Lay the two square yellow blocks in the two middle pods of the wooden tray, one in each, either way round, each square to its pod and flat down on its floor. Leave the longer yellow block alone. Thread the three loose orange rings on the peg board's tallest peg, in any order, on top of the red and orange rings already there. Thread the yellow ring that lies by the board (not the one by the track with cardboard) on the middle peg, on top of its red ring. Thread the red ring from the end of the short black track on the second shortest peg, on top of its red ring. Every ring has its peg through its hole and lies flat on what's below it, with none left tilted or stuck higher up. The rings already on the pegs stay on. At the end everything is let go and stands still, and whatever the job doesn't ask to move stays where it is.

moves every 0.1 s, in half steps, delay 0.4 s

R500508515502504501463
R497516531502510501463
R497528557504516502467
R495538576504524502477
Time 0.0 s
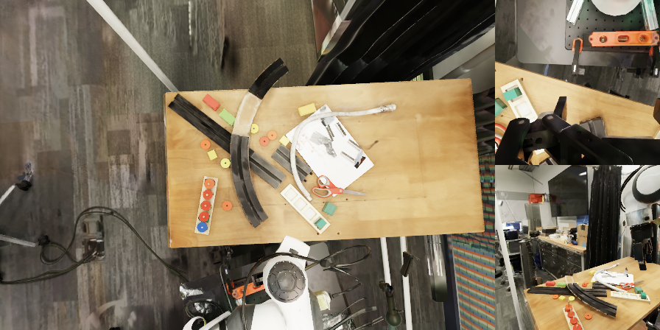C587 R527727189506597476405499469085e539640088

R496540583504526502487
R495540592504528502500
R493540597503530503500
R493540602503530503500
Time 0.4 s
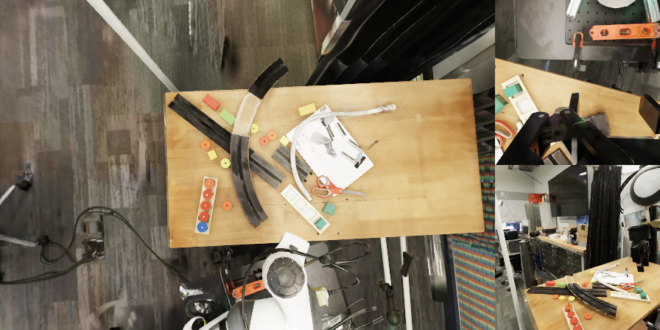C587 R527729193506597478404500472057e539639090

R495530581501524503500
R497530582502526501500
R495532587504528502500
R493536595506530502500
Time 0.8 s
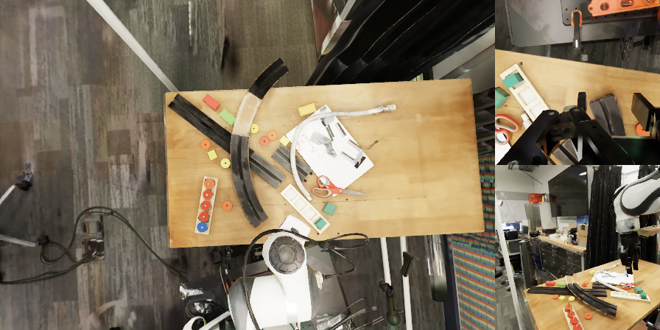C587 R526736206503598481401500485048e536634103

R494528578504524502500
R497532582502524501500
R497534586504526502500
R495536596504528502500
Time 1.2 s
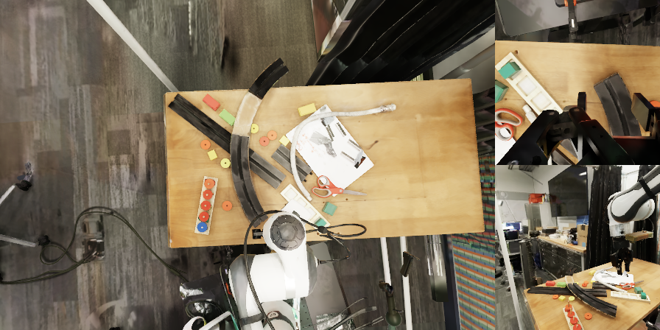C587 R525741215501599483400500495048e534631114

R496530579504524502500
R496532583504524502500
R497536588504526500500
R495538596504528500500
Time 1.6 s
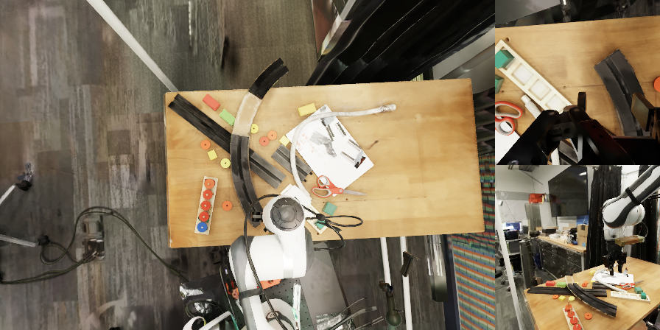C587 R524746226499599485400500505048e532630126

R496532579504524500500
R496534583504524500500
R496536590504526500500
R494538598504528500500
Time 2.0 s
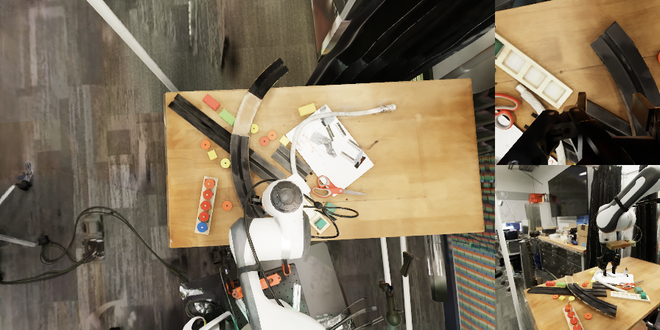C587 R523752238498599488402500517048e530631139

R495530581504524502500
R496534585504524500500
R496536590504526500500
R494540598506528501500
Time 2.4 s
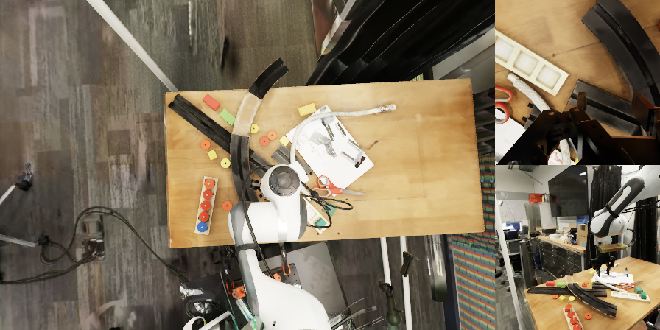C587 R523757248498600491404500528048e528633149

R495532583504524500500
R494536585504524500500
R494536589504526500500
R492540599507528499500
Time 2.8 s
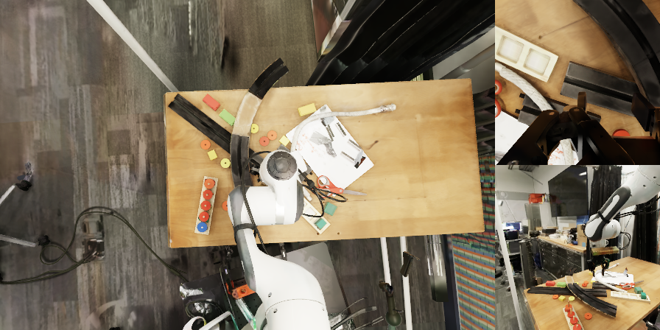C587 R522762257498600493407501537048e527636158

R495532583504522500500
R494534585504522500500
R493532582504522500500
R493530582505522498500
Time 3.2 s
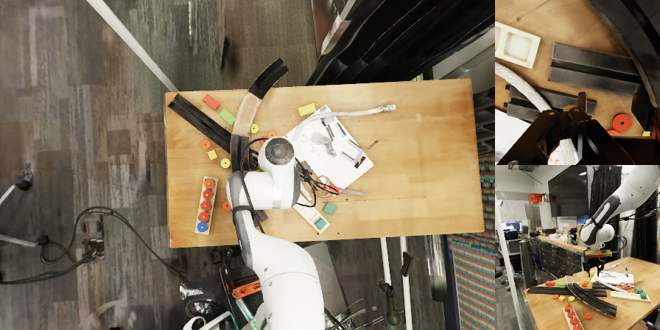C587 R522767268498600495412500547048e525641168

R493528576503520497500
R493522560503516499500
R495518552503514499500
R496512544503514499500
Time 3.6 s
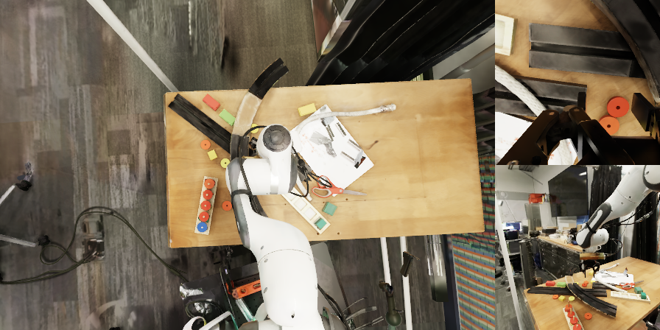C587 R521773278498600497417500555048e524647176

R498508540503512499500
R496506535502512501500
R497506531502510501500
R496506529502510501500
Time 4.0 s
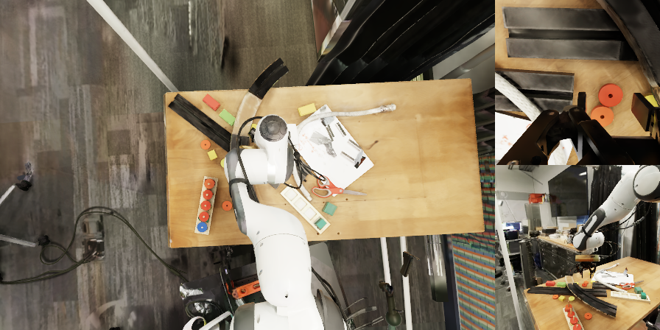C587 R521777286500600498421501561048e523652183

R496506529500510500500
R496504524500508500500
R496500518500506500500
R497498512
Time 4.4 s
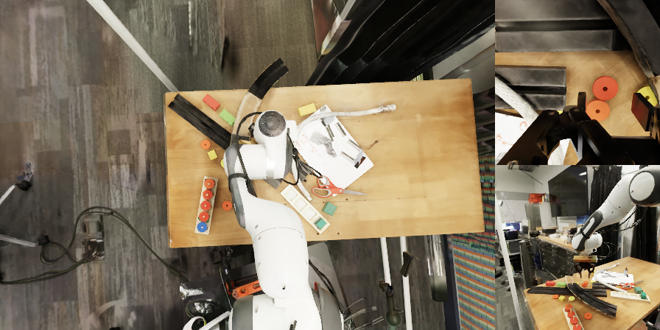C587 R521778289500600499423500564048e522655185

R499496508
R499494508
R499494506
R498496506
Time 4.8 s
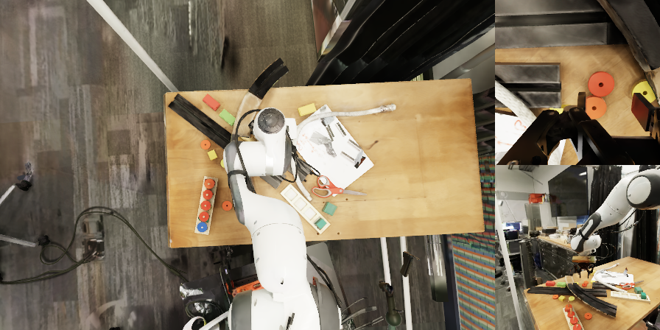C587 R520780291500600500424500565048e522656186

hold
hold
hold
hold
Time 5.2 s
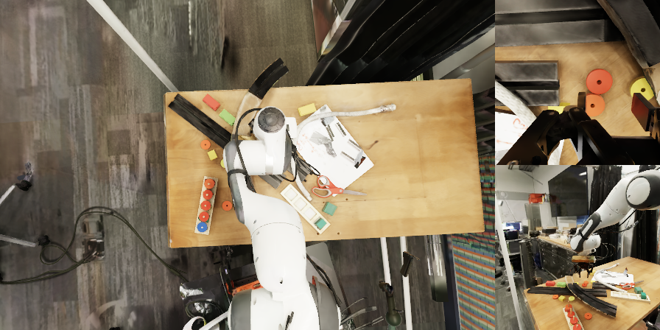C587 R520779292500600500425500566048e521657187

hold
hold
hold
R504522495
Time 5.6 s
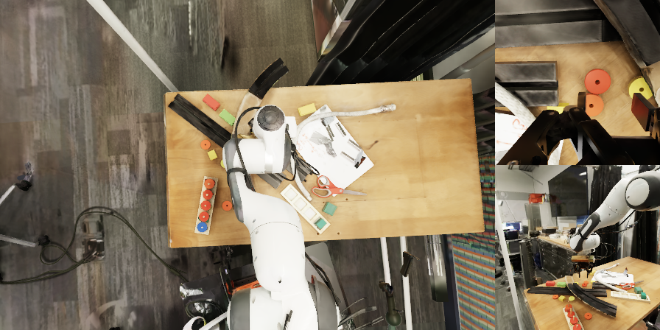C587 R520779293500600500425500566048e521657187

R505542493
R507542494
R505548498
R503546503
R502542505
R502538505506498501500
R501528507506498501500
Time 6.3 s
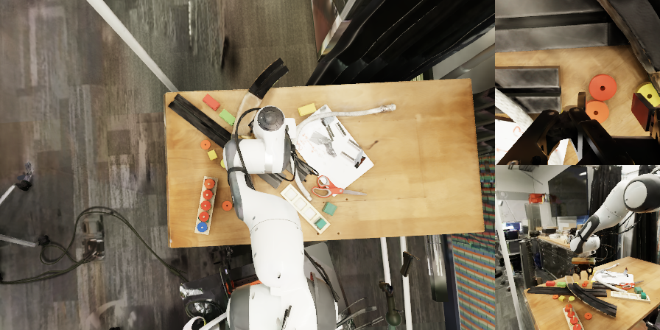C587 R520783291500600498425502567048e521659189

R501524507506498501500
R499520506506498502500
R499520506
R499520506
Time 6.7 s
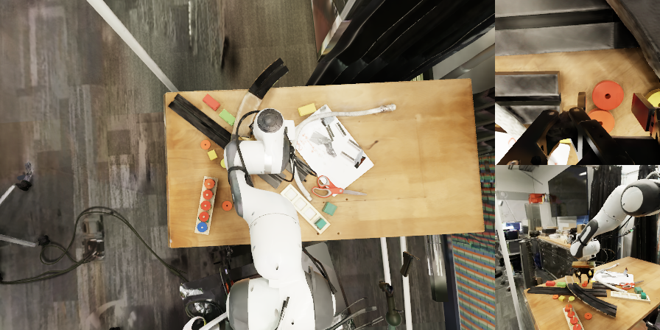C587 R521789291501600497426502567048e520662191

R499522508506498502500
R499518508506498502500
R499512508506498502500
R499506508506498502500
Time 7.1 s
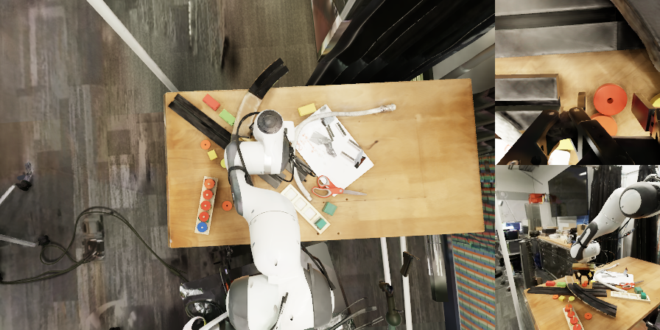C587 R521792291501600497426502567048e520663192

R498502510506498502500
R499502506
hold
hold
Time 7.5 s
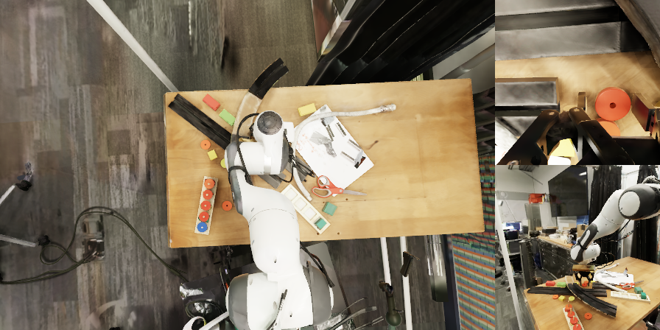C587 R521794291501600498426502567048e520664192

hold
R497500497
R498500495
R498498495
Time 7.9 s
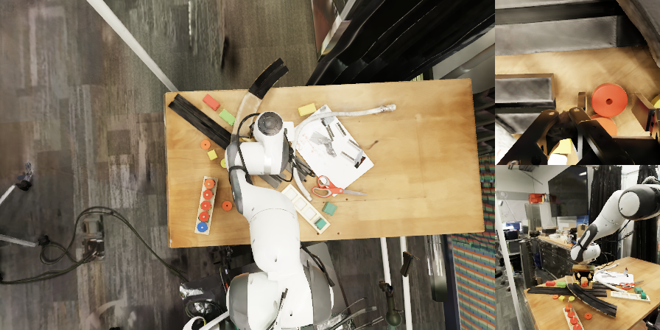C587 R521795292500600500426500567048e520664193

R500498496
R502498496
hold
hold
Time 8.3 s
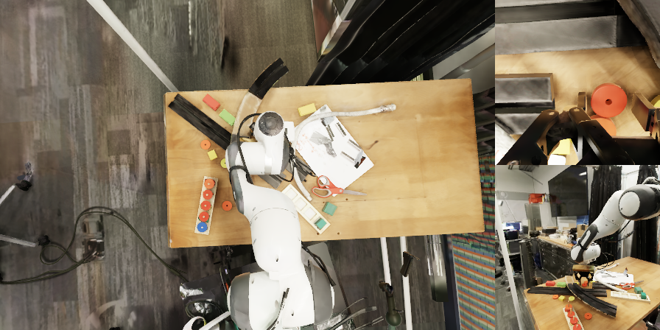C587 R521795292500600500425500567048e521664193

R501496498500500500460
R501496498500500500460
R501496498500500500460
R501498498500500500464
R499498497500500500464
R501498498500500500464
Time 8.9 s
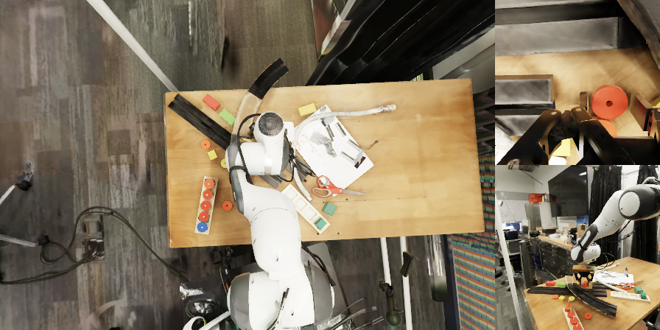C587 R521795292500600500425500567041e521664193

hold
hold
hold
hold
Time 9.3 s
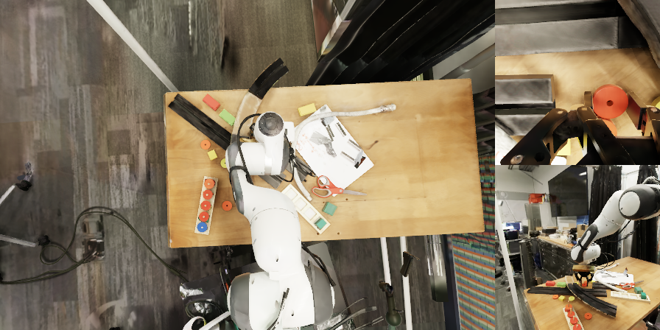C587 R521795292500600500425500567036e521664193

R498496499
R495492496
R493488495
R492482494
R492476494
R492472494
R492452492
R495434491498498499490
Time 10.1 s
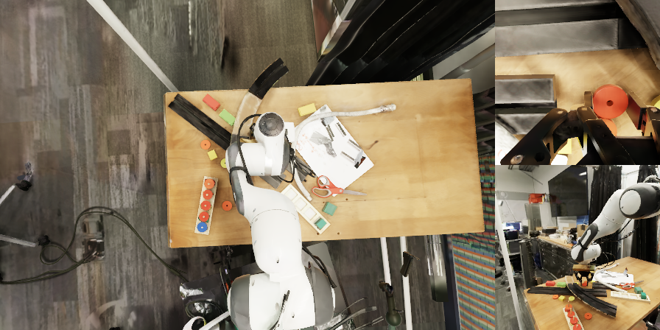C587 R521793291499600500425499567036e521663192

R473420462496490498490
R453414434494482498490
R438434412495478496490
R434456401495478496490
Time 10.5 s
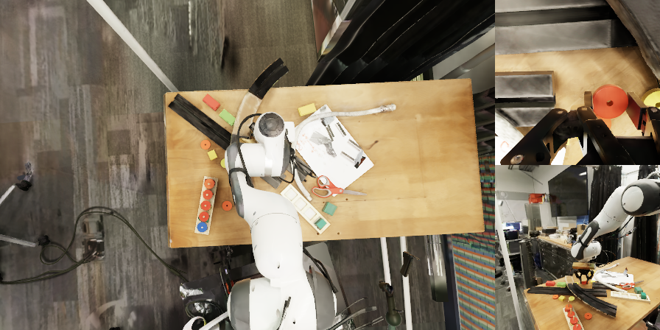C587 R520788292499600502425498566036e521659189

R437476399496478494490
R460490421496484494490
R465496430498484495490
R463498434501484494490
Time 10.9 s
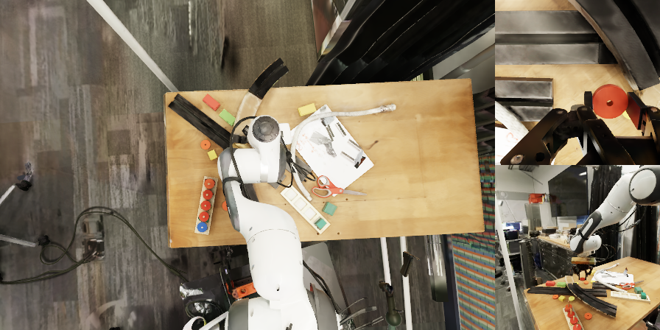C587 R513778286497600502421497561036e520653183

R454498430502482494490
R463498445502486494490
R458494442502486496490
R458494440502486496490
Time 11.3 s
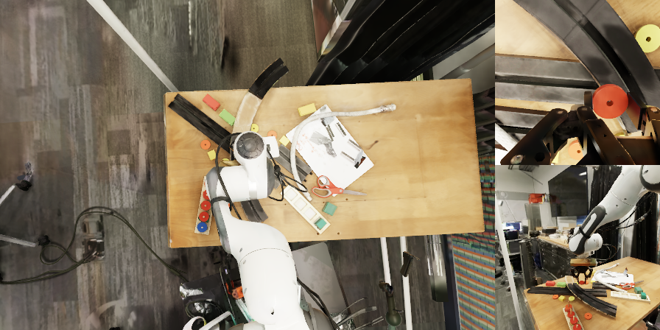C587 R504777274498600499416499554036e518647175

R453494434502484494490
R463494449502486494490
R459494445504486495490
R457494444504486495490
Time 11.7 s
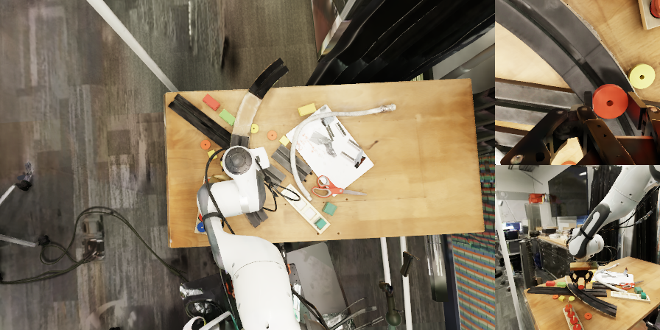C587 R497777264498600499412499547036e517643170

R450494435504486495490
R461494450502490496490
R458492447502490496490
R455492448503488497490
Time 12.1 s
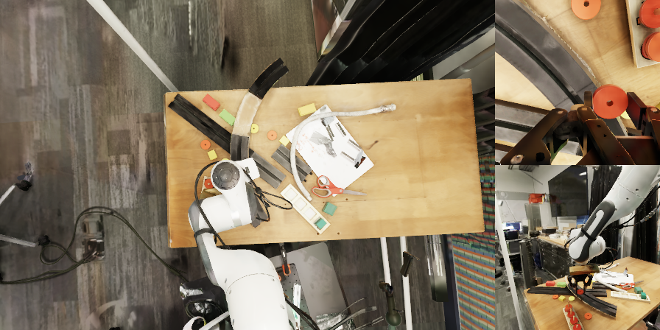C587 R490777255498600499408499540036e517640165

R448494440504486495490
R457494453504490495490
R458494451504490495490
R461494455503492497490
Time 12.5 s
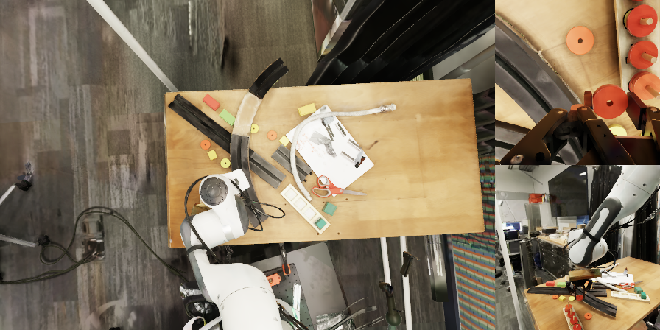C587 R482777245498600498406499533036e516638160

R462494457503492497490
R464494462503492497490
R470494474504494495490
R476494481504496495490
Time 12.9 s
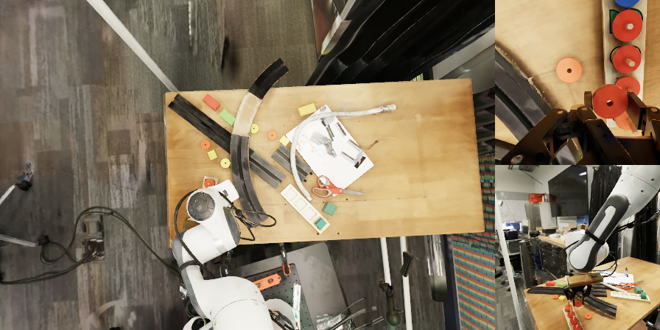C587 R474777235498600498403499525036e515636155

R480494487
R482496490503500497490
R483496493505500498490
R483496495
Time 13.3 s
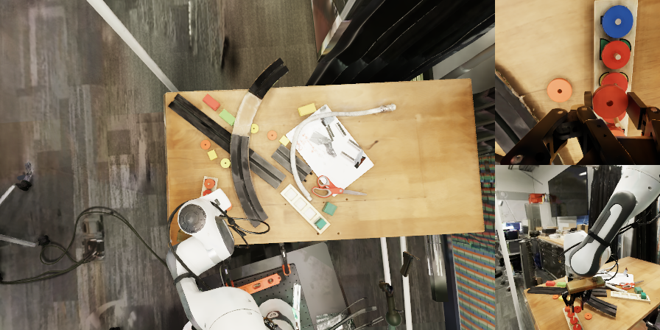C587 R470777229499600498402499520036e515635153

R483496493503500497490
R483496493
R486494498503500497490
R488494502
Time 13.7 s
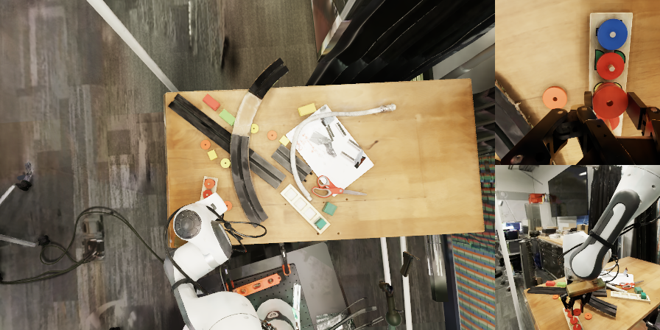C587 R467777226499600498402499518036e515635151

R493494506
R494494508
R493496510
R493496510
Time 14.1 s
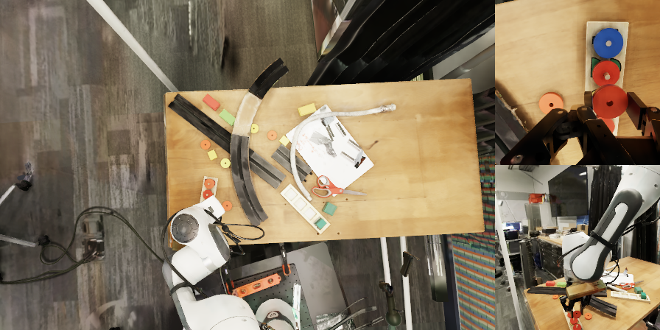C587 R466777224499600498401499516036e515635151

R494496508
R494496508
R497498507
R497498507
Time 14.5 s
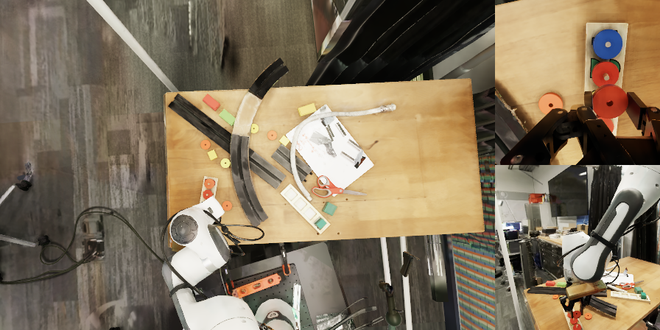C587 R466777224499600499401499517036e515635150

R498500506
hold
hold
hold
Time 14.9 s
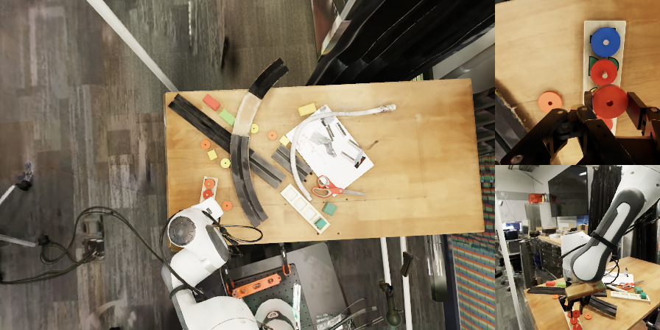C587 R465776225500600500402500517036e515635150

R503504499
R503504499
R503504499
hold
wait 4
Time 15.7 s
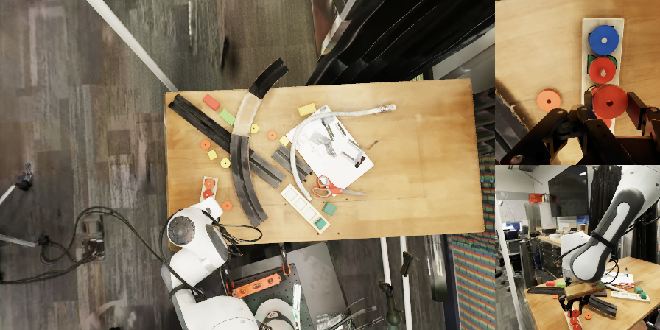C587 R465776225500600500402500517036e514635150

hold
R499512493
R497524486
R497532481
R495534481
R493530482
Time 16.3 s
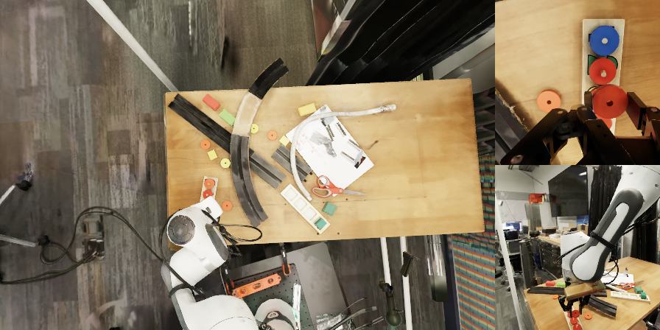C587 R465777225500600500402500517036e514635151

R493526486
R494524489
R495522491
R495522491
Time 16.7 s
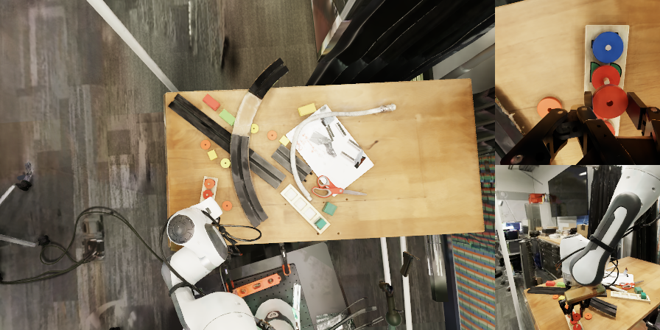C587 R465781223501600498401502517036e513636153

R495520491
R497514492
R497510492
R496504494505500504490
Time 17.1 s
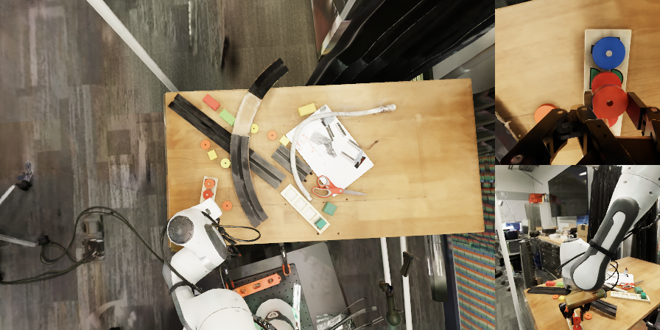C587 R465783222501600498401502517036e512637154

R496502494505500504490
R496502494505500504490
R498502495
R499502493
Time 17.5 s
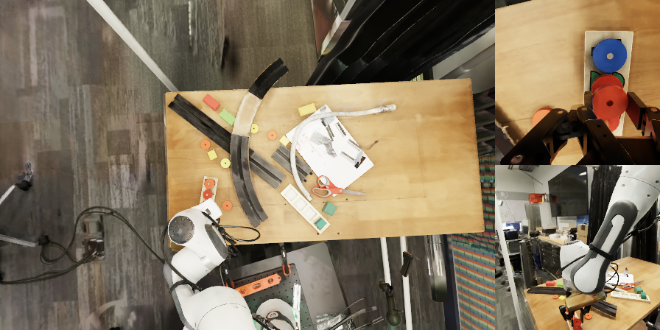C587 R465785222501600498401502517036e511637155

R499500493
R500498496
R499496497
R500494500
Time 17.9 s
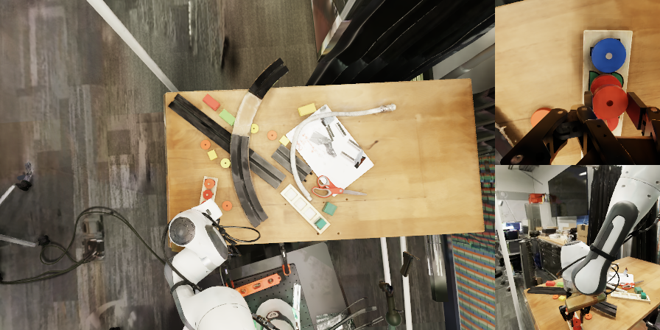C587 R464786222500600499401500517036e511637155

R500494500
R501494498
R501496498
hold
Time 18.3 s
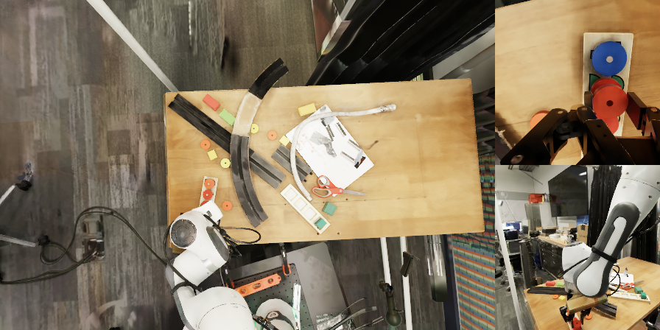C587 R464786221500600500401500517036e511637155

hold
hold
hold
R500504500
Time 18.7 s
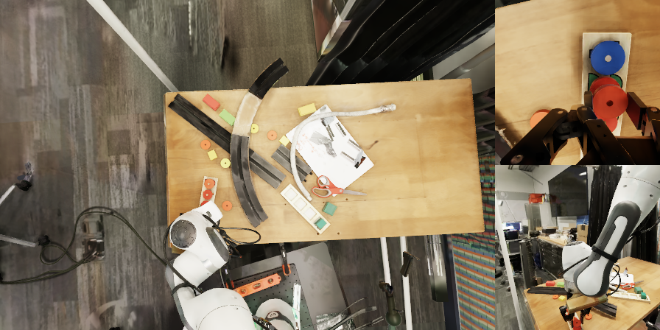C587 R464785221499600500401499517036e511637155

R500506500
R500510500
R500514500
R500518500
R499522502
R498522504
R497520507
R494516508
R494516508
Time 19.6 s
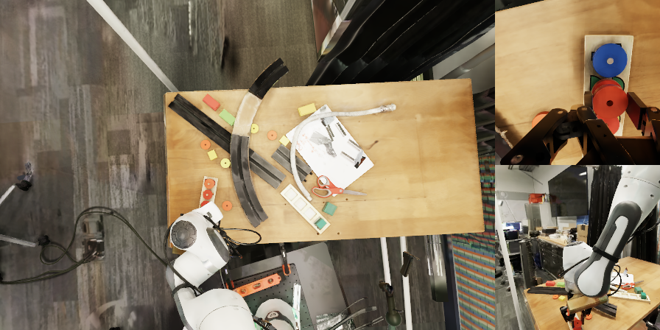C587 R465786220500600500401500517036e511637155

R496516509
R496516509
R497516507
R498516506
R498516506
R498516504
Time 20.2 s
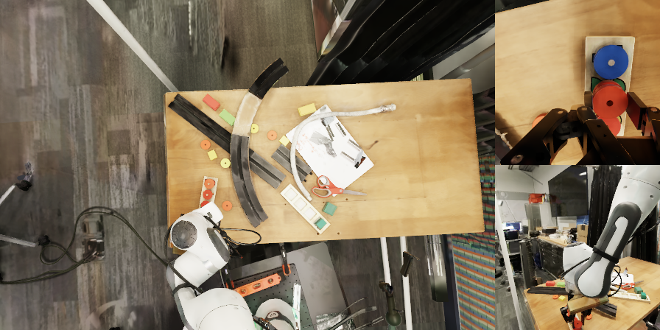C587 R465786220500600500401500517036e511637155

R498516504
R498516504
R498516504
R500512504
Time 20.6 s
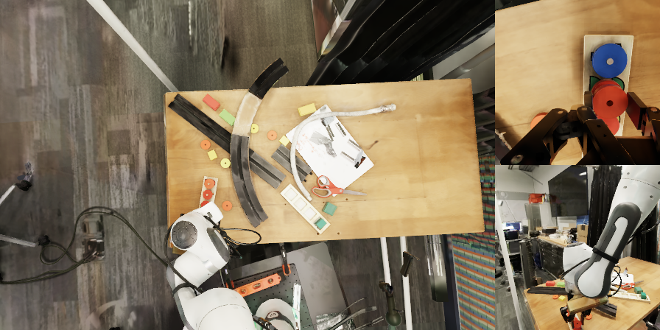C587 R464786221499600500401499517036e511637155

R499502506
R499494508
R500494504
R500494504
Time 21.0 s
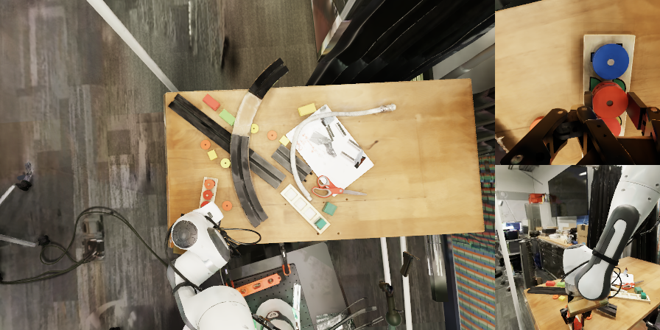C587 R464789220499600499401500517036e510638156

R501494503
R504496502
R504496500
R504496500
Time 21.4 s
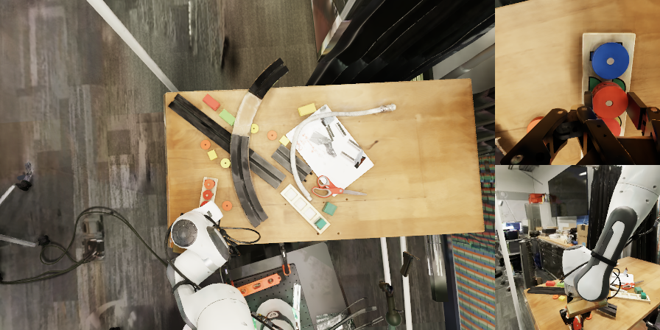C587 R464789221499600500401499517036e510638157

R503496499
R503496497
R503496497
R503496497
R503496497
R502496496
R501496498
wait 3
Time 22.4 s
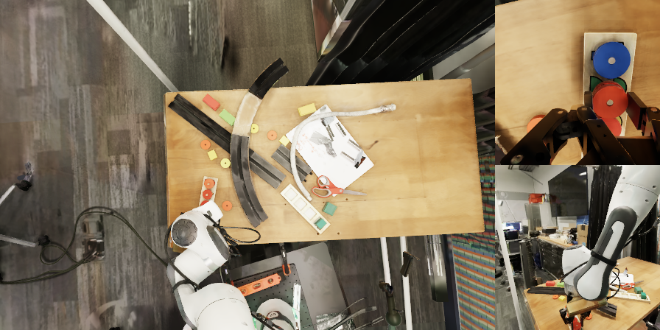C587 R464789221500600500401500517036e510638157

R500502500
R500504500
R500504500500500500518
R500504500500500500518
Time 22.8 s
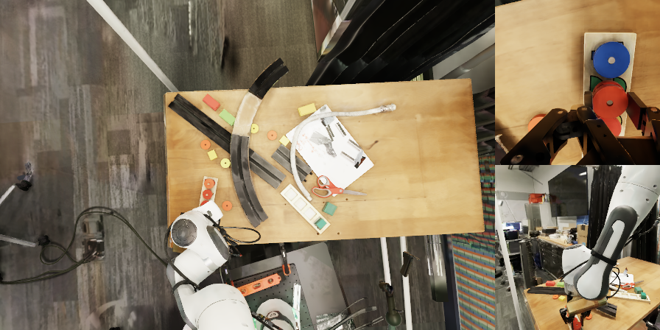C587 R464788221500600500401500517036e510638157

R500504500500500500518
R498504499500500500511
R498504499
R498504499
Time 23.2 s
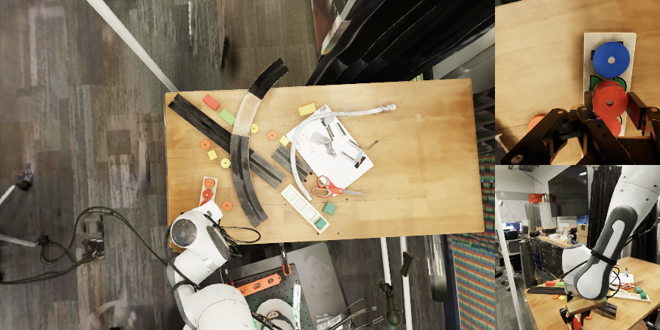C587 R464788221500600500401500517043e510638157

R498504499
R498504499
R498504499
R498504499
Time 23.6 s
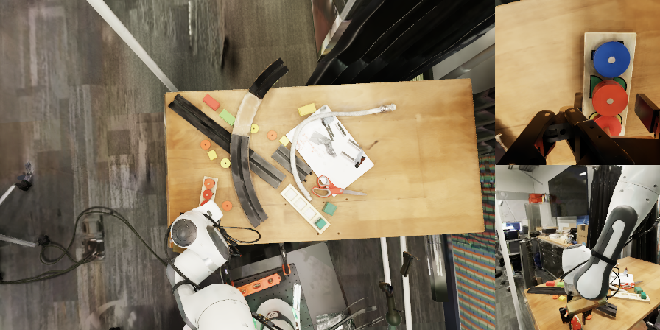C587 R464788221500600500401500517054e510638157

R498504499
R498504499
R500496500
R499486502
R501460503500502500494
R501436503500504500494
R526426516500516500500
R551426524502526501500
R568434530502530501500
R578458532499532502500
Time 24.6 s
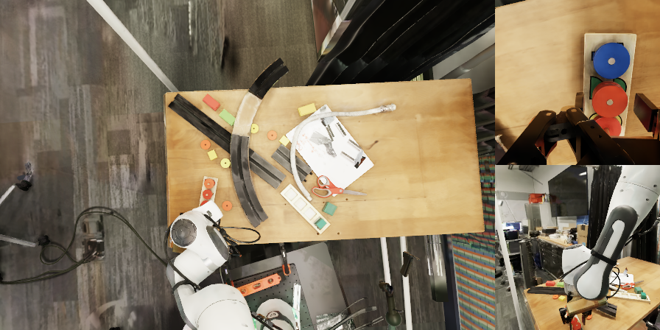C587 R464787221500600499401500517048e511637156

R577476525499530502500
R568490519497528503500
R556496511497524503500
R539496506498518504500
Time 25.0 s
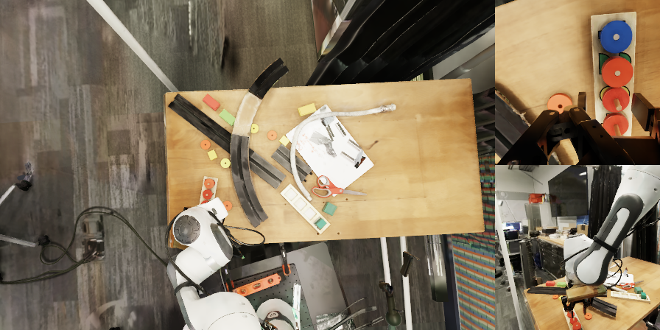C587 R472778227501600501404501529048e515635152

R529500504498516504500
R522504501498514504500
R517508501498512504500
R514510502498510504500
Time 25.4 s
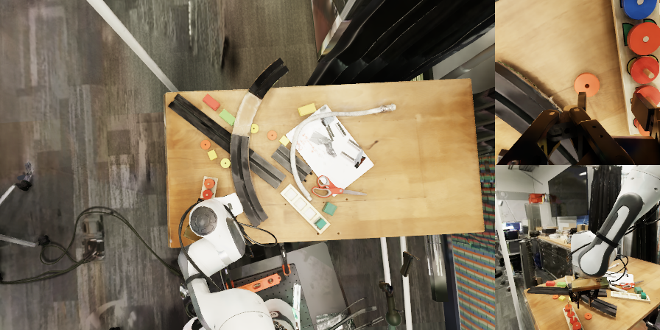C587 R481778231502600501408501539048e517635151

R514512504498510504500
R513514506500510504500
R512514507500510504500
R508510508502508505500
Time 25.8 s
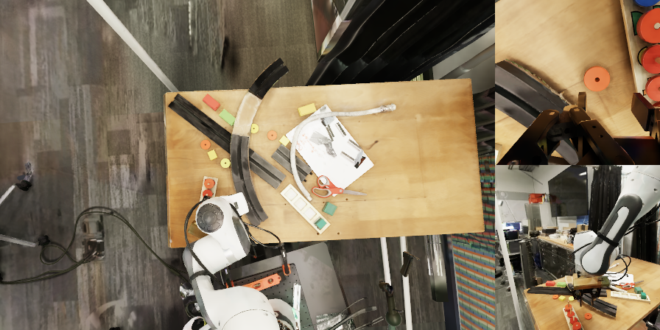C587 R485778232502600500411502545048e518635152

R502508505502506505500
R498504506502504505500
R496502505502504505500
R496502505502504505500
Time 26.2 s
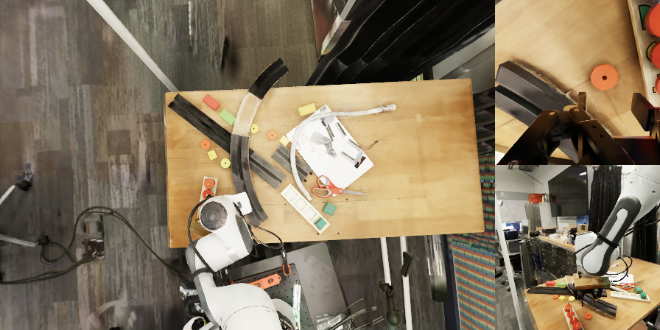C587 R487780232503600499412503547048e518635153

R496502505502504505500
R497502503
hold
hold
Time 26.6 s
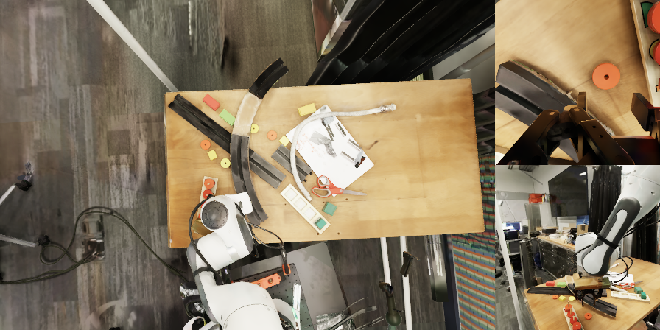C587 R487780232502600499413502548048e518635154

hold
hold
hold
hold
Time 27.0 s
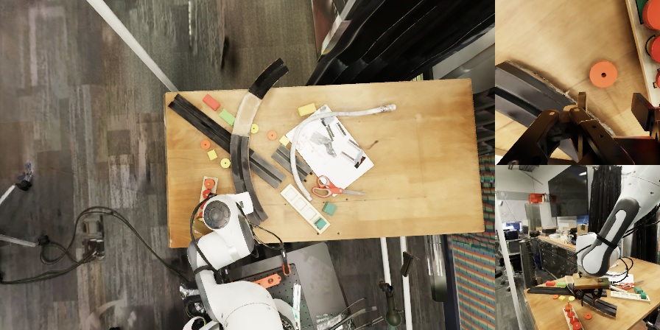C587 R487781233501600500414501551048e518635154

hold
hold
R495518491
R492534483
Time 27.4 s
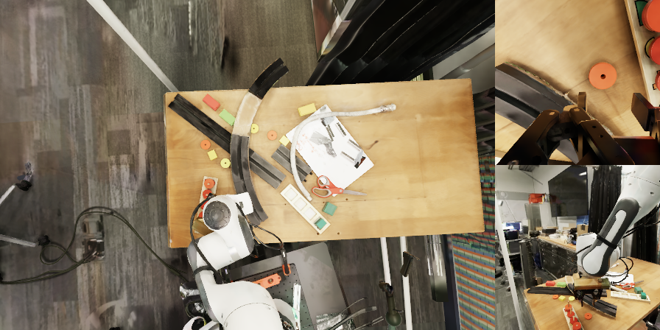C587 R487781233500600500413500550048e518635154

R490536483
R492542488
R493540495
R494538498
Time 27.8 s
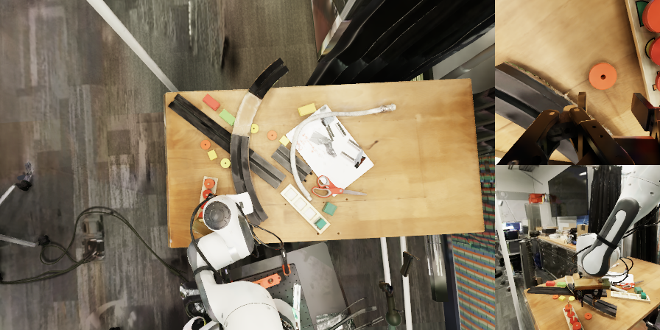C587 R487781233500600500413500550048e518635154

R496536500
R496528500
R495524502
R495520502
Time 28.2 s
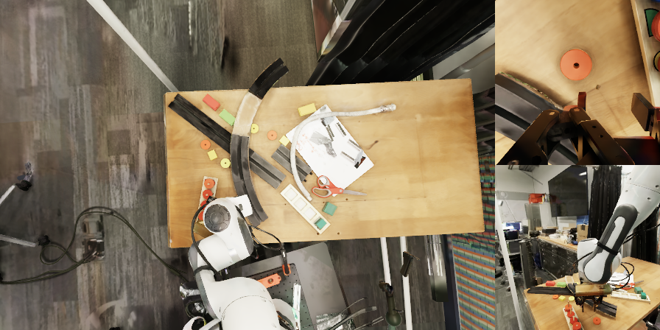C587 R486787230500600500413500549048e516637157

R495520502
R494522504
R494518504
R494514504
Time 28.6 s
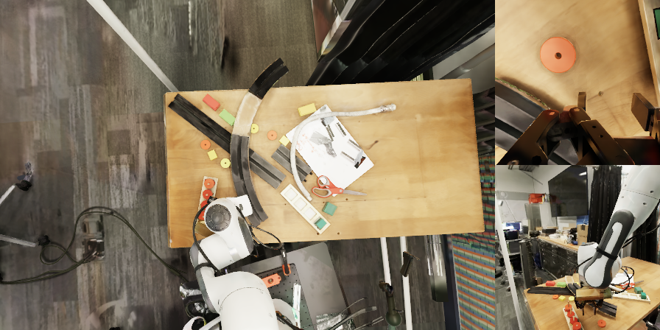C587 R486791230500600500413500549048e515638160

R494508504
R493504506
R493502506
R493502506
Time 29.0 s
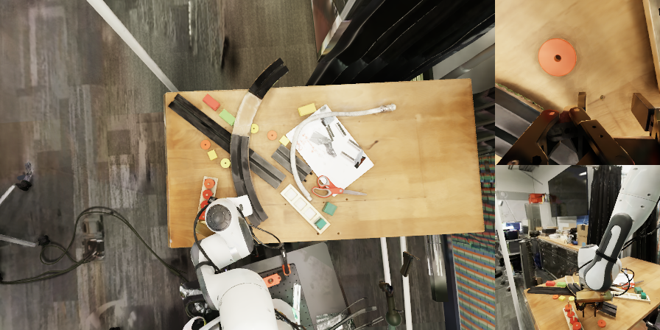C587 R486794230500600500413500549048e514639162

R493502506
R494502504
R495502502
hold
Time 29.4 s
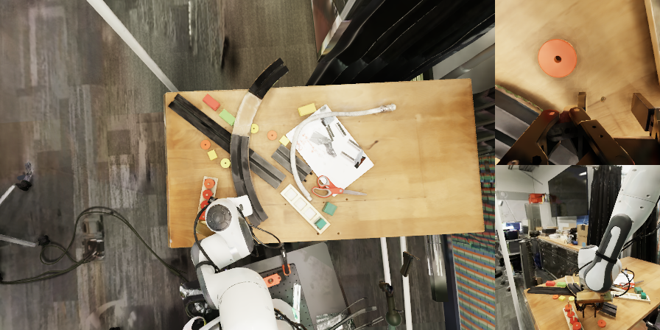C587 R486794230500600500413500549048e514640162

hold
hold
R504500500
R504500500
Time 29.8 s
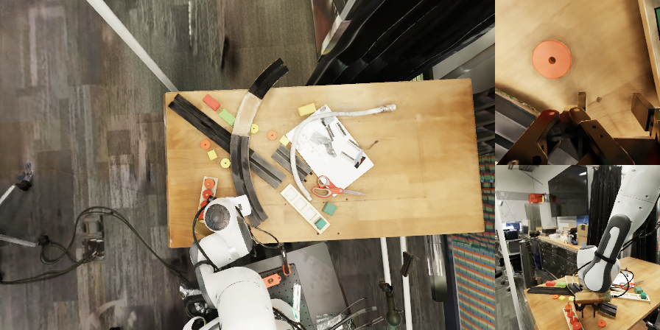C587 R485794230500600500413500550048e513640163

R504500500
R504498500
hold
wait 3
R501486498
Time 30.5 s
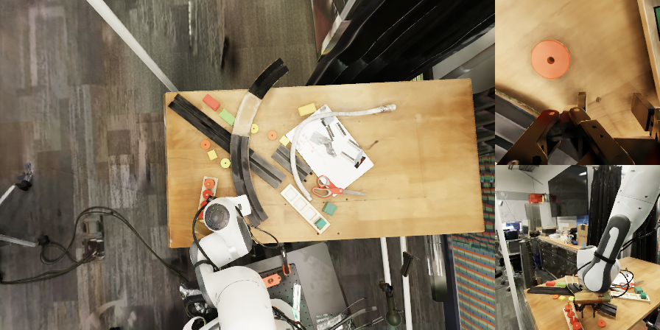C587 R485794231500600500414500550048e513640163

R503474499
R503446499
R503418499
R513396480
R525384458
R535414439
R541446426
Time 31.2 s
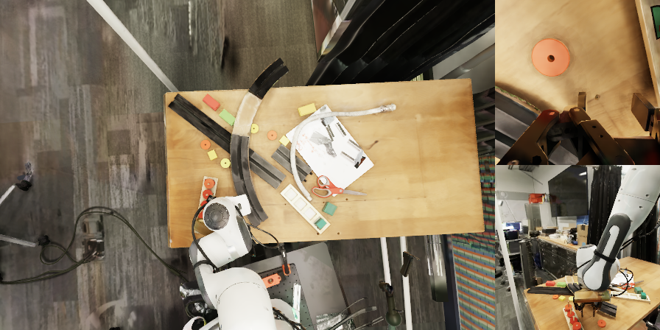C587 R485792231500600500414500550048e514639161

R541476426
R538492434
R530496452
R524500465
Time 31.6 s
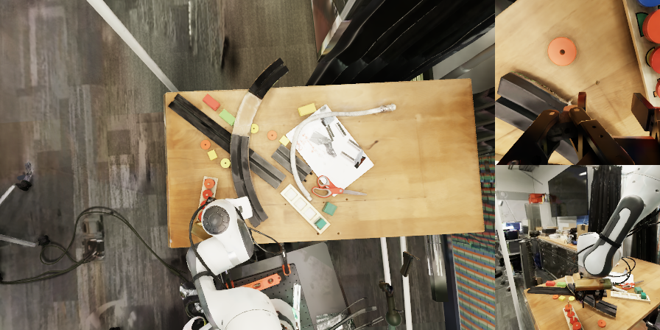C587 R487779229500600500414500551048e519634150

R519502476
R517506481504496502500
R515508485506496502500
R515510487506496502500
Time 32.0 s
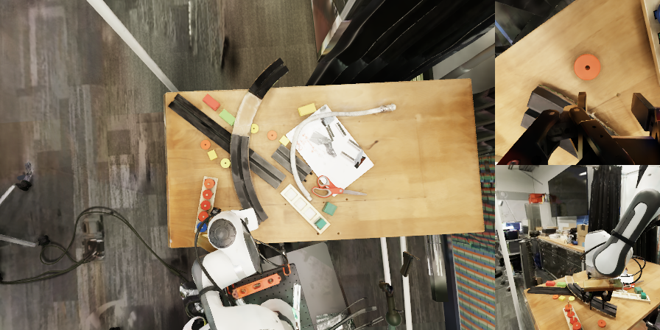C587 R491778220501600498414501551048e523632143

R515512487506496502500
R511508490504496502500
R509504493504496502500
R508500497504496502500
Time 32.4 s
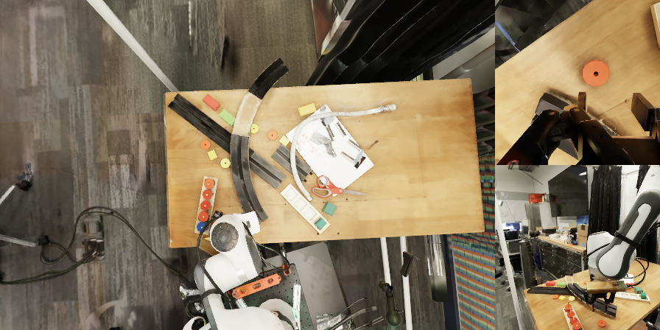C587 R492779218501600498414502551048e523632143

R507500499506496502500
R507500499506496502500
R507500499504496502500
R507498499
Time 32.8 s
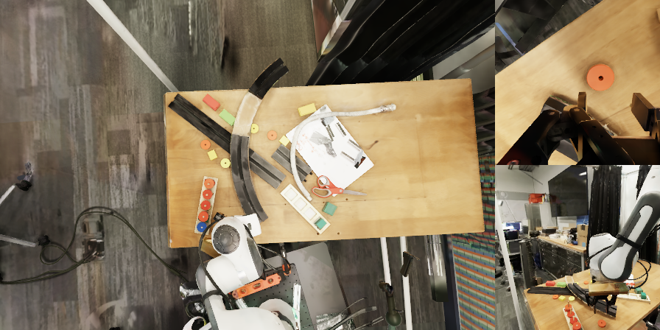C587 R493780216501600498414502551048e523632143

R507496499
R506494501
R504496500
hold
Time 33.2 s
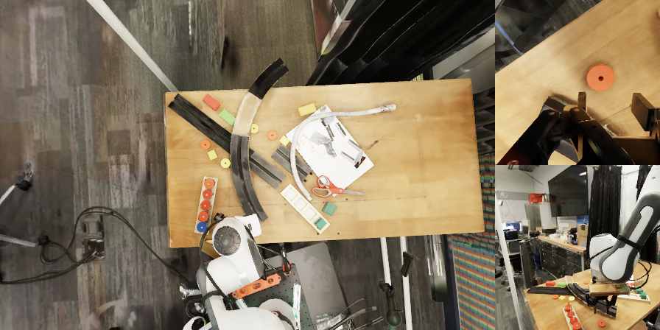C587 R493781216500600499414501550048e523632142

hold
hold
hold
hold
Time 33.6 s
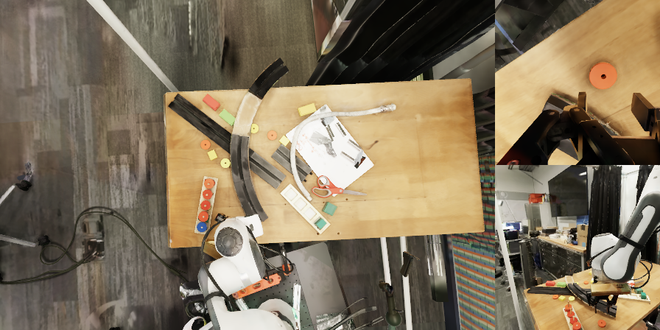C587 R494780216500600500413500550048e524631142

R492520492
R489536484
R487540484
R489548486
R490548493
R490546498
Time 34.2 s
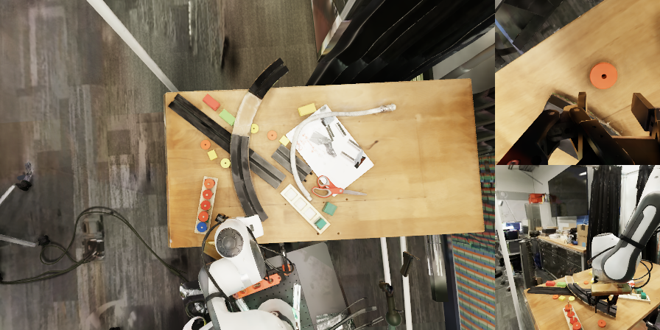C587 R494781216500600500413500550048e524631142

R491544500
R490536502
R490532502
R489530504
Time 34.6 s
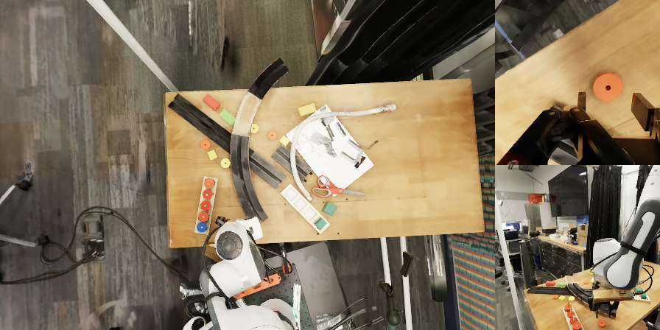C587 R494786213500600500412500548048e522632145

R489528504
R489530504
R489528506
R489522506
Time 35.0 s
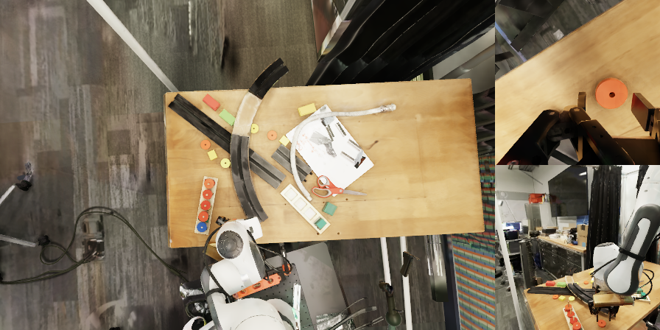C587 R494790213500600500412500548048e520634149

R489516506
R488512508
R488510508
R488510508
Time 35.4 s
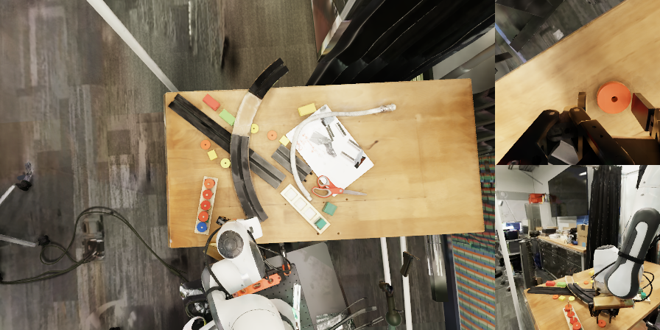C587 R494792213500600500412500548048e519634151

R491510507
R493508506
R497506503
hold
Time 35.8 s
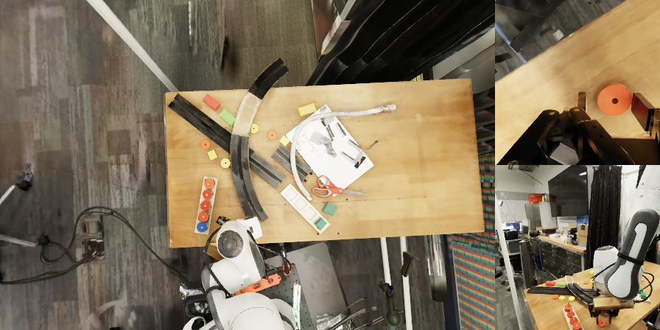C587 R494793213500600500413500549048e519635152

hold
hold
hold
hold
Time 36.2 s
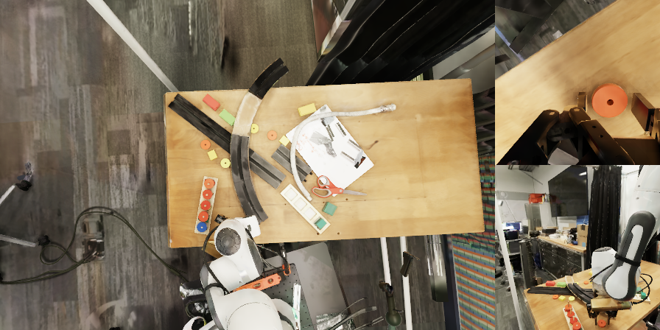C587 R492794214500600499413500550048e517636154

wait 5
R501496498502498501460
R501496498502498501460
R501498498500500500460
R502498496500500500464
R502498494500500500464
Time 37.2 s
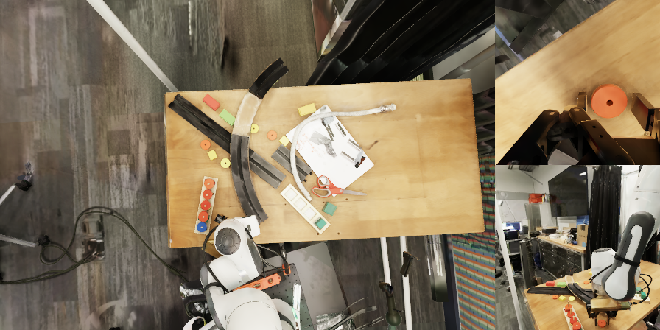C587 R492794214500600499413500550046e517636155

R502498496500500500464
hold
hold
hold
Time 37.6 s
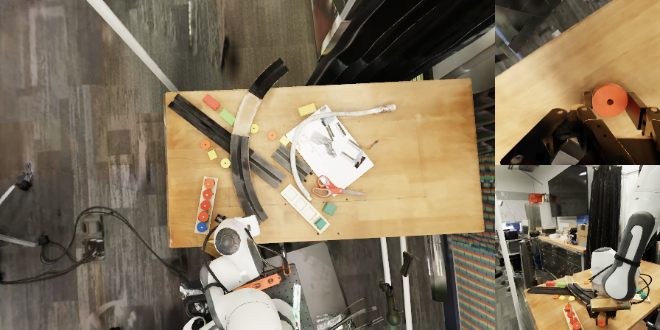C587 R492794214500600500413500550036e517636154

hold
R502498501
R502494501
R502488501
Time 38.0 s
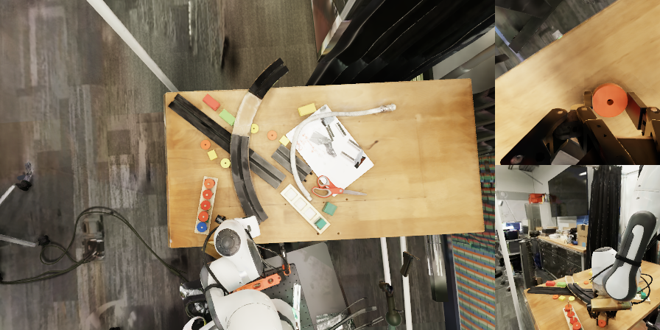C587 R492794214500600500413500550036e518635153

R501484498
R501476498
R502470496
R502450494
R502430494496498498490
R493400512496488498490
R483378530498480499490
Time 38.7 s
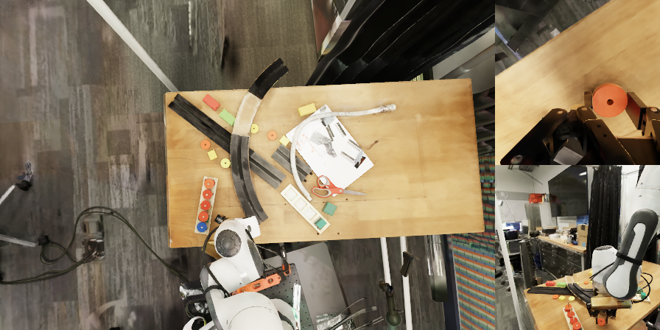C587 R492792214499600501413499550036e519634151

R470392554498476499490
R461418570498476499490
R455448579496478498490
R464478563494482498490
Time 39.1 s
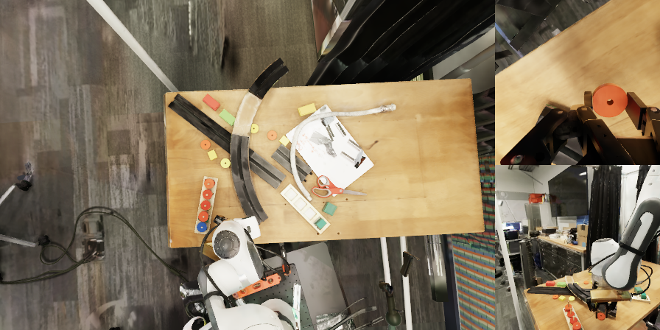C587 R492783215500600501412499548036e522632144

R462496568492482499490
R456508575492482499490
R449514587492480499490
R455516574492484499490
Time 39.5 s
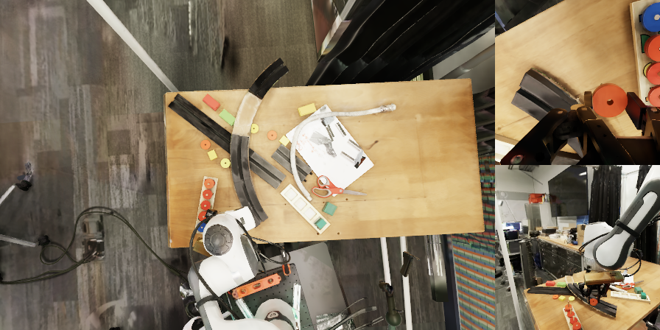C587 R487769224499600504408498539036e525631138

R452518575490484498490
R451518572490484498490
R451516572492484499490
R453516567491486500490
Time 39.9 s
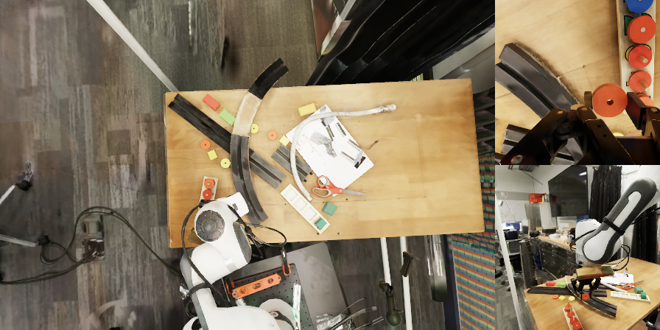C587 R482767234499600504405498531036e522632144

R460516552491488500490
R465516541491490500490
R468516534491490500490
R468514528491492500490
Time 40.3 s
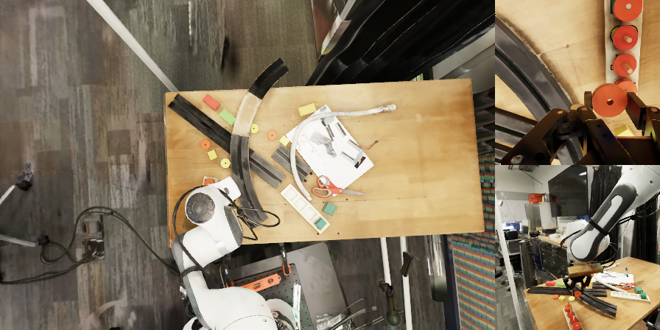C587 R477767243500600504403499525036e518635152

R470514524493492501490
R471514522493492501490
R473514521492492503490
R473514521490494502490
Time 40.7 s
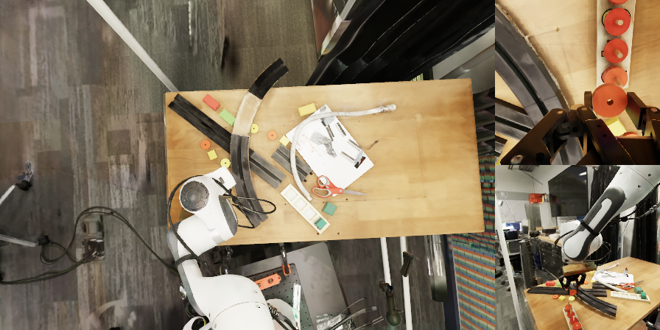C587 R475767250501600503402500521036e515637157

R475512517490494502490
R477514514490496502490
R479514508492496503490
R481514503492496503490
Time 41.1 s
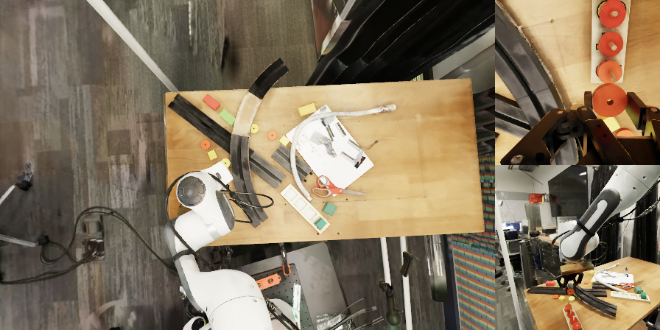C587 R473767252501600504402500519036e514638159

R482514501492498503490
R482512501492498503490
R486512503493498501490
R491508505
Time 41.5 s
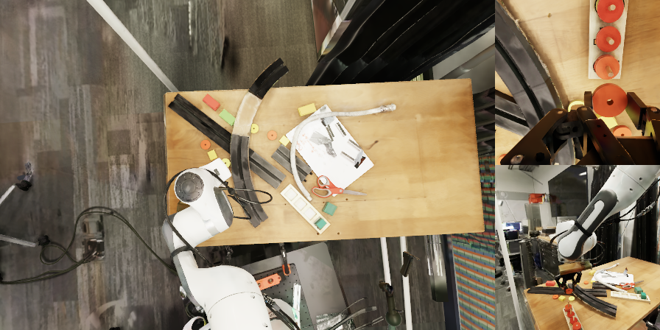C587 R472767254501600503402501518036e513639160

R498506506
hold
hold
R502496496
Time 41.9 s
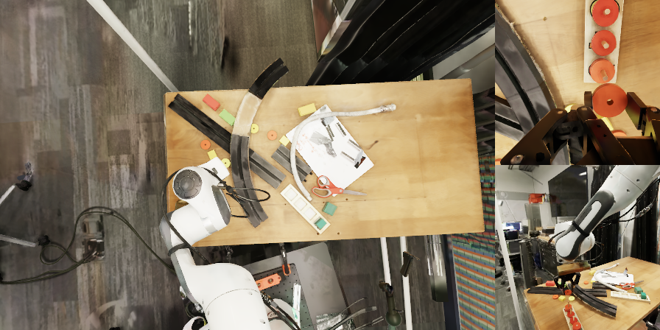C587 R470769253500600501401500517036e513640162

R500496496
R500496496
R502496496
R502496496
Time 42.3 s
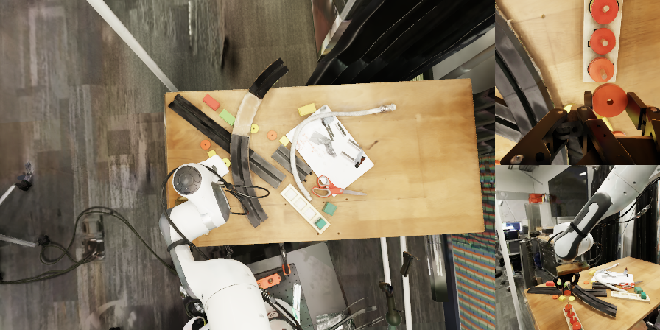C587 R470769254500600499401500517036e512641163

R502496496
R502496496
R502496496
R502508490
R500518485
R500526480
R497530481
R497524488
R495524496
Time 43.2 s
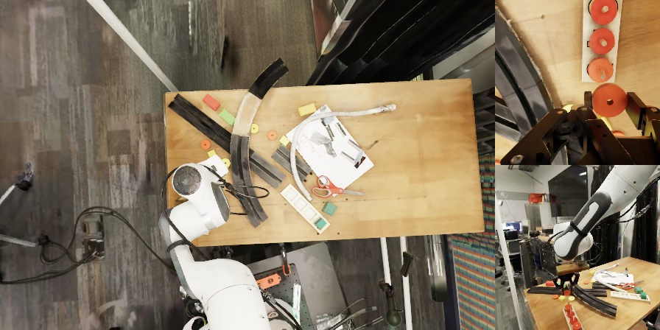C587 R470770254500600499401500517036e512640163

R496526500
R495530502506502502490
R493534501
R492532503
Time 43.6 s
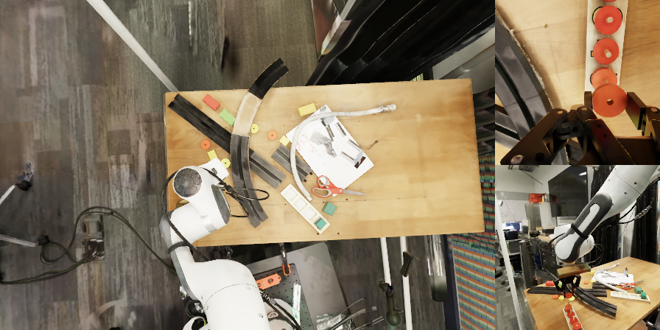C587 R470772251501600497401501516036e512641163

R491526505
R493520506
R492516508
R492514508
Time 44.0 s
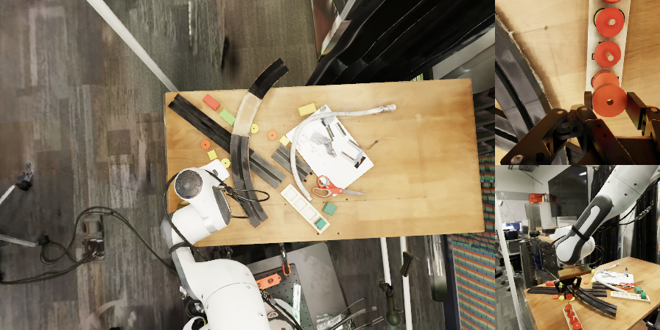C587 R471774250501600498401501516036e512641163

R493514506
R494514504
R495512502
R497506501
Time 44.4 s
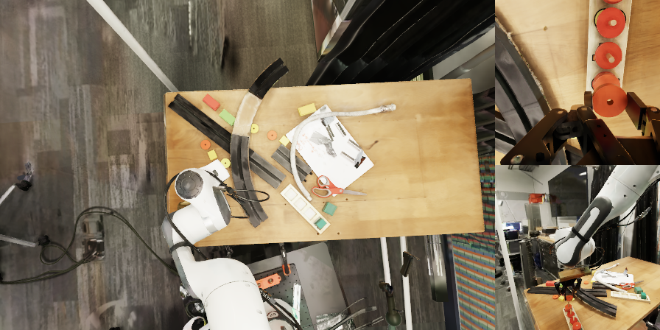C587 R470775250501600498401501516036e512641164

hold
hold
R504496502
R504496502
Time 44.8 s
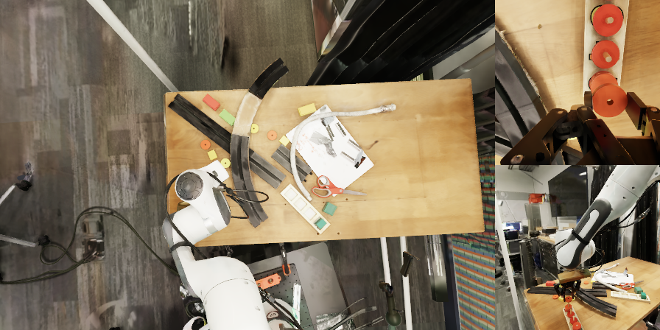C587 R469777251500600500401500517036e511642165

R504496502
R504496502
hold
hold
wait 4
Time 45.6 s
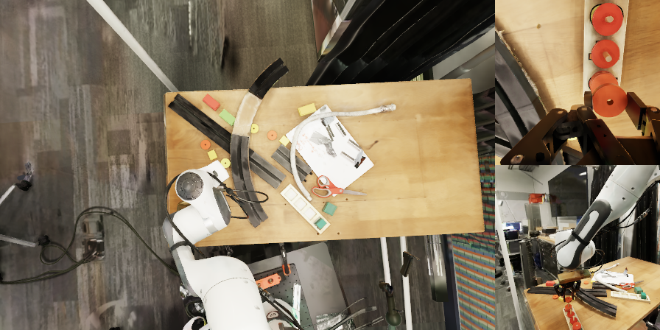C587 R470777251500600500402500517036e511642165

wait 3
R501504498
R501508498
R501512498
R501516498
R501520498
R501524498
R500524500
R499520502
R498518504
R498514504
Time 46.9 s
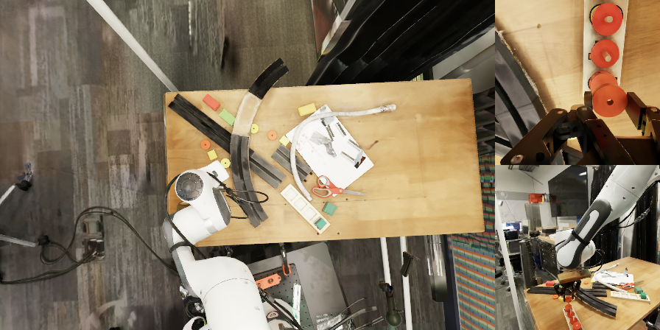C587 R470777251500600500401500517036e511642165

R498514504
R498514504
R498512504
R499510502
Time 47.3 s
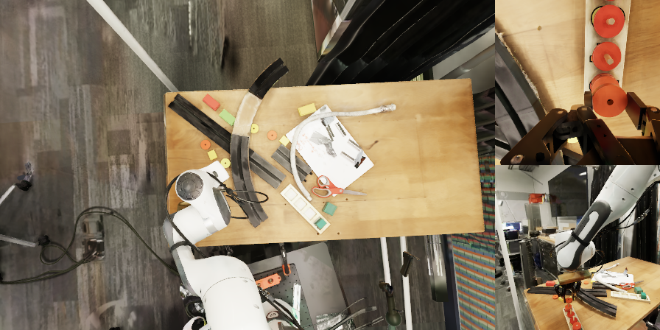C587 R470778251500600499401500517036e511642165

R502506501
hold
hold
R499496502
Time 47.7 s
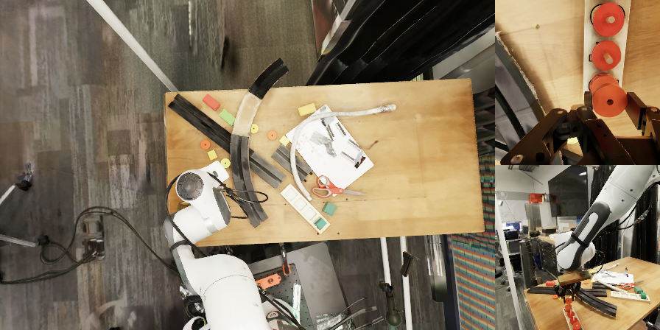C587 R469779251500600500401500517036e510643166

R500496500
R500496500
R500496500
R500496500
R500496500
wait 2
R499504502
R499512502
R499518502
R499524502
R499530502
R500532500
R500532500
R500528500
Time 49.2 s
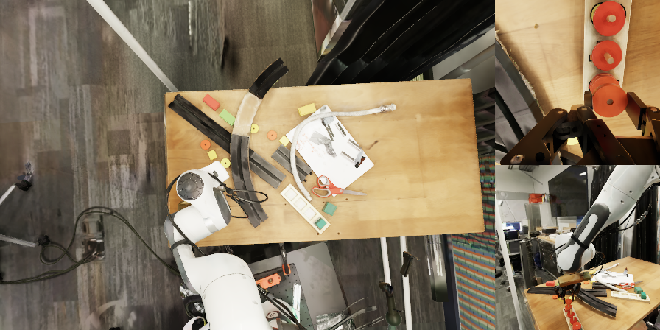C587 R469780251500600500401500517036e510643167

R500524500
R499520502
R499518502500500500518
R499516502500500500518
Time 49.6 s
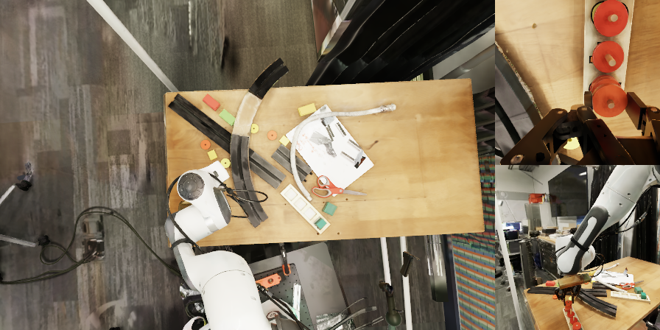C587 R469783251500600500401500517036e509644168

R500514500500500500518
R500512500500500500511
R500512500
R500512500
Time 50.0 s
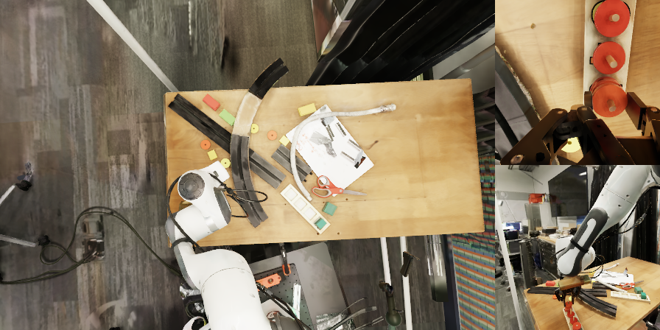C587 R469784251500600500401500517039e509644168

R500510500
R500506500
hold
hold
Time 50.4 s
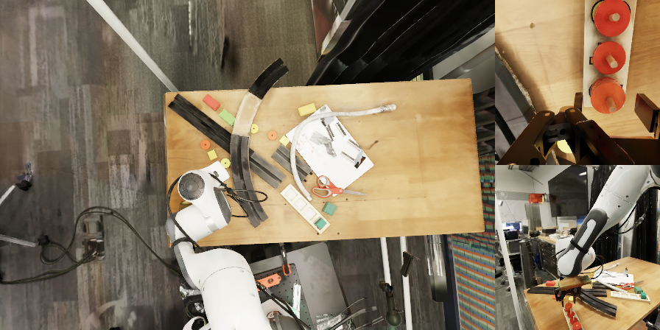C587 R469785251500600500401500517054e509645169

R499496502
R499496502
R499488502
R499480502
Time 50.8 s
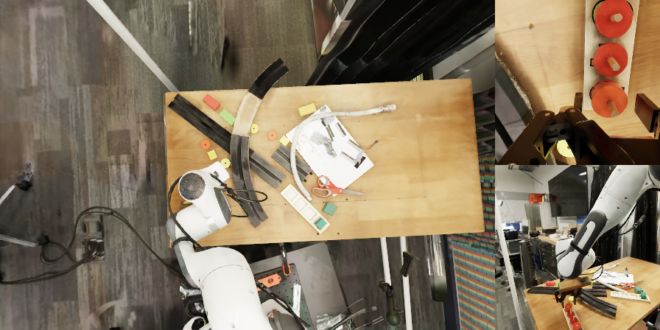C587 R469786251500600500401500517054e509645169

R500454500
R501430498
R508426501498516499494
R514430502496530498494
R525448509494544498500
R528464512494552498500
R529476519494556499500
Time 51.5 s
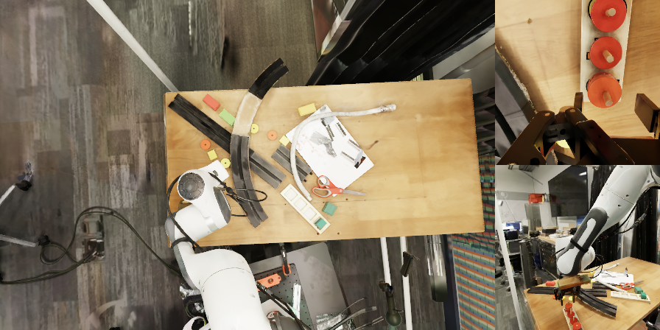C587 R469780253499600502402499518052e510644168

R528484521494558499500
R525488522493558501500
R522492525495558502500
R519496526495558502500
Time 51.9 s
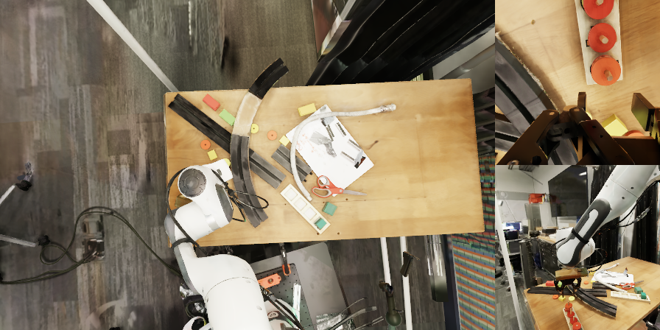C587 R473774256500600502408499539048e511642165

R518500528493560501500
R518506528492560503500
R518508530492560503500
R517514527492558503500
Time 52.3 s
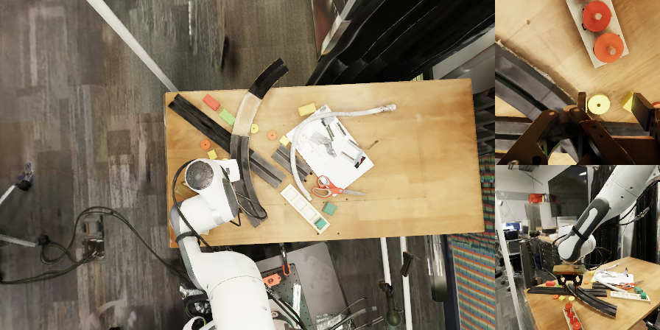C587 R478772260501600503420499560048e512642166

R515520526493558501500
R510524522493556501500
R505526518495550502500
R501526513494544504500
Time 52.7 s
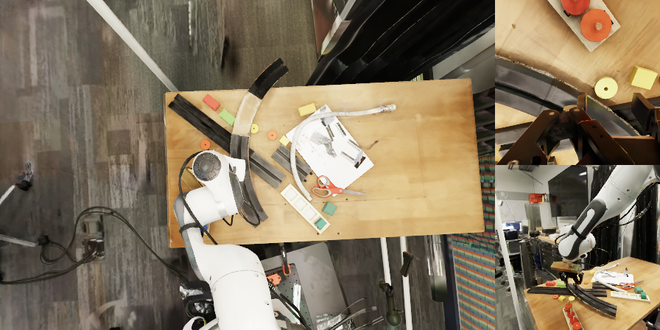C587 R482773265501600503440498580048e511643168

R497518507494530504500
R495516507494526504500
R495514507495526502500
R495516507497528503500
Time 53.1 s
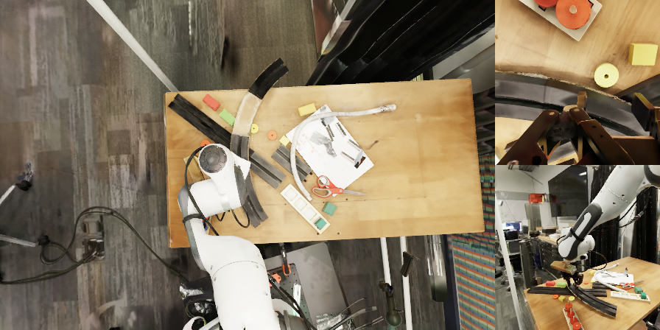C587 R486776269501600502461498592048e510646171

R496518505497528503500
R496518505496526505500
R494514504496520505500
R491508505497514503500
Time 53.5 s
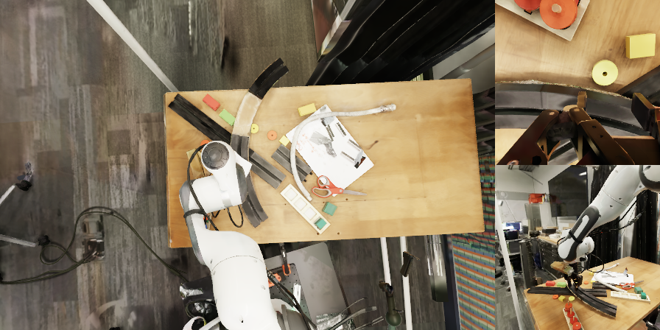C587 R487778270501600502473499596048e509647173

R489504504497508503500
R488502502497506503500
R489502500497506503500
R490504498497506503500
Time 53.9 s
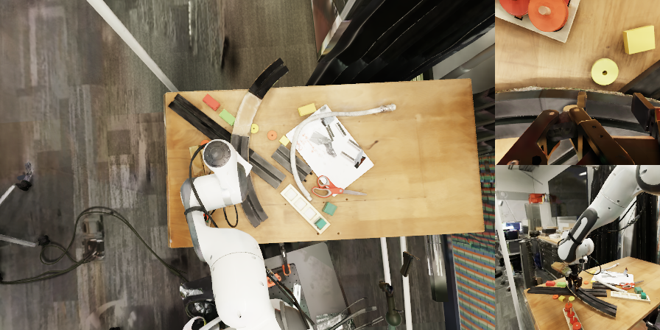C587 R488780271501600501482499598048e508649174

R493504497497504503500
R494502498
hold
hold
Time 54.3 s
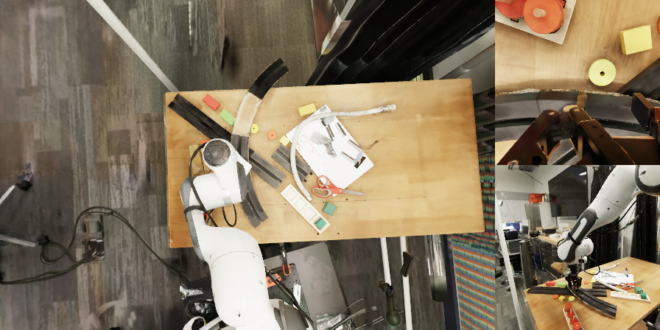C587 R487780272501600501484499599048e508649175

hold
hold
hold
hold
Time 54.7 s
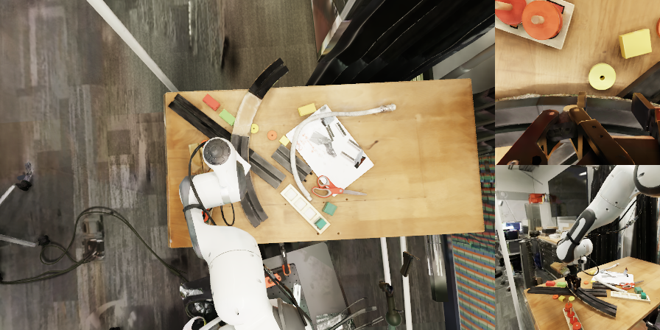C587 R486781271500600500485500599048e508650175

R490520498
R482536496
R480538496
R484544502
R488542508
R491540511
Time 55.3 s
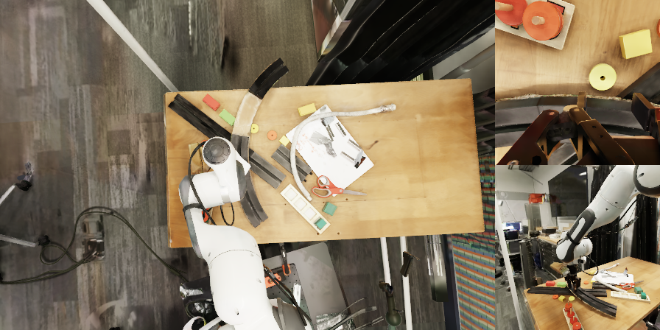C587 R486781271500600499486501599048e507650175

R493536512
R491526511
R491522511506500502500
R490520509506500502500
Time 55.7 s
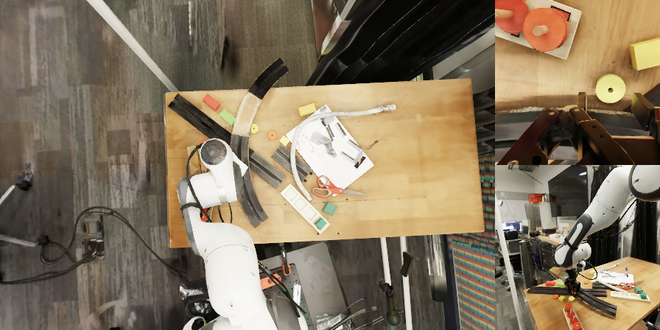C587 R484787269501600498485503599048e505652177

R490522509506500502500
R490522509505500504500
R490520509505500504500
R492514509505500504500
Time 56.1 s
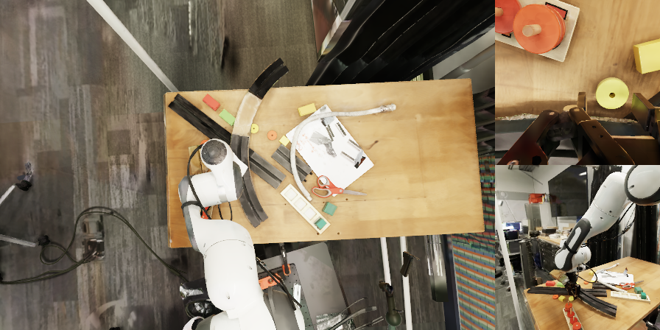C587 R485791270502600498485503599048e504654179

R492510509506500502500
R492506509506498502500
R492504509506498502500
R492504508506498502500
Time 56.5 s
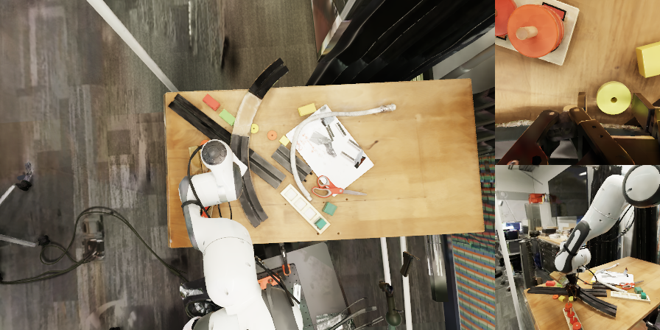C587 R484793270501600498486503599048e504656180

R492504508506498502500
R496504505
hold
hold
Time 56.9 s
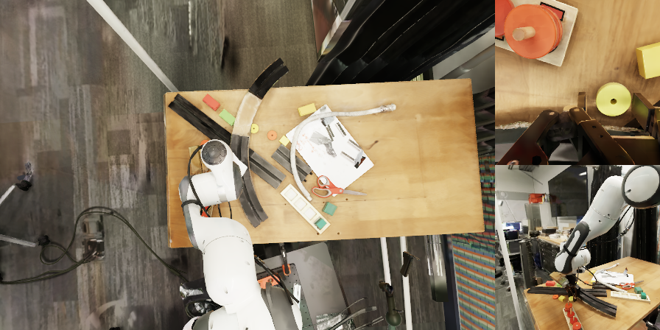C587 R484794270501600498486502599048e503656180

R505500498
R503498497
R503498497
R502498496
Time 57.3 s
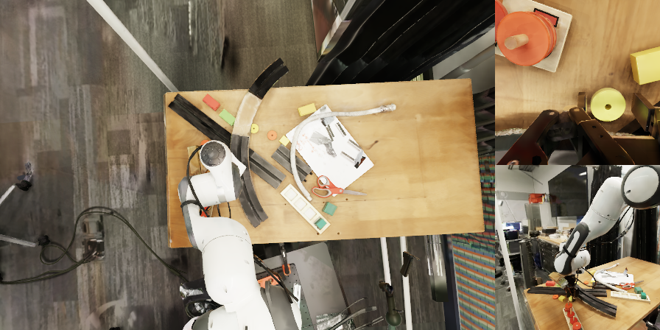C587 R483794271500600500485500599048e503656181

R502498496
R502498496
R502496496
R502496496
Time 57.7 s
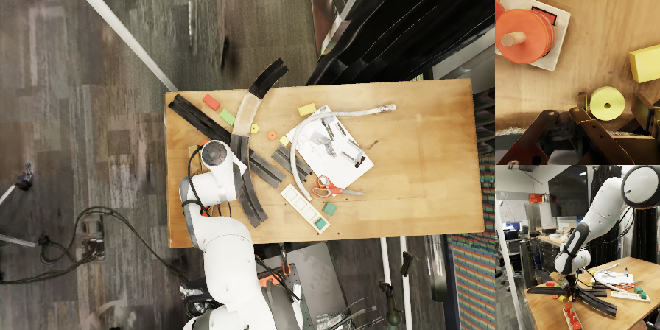C587 R483795271500600500485500599048e504656181

R501496498
R501496498
R501496498499500502460
R501496498499500502460
R501496498499502502460
R501498498500502500464
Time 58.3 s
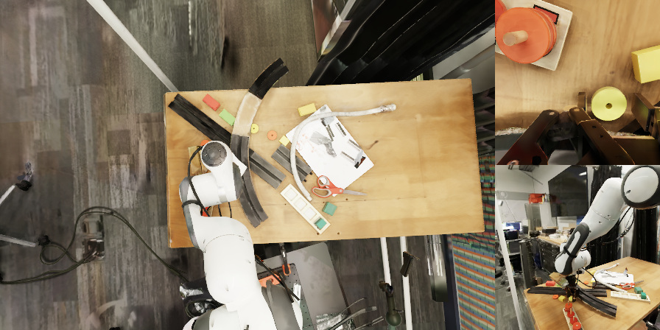C587 R483795271500600500485500599048e504656181

R499500497500502500465
R498500499500502500465
hold
hold
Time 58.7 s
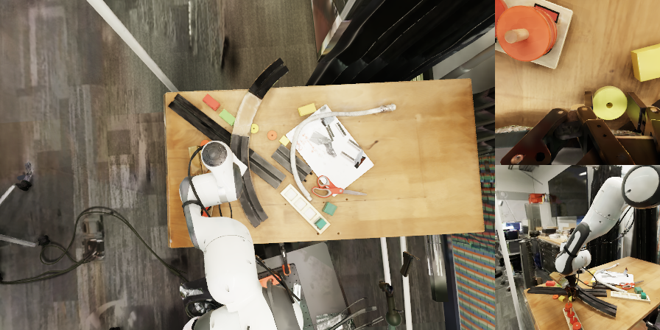C587 R484794271500600500485500599035e504656181

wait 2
R496496498
R494494498
R493488497
R493484495
R494476493
R497472492
R500454491498498499490
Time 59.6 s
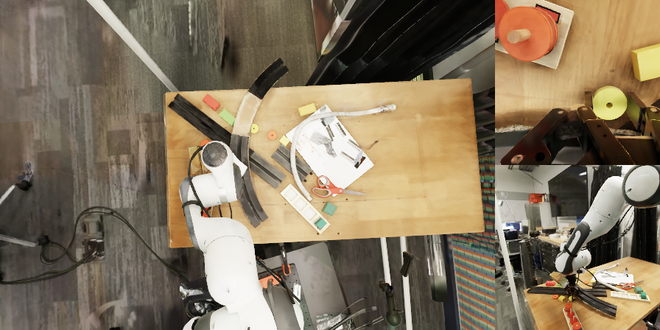C587 R483794271500600500485500599035e504656181

R502438490496496498490
R503430484494480498490
R501428477495464496490
R497438462497452497490
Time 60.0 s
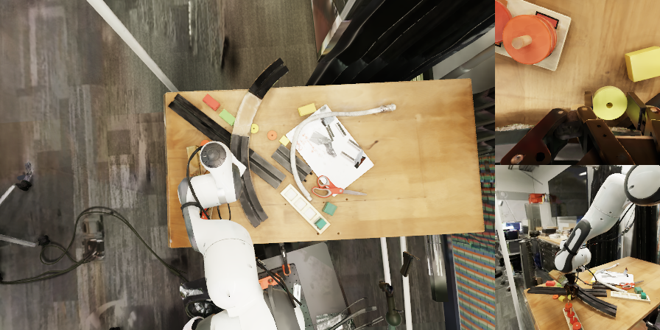C587 R482791271499600502485498599035e505654179

R492448448497446497490
R489462436495444496490
R487472431495444496490
R485480428495444496490
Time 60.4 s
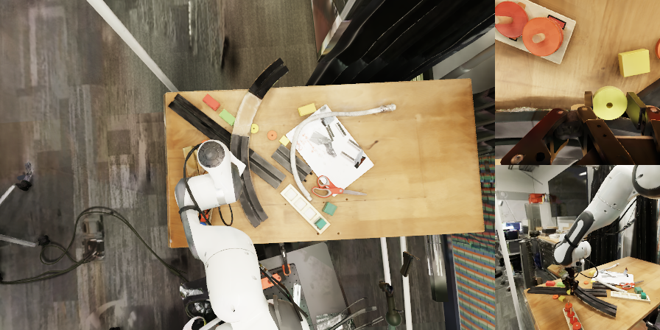C587 R481780271499600502474498596035e507649174

R485484428497442497490
R485488430497442497490
R484492432499442497490
R482494436501442498490
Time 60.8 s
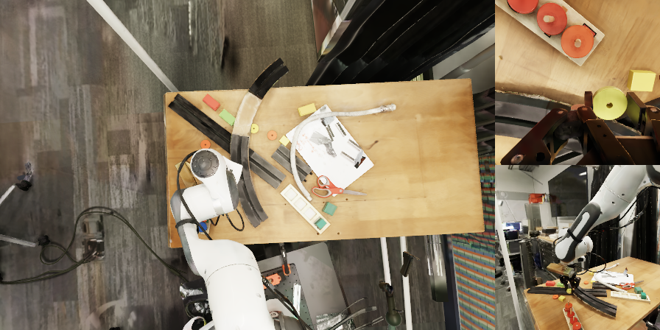C587 R478776264499600501452498588035e509645169

R481496437503444499490
R483498438503444499490
R483498438503444499490
R490498458503458499490
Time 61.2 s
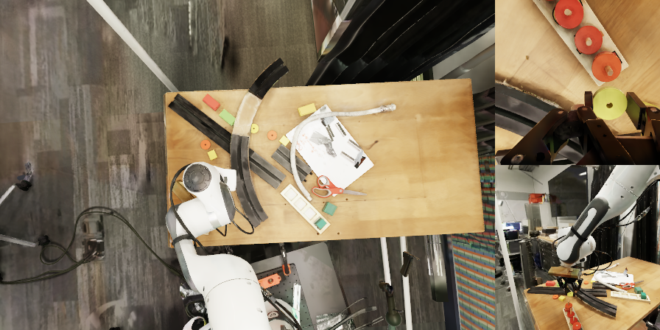C587 R473774252499600499427500569035e511641163

R492496464503462499490
R492496468503464499490
R493498471503464499490
R494498478503472499490
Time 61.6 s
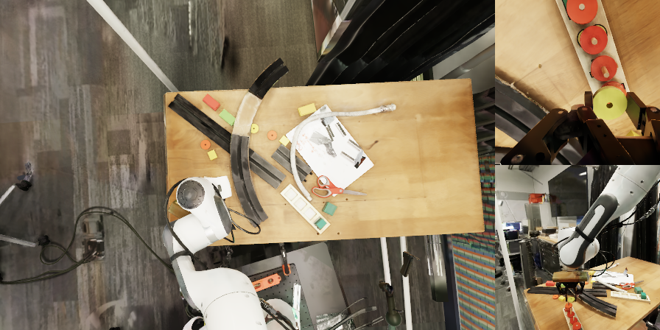C587 R470774243499600499413500548035e512638159

R495498482503476499490
R497498486501478498490
R497498488501478498490
R497498488503480499490
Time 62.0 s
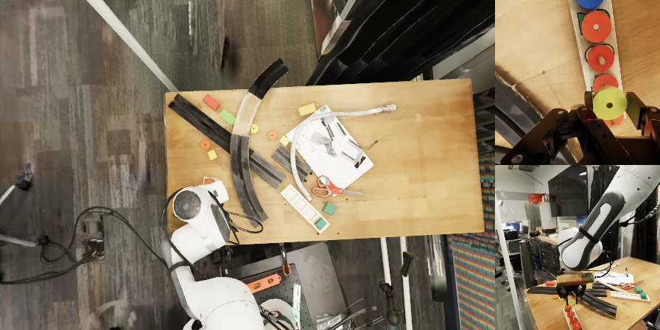C587 R468774238499600499407499536035e513637156

R495498487503480499490
R495498487503480499490
R497498492503484499490
R499498497503488499490
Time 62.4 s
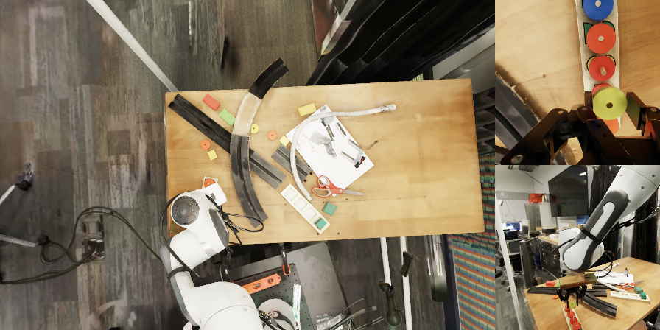C587 R467774235499600499404500527035e513636155

R501498503503492499490
R502498505503494499490
R502498505
R501498507
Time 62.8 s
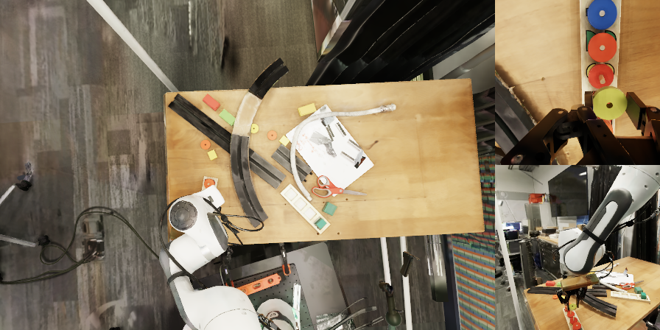C587 R466774233499600499402499520035e514636153

R502500505
R502500505
hold
hold
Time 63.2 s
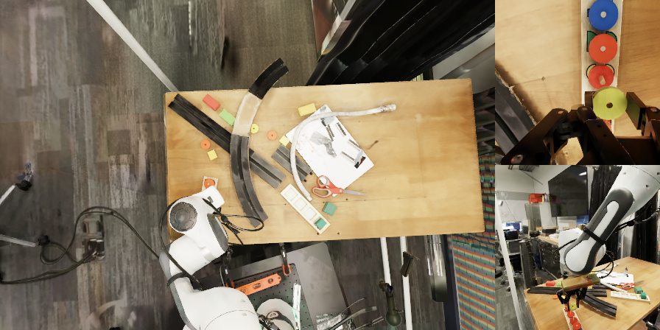C587 R466774233499600500402499518035e514636153

hold
R500514496
R500524491
R499532487
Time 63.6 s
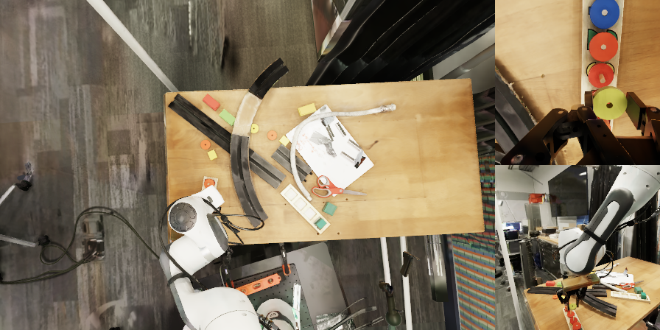C587 R466774233500600500401500517035e514636153

R498536488
R497534492
R497532497
R496530498
R497530501
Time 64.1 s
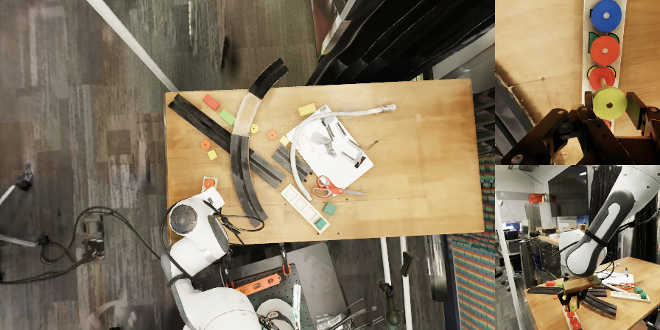C587 R466776232499600500401499517035e513636153

R497530501
R497526501
R497520503
R497516503
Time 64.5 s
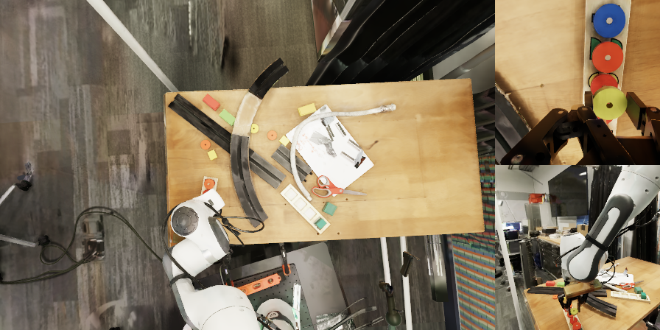C587 R466779230499600500401499516035e512637154

R497512503
R497510503
R497510503
R497510503
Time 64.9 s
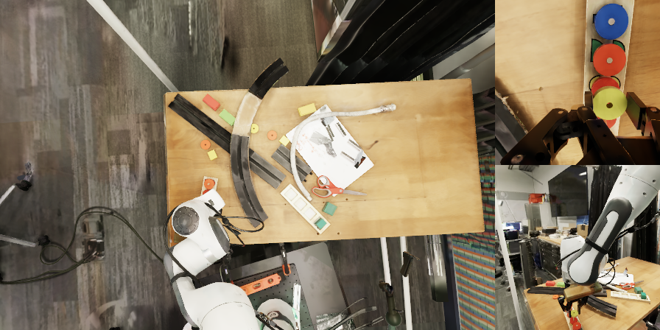C587 R466781230499600500401499516035e512637156

R497508503
R497504503
R496500505
R498498506
R498498506
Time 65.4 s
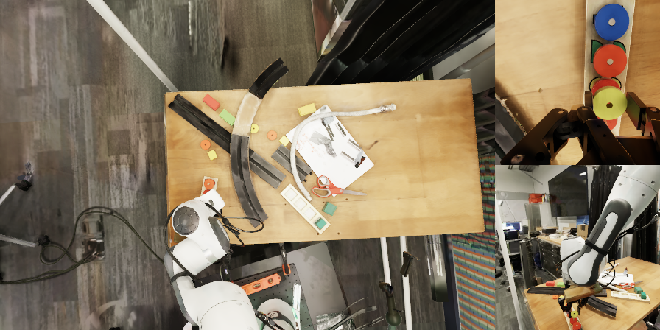C587 R466783230500600500401499517035e511638156

hold
hold
hold
hold
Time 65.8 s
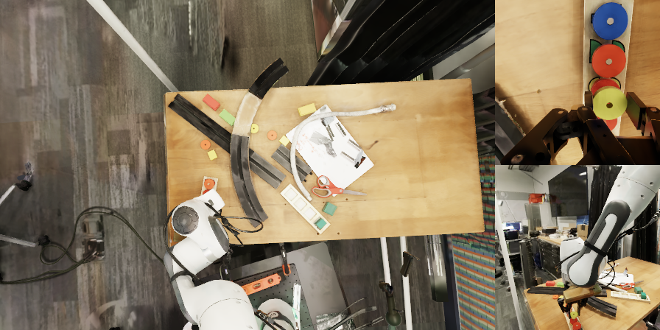C587 R466783230499600500402499517035e511638157

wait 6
R501502498
R502504496
R501508498
R501512498
R501514498
R500516500
R499512502
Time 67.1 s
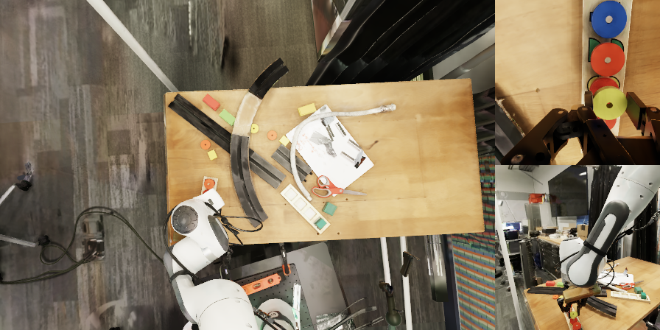C587 R466783231500600500402499517035e510638157

R498510504
R498506506
R498504506
R498502506
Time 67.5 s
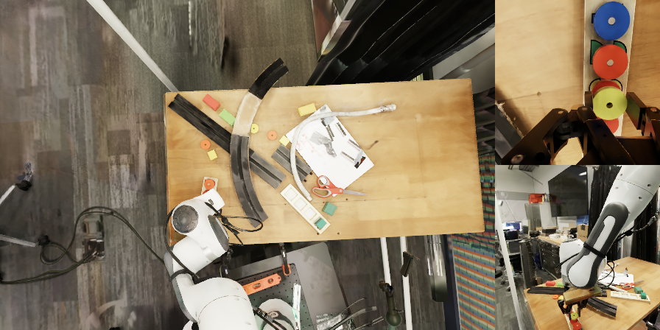C587 R466785230500600499402500517035e510639158

R498502506
R498502506
R498502504
hold
hold
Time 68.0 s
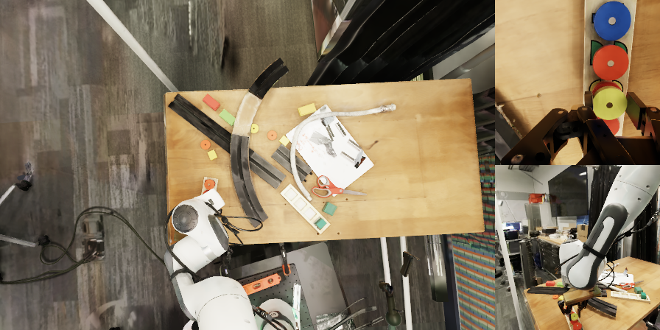C587 R466785230500600499402500517035e510639159

hold
hold
hold
R501504498
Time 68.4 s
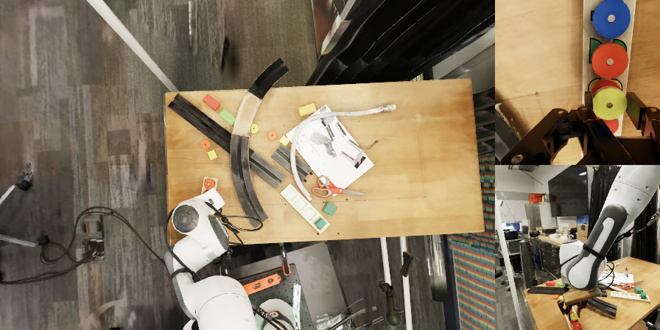C587 R466786231500600500402500517035e510639159

R500510500
R500514500
R501516498
R501514498
R501512498
R501506498498500499517
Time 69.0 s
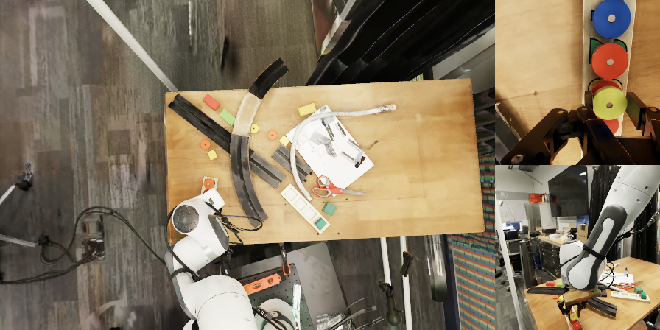C587 R466786231500600500402499517035e509640160

R500504500498500499517
R500500500498500499517
R500500500500500500510
hold
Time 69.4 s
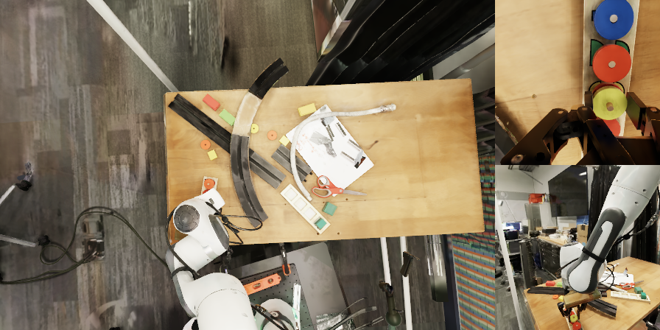C587 R466788231500600500401500517035e509640161

hold
hold
hold
hold
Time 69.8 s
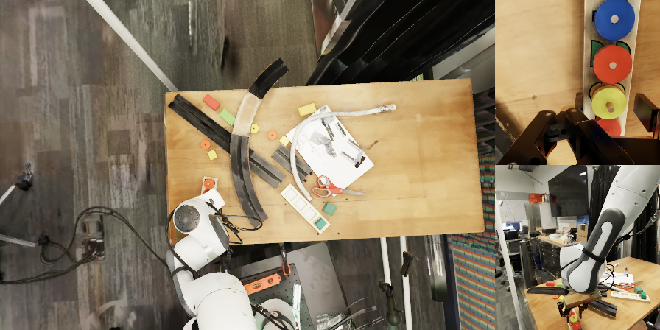C587 R466788231500600500401500517052e508640161

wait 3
R500492500
R500484500
R501458503500498500487
R500434504498496499487
R505428528498486499490
R510430552498476499500
R515440572496468498500
R516460583496466498500
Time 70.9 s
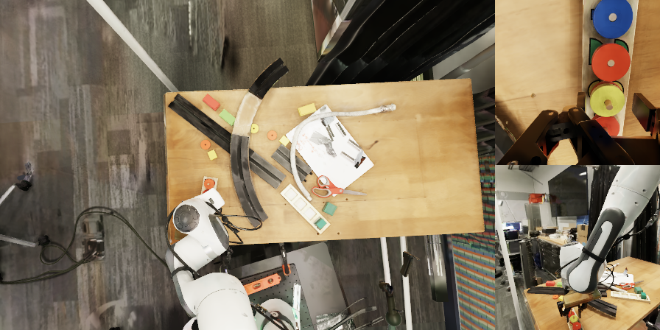C587 R465787231499600501402499517044e509640160

R514478589494464498500
R508492593494464498500
R502504571494472498500
R499508574494472498500
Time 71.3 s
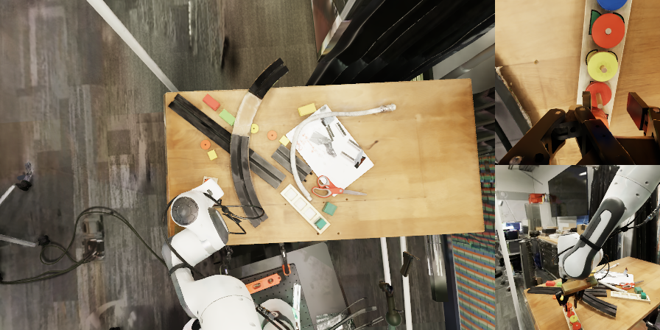C587 R467777241499600502400499506039e511639159

R499508578494470498500
R501504588494466498500
R499502572494472499500
R499506572494472499500
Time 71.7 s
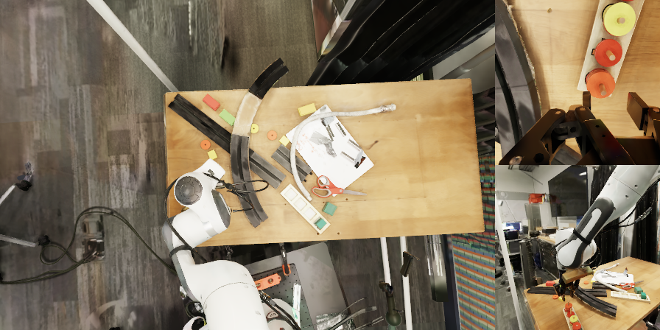C587 R469775253499600502400500492039e511642165

R495510567494472499500
R494510565494472499500
R491510560494476499500
R491510546494480499500
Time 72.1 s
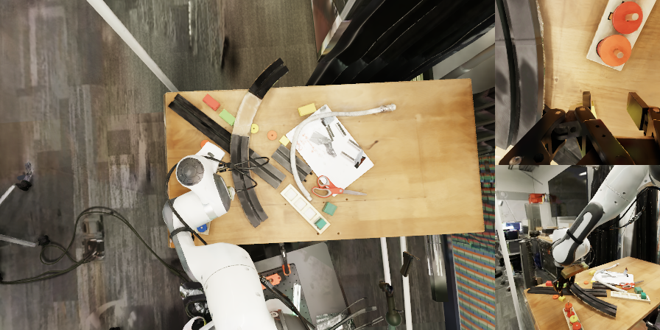C587 R470776264500600502402501481039e510646171

R490510537496482500500
R490512528495484502500
R489512521495486502500
R490510518493486501500
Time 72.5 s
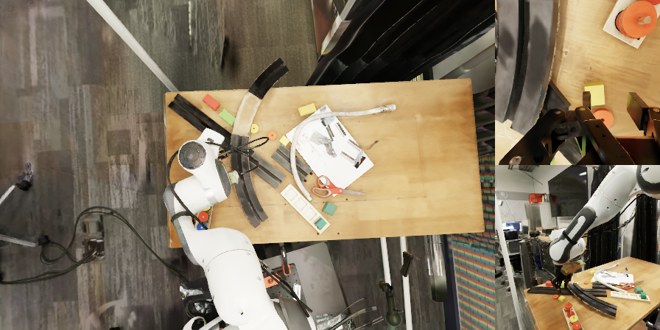C587 R471777274501600502405501469039e509651177

R491508516493488501500
R490508513496488500500
R490508513496488500500
R490506509496490500500
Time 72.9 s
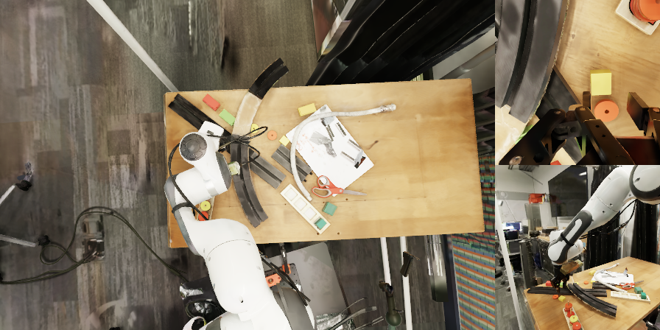C587 R471779278500600502406501465039e509654180

R489502504495492502500
R491500500495492502500
R490498498495494502500
R491496496495494502500
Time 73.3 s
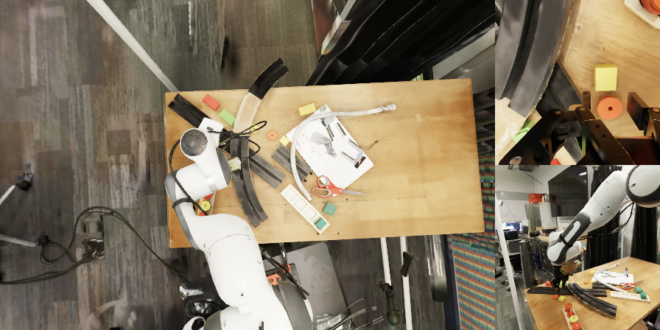C587 R472780281501600502408501462039e509656183

R490496493495494502500
R491496496496496500500
R493498497
R496500498
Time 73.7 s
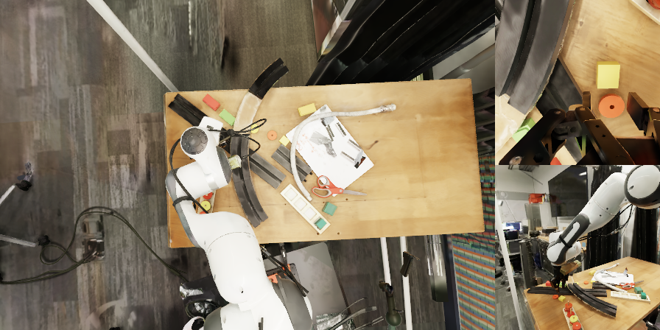C587 R472781282501600502408501461039e509657183

hold
hold
hold
hold
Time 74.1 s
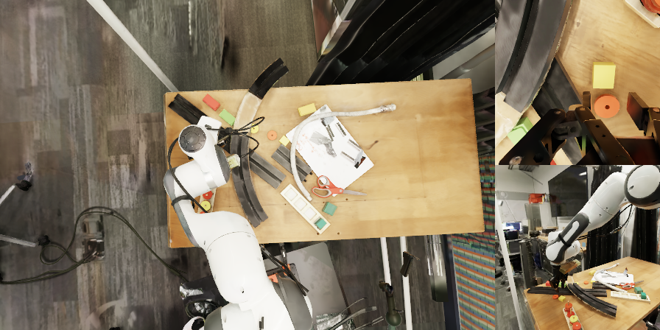C587 R470780281500600500409500459039e509657184

hold
hold
R504516491
R507530483
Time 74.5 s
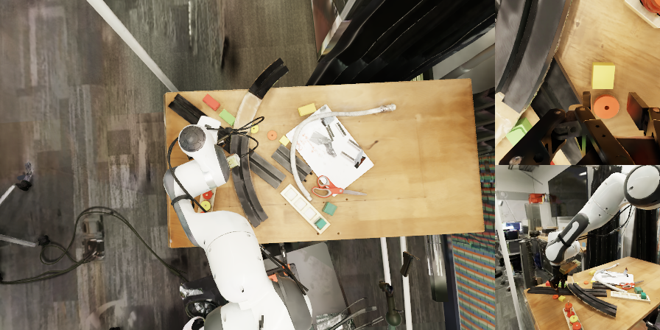C587 R470781281501600500409500459039e509657184

R508532482
R506538485
R504536491
R502534494
R503530497
R503524499
R503520499
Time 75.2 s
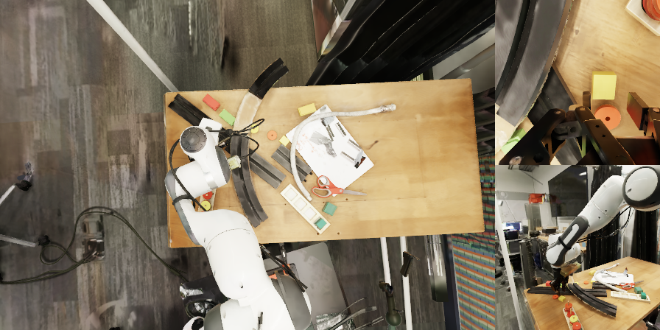C587 R471785279501600498409500459039e509658185

R503520499
R503522499
R503522499
R502516501
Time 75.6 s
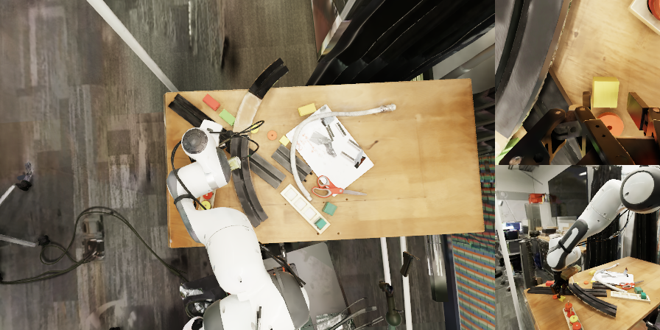C587 R471789279501600498409500459039e508660186

R502510501
R502506501
hold
hold
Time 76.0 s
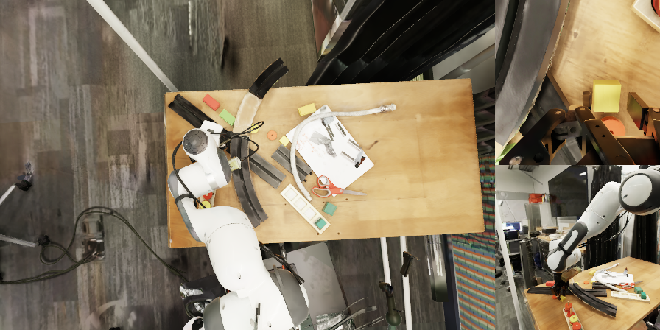C587 R471792279501600498409500459039e508661187

R503502499
R505502498
R506500496
R505496498
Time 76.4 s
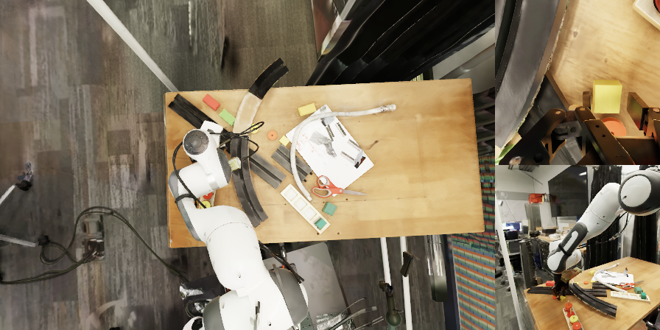C587 R471792279501600498409500459039e508661187

R503494497
R501494498
R501494498
R501494498
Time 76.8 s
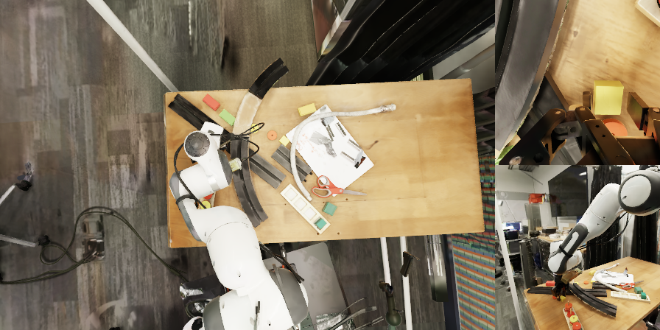C587 R471793279500600500409500459039e508661187

R502496496
R502498496
hold
hold
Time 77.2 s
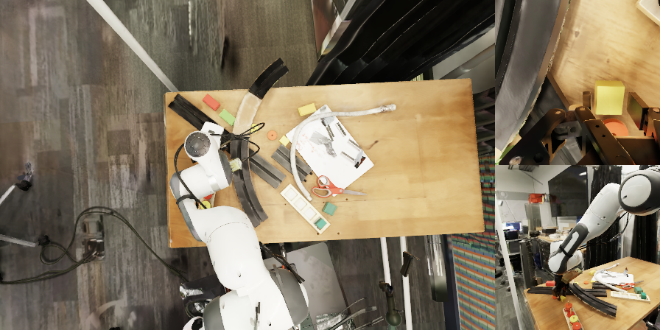C587 R471793279500600500409500459039e508661187

hold
hold
hold
R499500502500502500461
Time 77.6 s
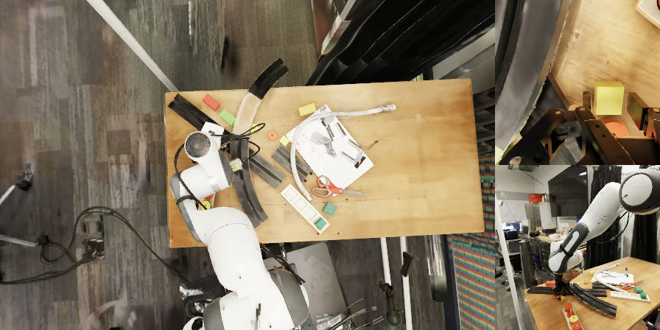C587 R472792279500600500409500459039e508661187

R499500502500502500461
R499500502500500500464
R499500502500500500473
R499500502500500500473
R499500502500500500473
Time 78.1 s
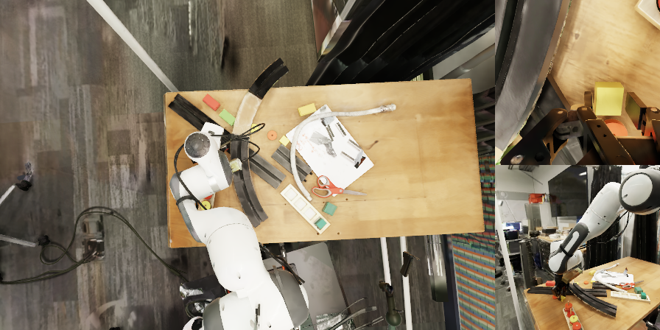C587 R472792279500600500409500459027e508661187

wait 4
R499496502
R499494502
R499488502
R500482500
R500474500
R501470498
R503450493
R507434490496498500490
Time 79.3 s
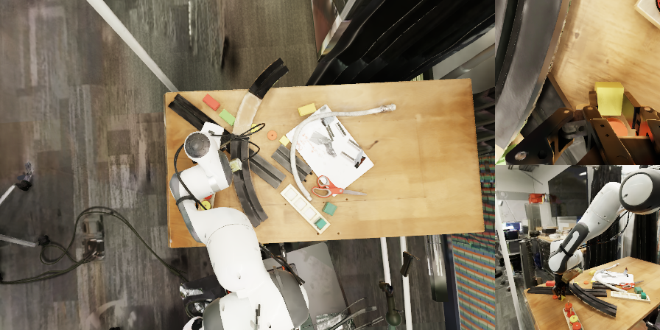C587 R471791279500600500409500459027e508660186

R536420472496494500490
R565414452496490500490
R588434438496486500490
R599456428496486500490
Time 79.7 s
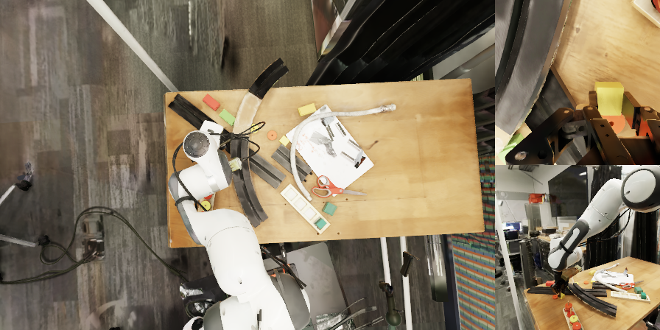C587 R471786280500600501409501459027e509657184

R597476422497486501490
R568488438497488503490
R562494442498488504490
R563498445500488504490
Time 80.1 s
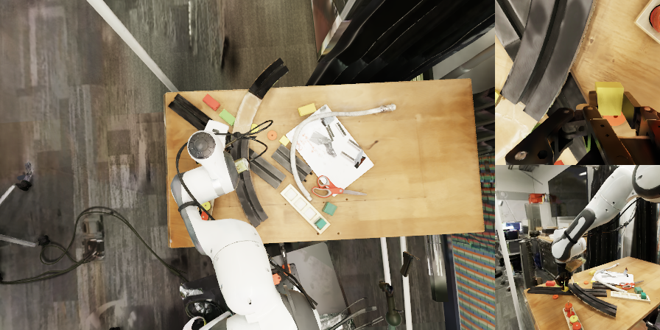C587 R479776277501600501410501457027e513651179

R572498444502488505490
R559498456502490505490
R561496455502490505490
R563494451502488505490
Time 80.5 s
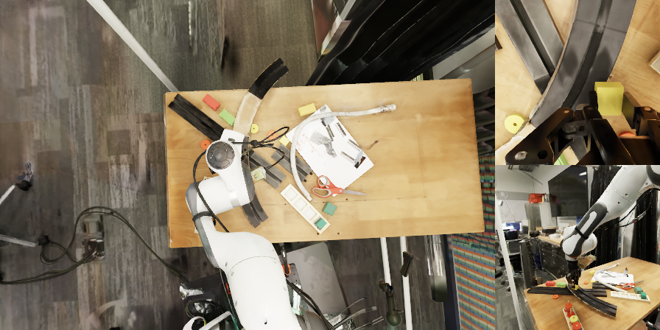C587 R491774269502600499412501453027e518645172

R571494446502488505490
R556494457502490505490
R559494456502490505490
R561494455504488506490
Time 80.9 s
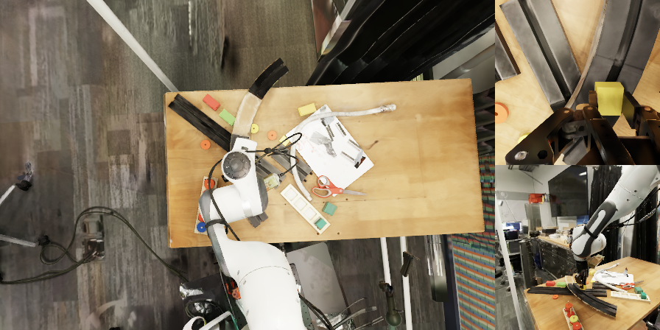C587 R502775262502600499414501449027e522641167

R570494450504488506490
R556494461504490506490
R560494458504490506490
R562492457504488506490
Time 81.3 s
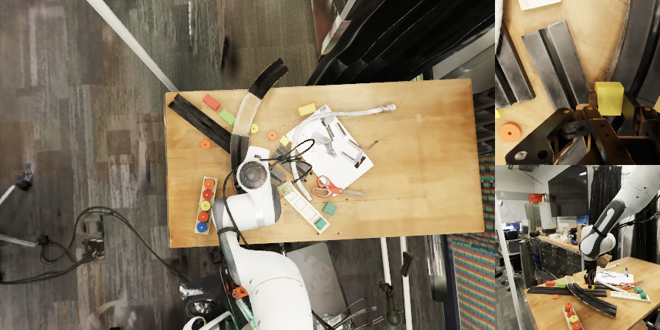C587 R512775255502600498416501446027e525638162

R571494452502488505490
R555494463503490503490
R558492462505490504490
R561494461505490504490
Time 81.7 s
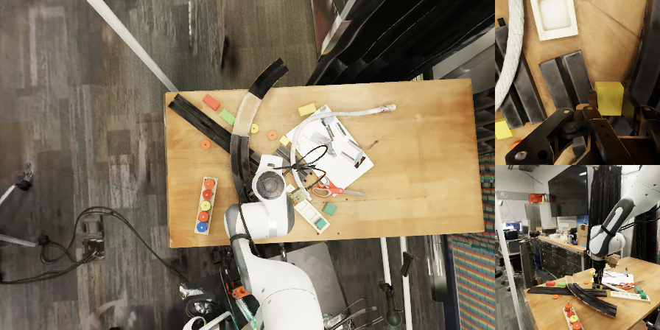C587 R522775249502600498418500443027e527636158

R573494453505488504490
R557494464505490504490
R560492463505490504490
R562492462505490504490
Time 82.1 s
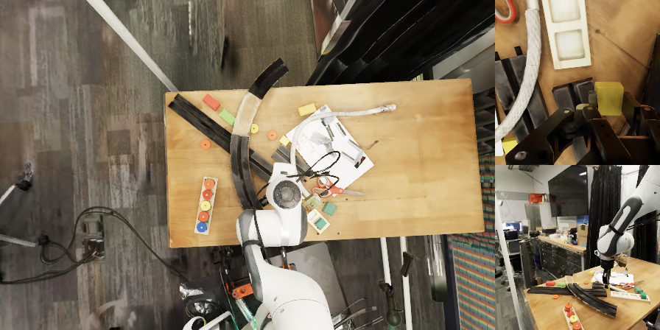C587 R530775244502600498420500441027e529634154

R571494457505488504490
R556494468505490504490
R556498468506490502490
R552502470506490502490
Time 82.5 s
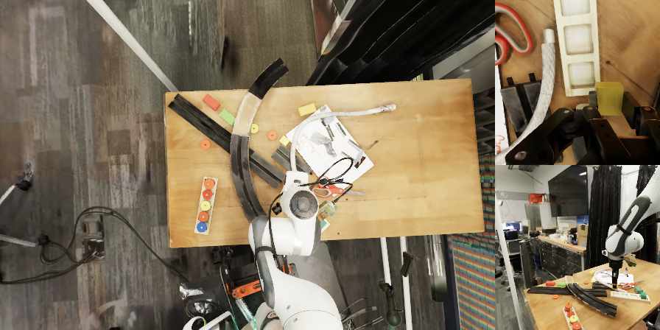C587 R541775237502600497422500437027e532633149

R552504470506490502490
R551504472506490502490
R541502481506492502490
R532504488506492502490
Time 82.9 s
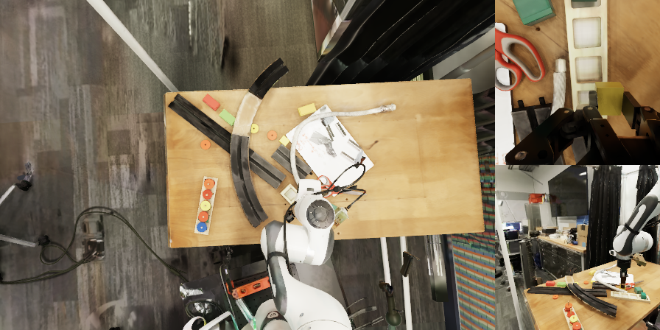C587 R550775231501600497424499435027e534632146

R526506491506494502490
R520508494506494502490
R519508495506494502490
R519510497506494502490
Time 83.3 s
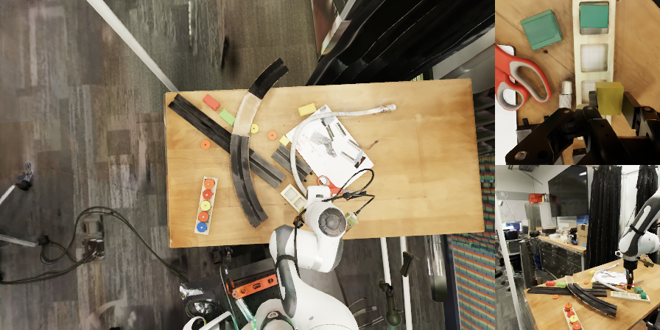C587 R556777227501600497426499433027e535632145

R520510498504494502490
R520512498504496502490
R517510501
R514510504
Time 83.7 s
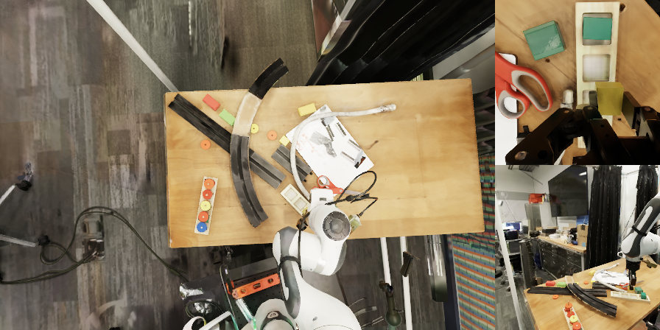C587 R559778225501600498427499432027e535632144

R510508507
R509506508
R509506508
R509506508
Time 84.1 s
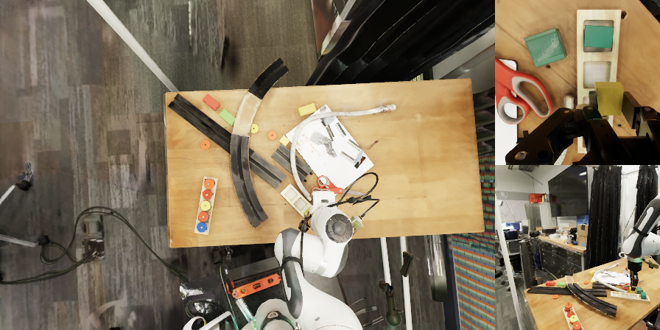C587 R561778224501600498428499431027e536632144

R508506508
R507504505
R502502505
R498500504
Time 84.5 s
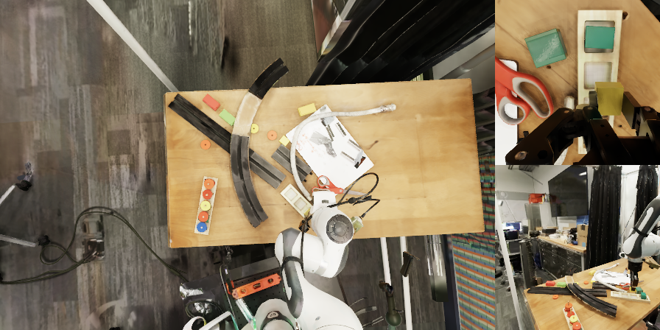C587 R561779224500600499428499431027e536632145

R498498506
R498498506
R498498504
hold
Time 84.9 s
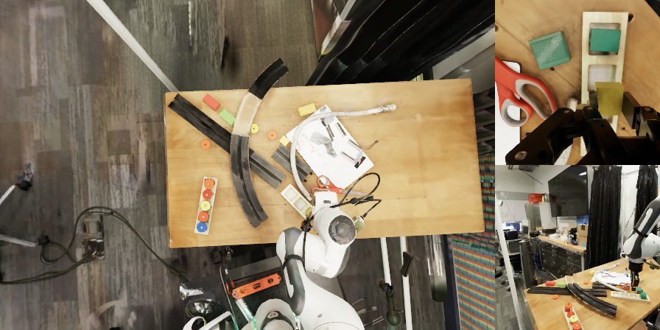C587 R562780224500600500428500430027e536632146

hold
hold
hold
hold
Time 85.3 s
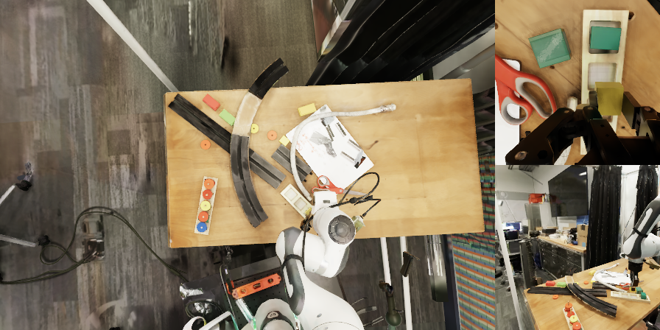C587 R562779225500600500429500430027e536632146

hold
R505516493
R509530489
R513536486
R511540490
R508538491
R505530493
R502524494
R502520496
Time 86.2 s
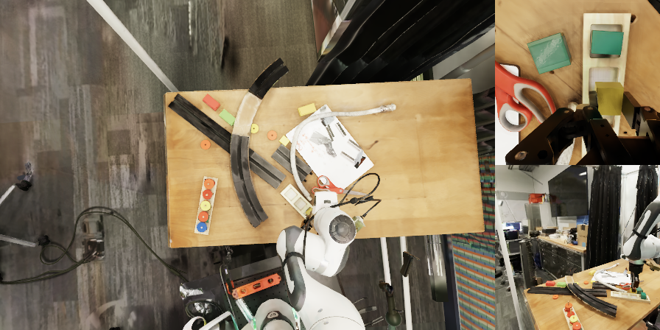C587 R563782224500600499428499431027e537633148

R501516498
R501516498
R500516500
R500516500
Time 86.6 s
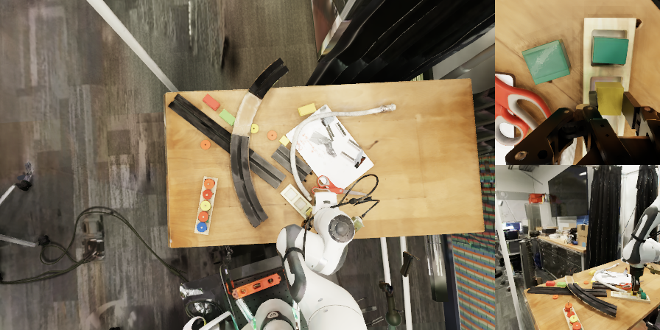C587 R564787223500600499428499431027e537634153

R502512501
R503508499
R502504501
hold
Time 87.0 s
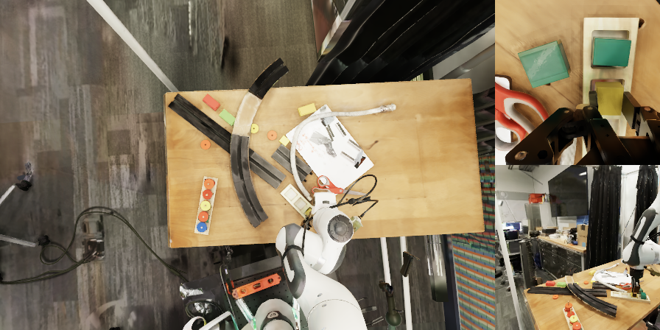C587 R563789223500600499428499431027e537635155

hold
hold
R502502501
R503506499
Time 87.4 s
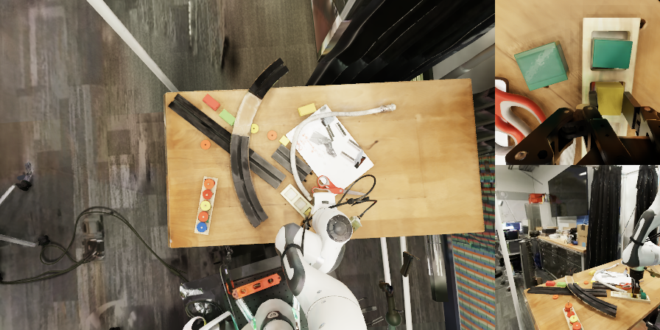C587 R563791223500600499428499431027e538636156

R501506498500498500514
R499506497500500500509
R499502497500500500509
hold
hold
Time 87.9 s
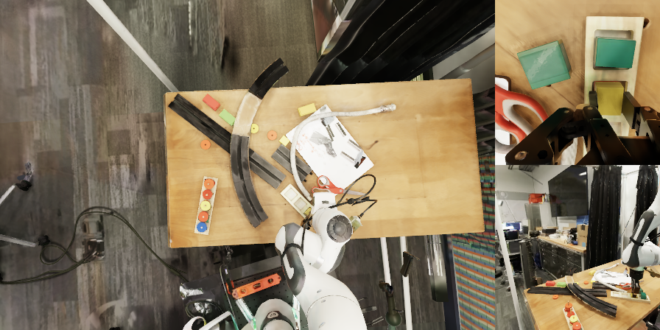C587 R564791223500600500428500430027e538636157

hold
hold
hold
hold
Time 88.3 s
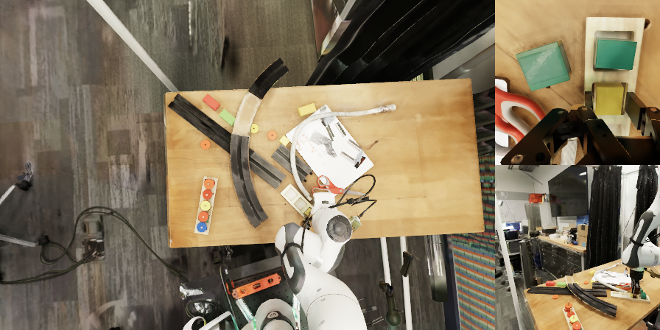C587 R564791223500600499429500430035e538636157

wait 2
R499492497
R499486497
R498460499500500500513
R498434499500502500513
R483412530500506500510
R468400558498514499500
R459420578498516499500
R451446588496516500500
R452474586494514499500
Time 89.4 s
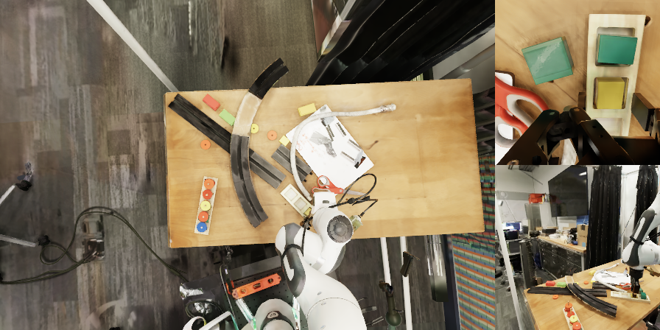C587 R564788224500600501429500430048e537635155

R467492562492512499500
R469504565492512499500
R471508572492514499500
R463508584492516499500
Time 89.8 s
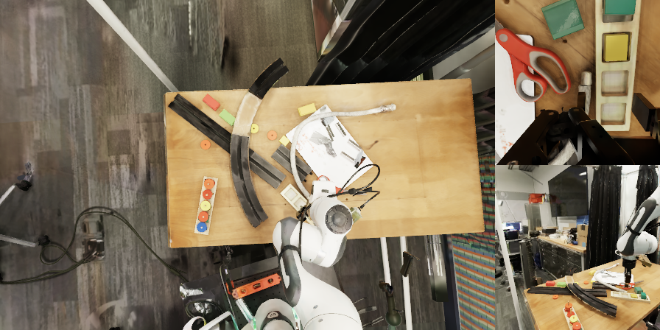C587 R558776236499600503425502434049e535633150

R470506570492514499500
R465508574492514499500
R466506577492514499500
R462506586492516499500
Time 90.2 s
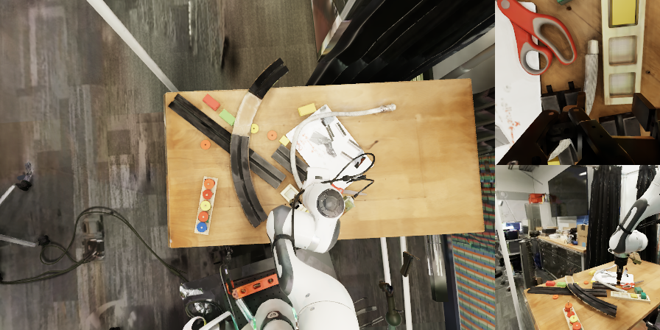C587 R553775245499600503422502438049e534635155

R469506572494514499500
R465506574494514499500
R465508576494514499500
R461506585492516499500
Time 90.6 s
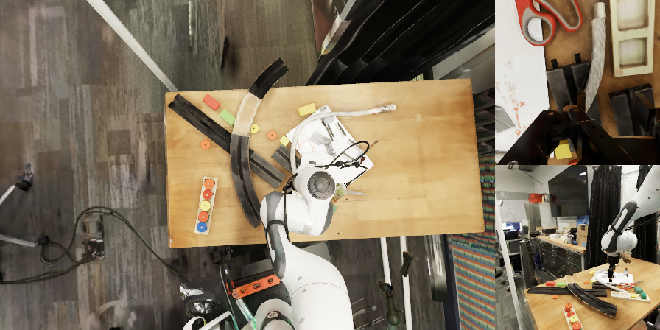C587 R548775256500600503418501442049e533638162

R467506571492514499500
R465506574492514499500
R464508578494514499500
R460506587494516499500
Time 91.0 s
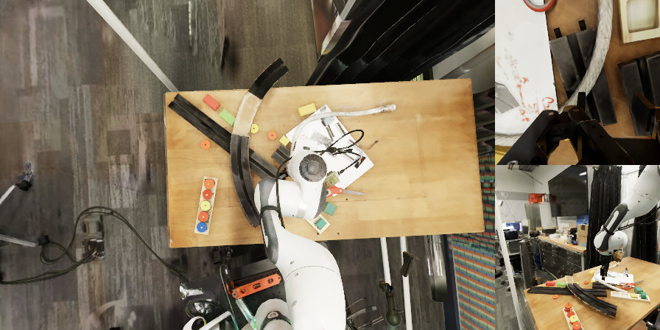C587 R543775267500600503416501446049e532642169

R466506573494514499500
R466510573492514499500
R468514569492514499500
R470514570492514499500
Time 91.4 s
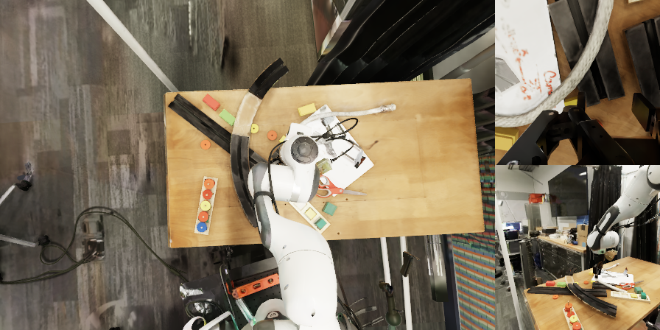C587 R537775279499600503413501451049e530647176

R470514563494512498500
R476512551494510498500
R481514540494510498500
R485516530493508497500
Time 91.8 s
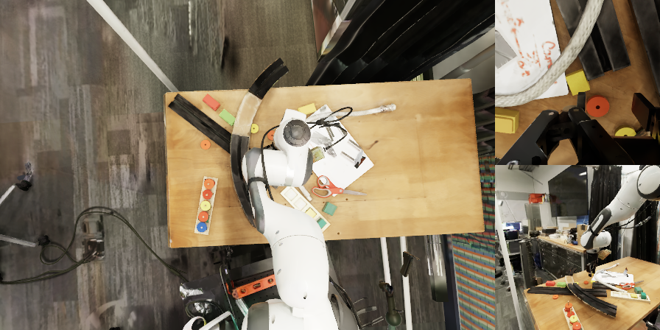C587 R533776287499600502411500455049e528651182

R487516525493508497500
R489514521493508497500
R488514519494508498500
R488512519494508498500
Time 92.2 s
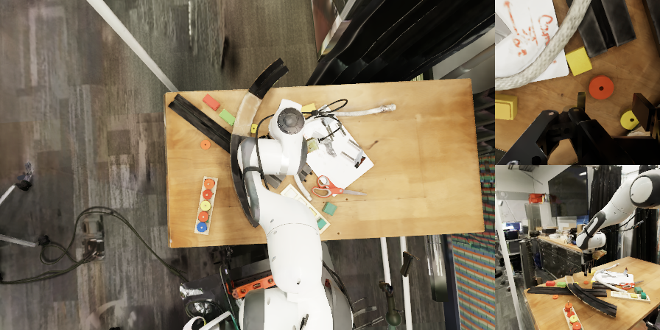C587 R530777295499600503409500458049e527656187

R487512516494508498500
R488510512493506497500
R491506507493506497500
R494504504494504498500
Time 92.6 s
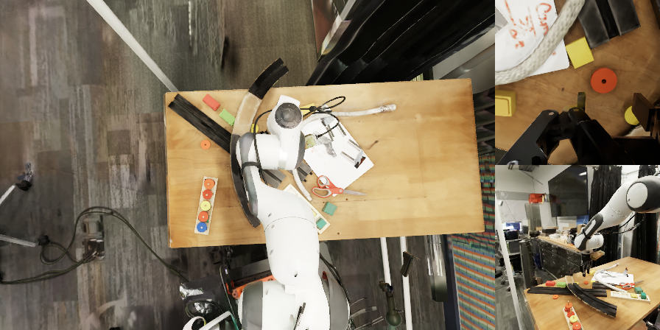C587 R529779298499600503409500459049e527659189

R495502502494504498500
R496502500494504498500
R496502498494504498500
R496502500494504498500
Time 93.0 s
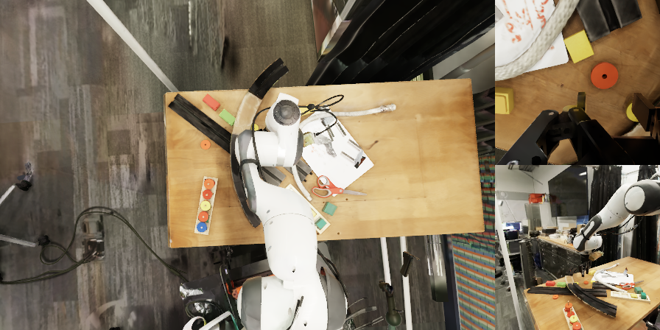C587 R528781300499600502408500460049e526661191

hold
hold
R506500501
R507500499
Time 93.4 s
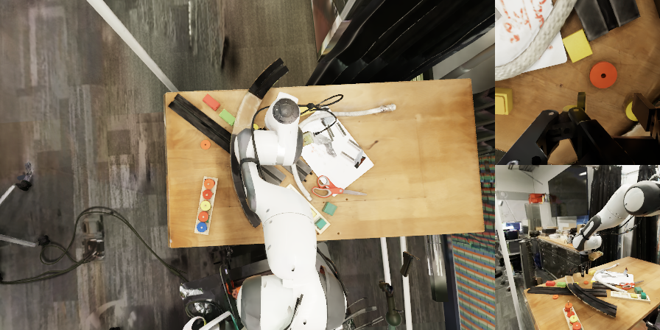C587 R527781300499600501408499461049e526662191

R505498498
R503498497
hold
hold
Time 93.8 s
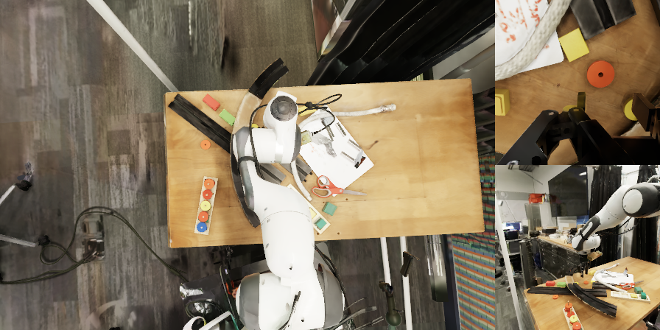C587 R527781300499600500407499462049e525663192

hold
R505518489
R508534482
R509538480
R506544485
R505544493
R503540497
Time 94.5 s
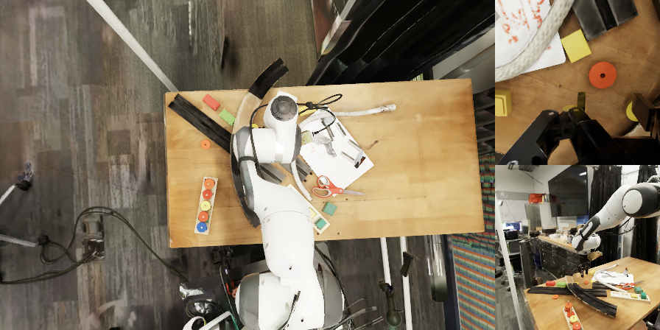C587 R527782299500600499407499462049e525663192

R503536499
R502528501506498501500
R501524503506498501500
R501522503
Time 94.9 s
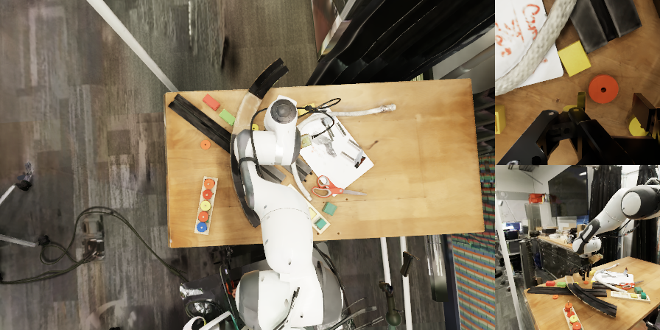C587 R528787297500600497407499463049e525664193

R501524503
R499524502
R499522502
R499516502
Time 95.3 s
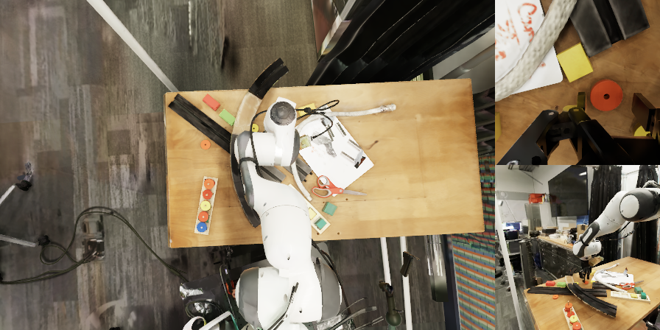C587 R528791297500600497407499463049e525666194

R499510502
R499506502
R498506504
R498506499
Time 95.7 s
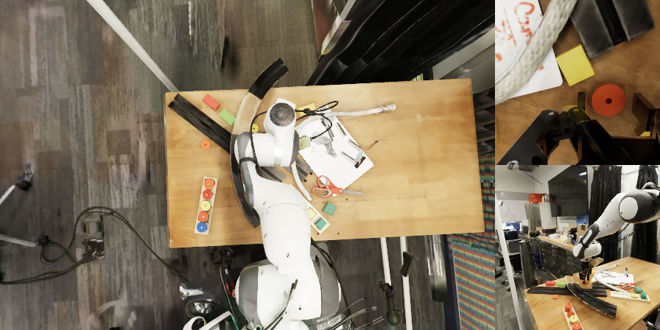C587 R529794297501600498407500463049e525667195

R499504497
hold
hold
R498496499
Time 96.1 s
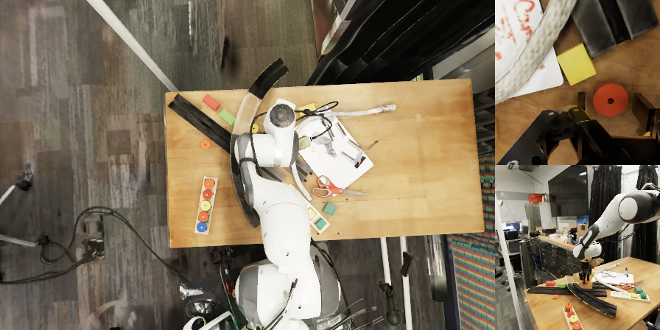C587 R529794298501600499407501463049e525668195

R500496500
R500496500
R500494500
R498494499
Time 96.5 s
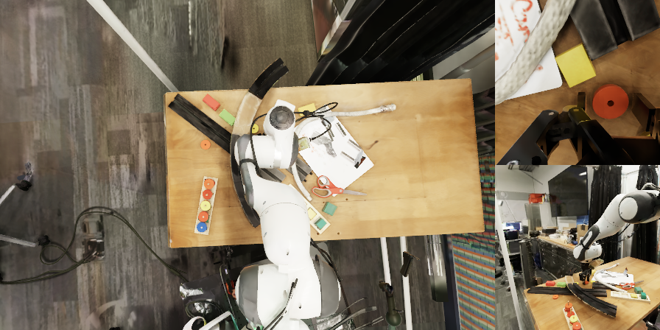C587 R529795298501600500408501462049e525668195

R498496499
hold
hold
hold
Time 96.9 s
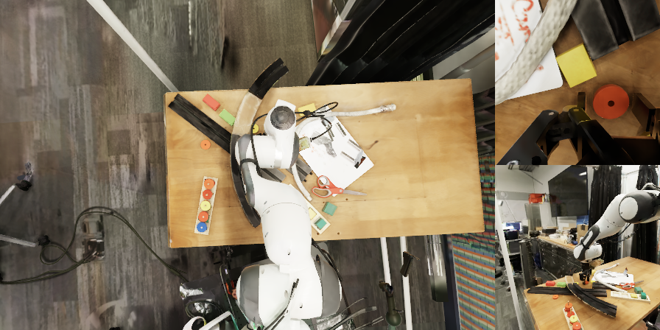C587 R529795298500600500408500462049e525668195

hold
R500500496498500499460
R500500496498500499460
R501500498498500499460
R501500498498500499464
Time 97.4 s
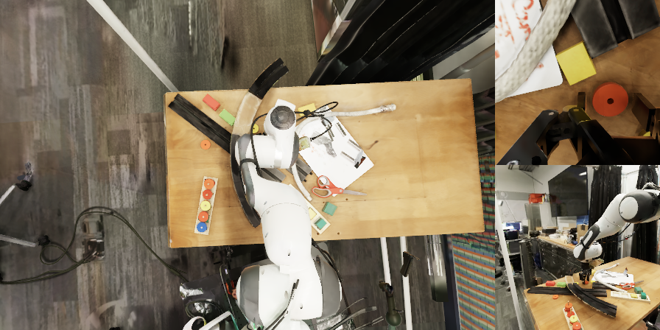C587 R528794298500600500408500462049e525667195

R501500498498500499464
R501500498498500499464
hold
hold
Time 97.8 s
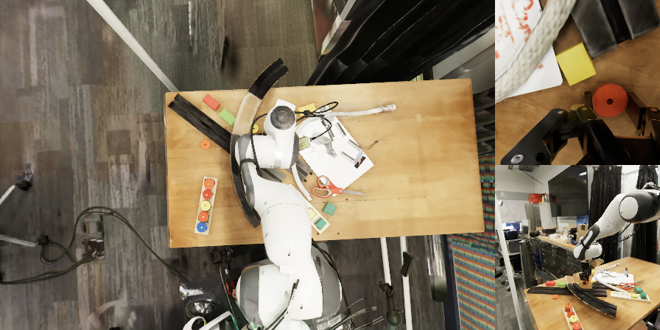C587 R528795298500600500408500462036e525667195

hold
hold
R499496502
R501492503
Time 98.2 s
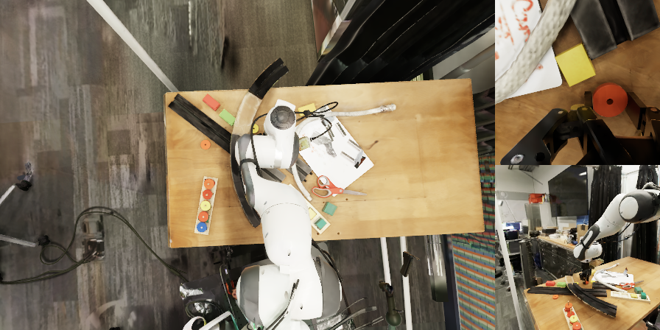C587 R528795297500600500408500462036e525667195

R501486503
R501482503
R501474503
R501470503
R501452503
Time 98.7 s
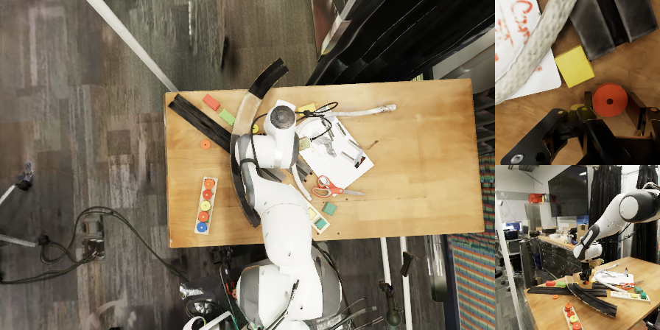C587 R528794297500600499408500462036e525667195

R502436501501502498490
R491410492501510498490
R481388483501518498490
R462400466501524498490
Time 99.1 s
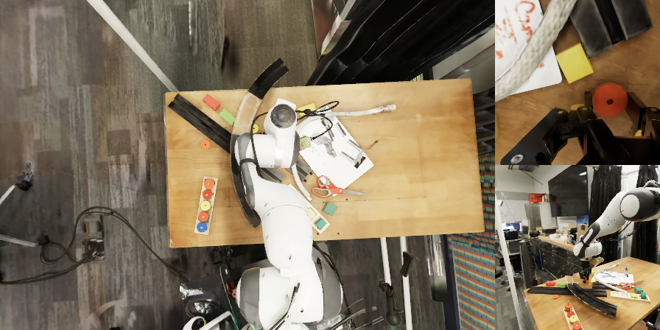C587 R528791297500600499408499462036e526665194

R445420450501524498490
R439444441501524498490
R435470434502524496490
R434484432502524496490
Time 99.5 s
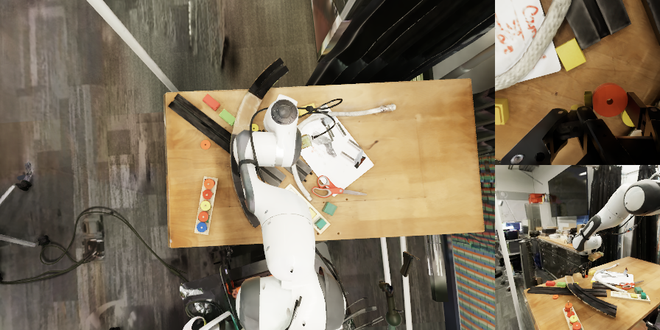C587 R526779297499600499406499465036e525660190

R436492433502524496490
R436496437504524495490
R436498442506524496490
R437498444506524496490
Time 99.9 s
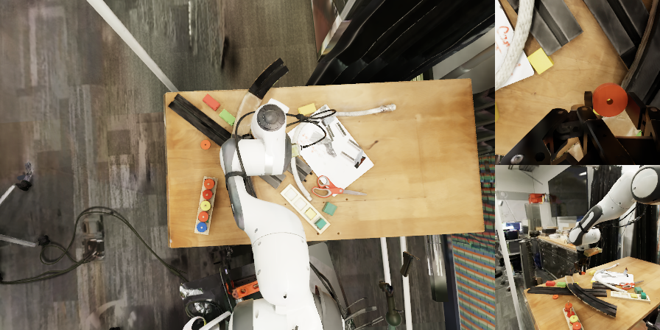C587 R516770290498600499403498475036e522652182

R434498445508524497490
R434498447508524497490
R434496447508524497490
R434496447507524499490
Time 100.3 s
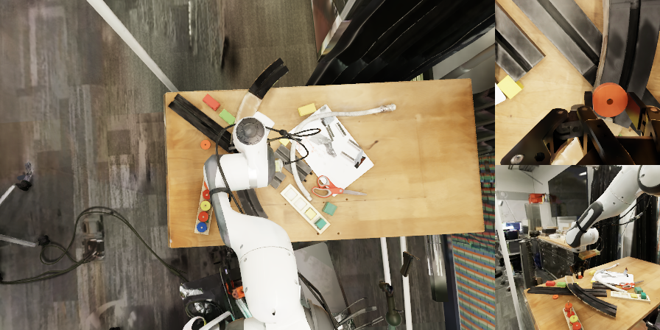C587 R504769280499600497401498485036e518648177

R433496449507524499490
R435496450507524499490
R436496452507522499490
R441498459509520500490
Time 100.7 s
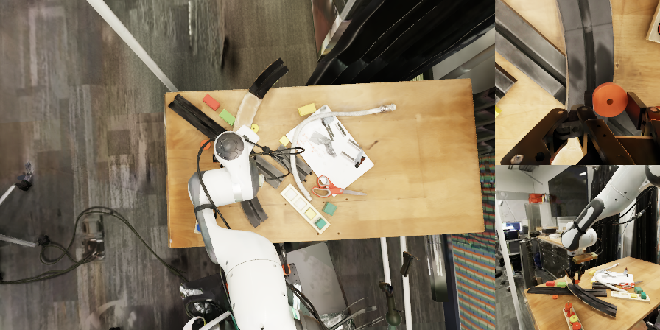C587 R492770271499600496400499495036e515645172

R449498467509518500490
R457498473509516500490
R469498482507514499490
R474498489506512501490
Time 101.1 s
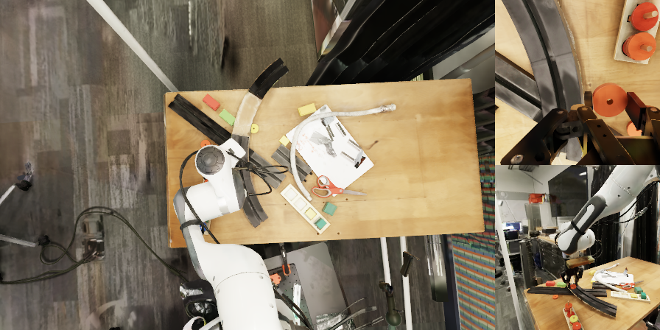C587 R482769262500600496400500505036e513642167

R479498493506510501490
R480498496508508501490
R480498496508508501490
R480498496508508501490
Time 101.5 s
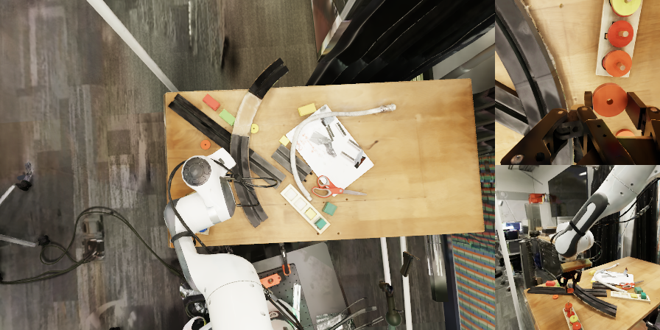C587 R475769256500600497401501511036e511641164

R480496496506508501490
R482496496506508501490
R487498501506506501490
R491498505506504501490
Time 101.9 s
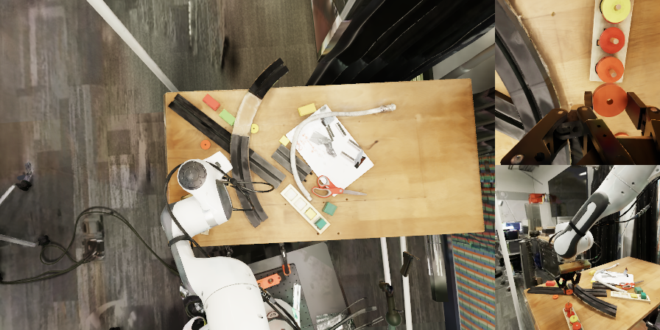C587 R472769254500600497401501514036e511641163

R495498507506504501490
R497498507506504501490
R497498507506504501490
R497498507506504501490
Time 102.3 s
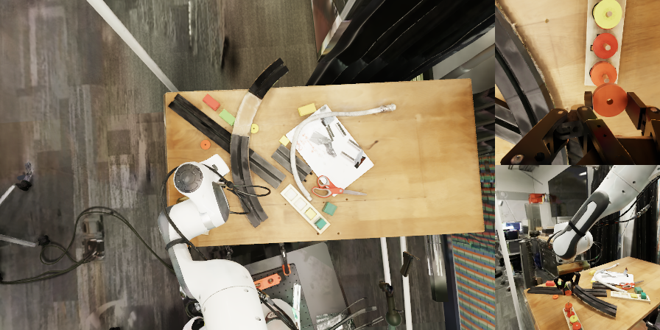C587 R470769253500600497401501515036e511641162

R497498507506504501490
R496498505
hold
hold
hold
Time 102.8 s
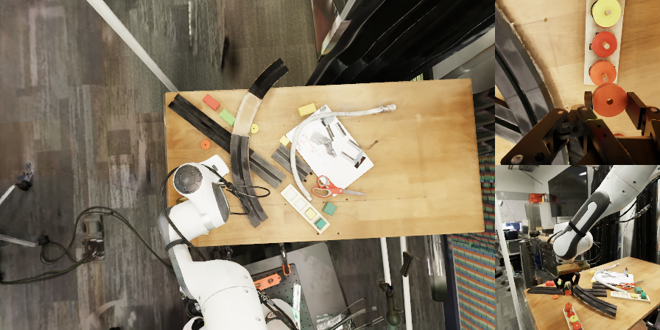C587 R470769254500600499401500517036e511640162

hold
hold
R501514494
R498522488
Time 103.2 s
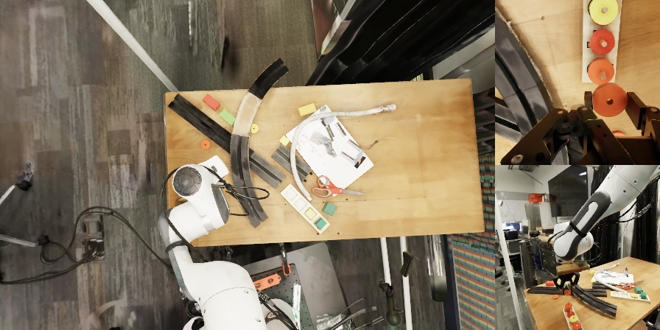C587 R470769254500600500402500517036e511640162

R497530486
R497530488
R497524492
R496524498
R497524501
R497526503
R496530505
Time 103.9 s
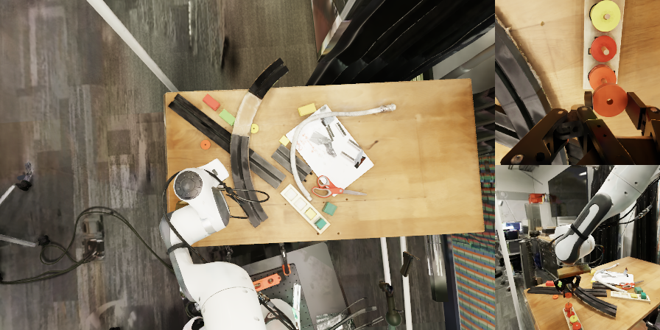C587 R470772251500600500402500517036e511640162

R496528505
R497522507
R497518507
R497512507
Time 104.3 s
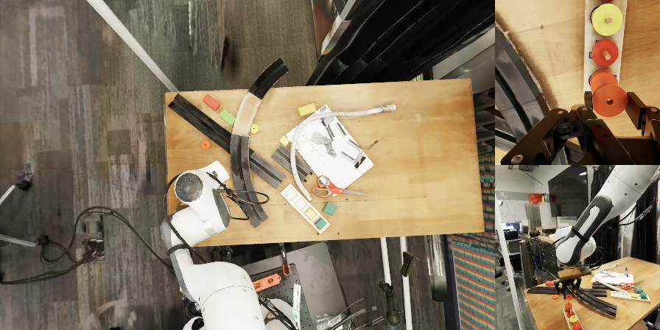C587 R470774251500600500402500517036e510640162

R497510507
R497510507
R497510507
R497508507
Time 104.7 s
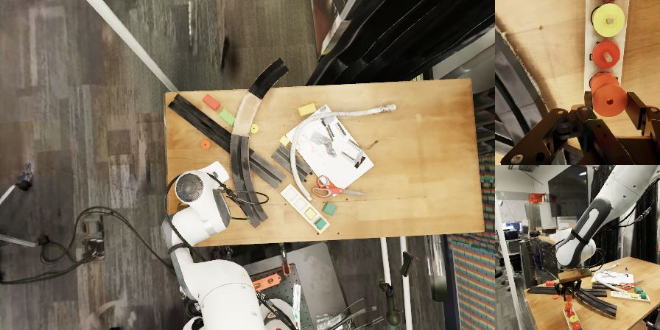C587 R470776251500600500402500517036e510641163

R497504507
R495500507
R496498505
hold
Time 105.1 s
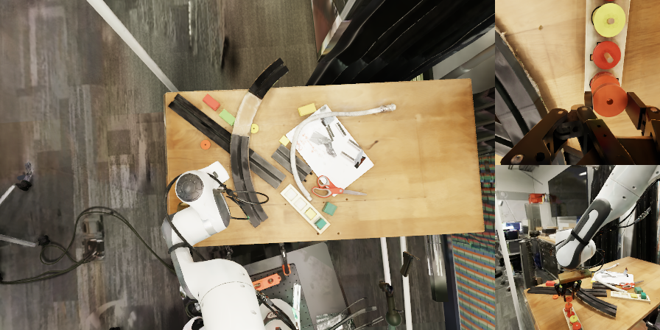C587 R470777251500600500402500517036e509641164

hold
hold
hold
hold
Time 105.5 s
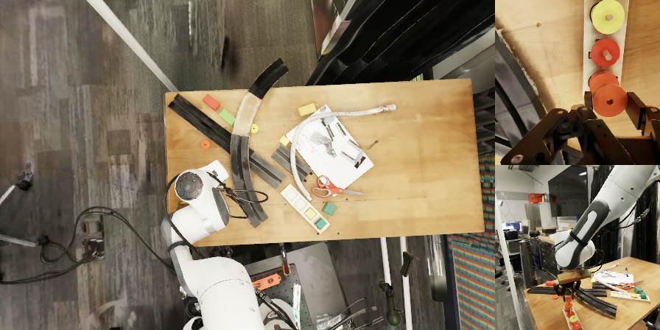C587 R469777252500600500402500517036e509642164

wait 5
R502502496
R502506496
R501510498
R501512498
R500516500
R500518500
R499514502
R499512502
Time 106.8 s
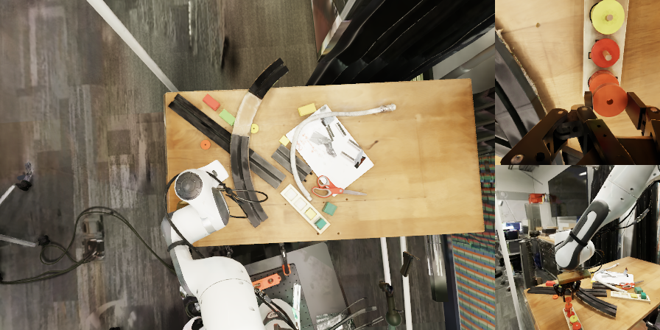C587 R469778251500600500402500517036e509642165

R499512502
R499512502
R499512502
R499510502
R498504504
R498494504
R498490504
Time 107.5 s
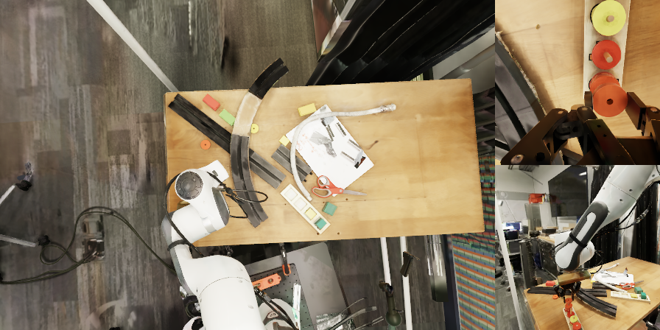C587 R470779251500600499402501518036e508643165

R499490502
R500490500
R500490500
R500490500
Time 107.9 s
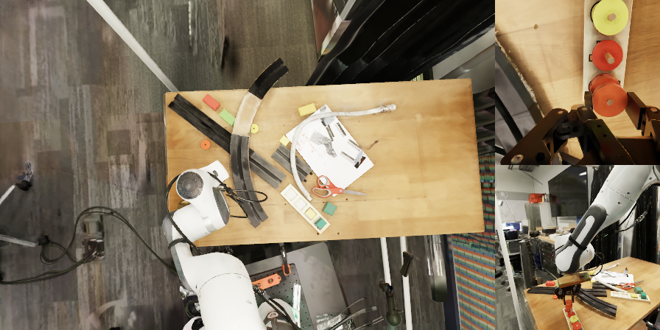C587 R470781251500600499402500518036e508644166

R501494498
R502496496
R502500496
R502502494
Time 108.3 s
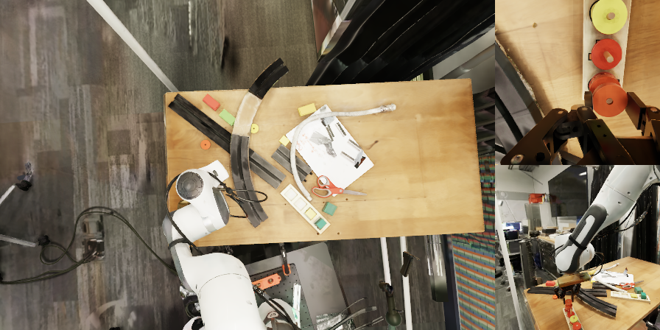C587 R469780252500600500402500518036e508643166

R502502494
R502508496
R502514496
R503520497
R503524499
R502524501
R501524503
R500520504500500500519
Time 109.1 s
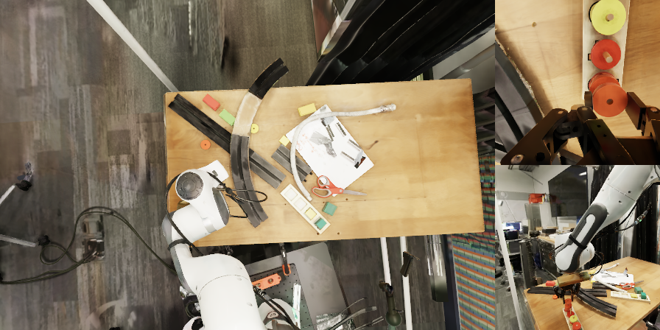C587 R469780251500600500402500517036e508643166

R499518506502500501519
R499516506502500501519
R499514508502500501512
R499514508
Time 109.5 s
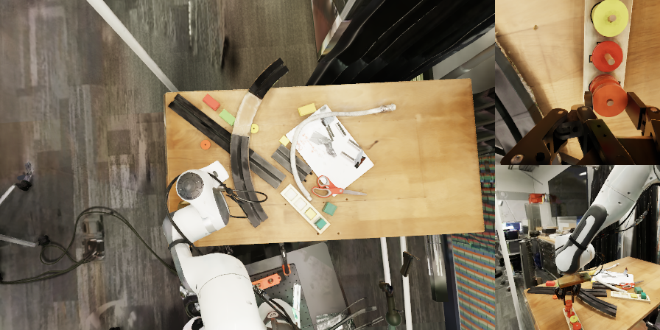C587 R469781251500600499402500517036e508643166

R499512508
R498510506
R498504504
hold
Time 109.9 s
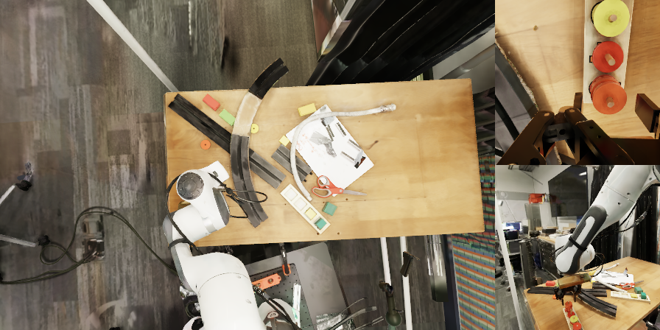C587 R469782251500600499402500517055e507644167

R498496504
R498496504
R499496502
R499488502
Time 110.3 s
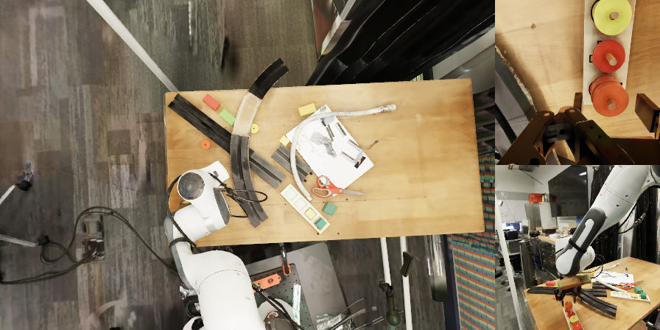C587 R469784251500600500402500517055e507645168

R500482500
R500458504500500500494
R499436506498500499494
R500434530
R498442554
R498458575
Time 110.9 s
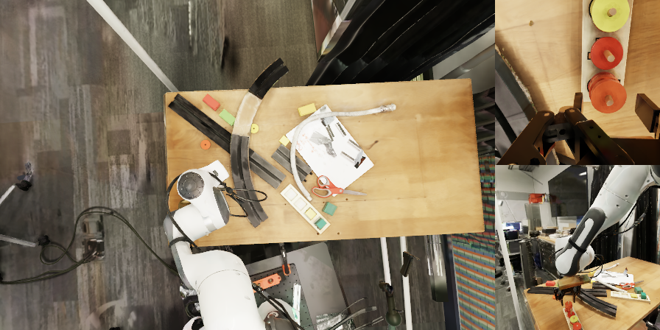C587 R469783252500600501402499517054e507644167

R500478561
R498496569
R495508576495498496500
R492510588495498496500
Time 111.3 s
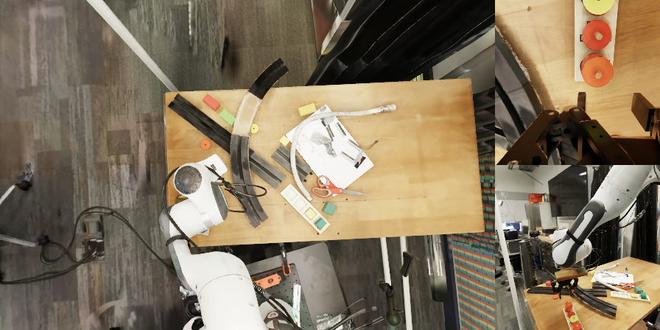C587 R468775258499600502402498517048e508644167

R491508575494500498500
R491516577494500498500
R492520573494500498500
R491524570495500496500
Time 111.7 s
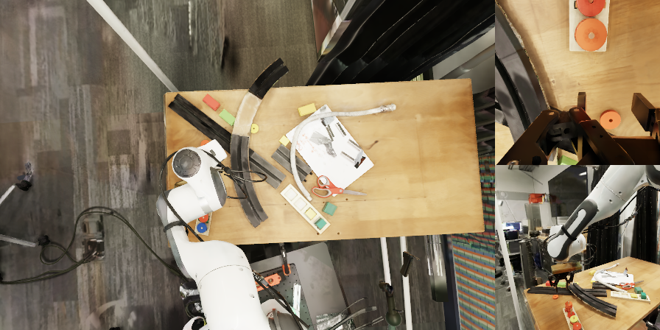C587 R468772268499600502401498517048e507647171

R492524564495500496500
R492520549495500496500
R492520538494500498500
R494520528
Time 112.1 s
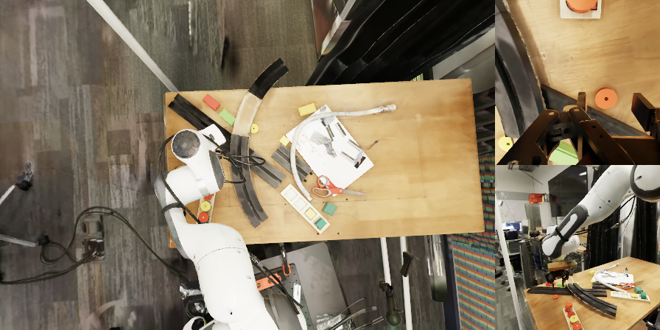C587 R467773280498600502401498517048e505653178

R495520522
R497518516
R496518514
R497516512
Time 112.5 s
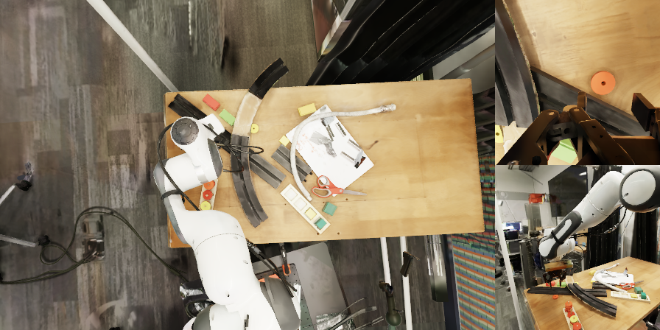C587 R466777288499600502401498517048e503660184

R497516512
R499512508
R498508504
R500504500
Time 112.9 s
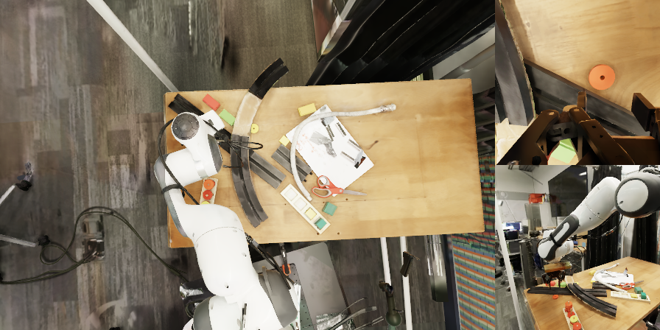C587 R465779290499600502402498517048e503663187

hold
R500500496
hold
hold
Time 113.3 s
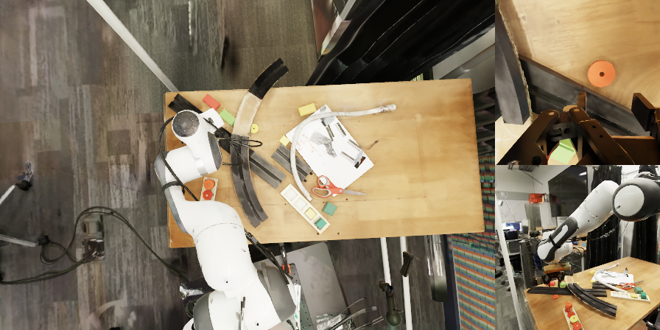C587 R465781292499600502402498517048e502665188

hold
hold
hold
hold
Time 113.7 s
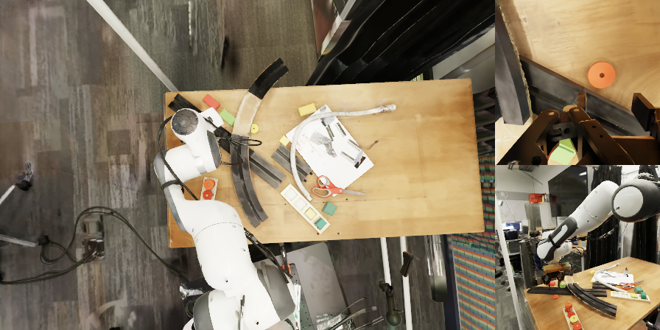C587 R465781291499600500401499517048e502666188

hold
hold
R500518489
R499534482
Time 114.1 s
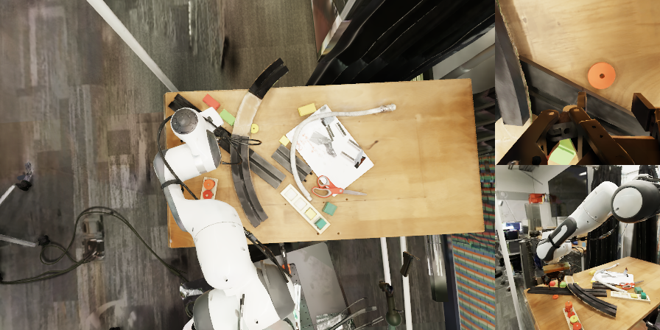C587 R465781291499600499401500517048e502666189

R500536480
R498544484
R500542491
R501540494
R502534496
R499526497
R499522497
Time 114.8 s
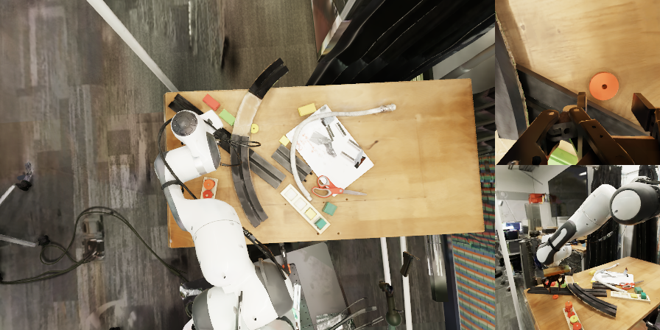C587 R465787289500600497401501516048e501668189

R498520499
R498520499
R498522499
R498520499
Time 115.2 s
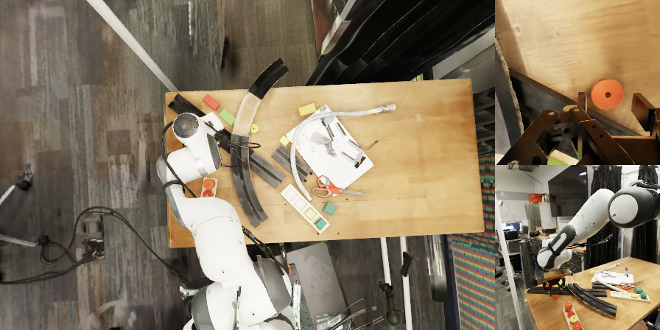C587 R465791289501600497401501516048e501670190

R498514499
R500508500
hold
hold
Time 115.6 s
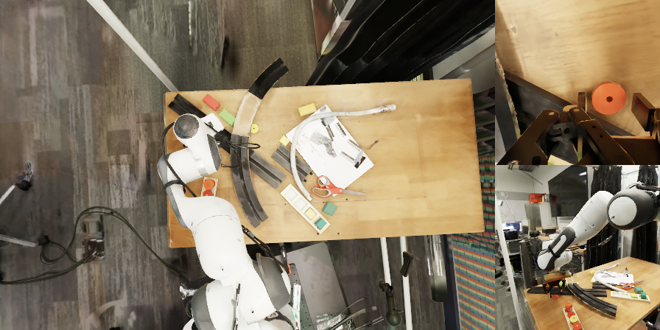C587 R465793289501600498401501516048e500671191

hold
R500502496
R501498494
R500496496
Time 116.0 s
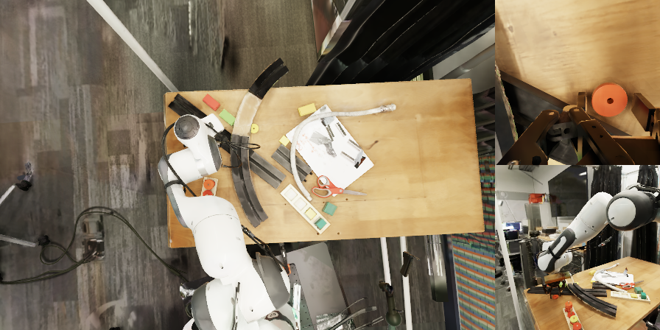C587 R465794289500600499401500516048e500671191

R500494496
R500492496
R500494496
R499496497
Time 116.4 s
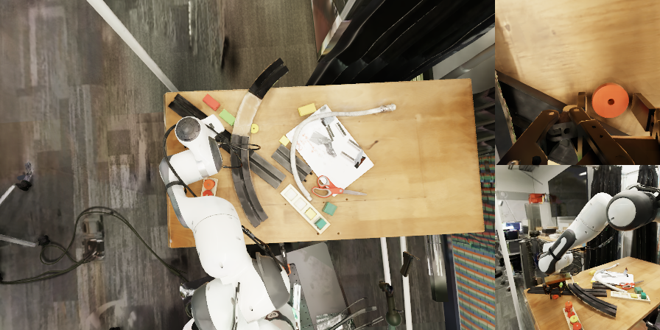C587 R465795289500600500401500516048e500671191

hold
hold
hold
hold
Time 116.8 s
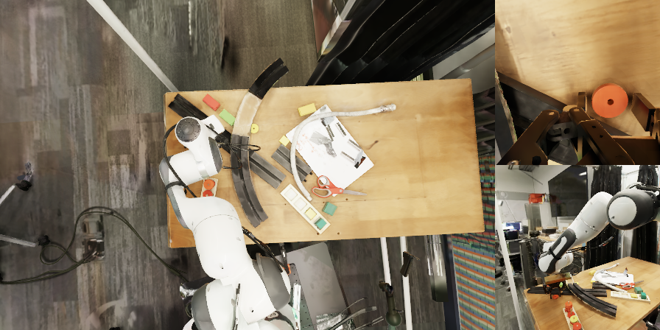C587 R465795289500600500401500517048e500671191

R500500500500500500460
R500500500500500500460
R500500500500500500460
R502500501500500500464
R502500501500500500464
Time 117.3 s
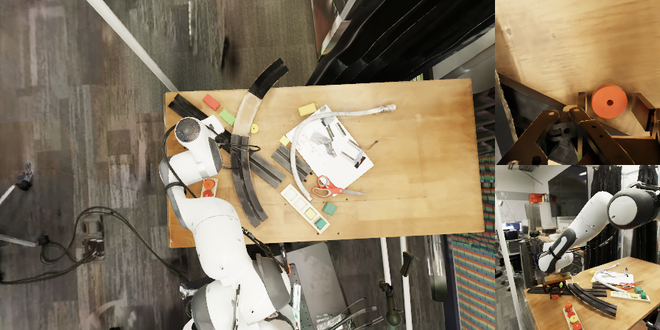C587 R465794288500600500401500517047e500670191

R502500501500500500464
hold
hold
hold
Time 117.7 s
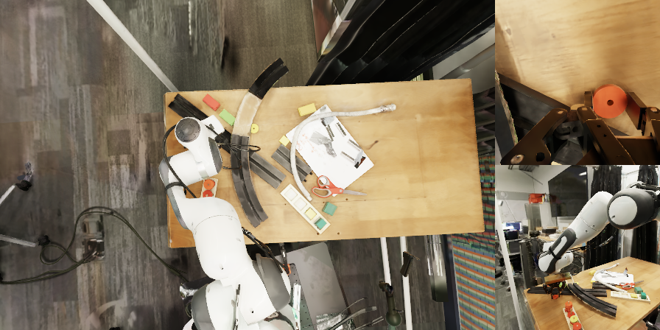C587 R465794288500600500401500517036e500670191

hold
R502496501
R502494501
R502488501
R502482501
R502474501
R503468499
R504454495
R505442493
R508416482
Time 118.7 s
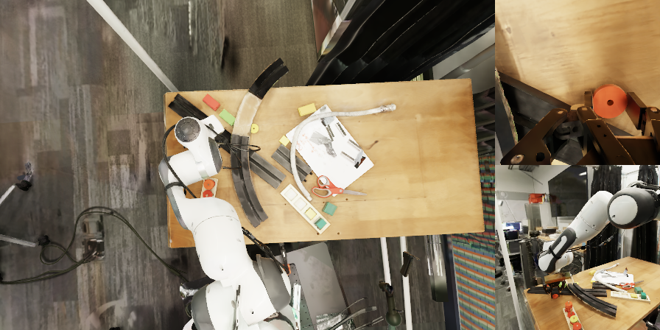C587 R464793289499600501401499517036e501669190

R510394472
R516394437
R520400408
R524432386496500494490
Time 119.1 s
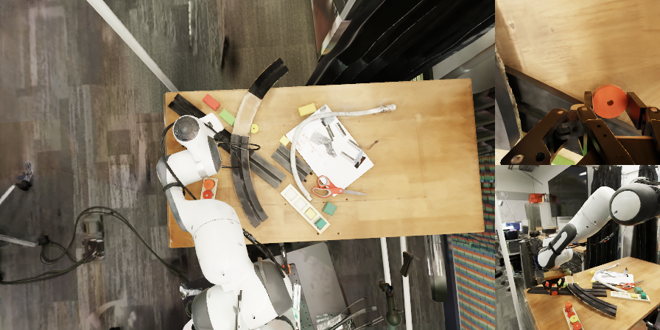C587 R464787290499600501401498517036e501667189

R526458376496500494490
R528478386498498495490
R530490402501498494490
R529494419504498495490
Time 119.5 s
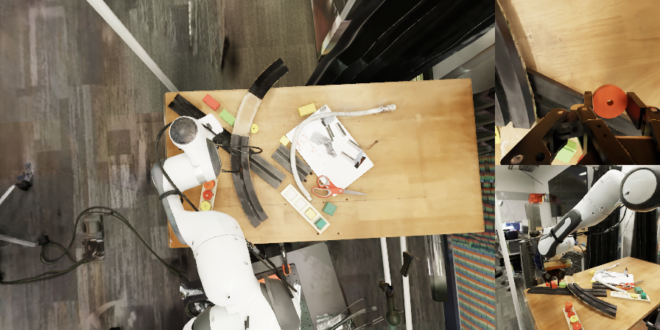C587 R464772282497600501402497517036e504656181

R526494435504500495490
R521494446504500495490
R519492462504500495490
R514492473506498496490
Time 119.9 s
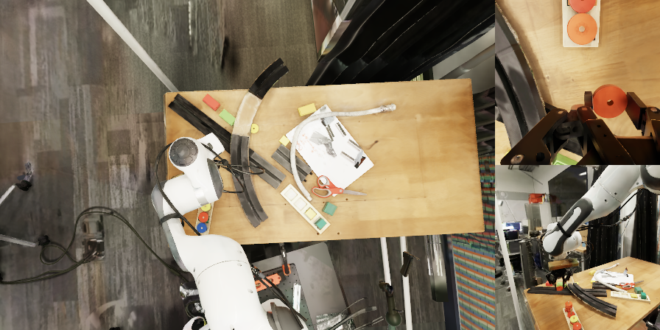C587 R466770266498600498402498517036e507647171

R512492481506498496490
R511494485506498496490
R510494487506498496490
R509494489504498495490
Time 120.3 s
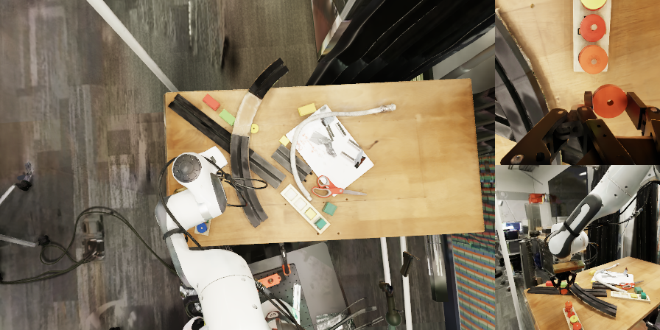C587 R468770259498600497402499518036e509643166

R509494489504498495490
R509494495504498495490
R506494501506498496490
R506492507506498496490
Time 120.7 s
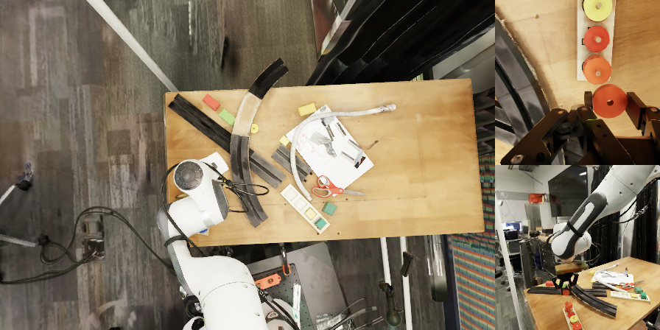C587 R469770255498600498402498518036e510641164

R505494509506498496490
R504494511506498496490
R504494511504498495490
R504494511
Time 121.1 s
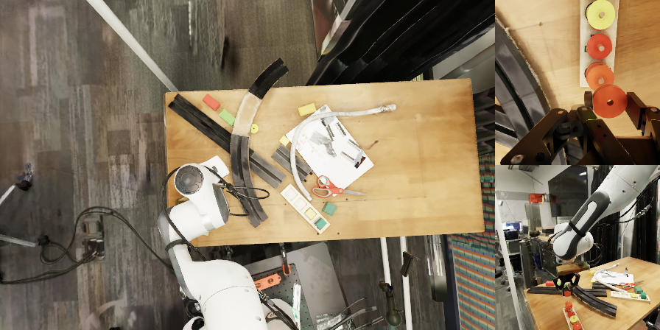C587 R469770253498600498402499518036e511640162

R503496508
R501498507
R500498504
R498500504
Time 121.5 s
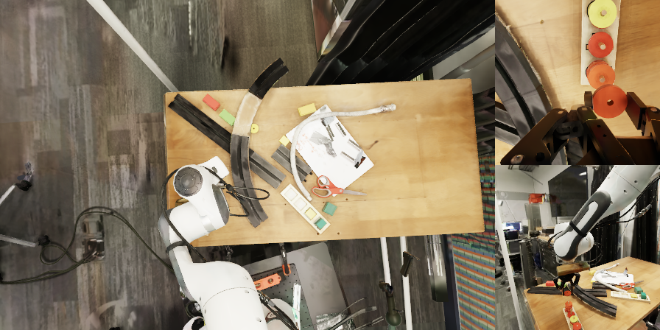C587 R470769253499600499401499517036e511640162

R498500504
R498500504
R498500504
hold
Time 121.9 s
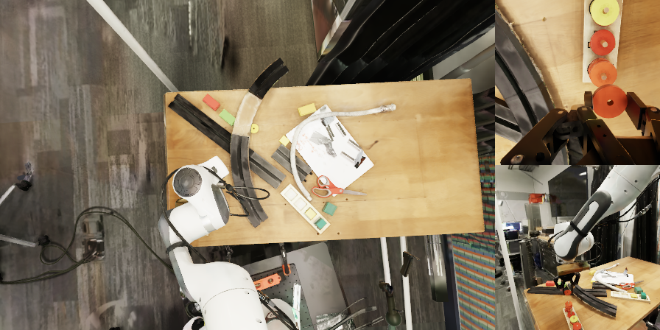C587 R470769254500600500401500517036e511640162

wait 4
R499514493
R499524487
R499530482
R500532480
R498526484
R499524487
R500522489
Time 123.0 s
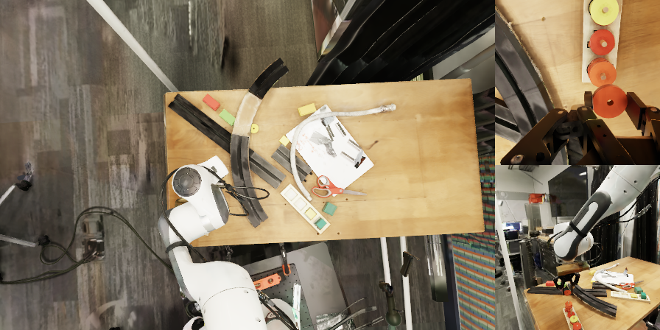C587 R470770253501600499401501517036e511640162

R500524491
R500524491
R500522491
R499516493
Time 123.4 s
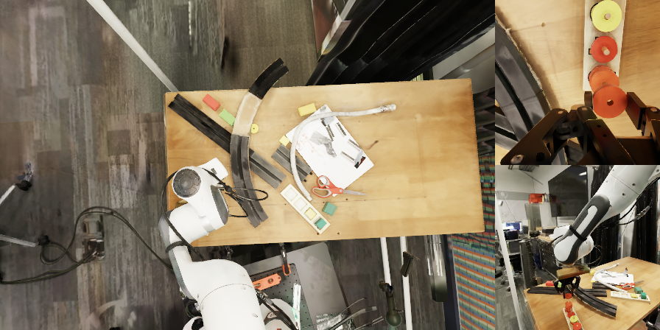C587 R470773252501600498401501517036e510641163

R499510493
R498506495
R498506495
R498506495
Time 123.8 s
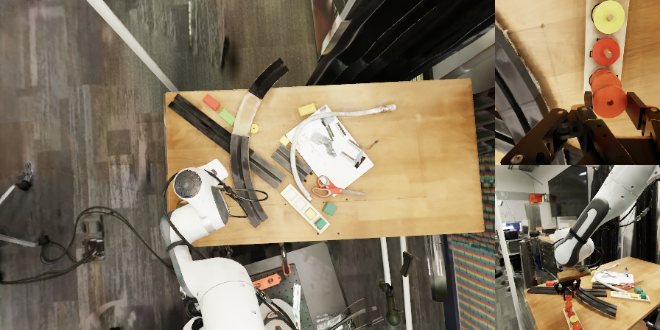C587 R470776251501600498401501517036e509642164

R499504493
R499502493
R498500495
R497498497
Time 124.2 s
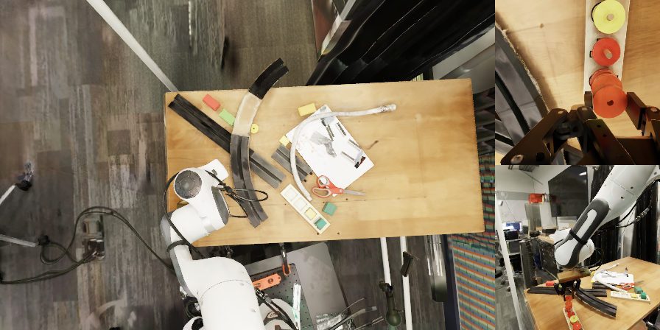C587 R470776251501600499401501517036e509642164

R499496497
R499496497
R501496498
R501496498
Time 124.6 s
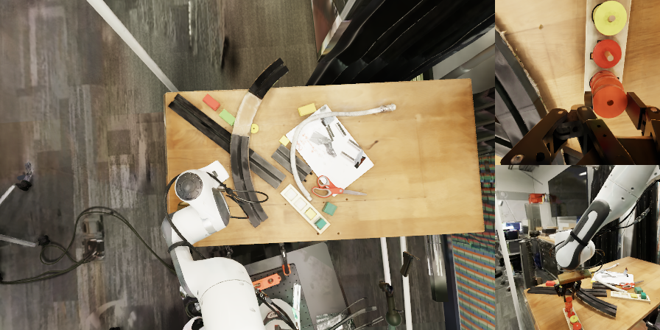C587 R470777251501600500401501517036e509642164

R501496498
hold
hold
hold
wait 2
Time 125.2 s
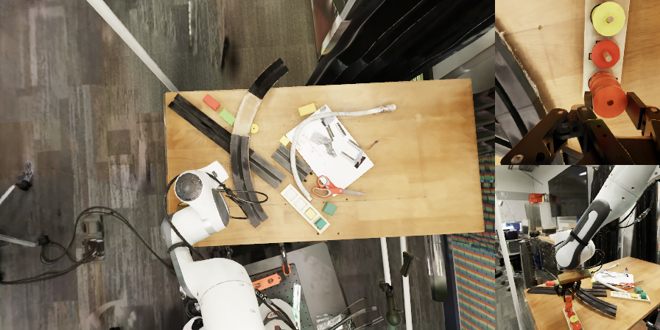C587 R470777251500600500401500517036e509642164

R500504500
R500506500
R500510500
R499514502
R497518503
R496520505
R496520505
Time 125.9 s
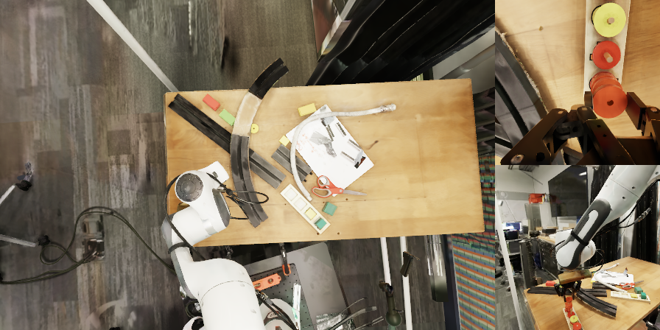C587 R470777250500600500401500517036e509641164

R497518507
R497516507
R496514509
R496514509
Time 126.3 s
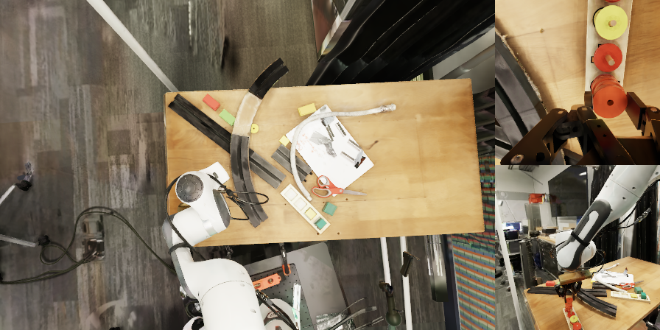C587 R470778249500600499401501517036e509642164

R496514509
R497514507
R498514506
R497512503
R498512504
R499510502
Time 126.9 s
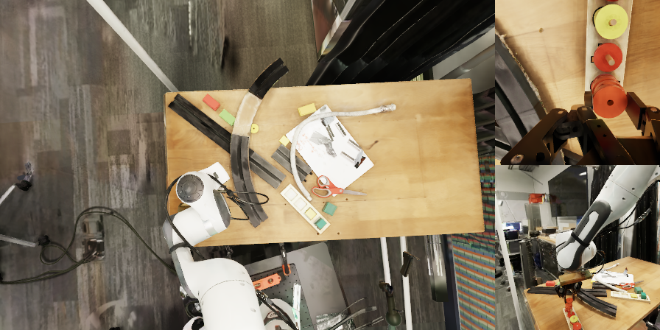C587 R470778250500600500401500517036e509642164

R498502504
R498492506
R498490504
R499490502
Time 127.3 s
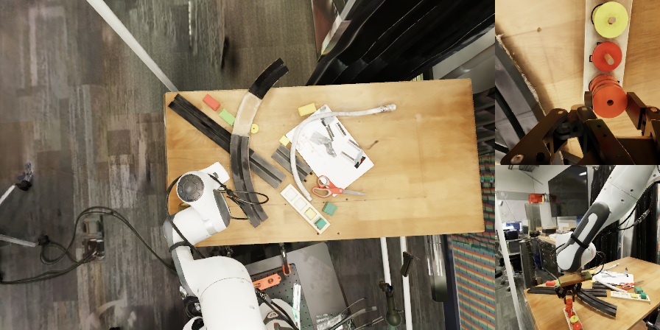C587 R470781250500600499401500517036e509642165

R500490500
R501492498
R502494496
R502494496
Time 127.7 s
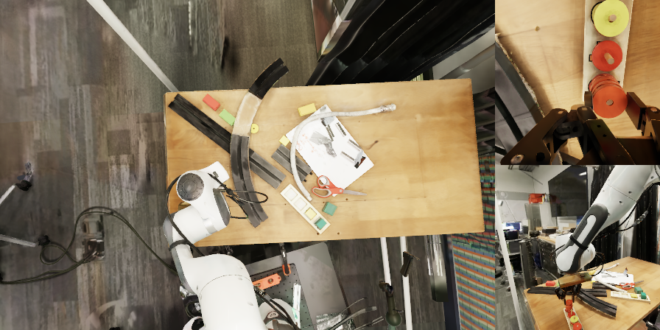C587 R470781250500600500401500517036e508643166

R502494496
R502494496
R502498496
R502502496
R502504496
R502506496
R502506496500500500516
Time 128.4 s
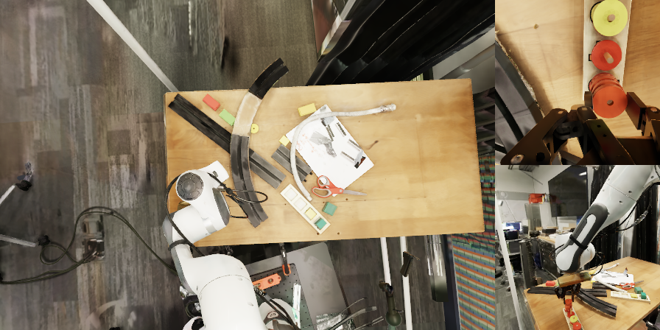C587 R469780251500600500401500517036e508643166

R502506496500500500516
R502506496500500500516
R502506496500500500510
R502506496
R502506496
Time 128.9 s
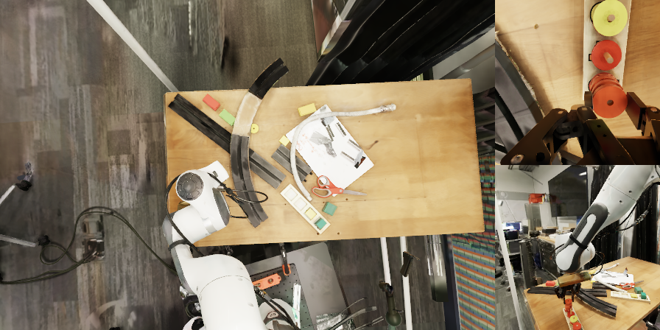C587 R469780251500600500401500517039e508643166

R501506498
R501504498
hold
hold
hold
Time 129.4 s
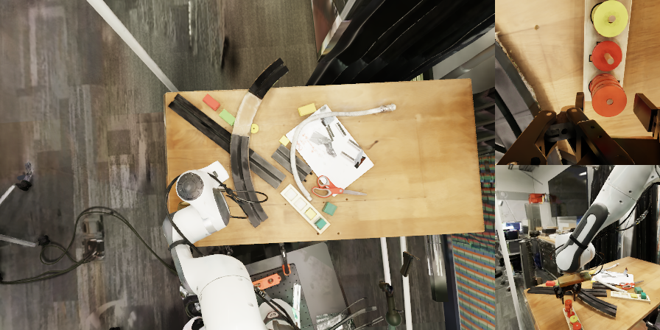C587 R470780251500600500401500517052e508643166

R498494504
R498486504
R509468510502502501489
R520452515502506501489
R546450531500510500492
R569454541498514499500
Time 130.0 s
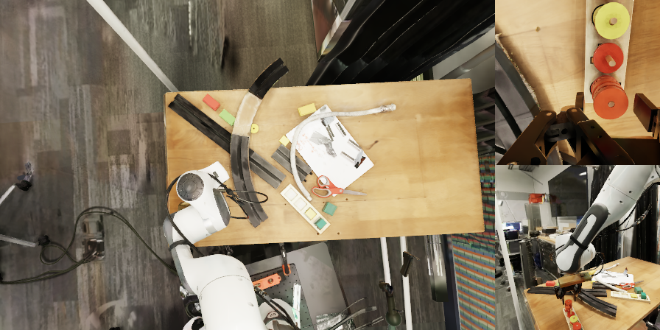C587 R470781250500600499401500517052e509643165

R583464545498516499500
R588476549498516499500
R588482549496516498500
R585486550496516498500
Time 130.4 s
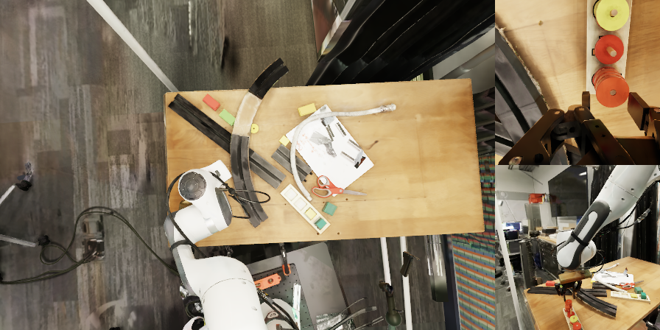C587 R473776254499600501402499521040e510642165

R583490554496516498500
R583494556496516498500
R582498557496514498500
R583502560496514498500
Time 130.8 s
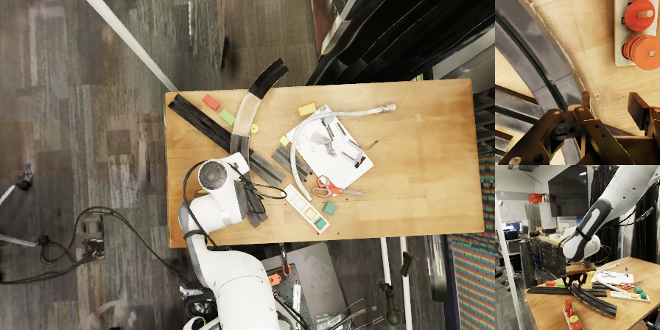C587 R485774260499600501404499528041e514641165

R583502560496516498500
R585502561496516498500
R584500563496516498500
R584500563496516498500
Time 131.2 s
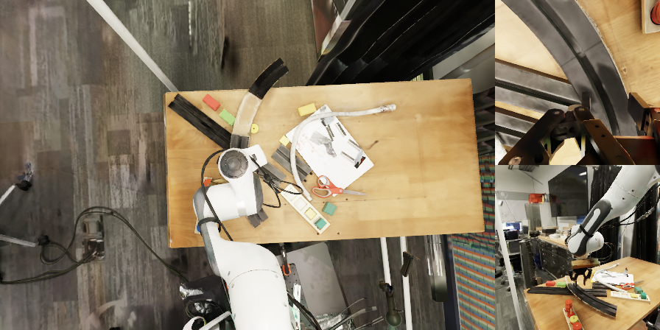C587 R498773267499600502406499535041e516642168

R584500563496516498500
R584502563494516499500
R584502563494516499500
R586502564496516498500
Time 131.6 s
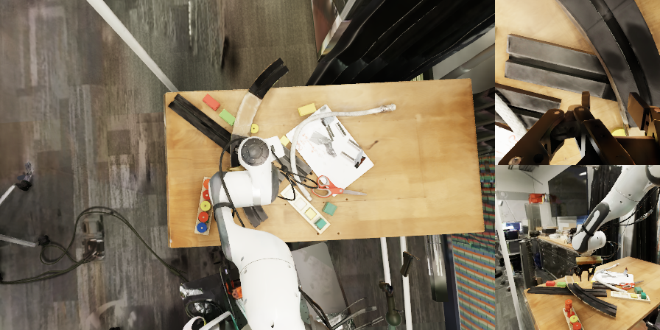C587 R511773274499600502410499543041e519645172

R580510561496514498500
R572518555496512498500
R560522548496512498500
R550522541496510498500
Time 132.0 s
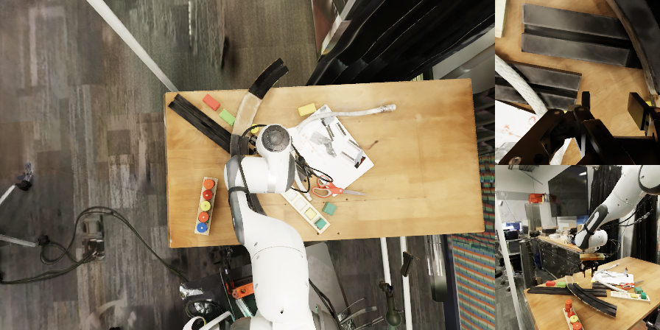C587 R523773282499600501414499550041e521648177

R536516533496508500500
R527514527496506500500
R523514523496504500500
R520514520
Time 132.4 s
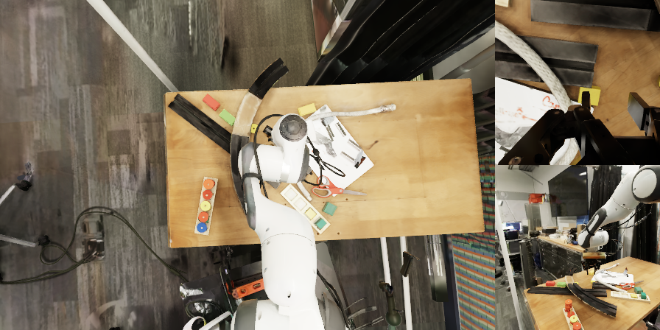C587 R534775288500600502417499556041e523652182

R519514517496504498500
R517514516
R517514516
R517514516496504498500
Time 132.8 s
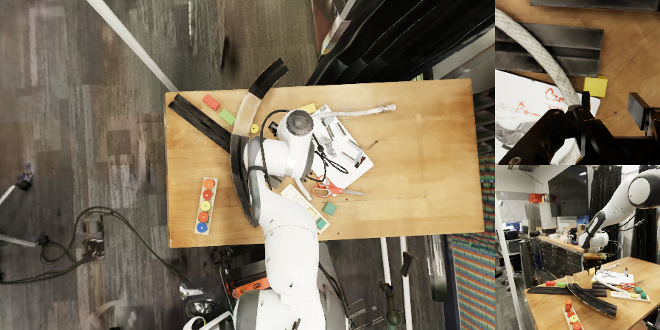C587 R537778291499600502419499559041e524655186

R516510513
R512504512
R509500508
R508498508
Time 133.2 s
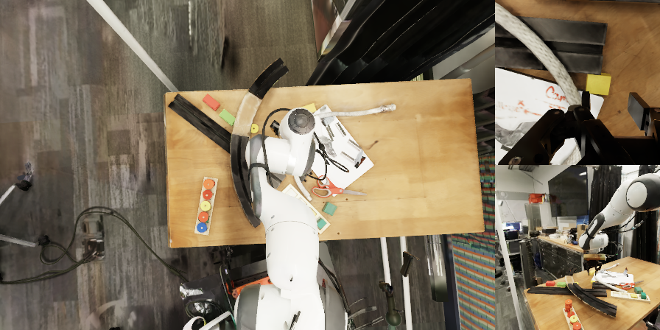C587 R539780292500600501420499559041e525657188

R508498508
R508498508
R507498505
R505500504
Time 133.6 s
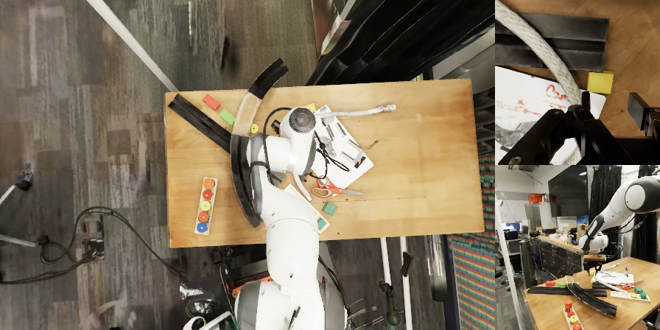C587 R540781293500600501420499560041e525658188

hold
hold
hold
hold
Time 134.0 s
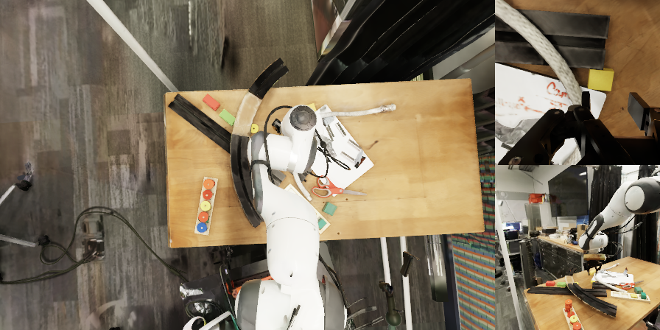C587 R541781294500600500420500560041e525659189

hold
hold
R495516491500506500500
R491532485500508500500
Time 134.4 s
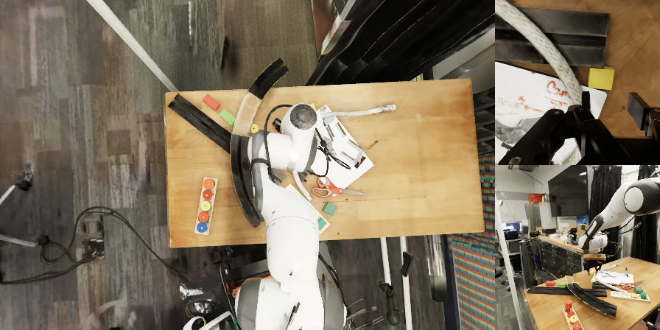C587 R541781294500600500420500560041e525659189

R491534485500508500500
R490542487
R490540493
R491538496
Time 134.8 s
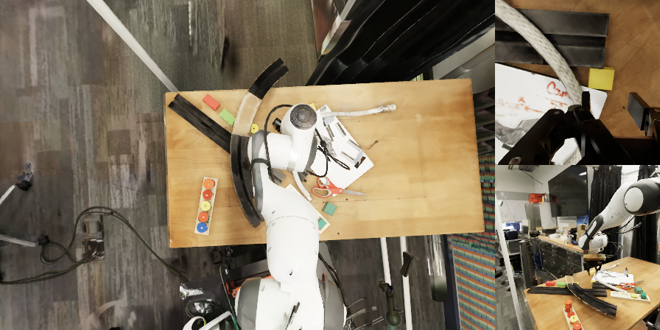C587 R541782294500600499422501562041e525660190

R492534499
R492526499
R492522499506500501500
R491520500506500501500
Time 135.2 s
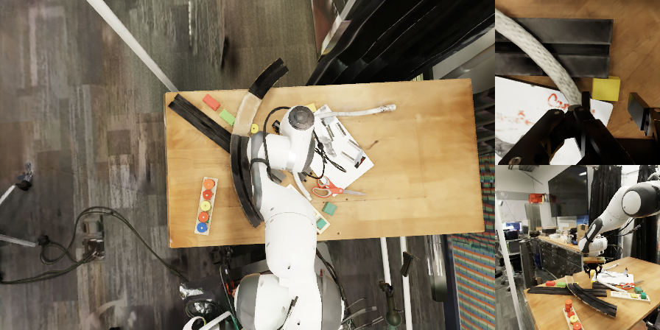C587 R541787292500600497423502564041e524662191

R491522500506500501500
R492526499
R493522497
R494518498
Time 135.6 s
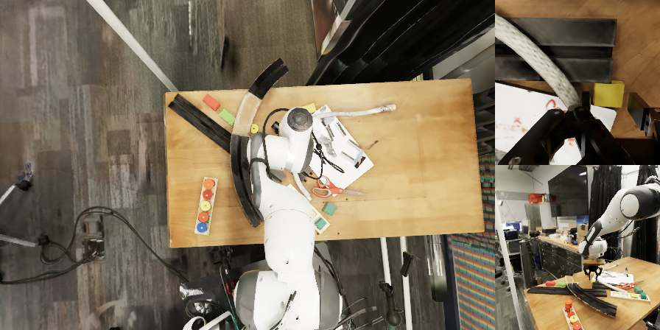C587 R541790292500600497423502564041e524664193

R494512498
R494508498
R494506499
R494506499
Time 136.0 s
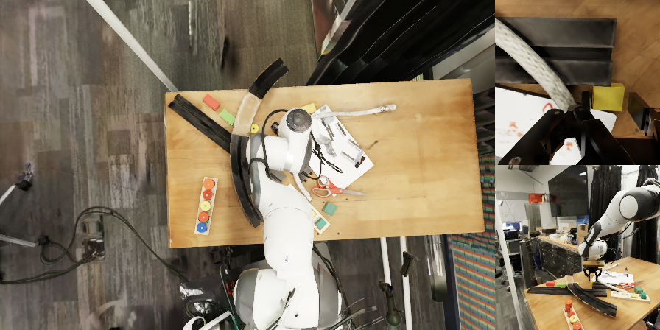C587 R540792292500600498423502564041e524664193

R494504498
R495502496
R497498497
R497496497
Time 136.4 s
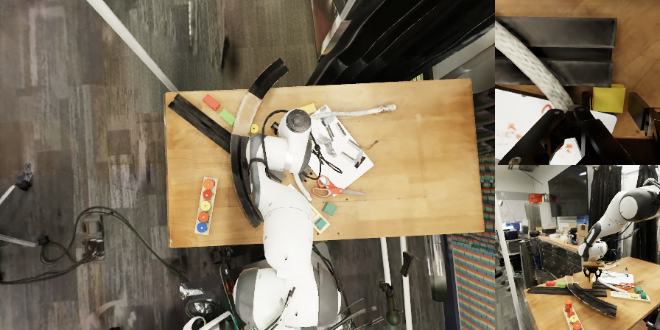C587 R540793292501600499423501564041e524665193

R499494497
R499492497
R499492497
R499494497
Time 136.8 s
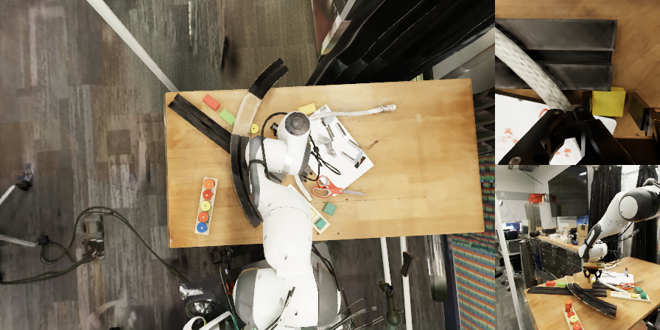C587 R540795292501600500423500564041e524665193

R499496497
hold
hold
hold
hold
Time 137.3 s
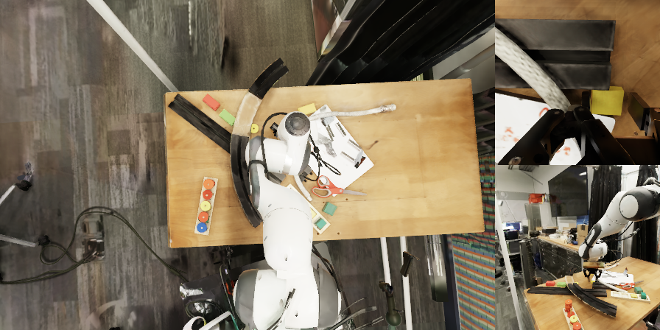C587 R539794292500600500423500564041e524664193

R500502500499500502460
R500502500499500502460
R500502500500500500463
R502502501498498499469
R502502501498498499469
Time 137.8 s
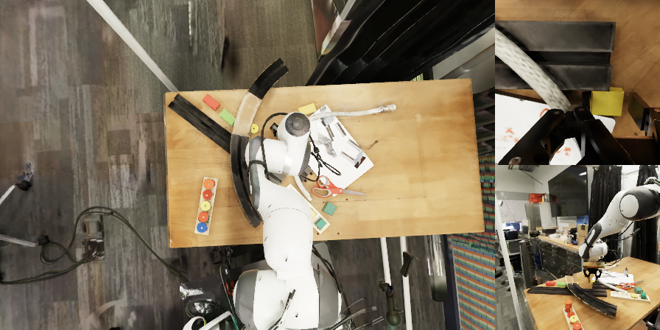C587 R539794292500600500423500564039e524664193

R502502501498498499469
R500502500
R500502500
R502500501
R502502501
R500498500
R499494502
R500488504
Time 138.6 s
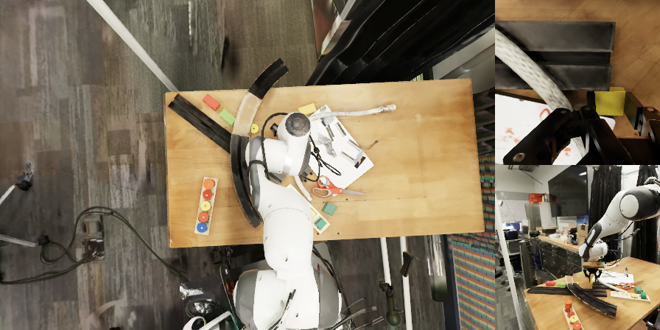C587 R539794292500600500423500564031e524664193

R500482504
R499474506
R500466504
R501446503503498499490
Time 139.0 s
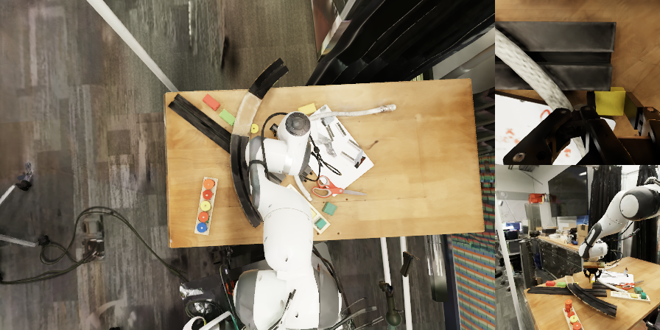C587 R539793291500600499423500564031e524664193

R504432502501494498490
R507422490501478498490
R510418476501466498490
R517428455501456498490
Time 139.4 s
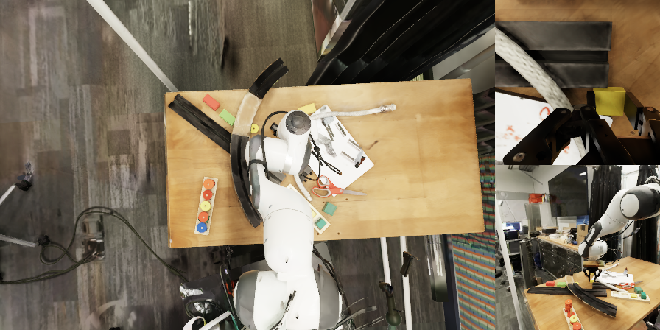C587 R539791292499600499423500564031e524663192

R521440433501452498490
R522458416501450498490
R520468408501450498490
R519478406503448499490
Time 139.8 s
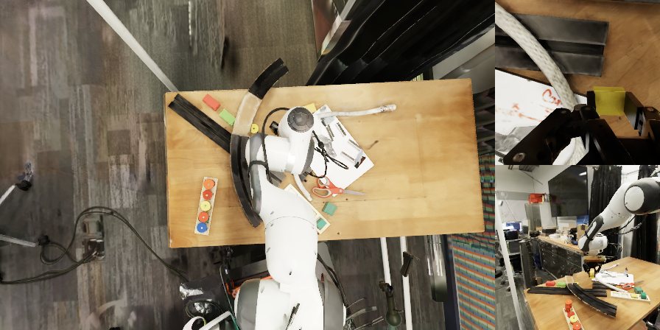C587 R539780292499600500415500552031e525657187

R518484410505448498490
R519488410507448499490
R519490412507448499490
R519490412507448499490
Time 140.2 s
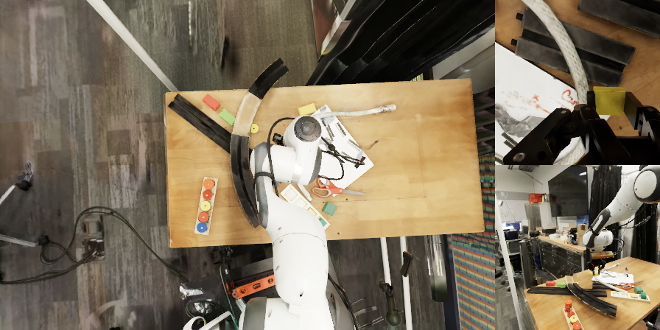C587 R542776282499600497405500532031e527651181

R520490413509448500490
R520490415509448500490
R520490415509448500490
R520490415507450499490
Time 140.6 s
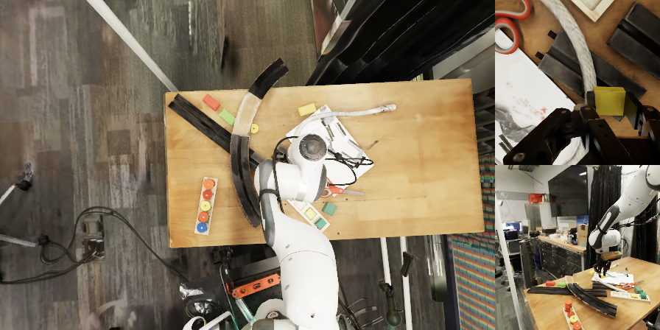C587 R544775270499600496400499506031e530645173

R521490417510450498490
R521492417510448498490
R520494419510448498490
R515492441510464498490
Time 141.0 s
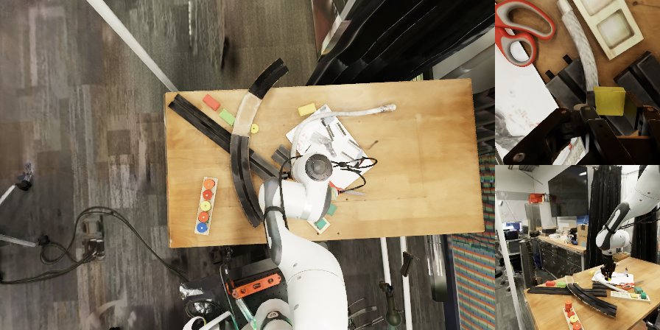C587 R548775256499600496403498476031e532639165

R513498451510468498490
R511502459510470498490
R512506462508470497490
R513506471508478497490
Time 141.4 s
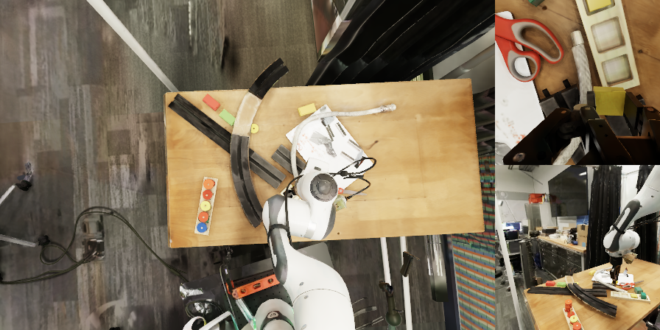C587 R550776246499600496410497456031e533636158

R511506479508482497490
R511506485508484497490
R509506489508484497490
R509506489510486498490
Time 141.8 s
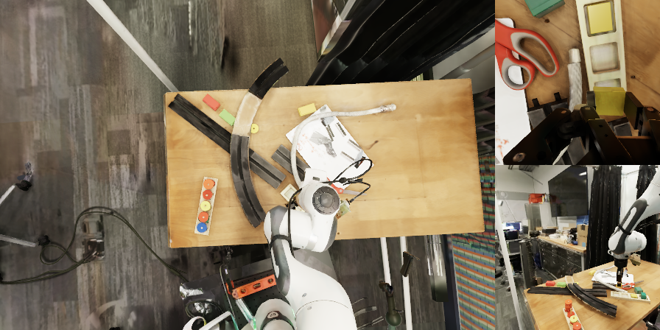C587 R551777239499600496418497442031e534635154

R510506491510486498490
R510506491510488498490
R508504492507490499490
R505500498507494499490
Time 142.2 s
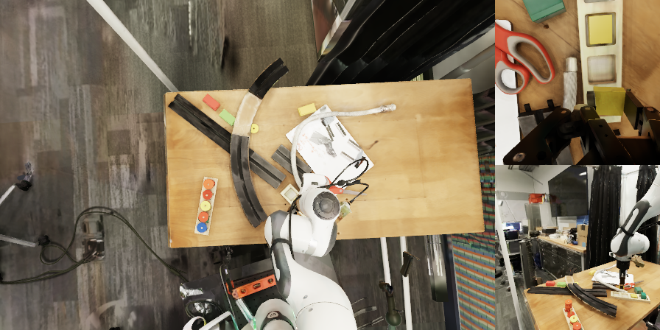C587 R552779236499600496424497436031e534634153

R506496502507496499490
R504496506510498498490
R506494507510500498490
R504494506510500498490
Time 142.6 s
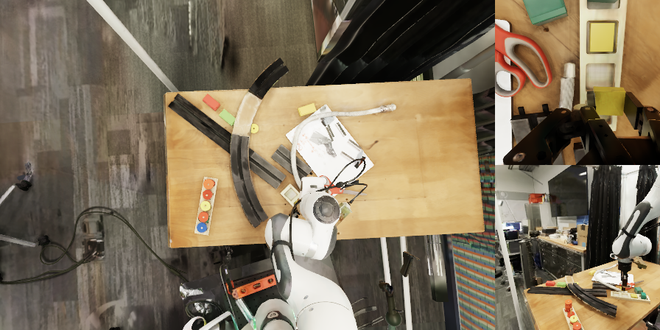C587 R552781233499600496428497430031e534634153

R506494507507502499490
R505494504507502499490
R504494502
hold
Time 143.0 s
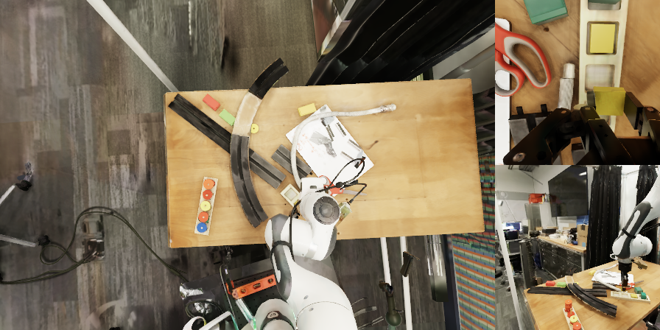C587 R552781233499600497429497430031e534634153

hold
hold
hold
hold
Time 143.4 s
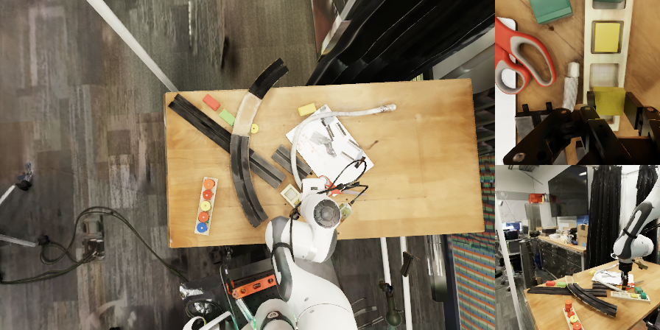C587 R553781234500600500429500430031e534634152

hold
R507518494
R511532490
R515540485
R514546489
R509544495
R504538500
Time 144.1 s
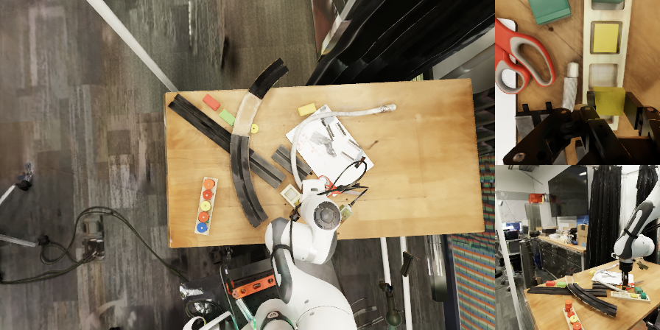C587 R553781233500600501428500430031e534634152

R502532505
R500530504
R501528507
R501526507
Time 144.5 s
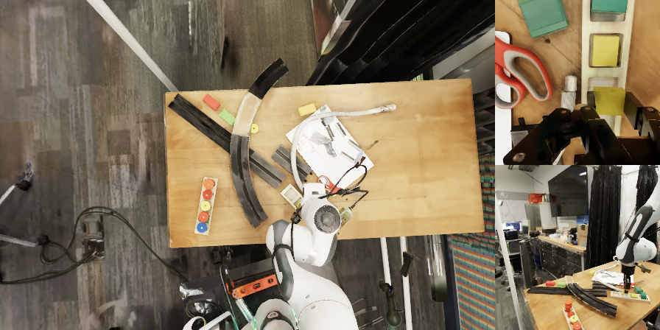C587 R555785231501600501428501430031e535635154

R501526507
R501524507
R501520507
R501516507
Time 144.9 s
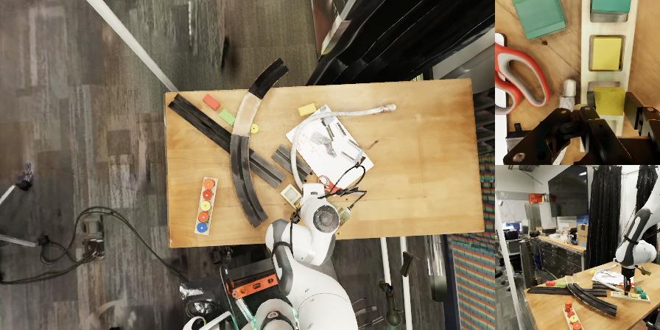C587 R555788231501600501428501430031e535636157

R503514508
R502512510
R502510510
R503510508
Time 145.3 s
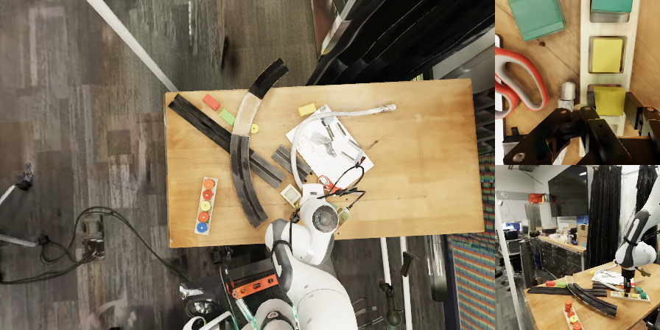C587 R555790230501600500428501430031e535636159

R501510507
R501508507
R500502504
hold
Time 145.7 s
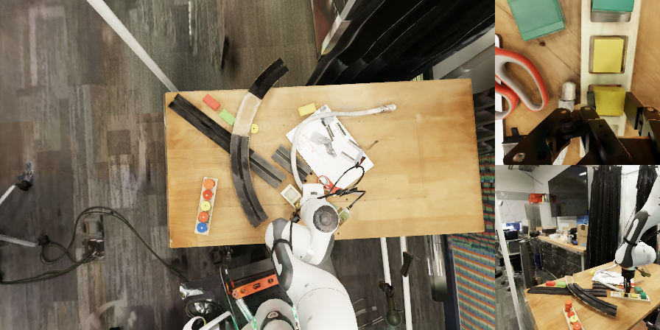C587 R555790231500600501428501430031e535637159

hold
hold
R499500497498498499514
R499500497498498499510
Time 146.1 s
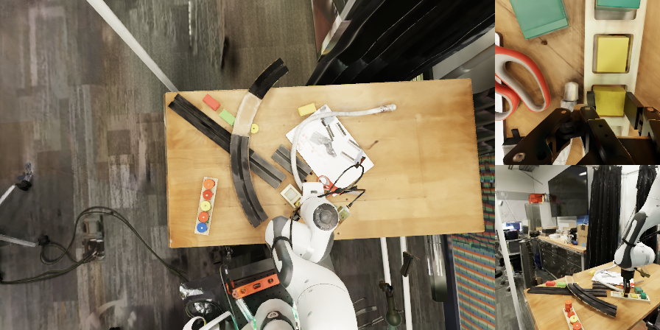C587 R555791232500600500428500430031e535637161

R499500497498498499510
R499500497498498499509
hold
hold
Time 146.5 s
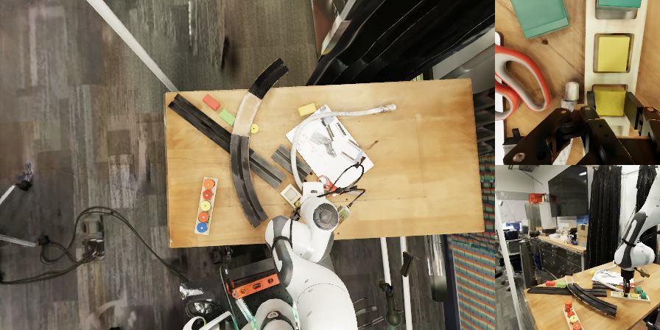C587 R555791232500600500428500430031e535638161

hold
hold
hold
hold
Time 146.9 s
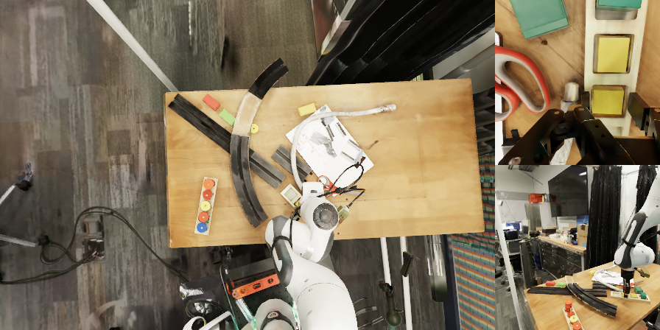C587 R555792232500600500429500430041e535638161

hold
hold
R503490499
R503484499
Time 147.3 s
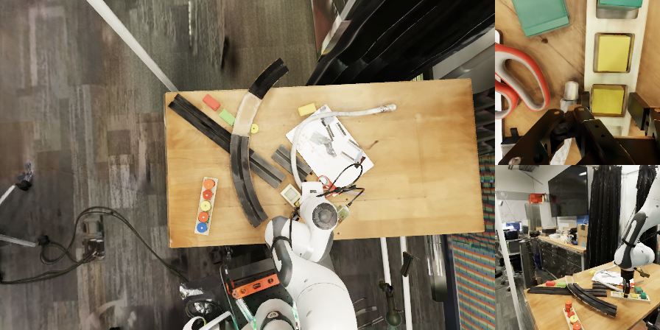C587 R555792232500600500430500429041e535638161

R503458499500502500540
R500432500502504501540
R498392499502504501540
R497362497504504502532
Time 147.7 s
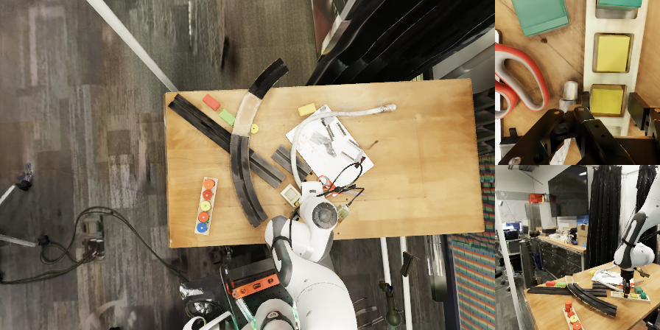C587 R555792232500600499430500429041e535637161

R498360495504502502522
R497372492504502502513
R496414489
R496454489
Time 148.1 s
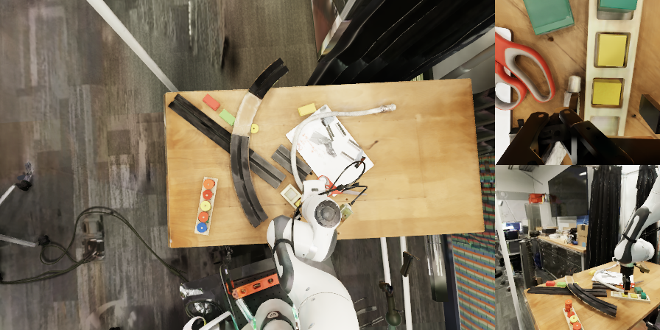C587 R556782233500600498430499429071e535635153

R496482489
R498498490
R498502490
R497502492
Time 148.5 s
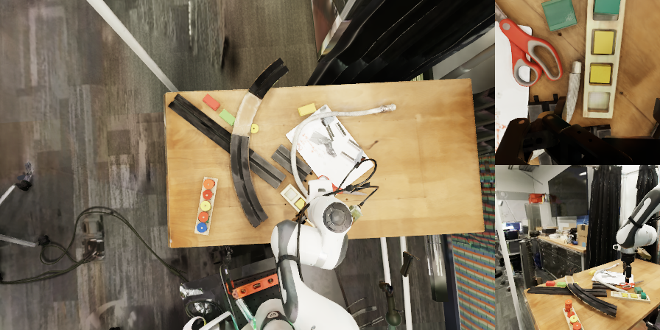C587 R556766233500600500430499429085e534631140

R499500493
R498498495
hold
R498496499
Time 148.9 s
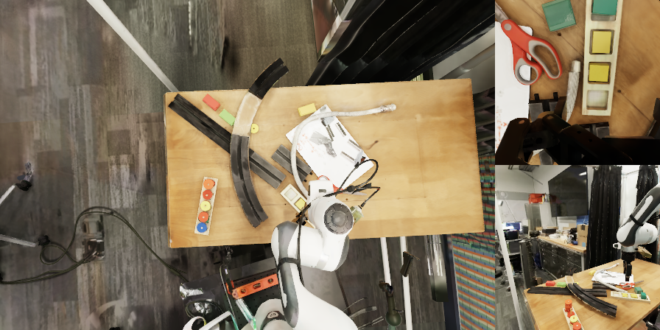C587 R555766232500600499429499429085e534631139

hold
hold
hold
hold
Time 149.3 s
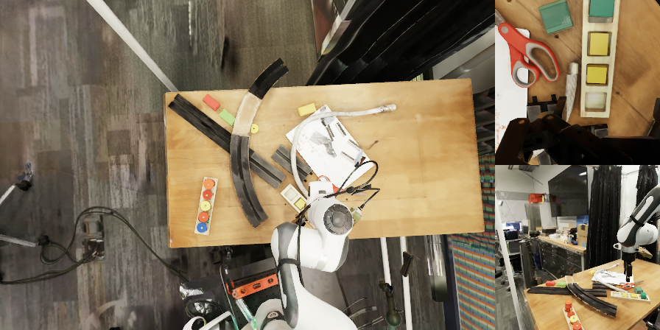C587 R555766231500600499429499430085e534631139

hold
R501502503
R501502503
hold
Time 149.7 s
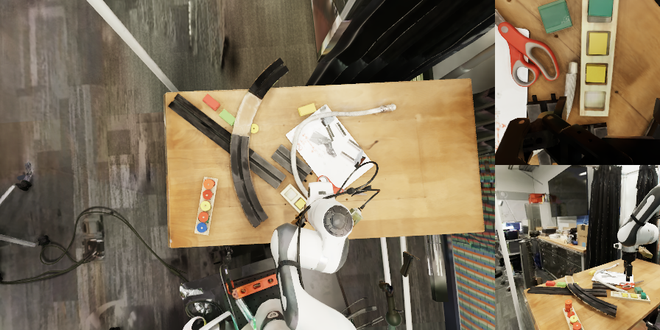C587 R555765231500600499429499430085e534631138

hold
hold
hold
hold
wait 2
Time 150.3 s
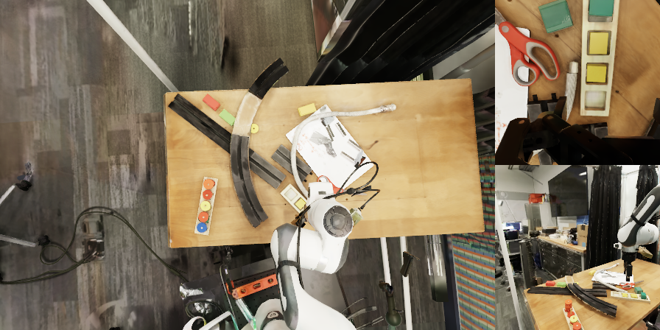C587 R555766231500600500429500430085e534631138

hold
hold
hold
hold
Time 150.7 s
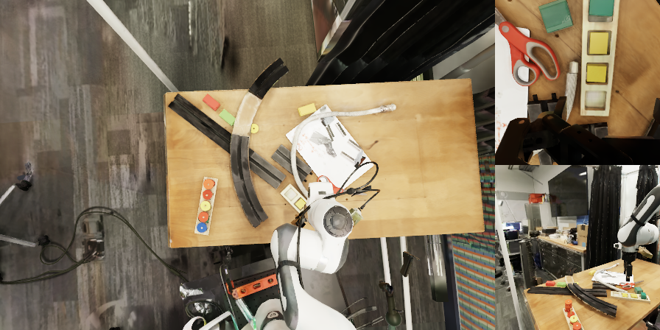C587 R555766231500600500429500430085e534631138

done
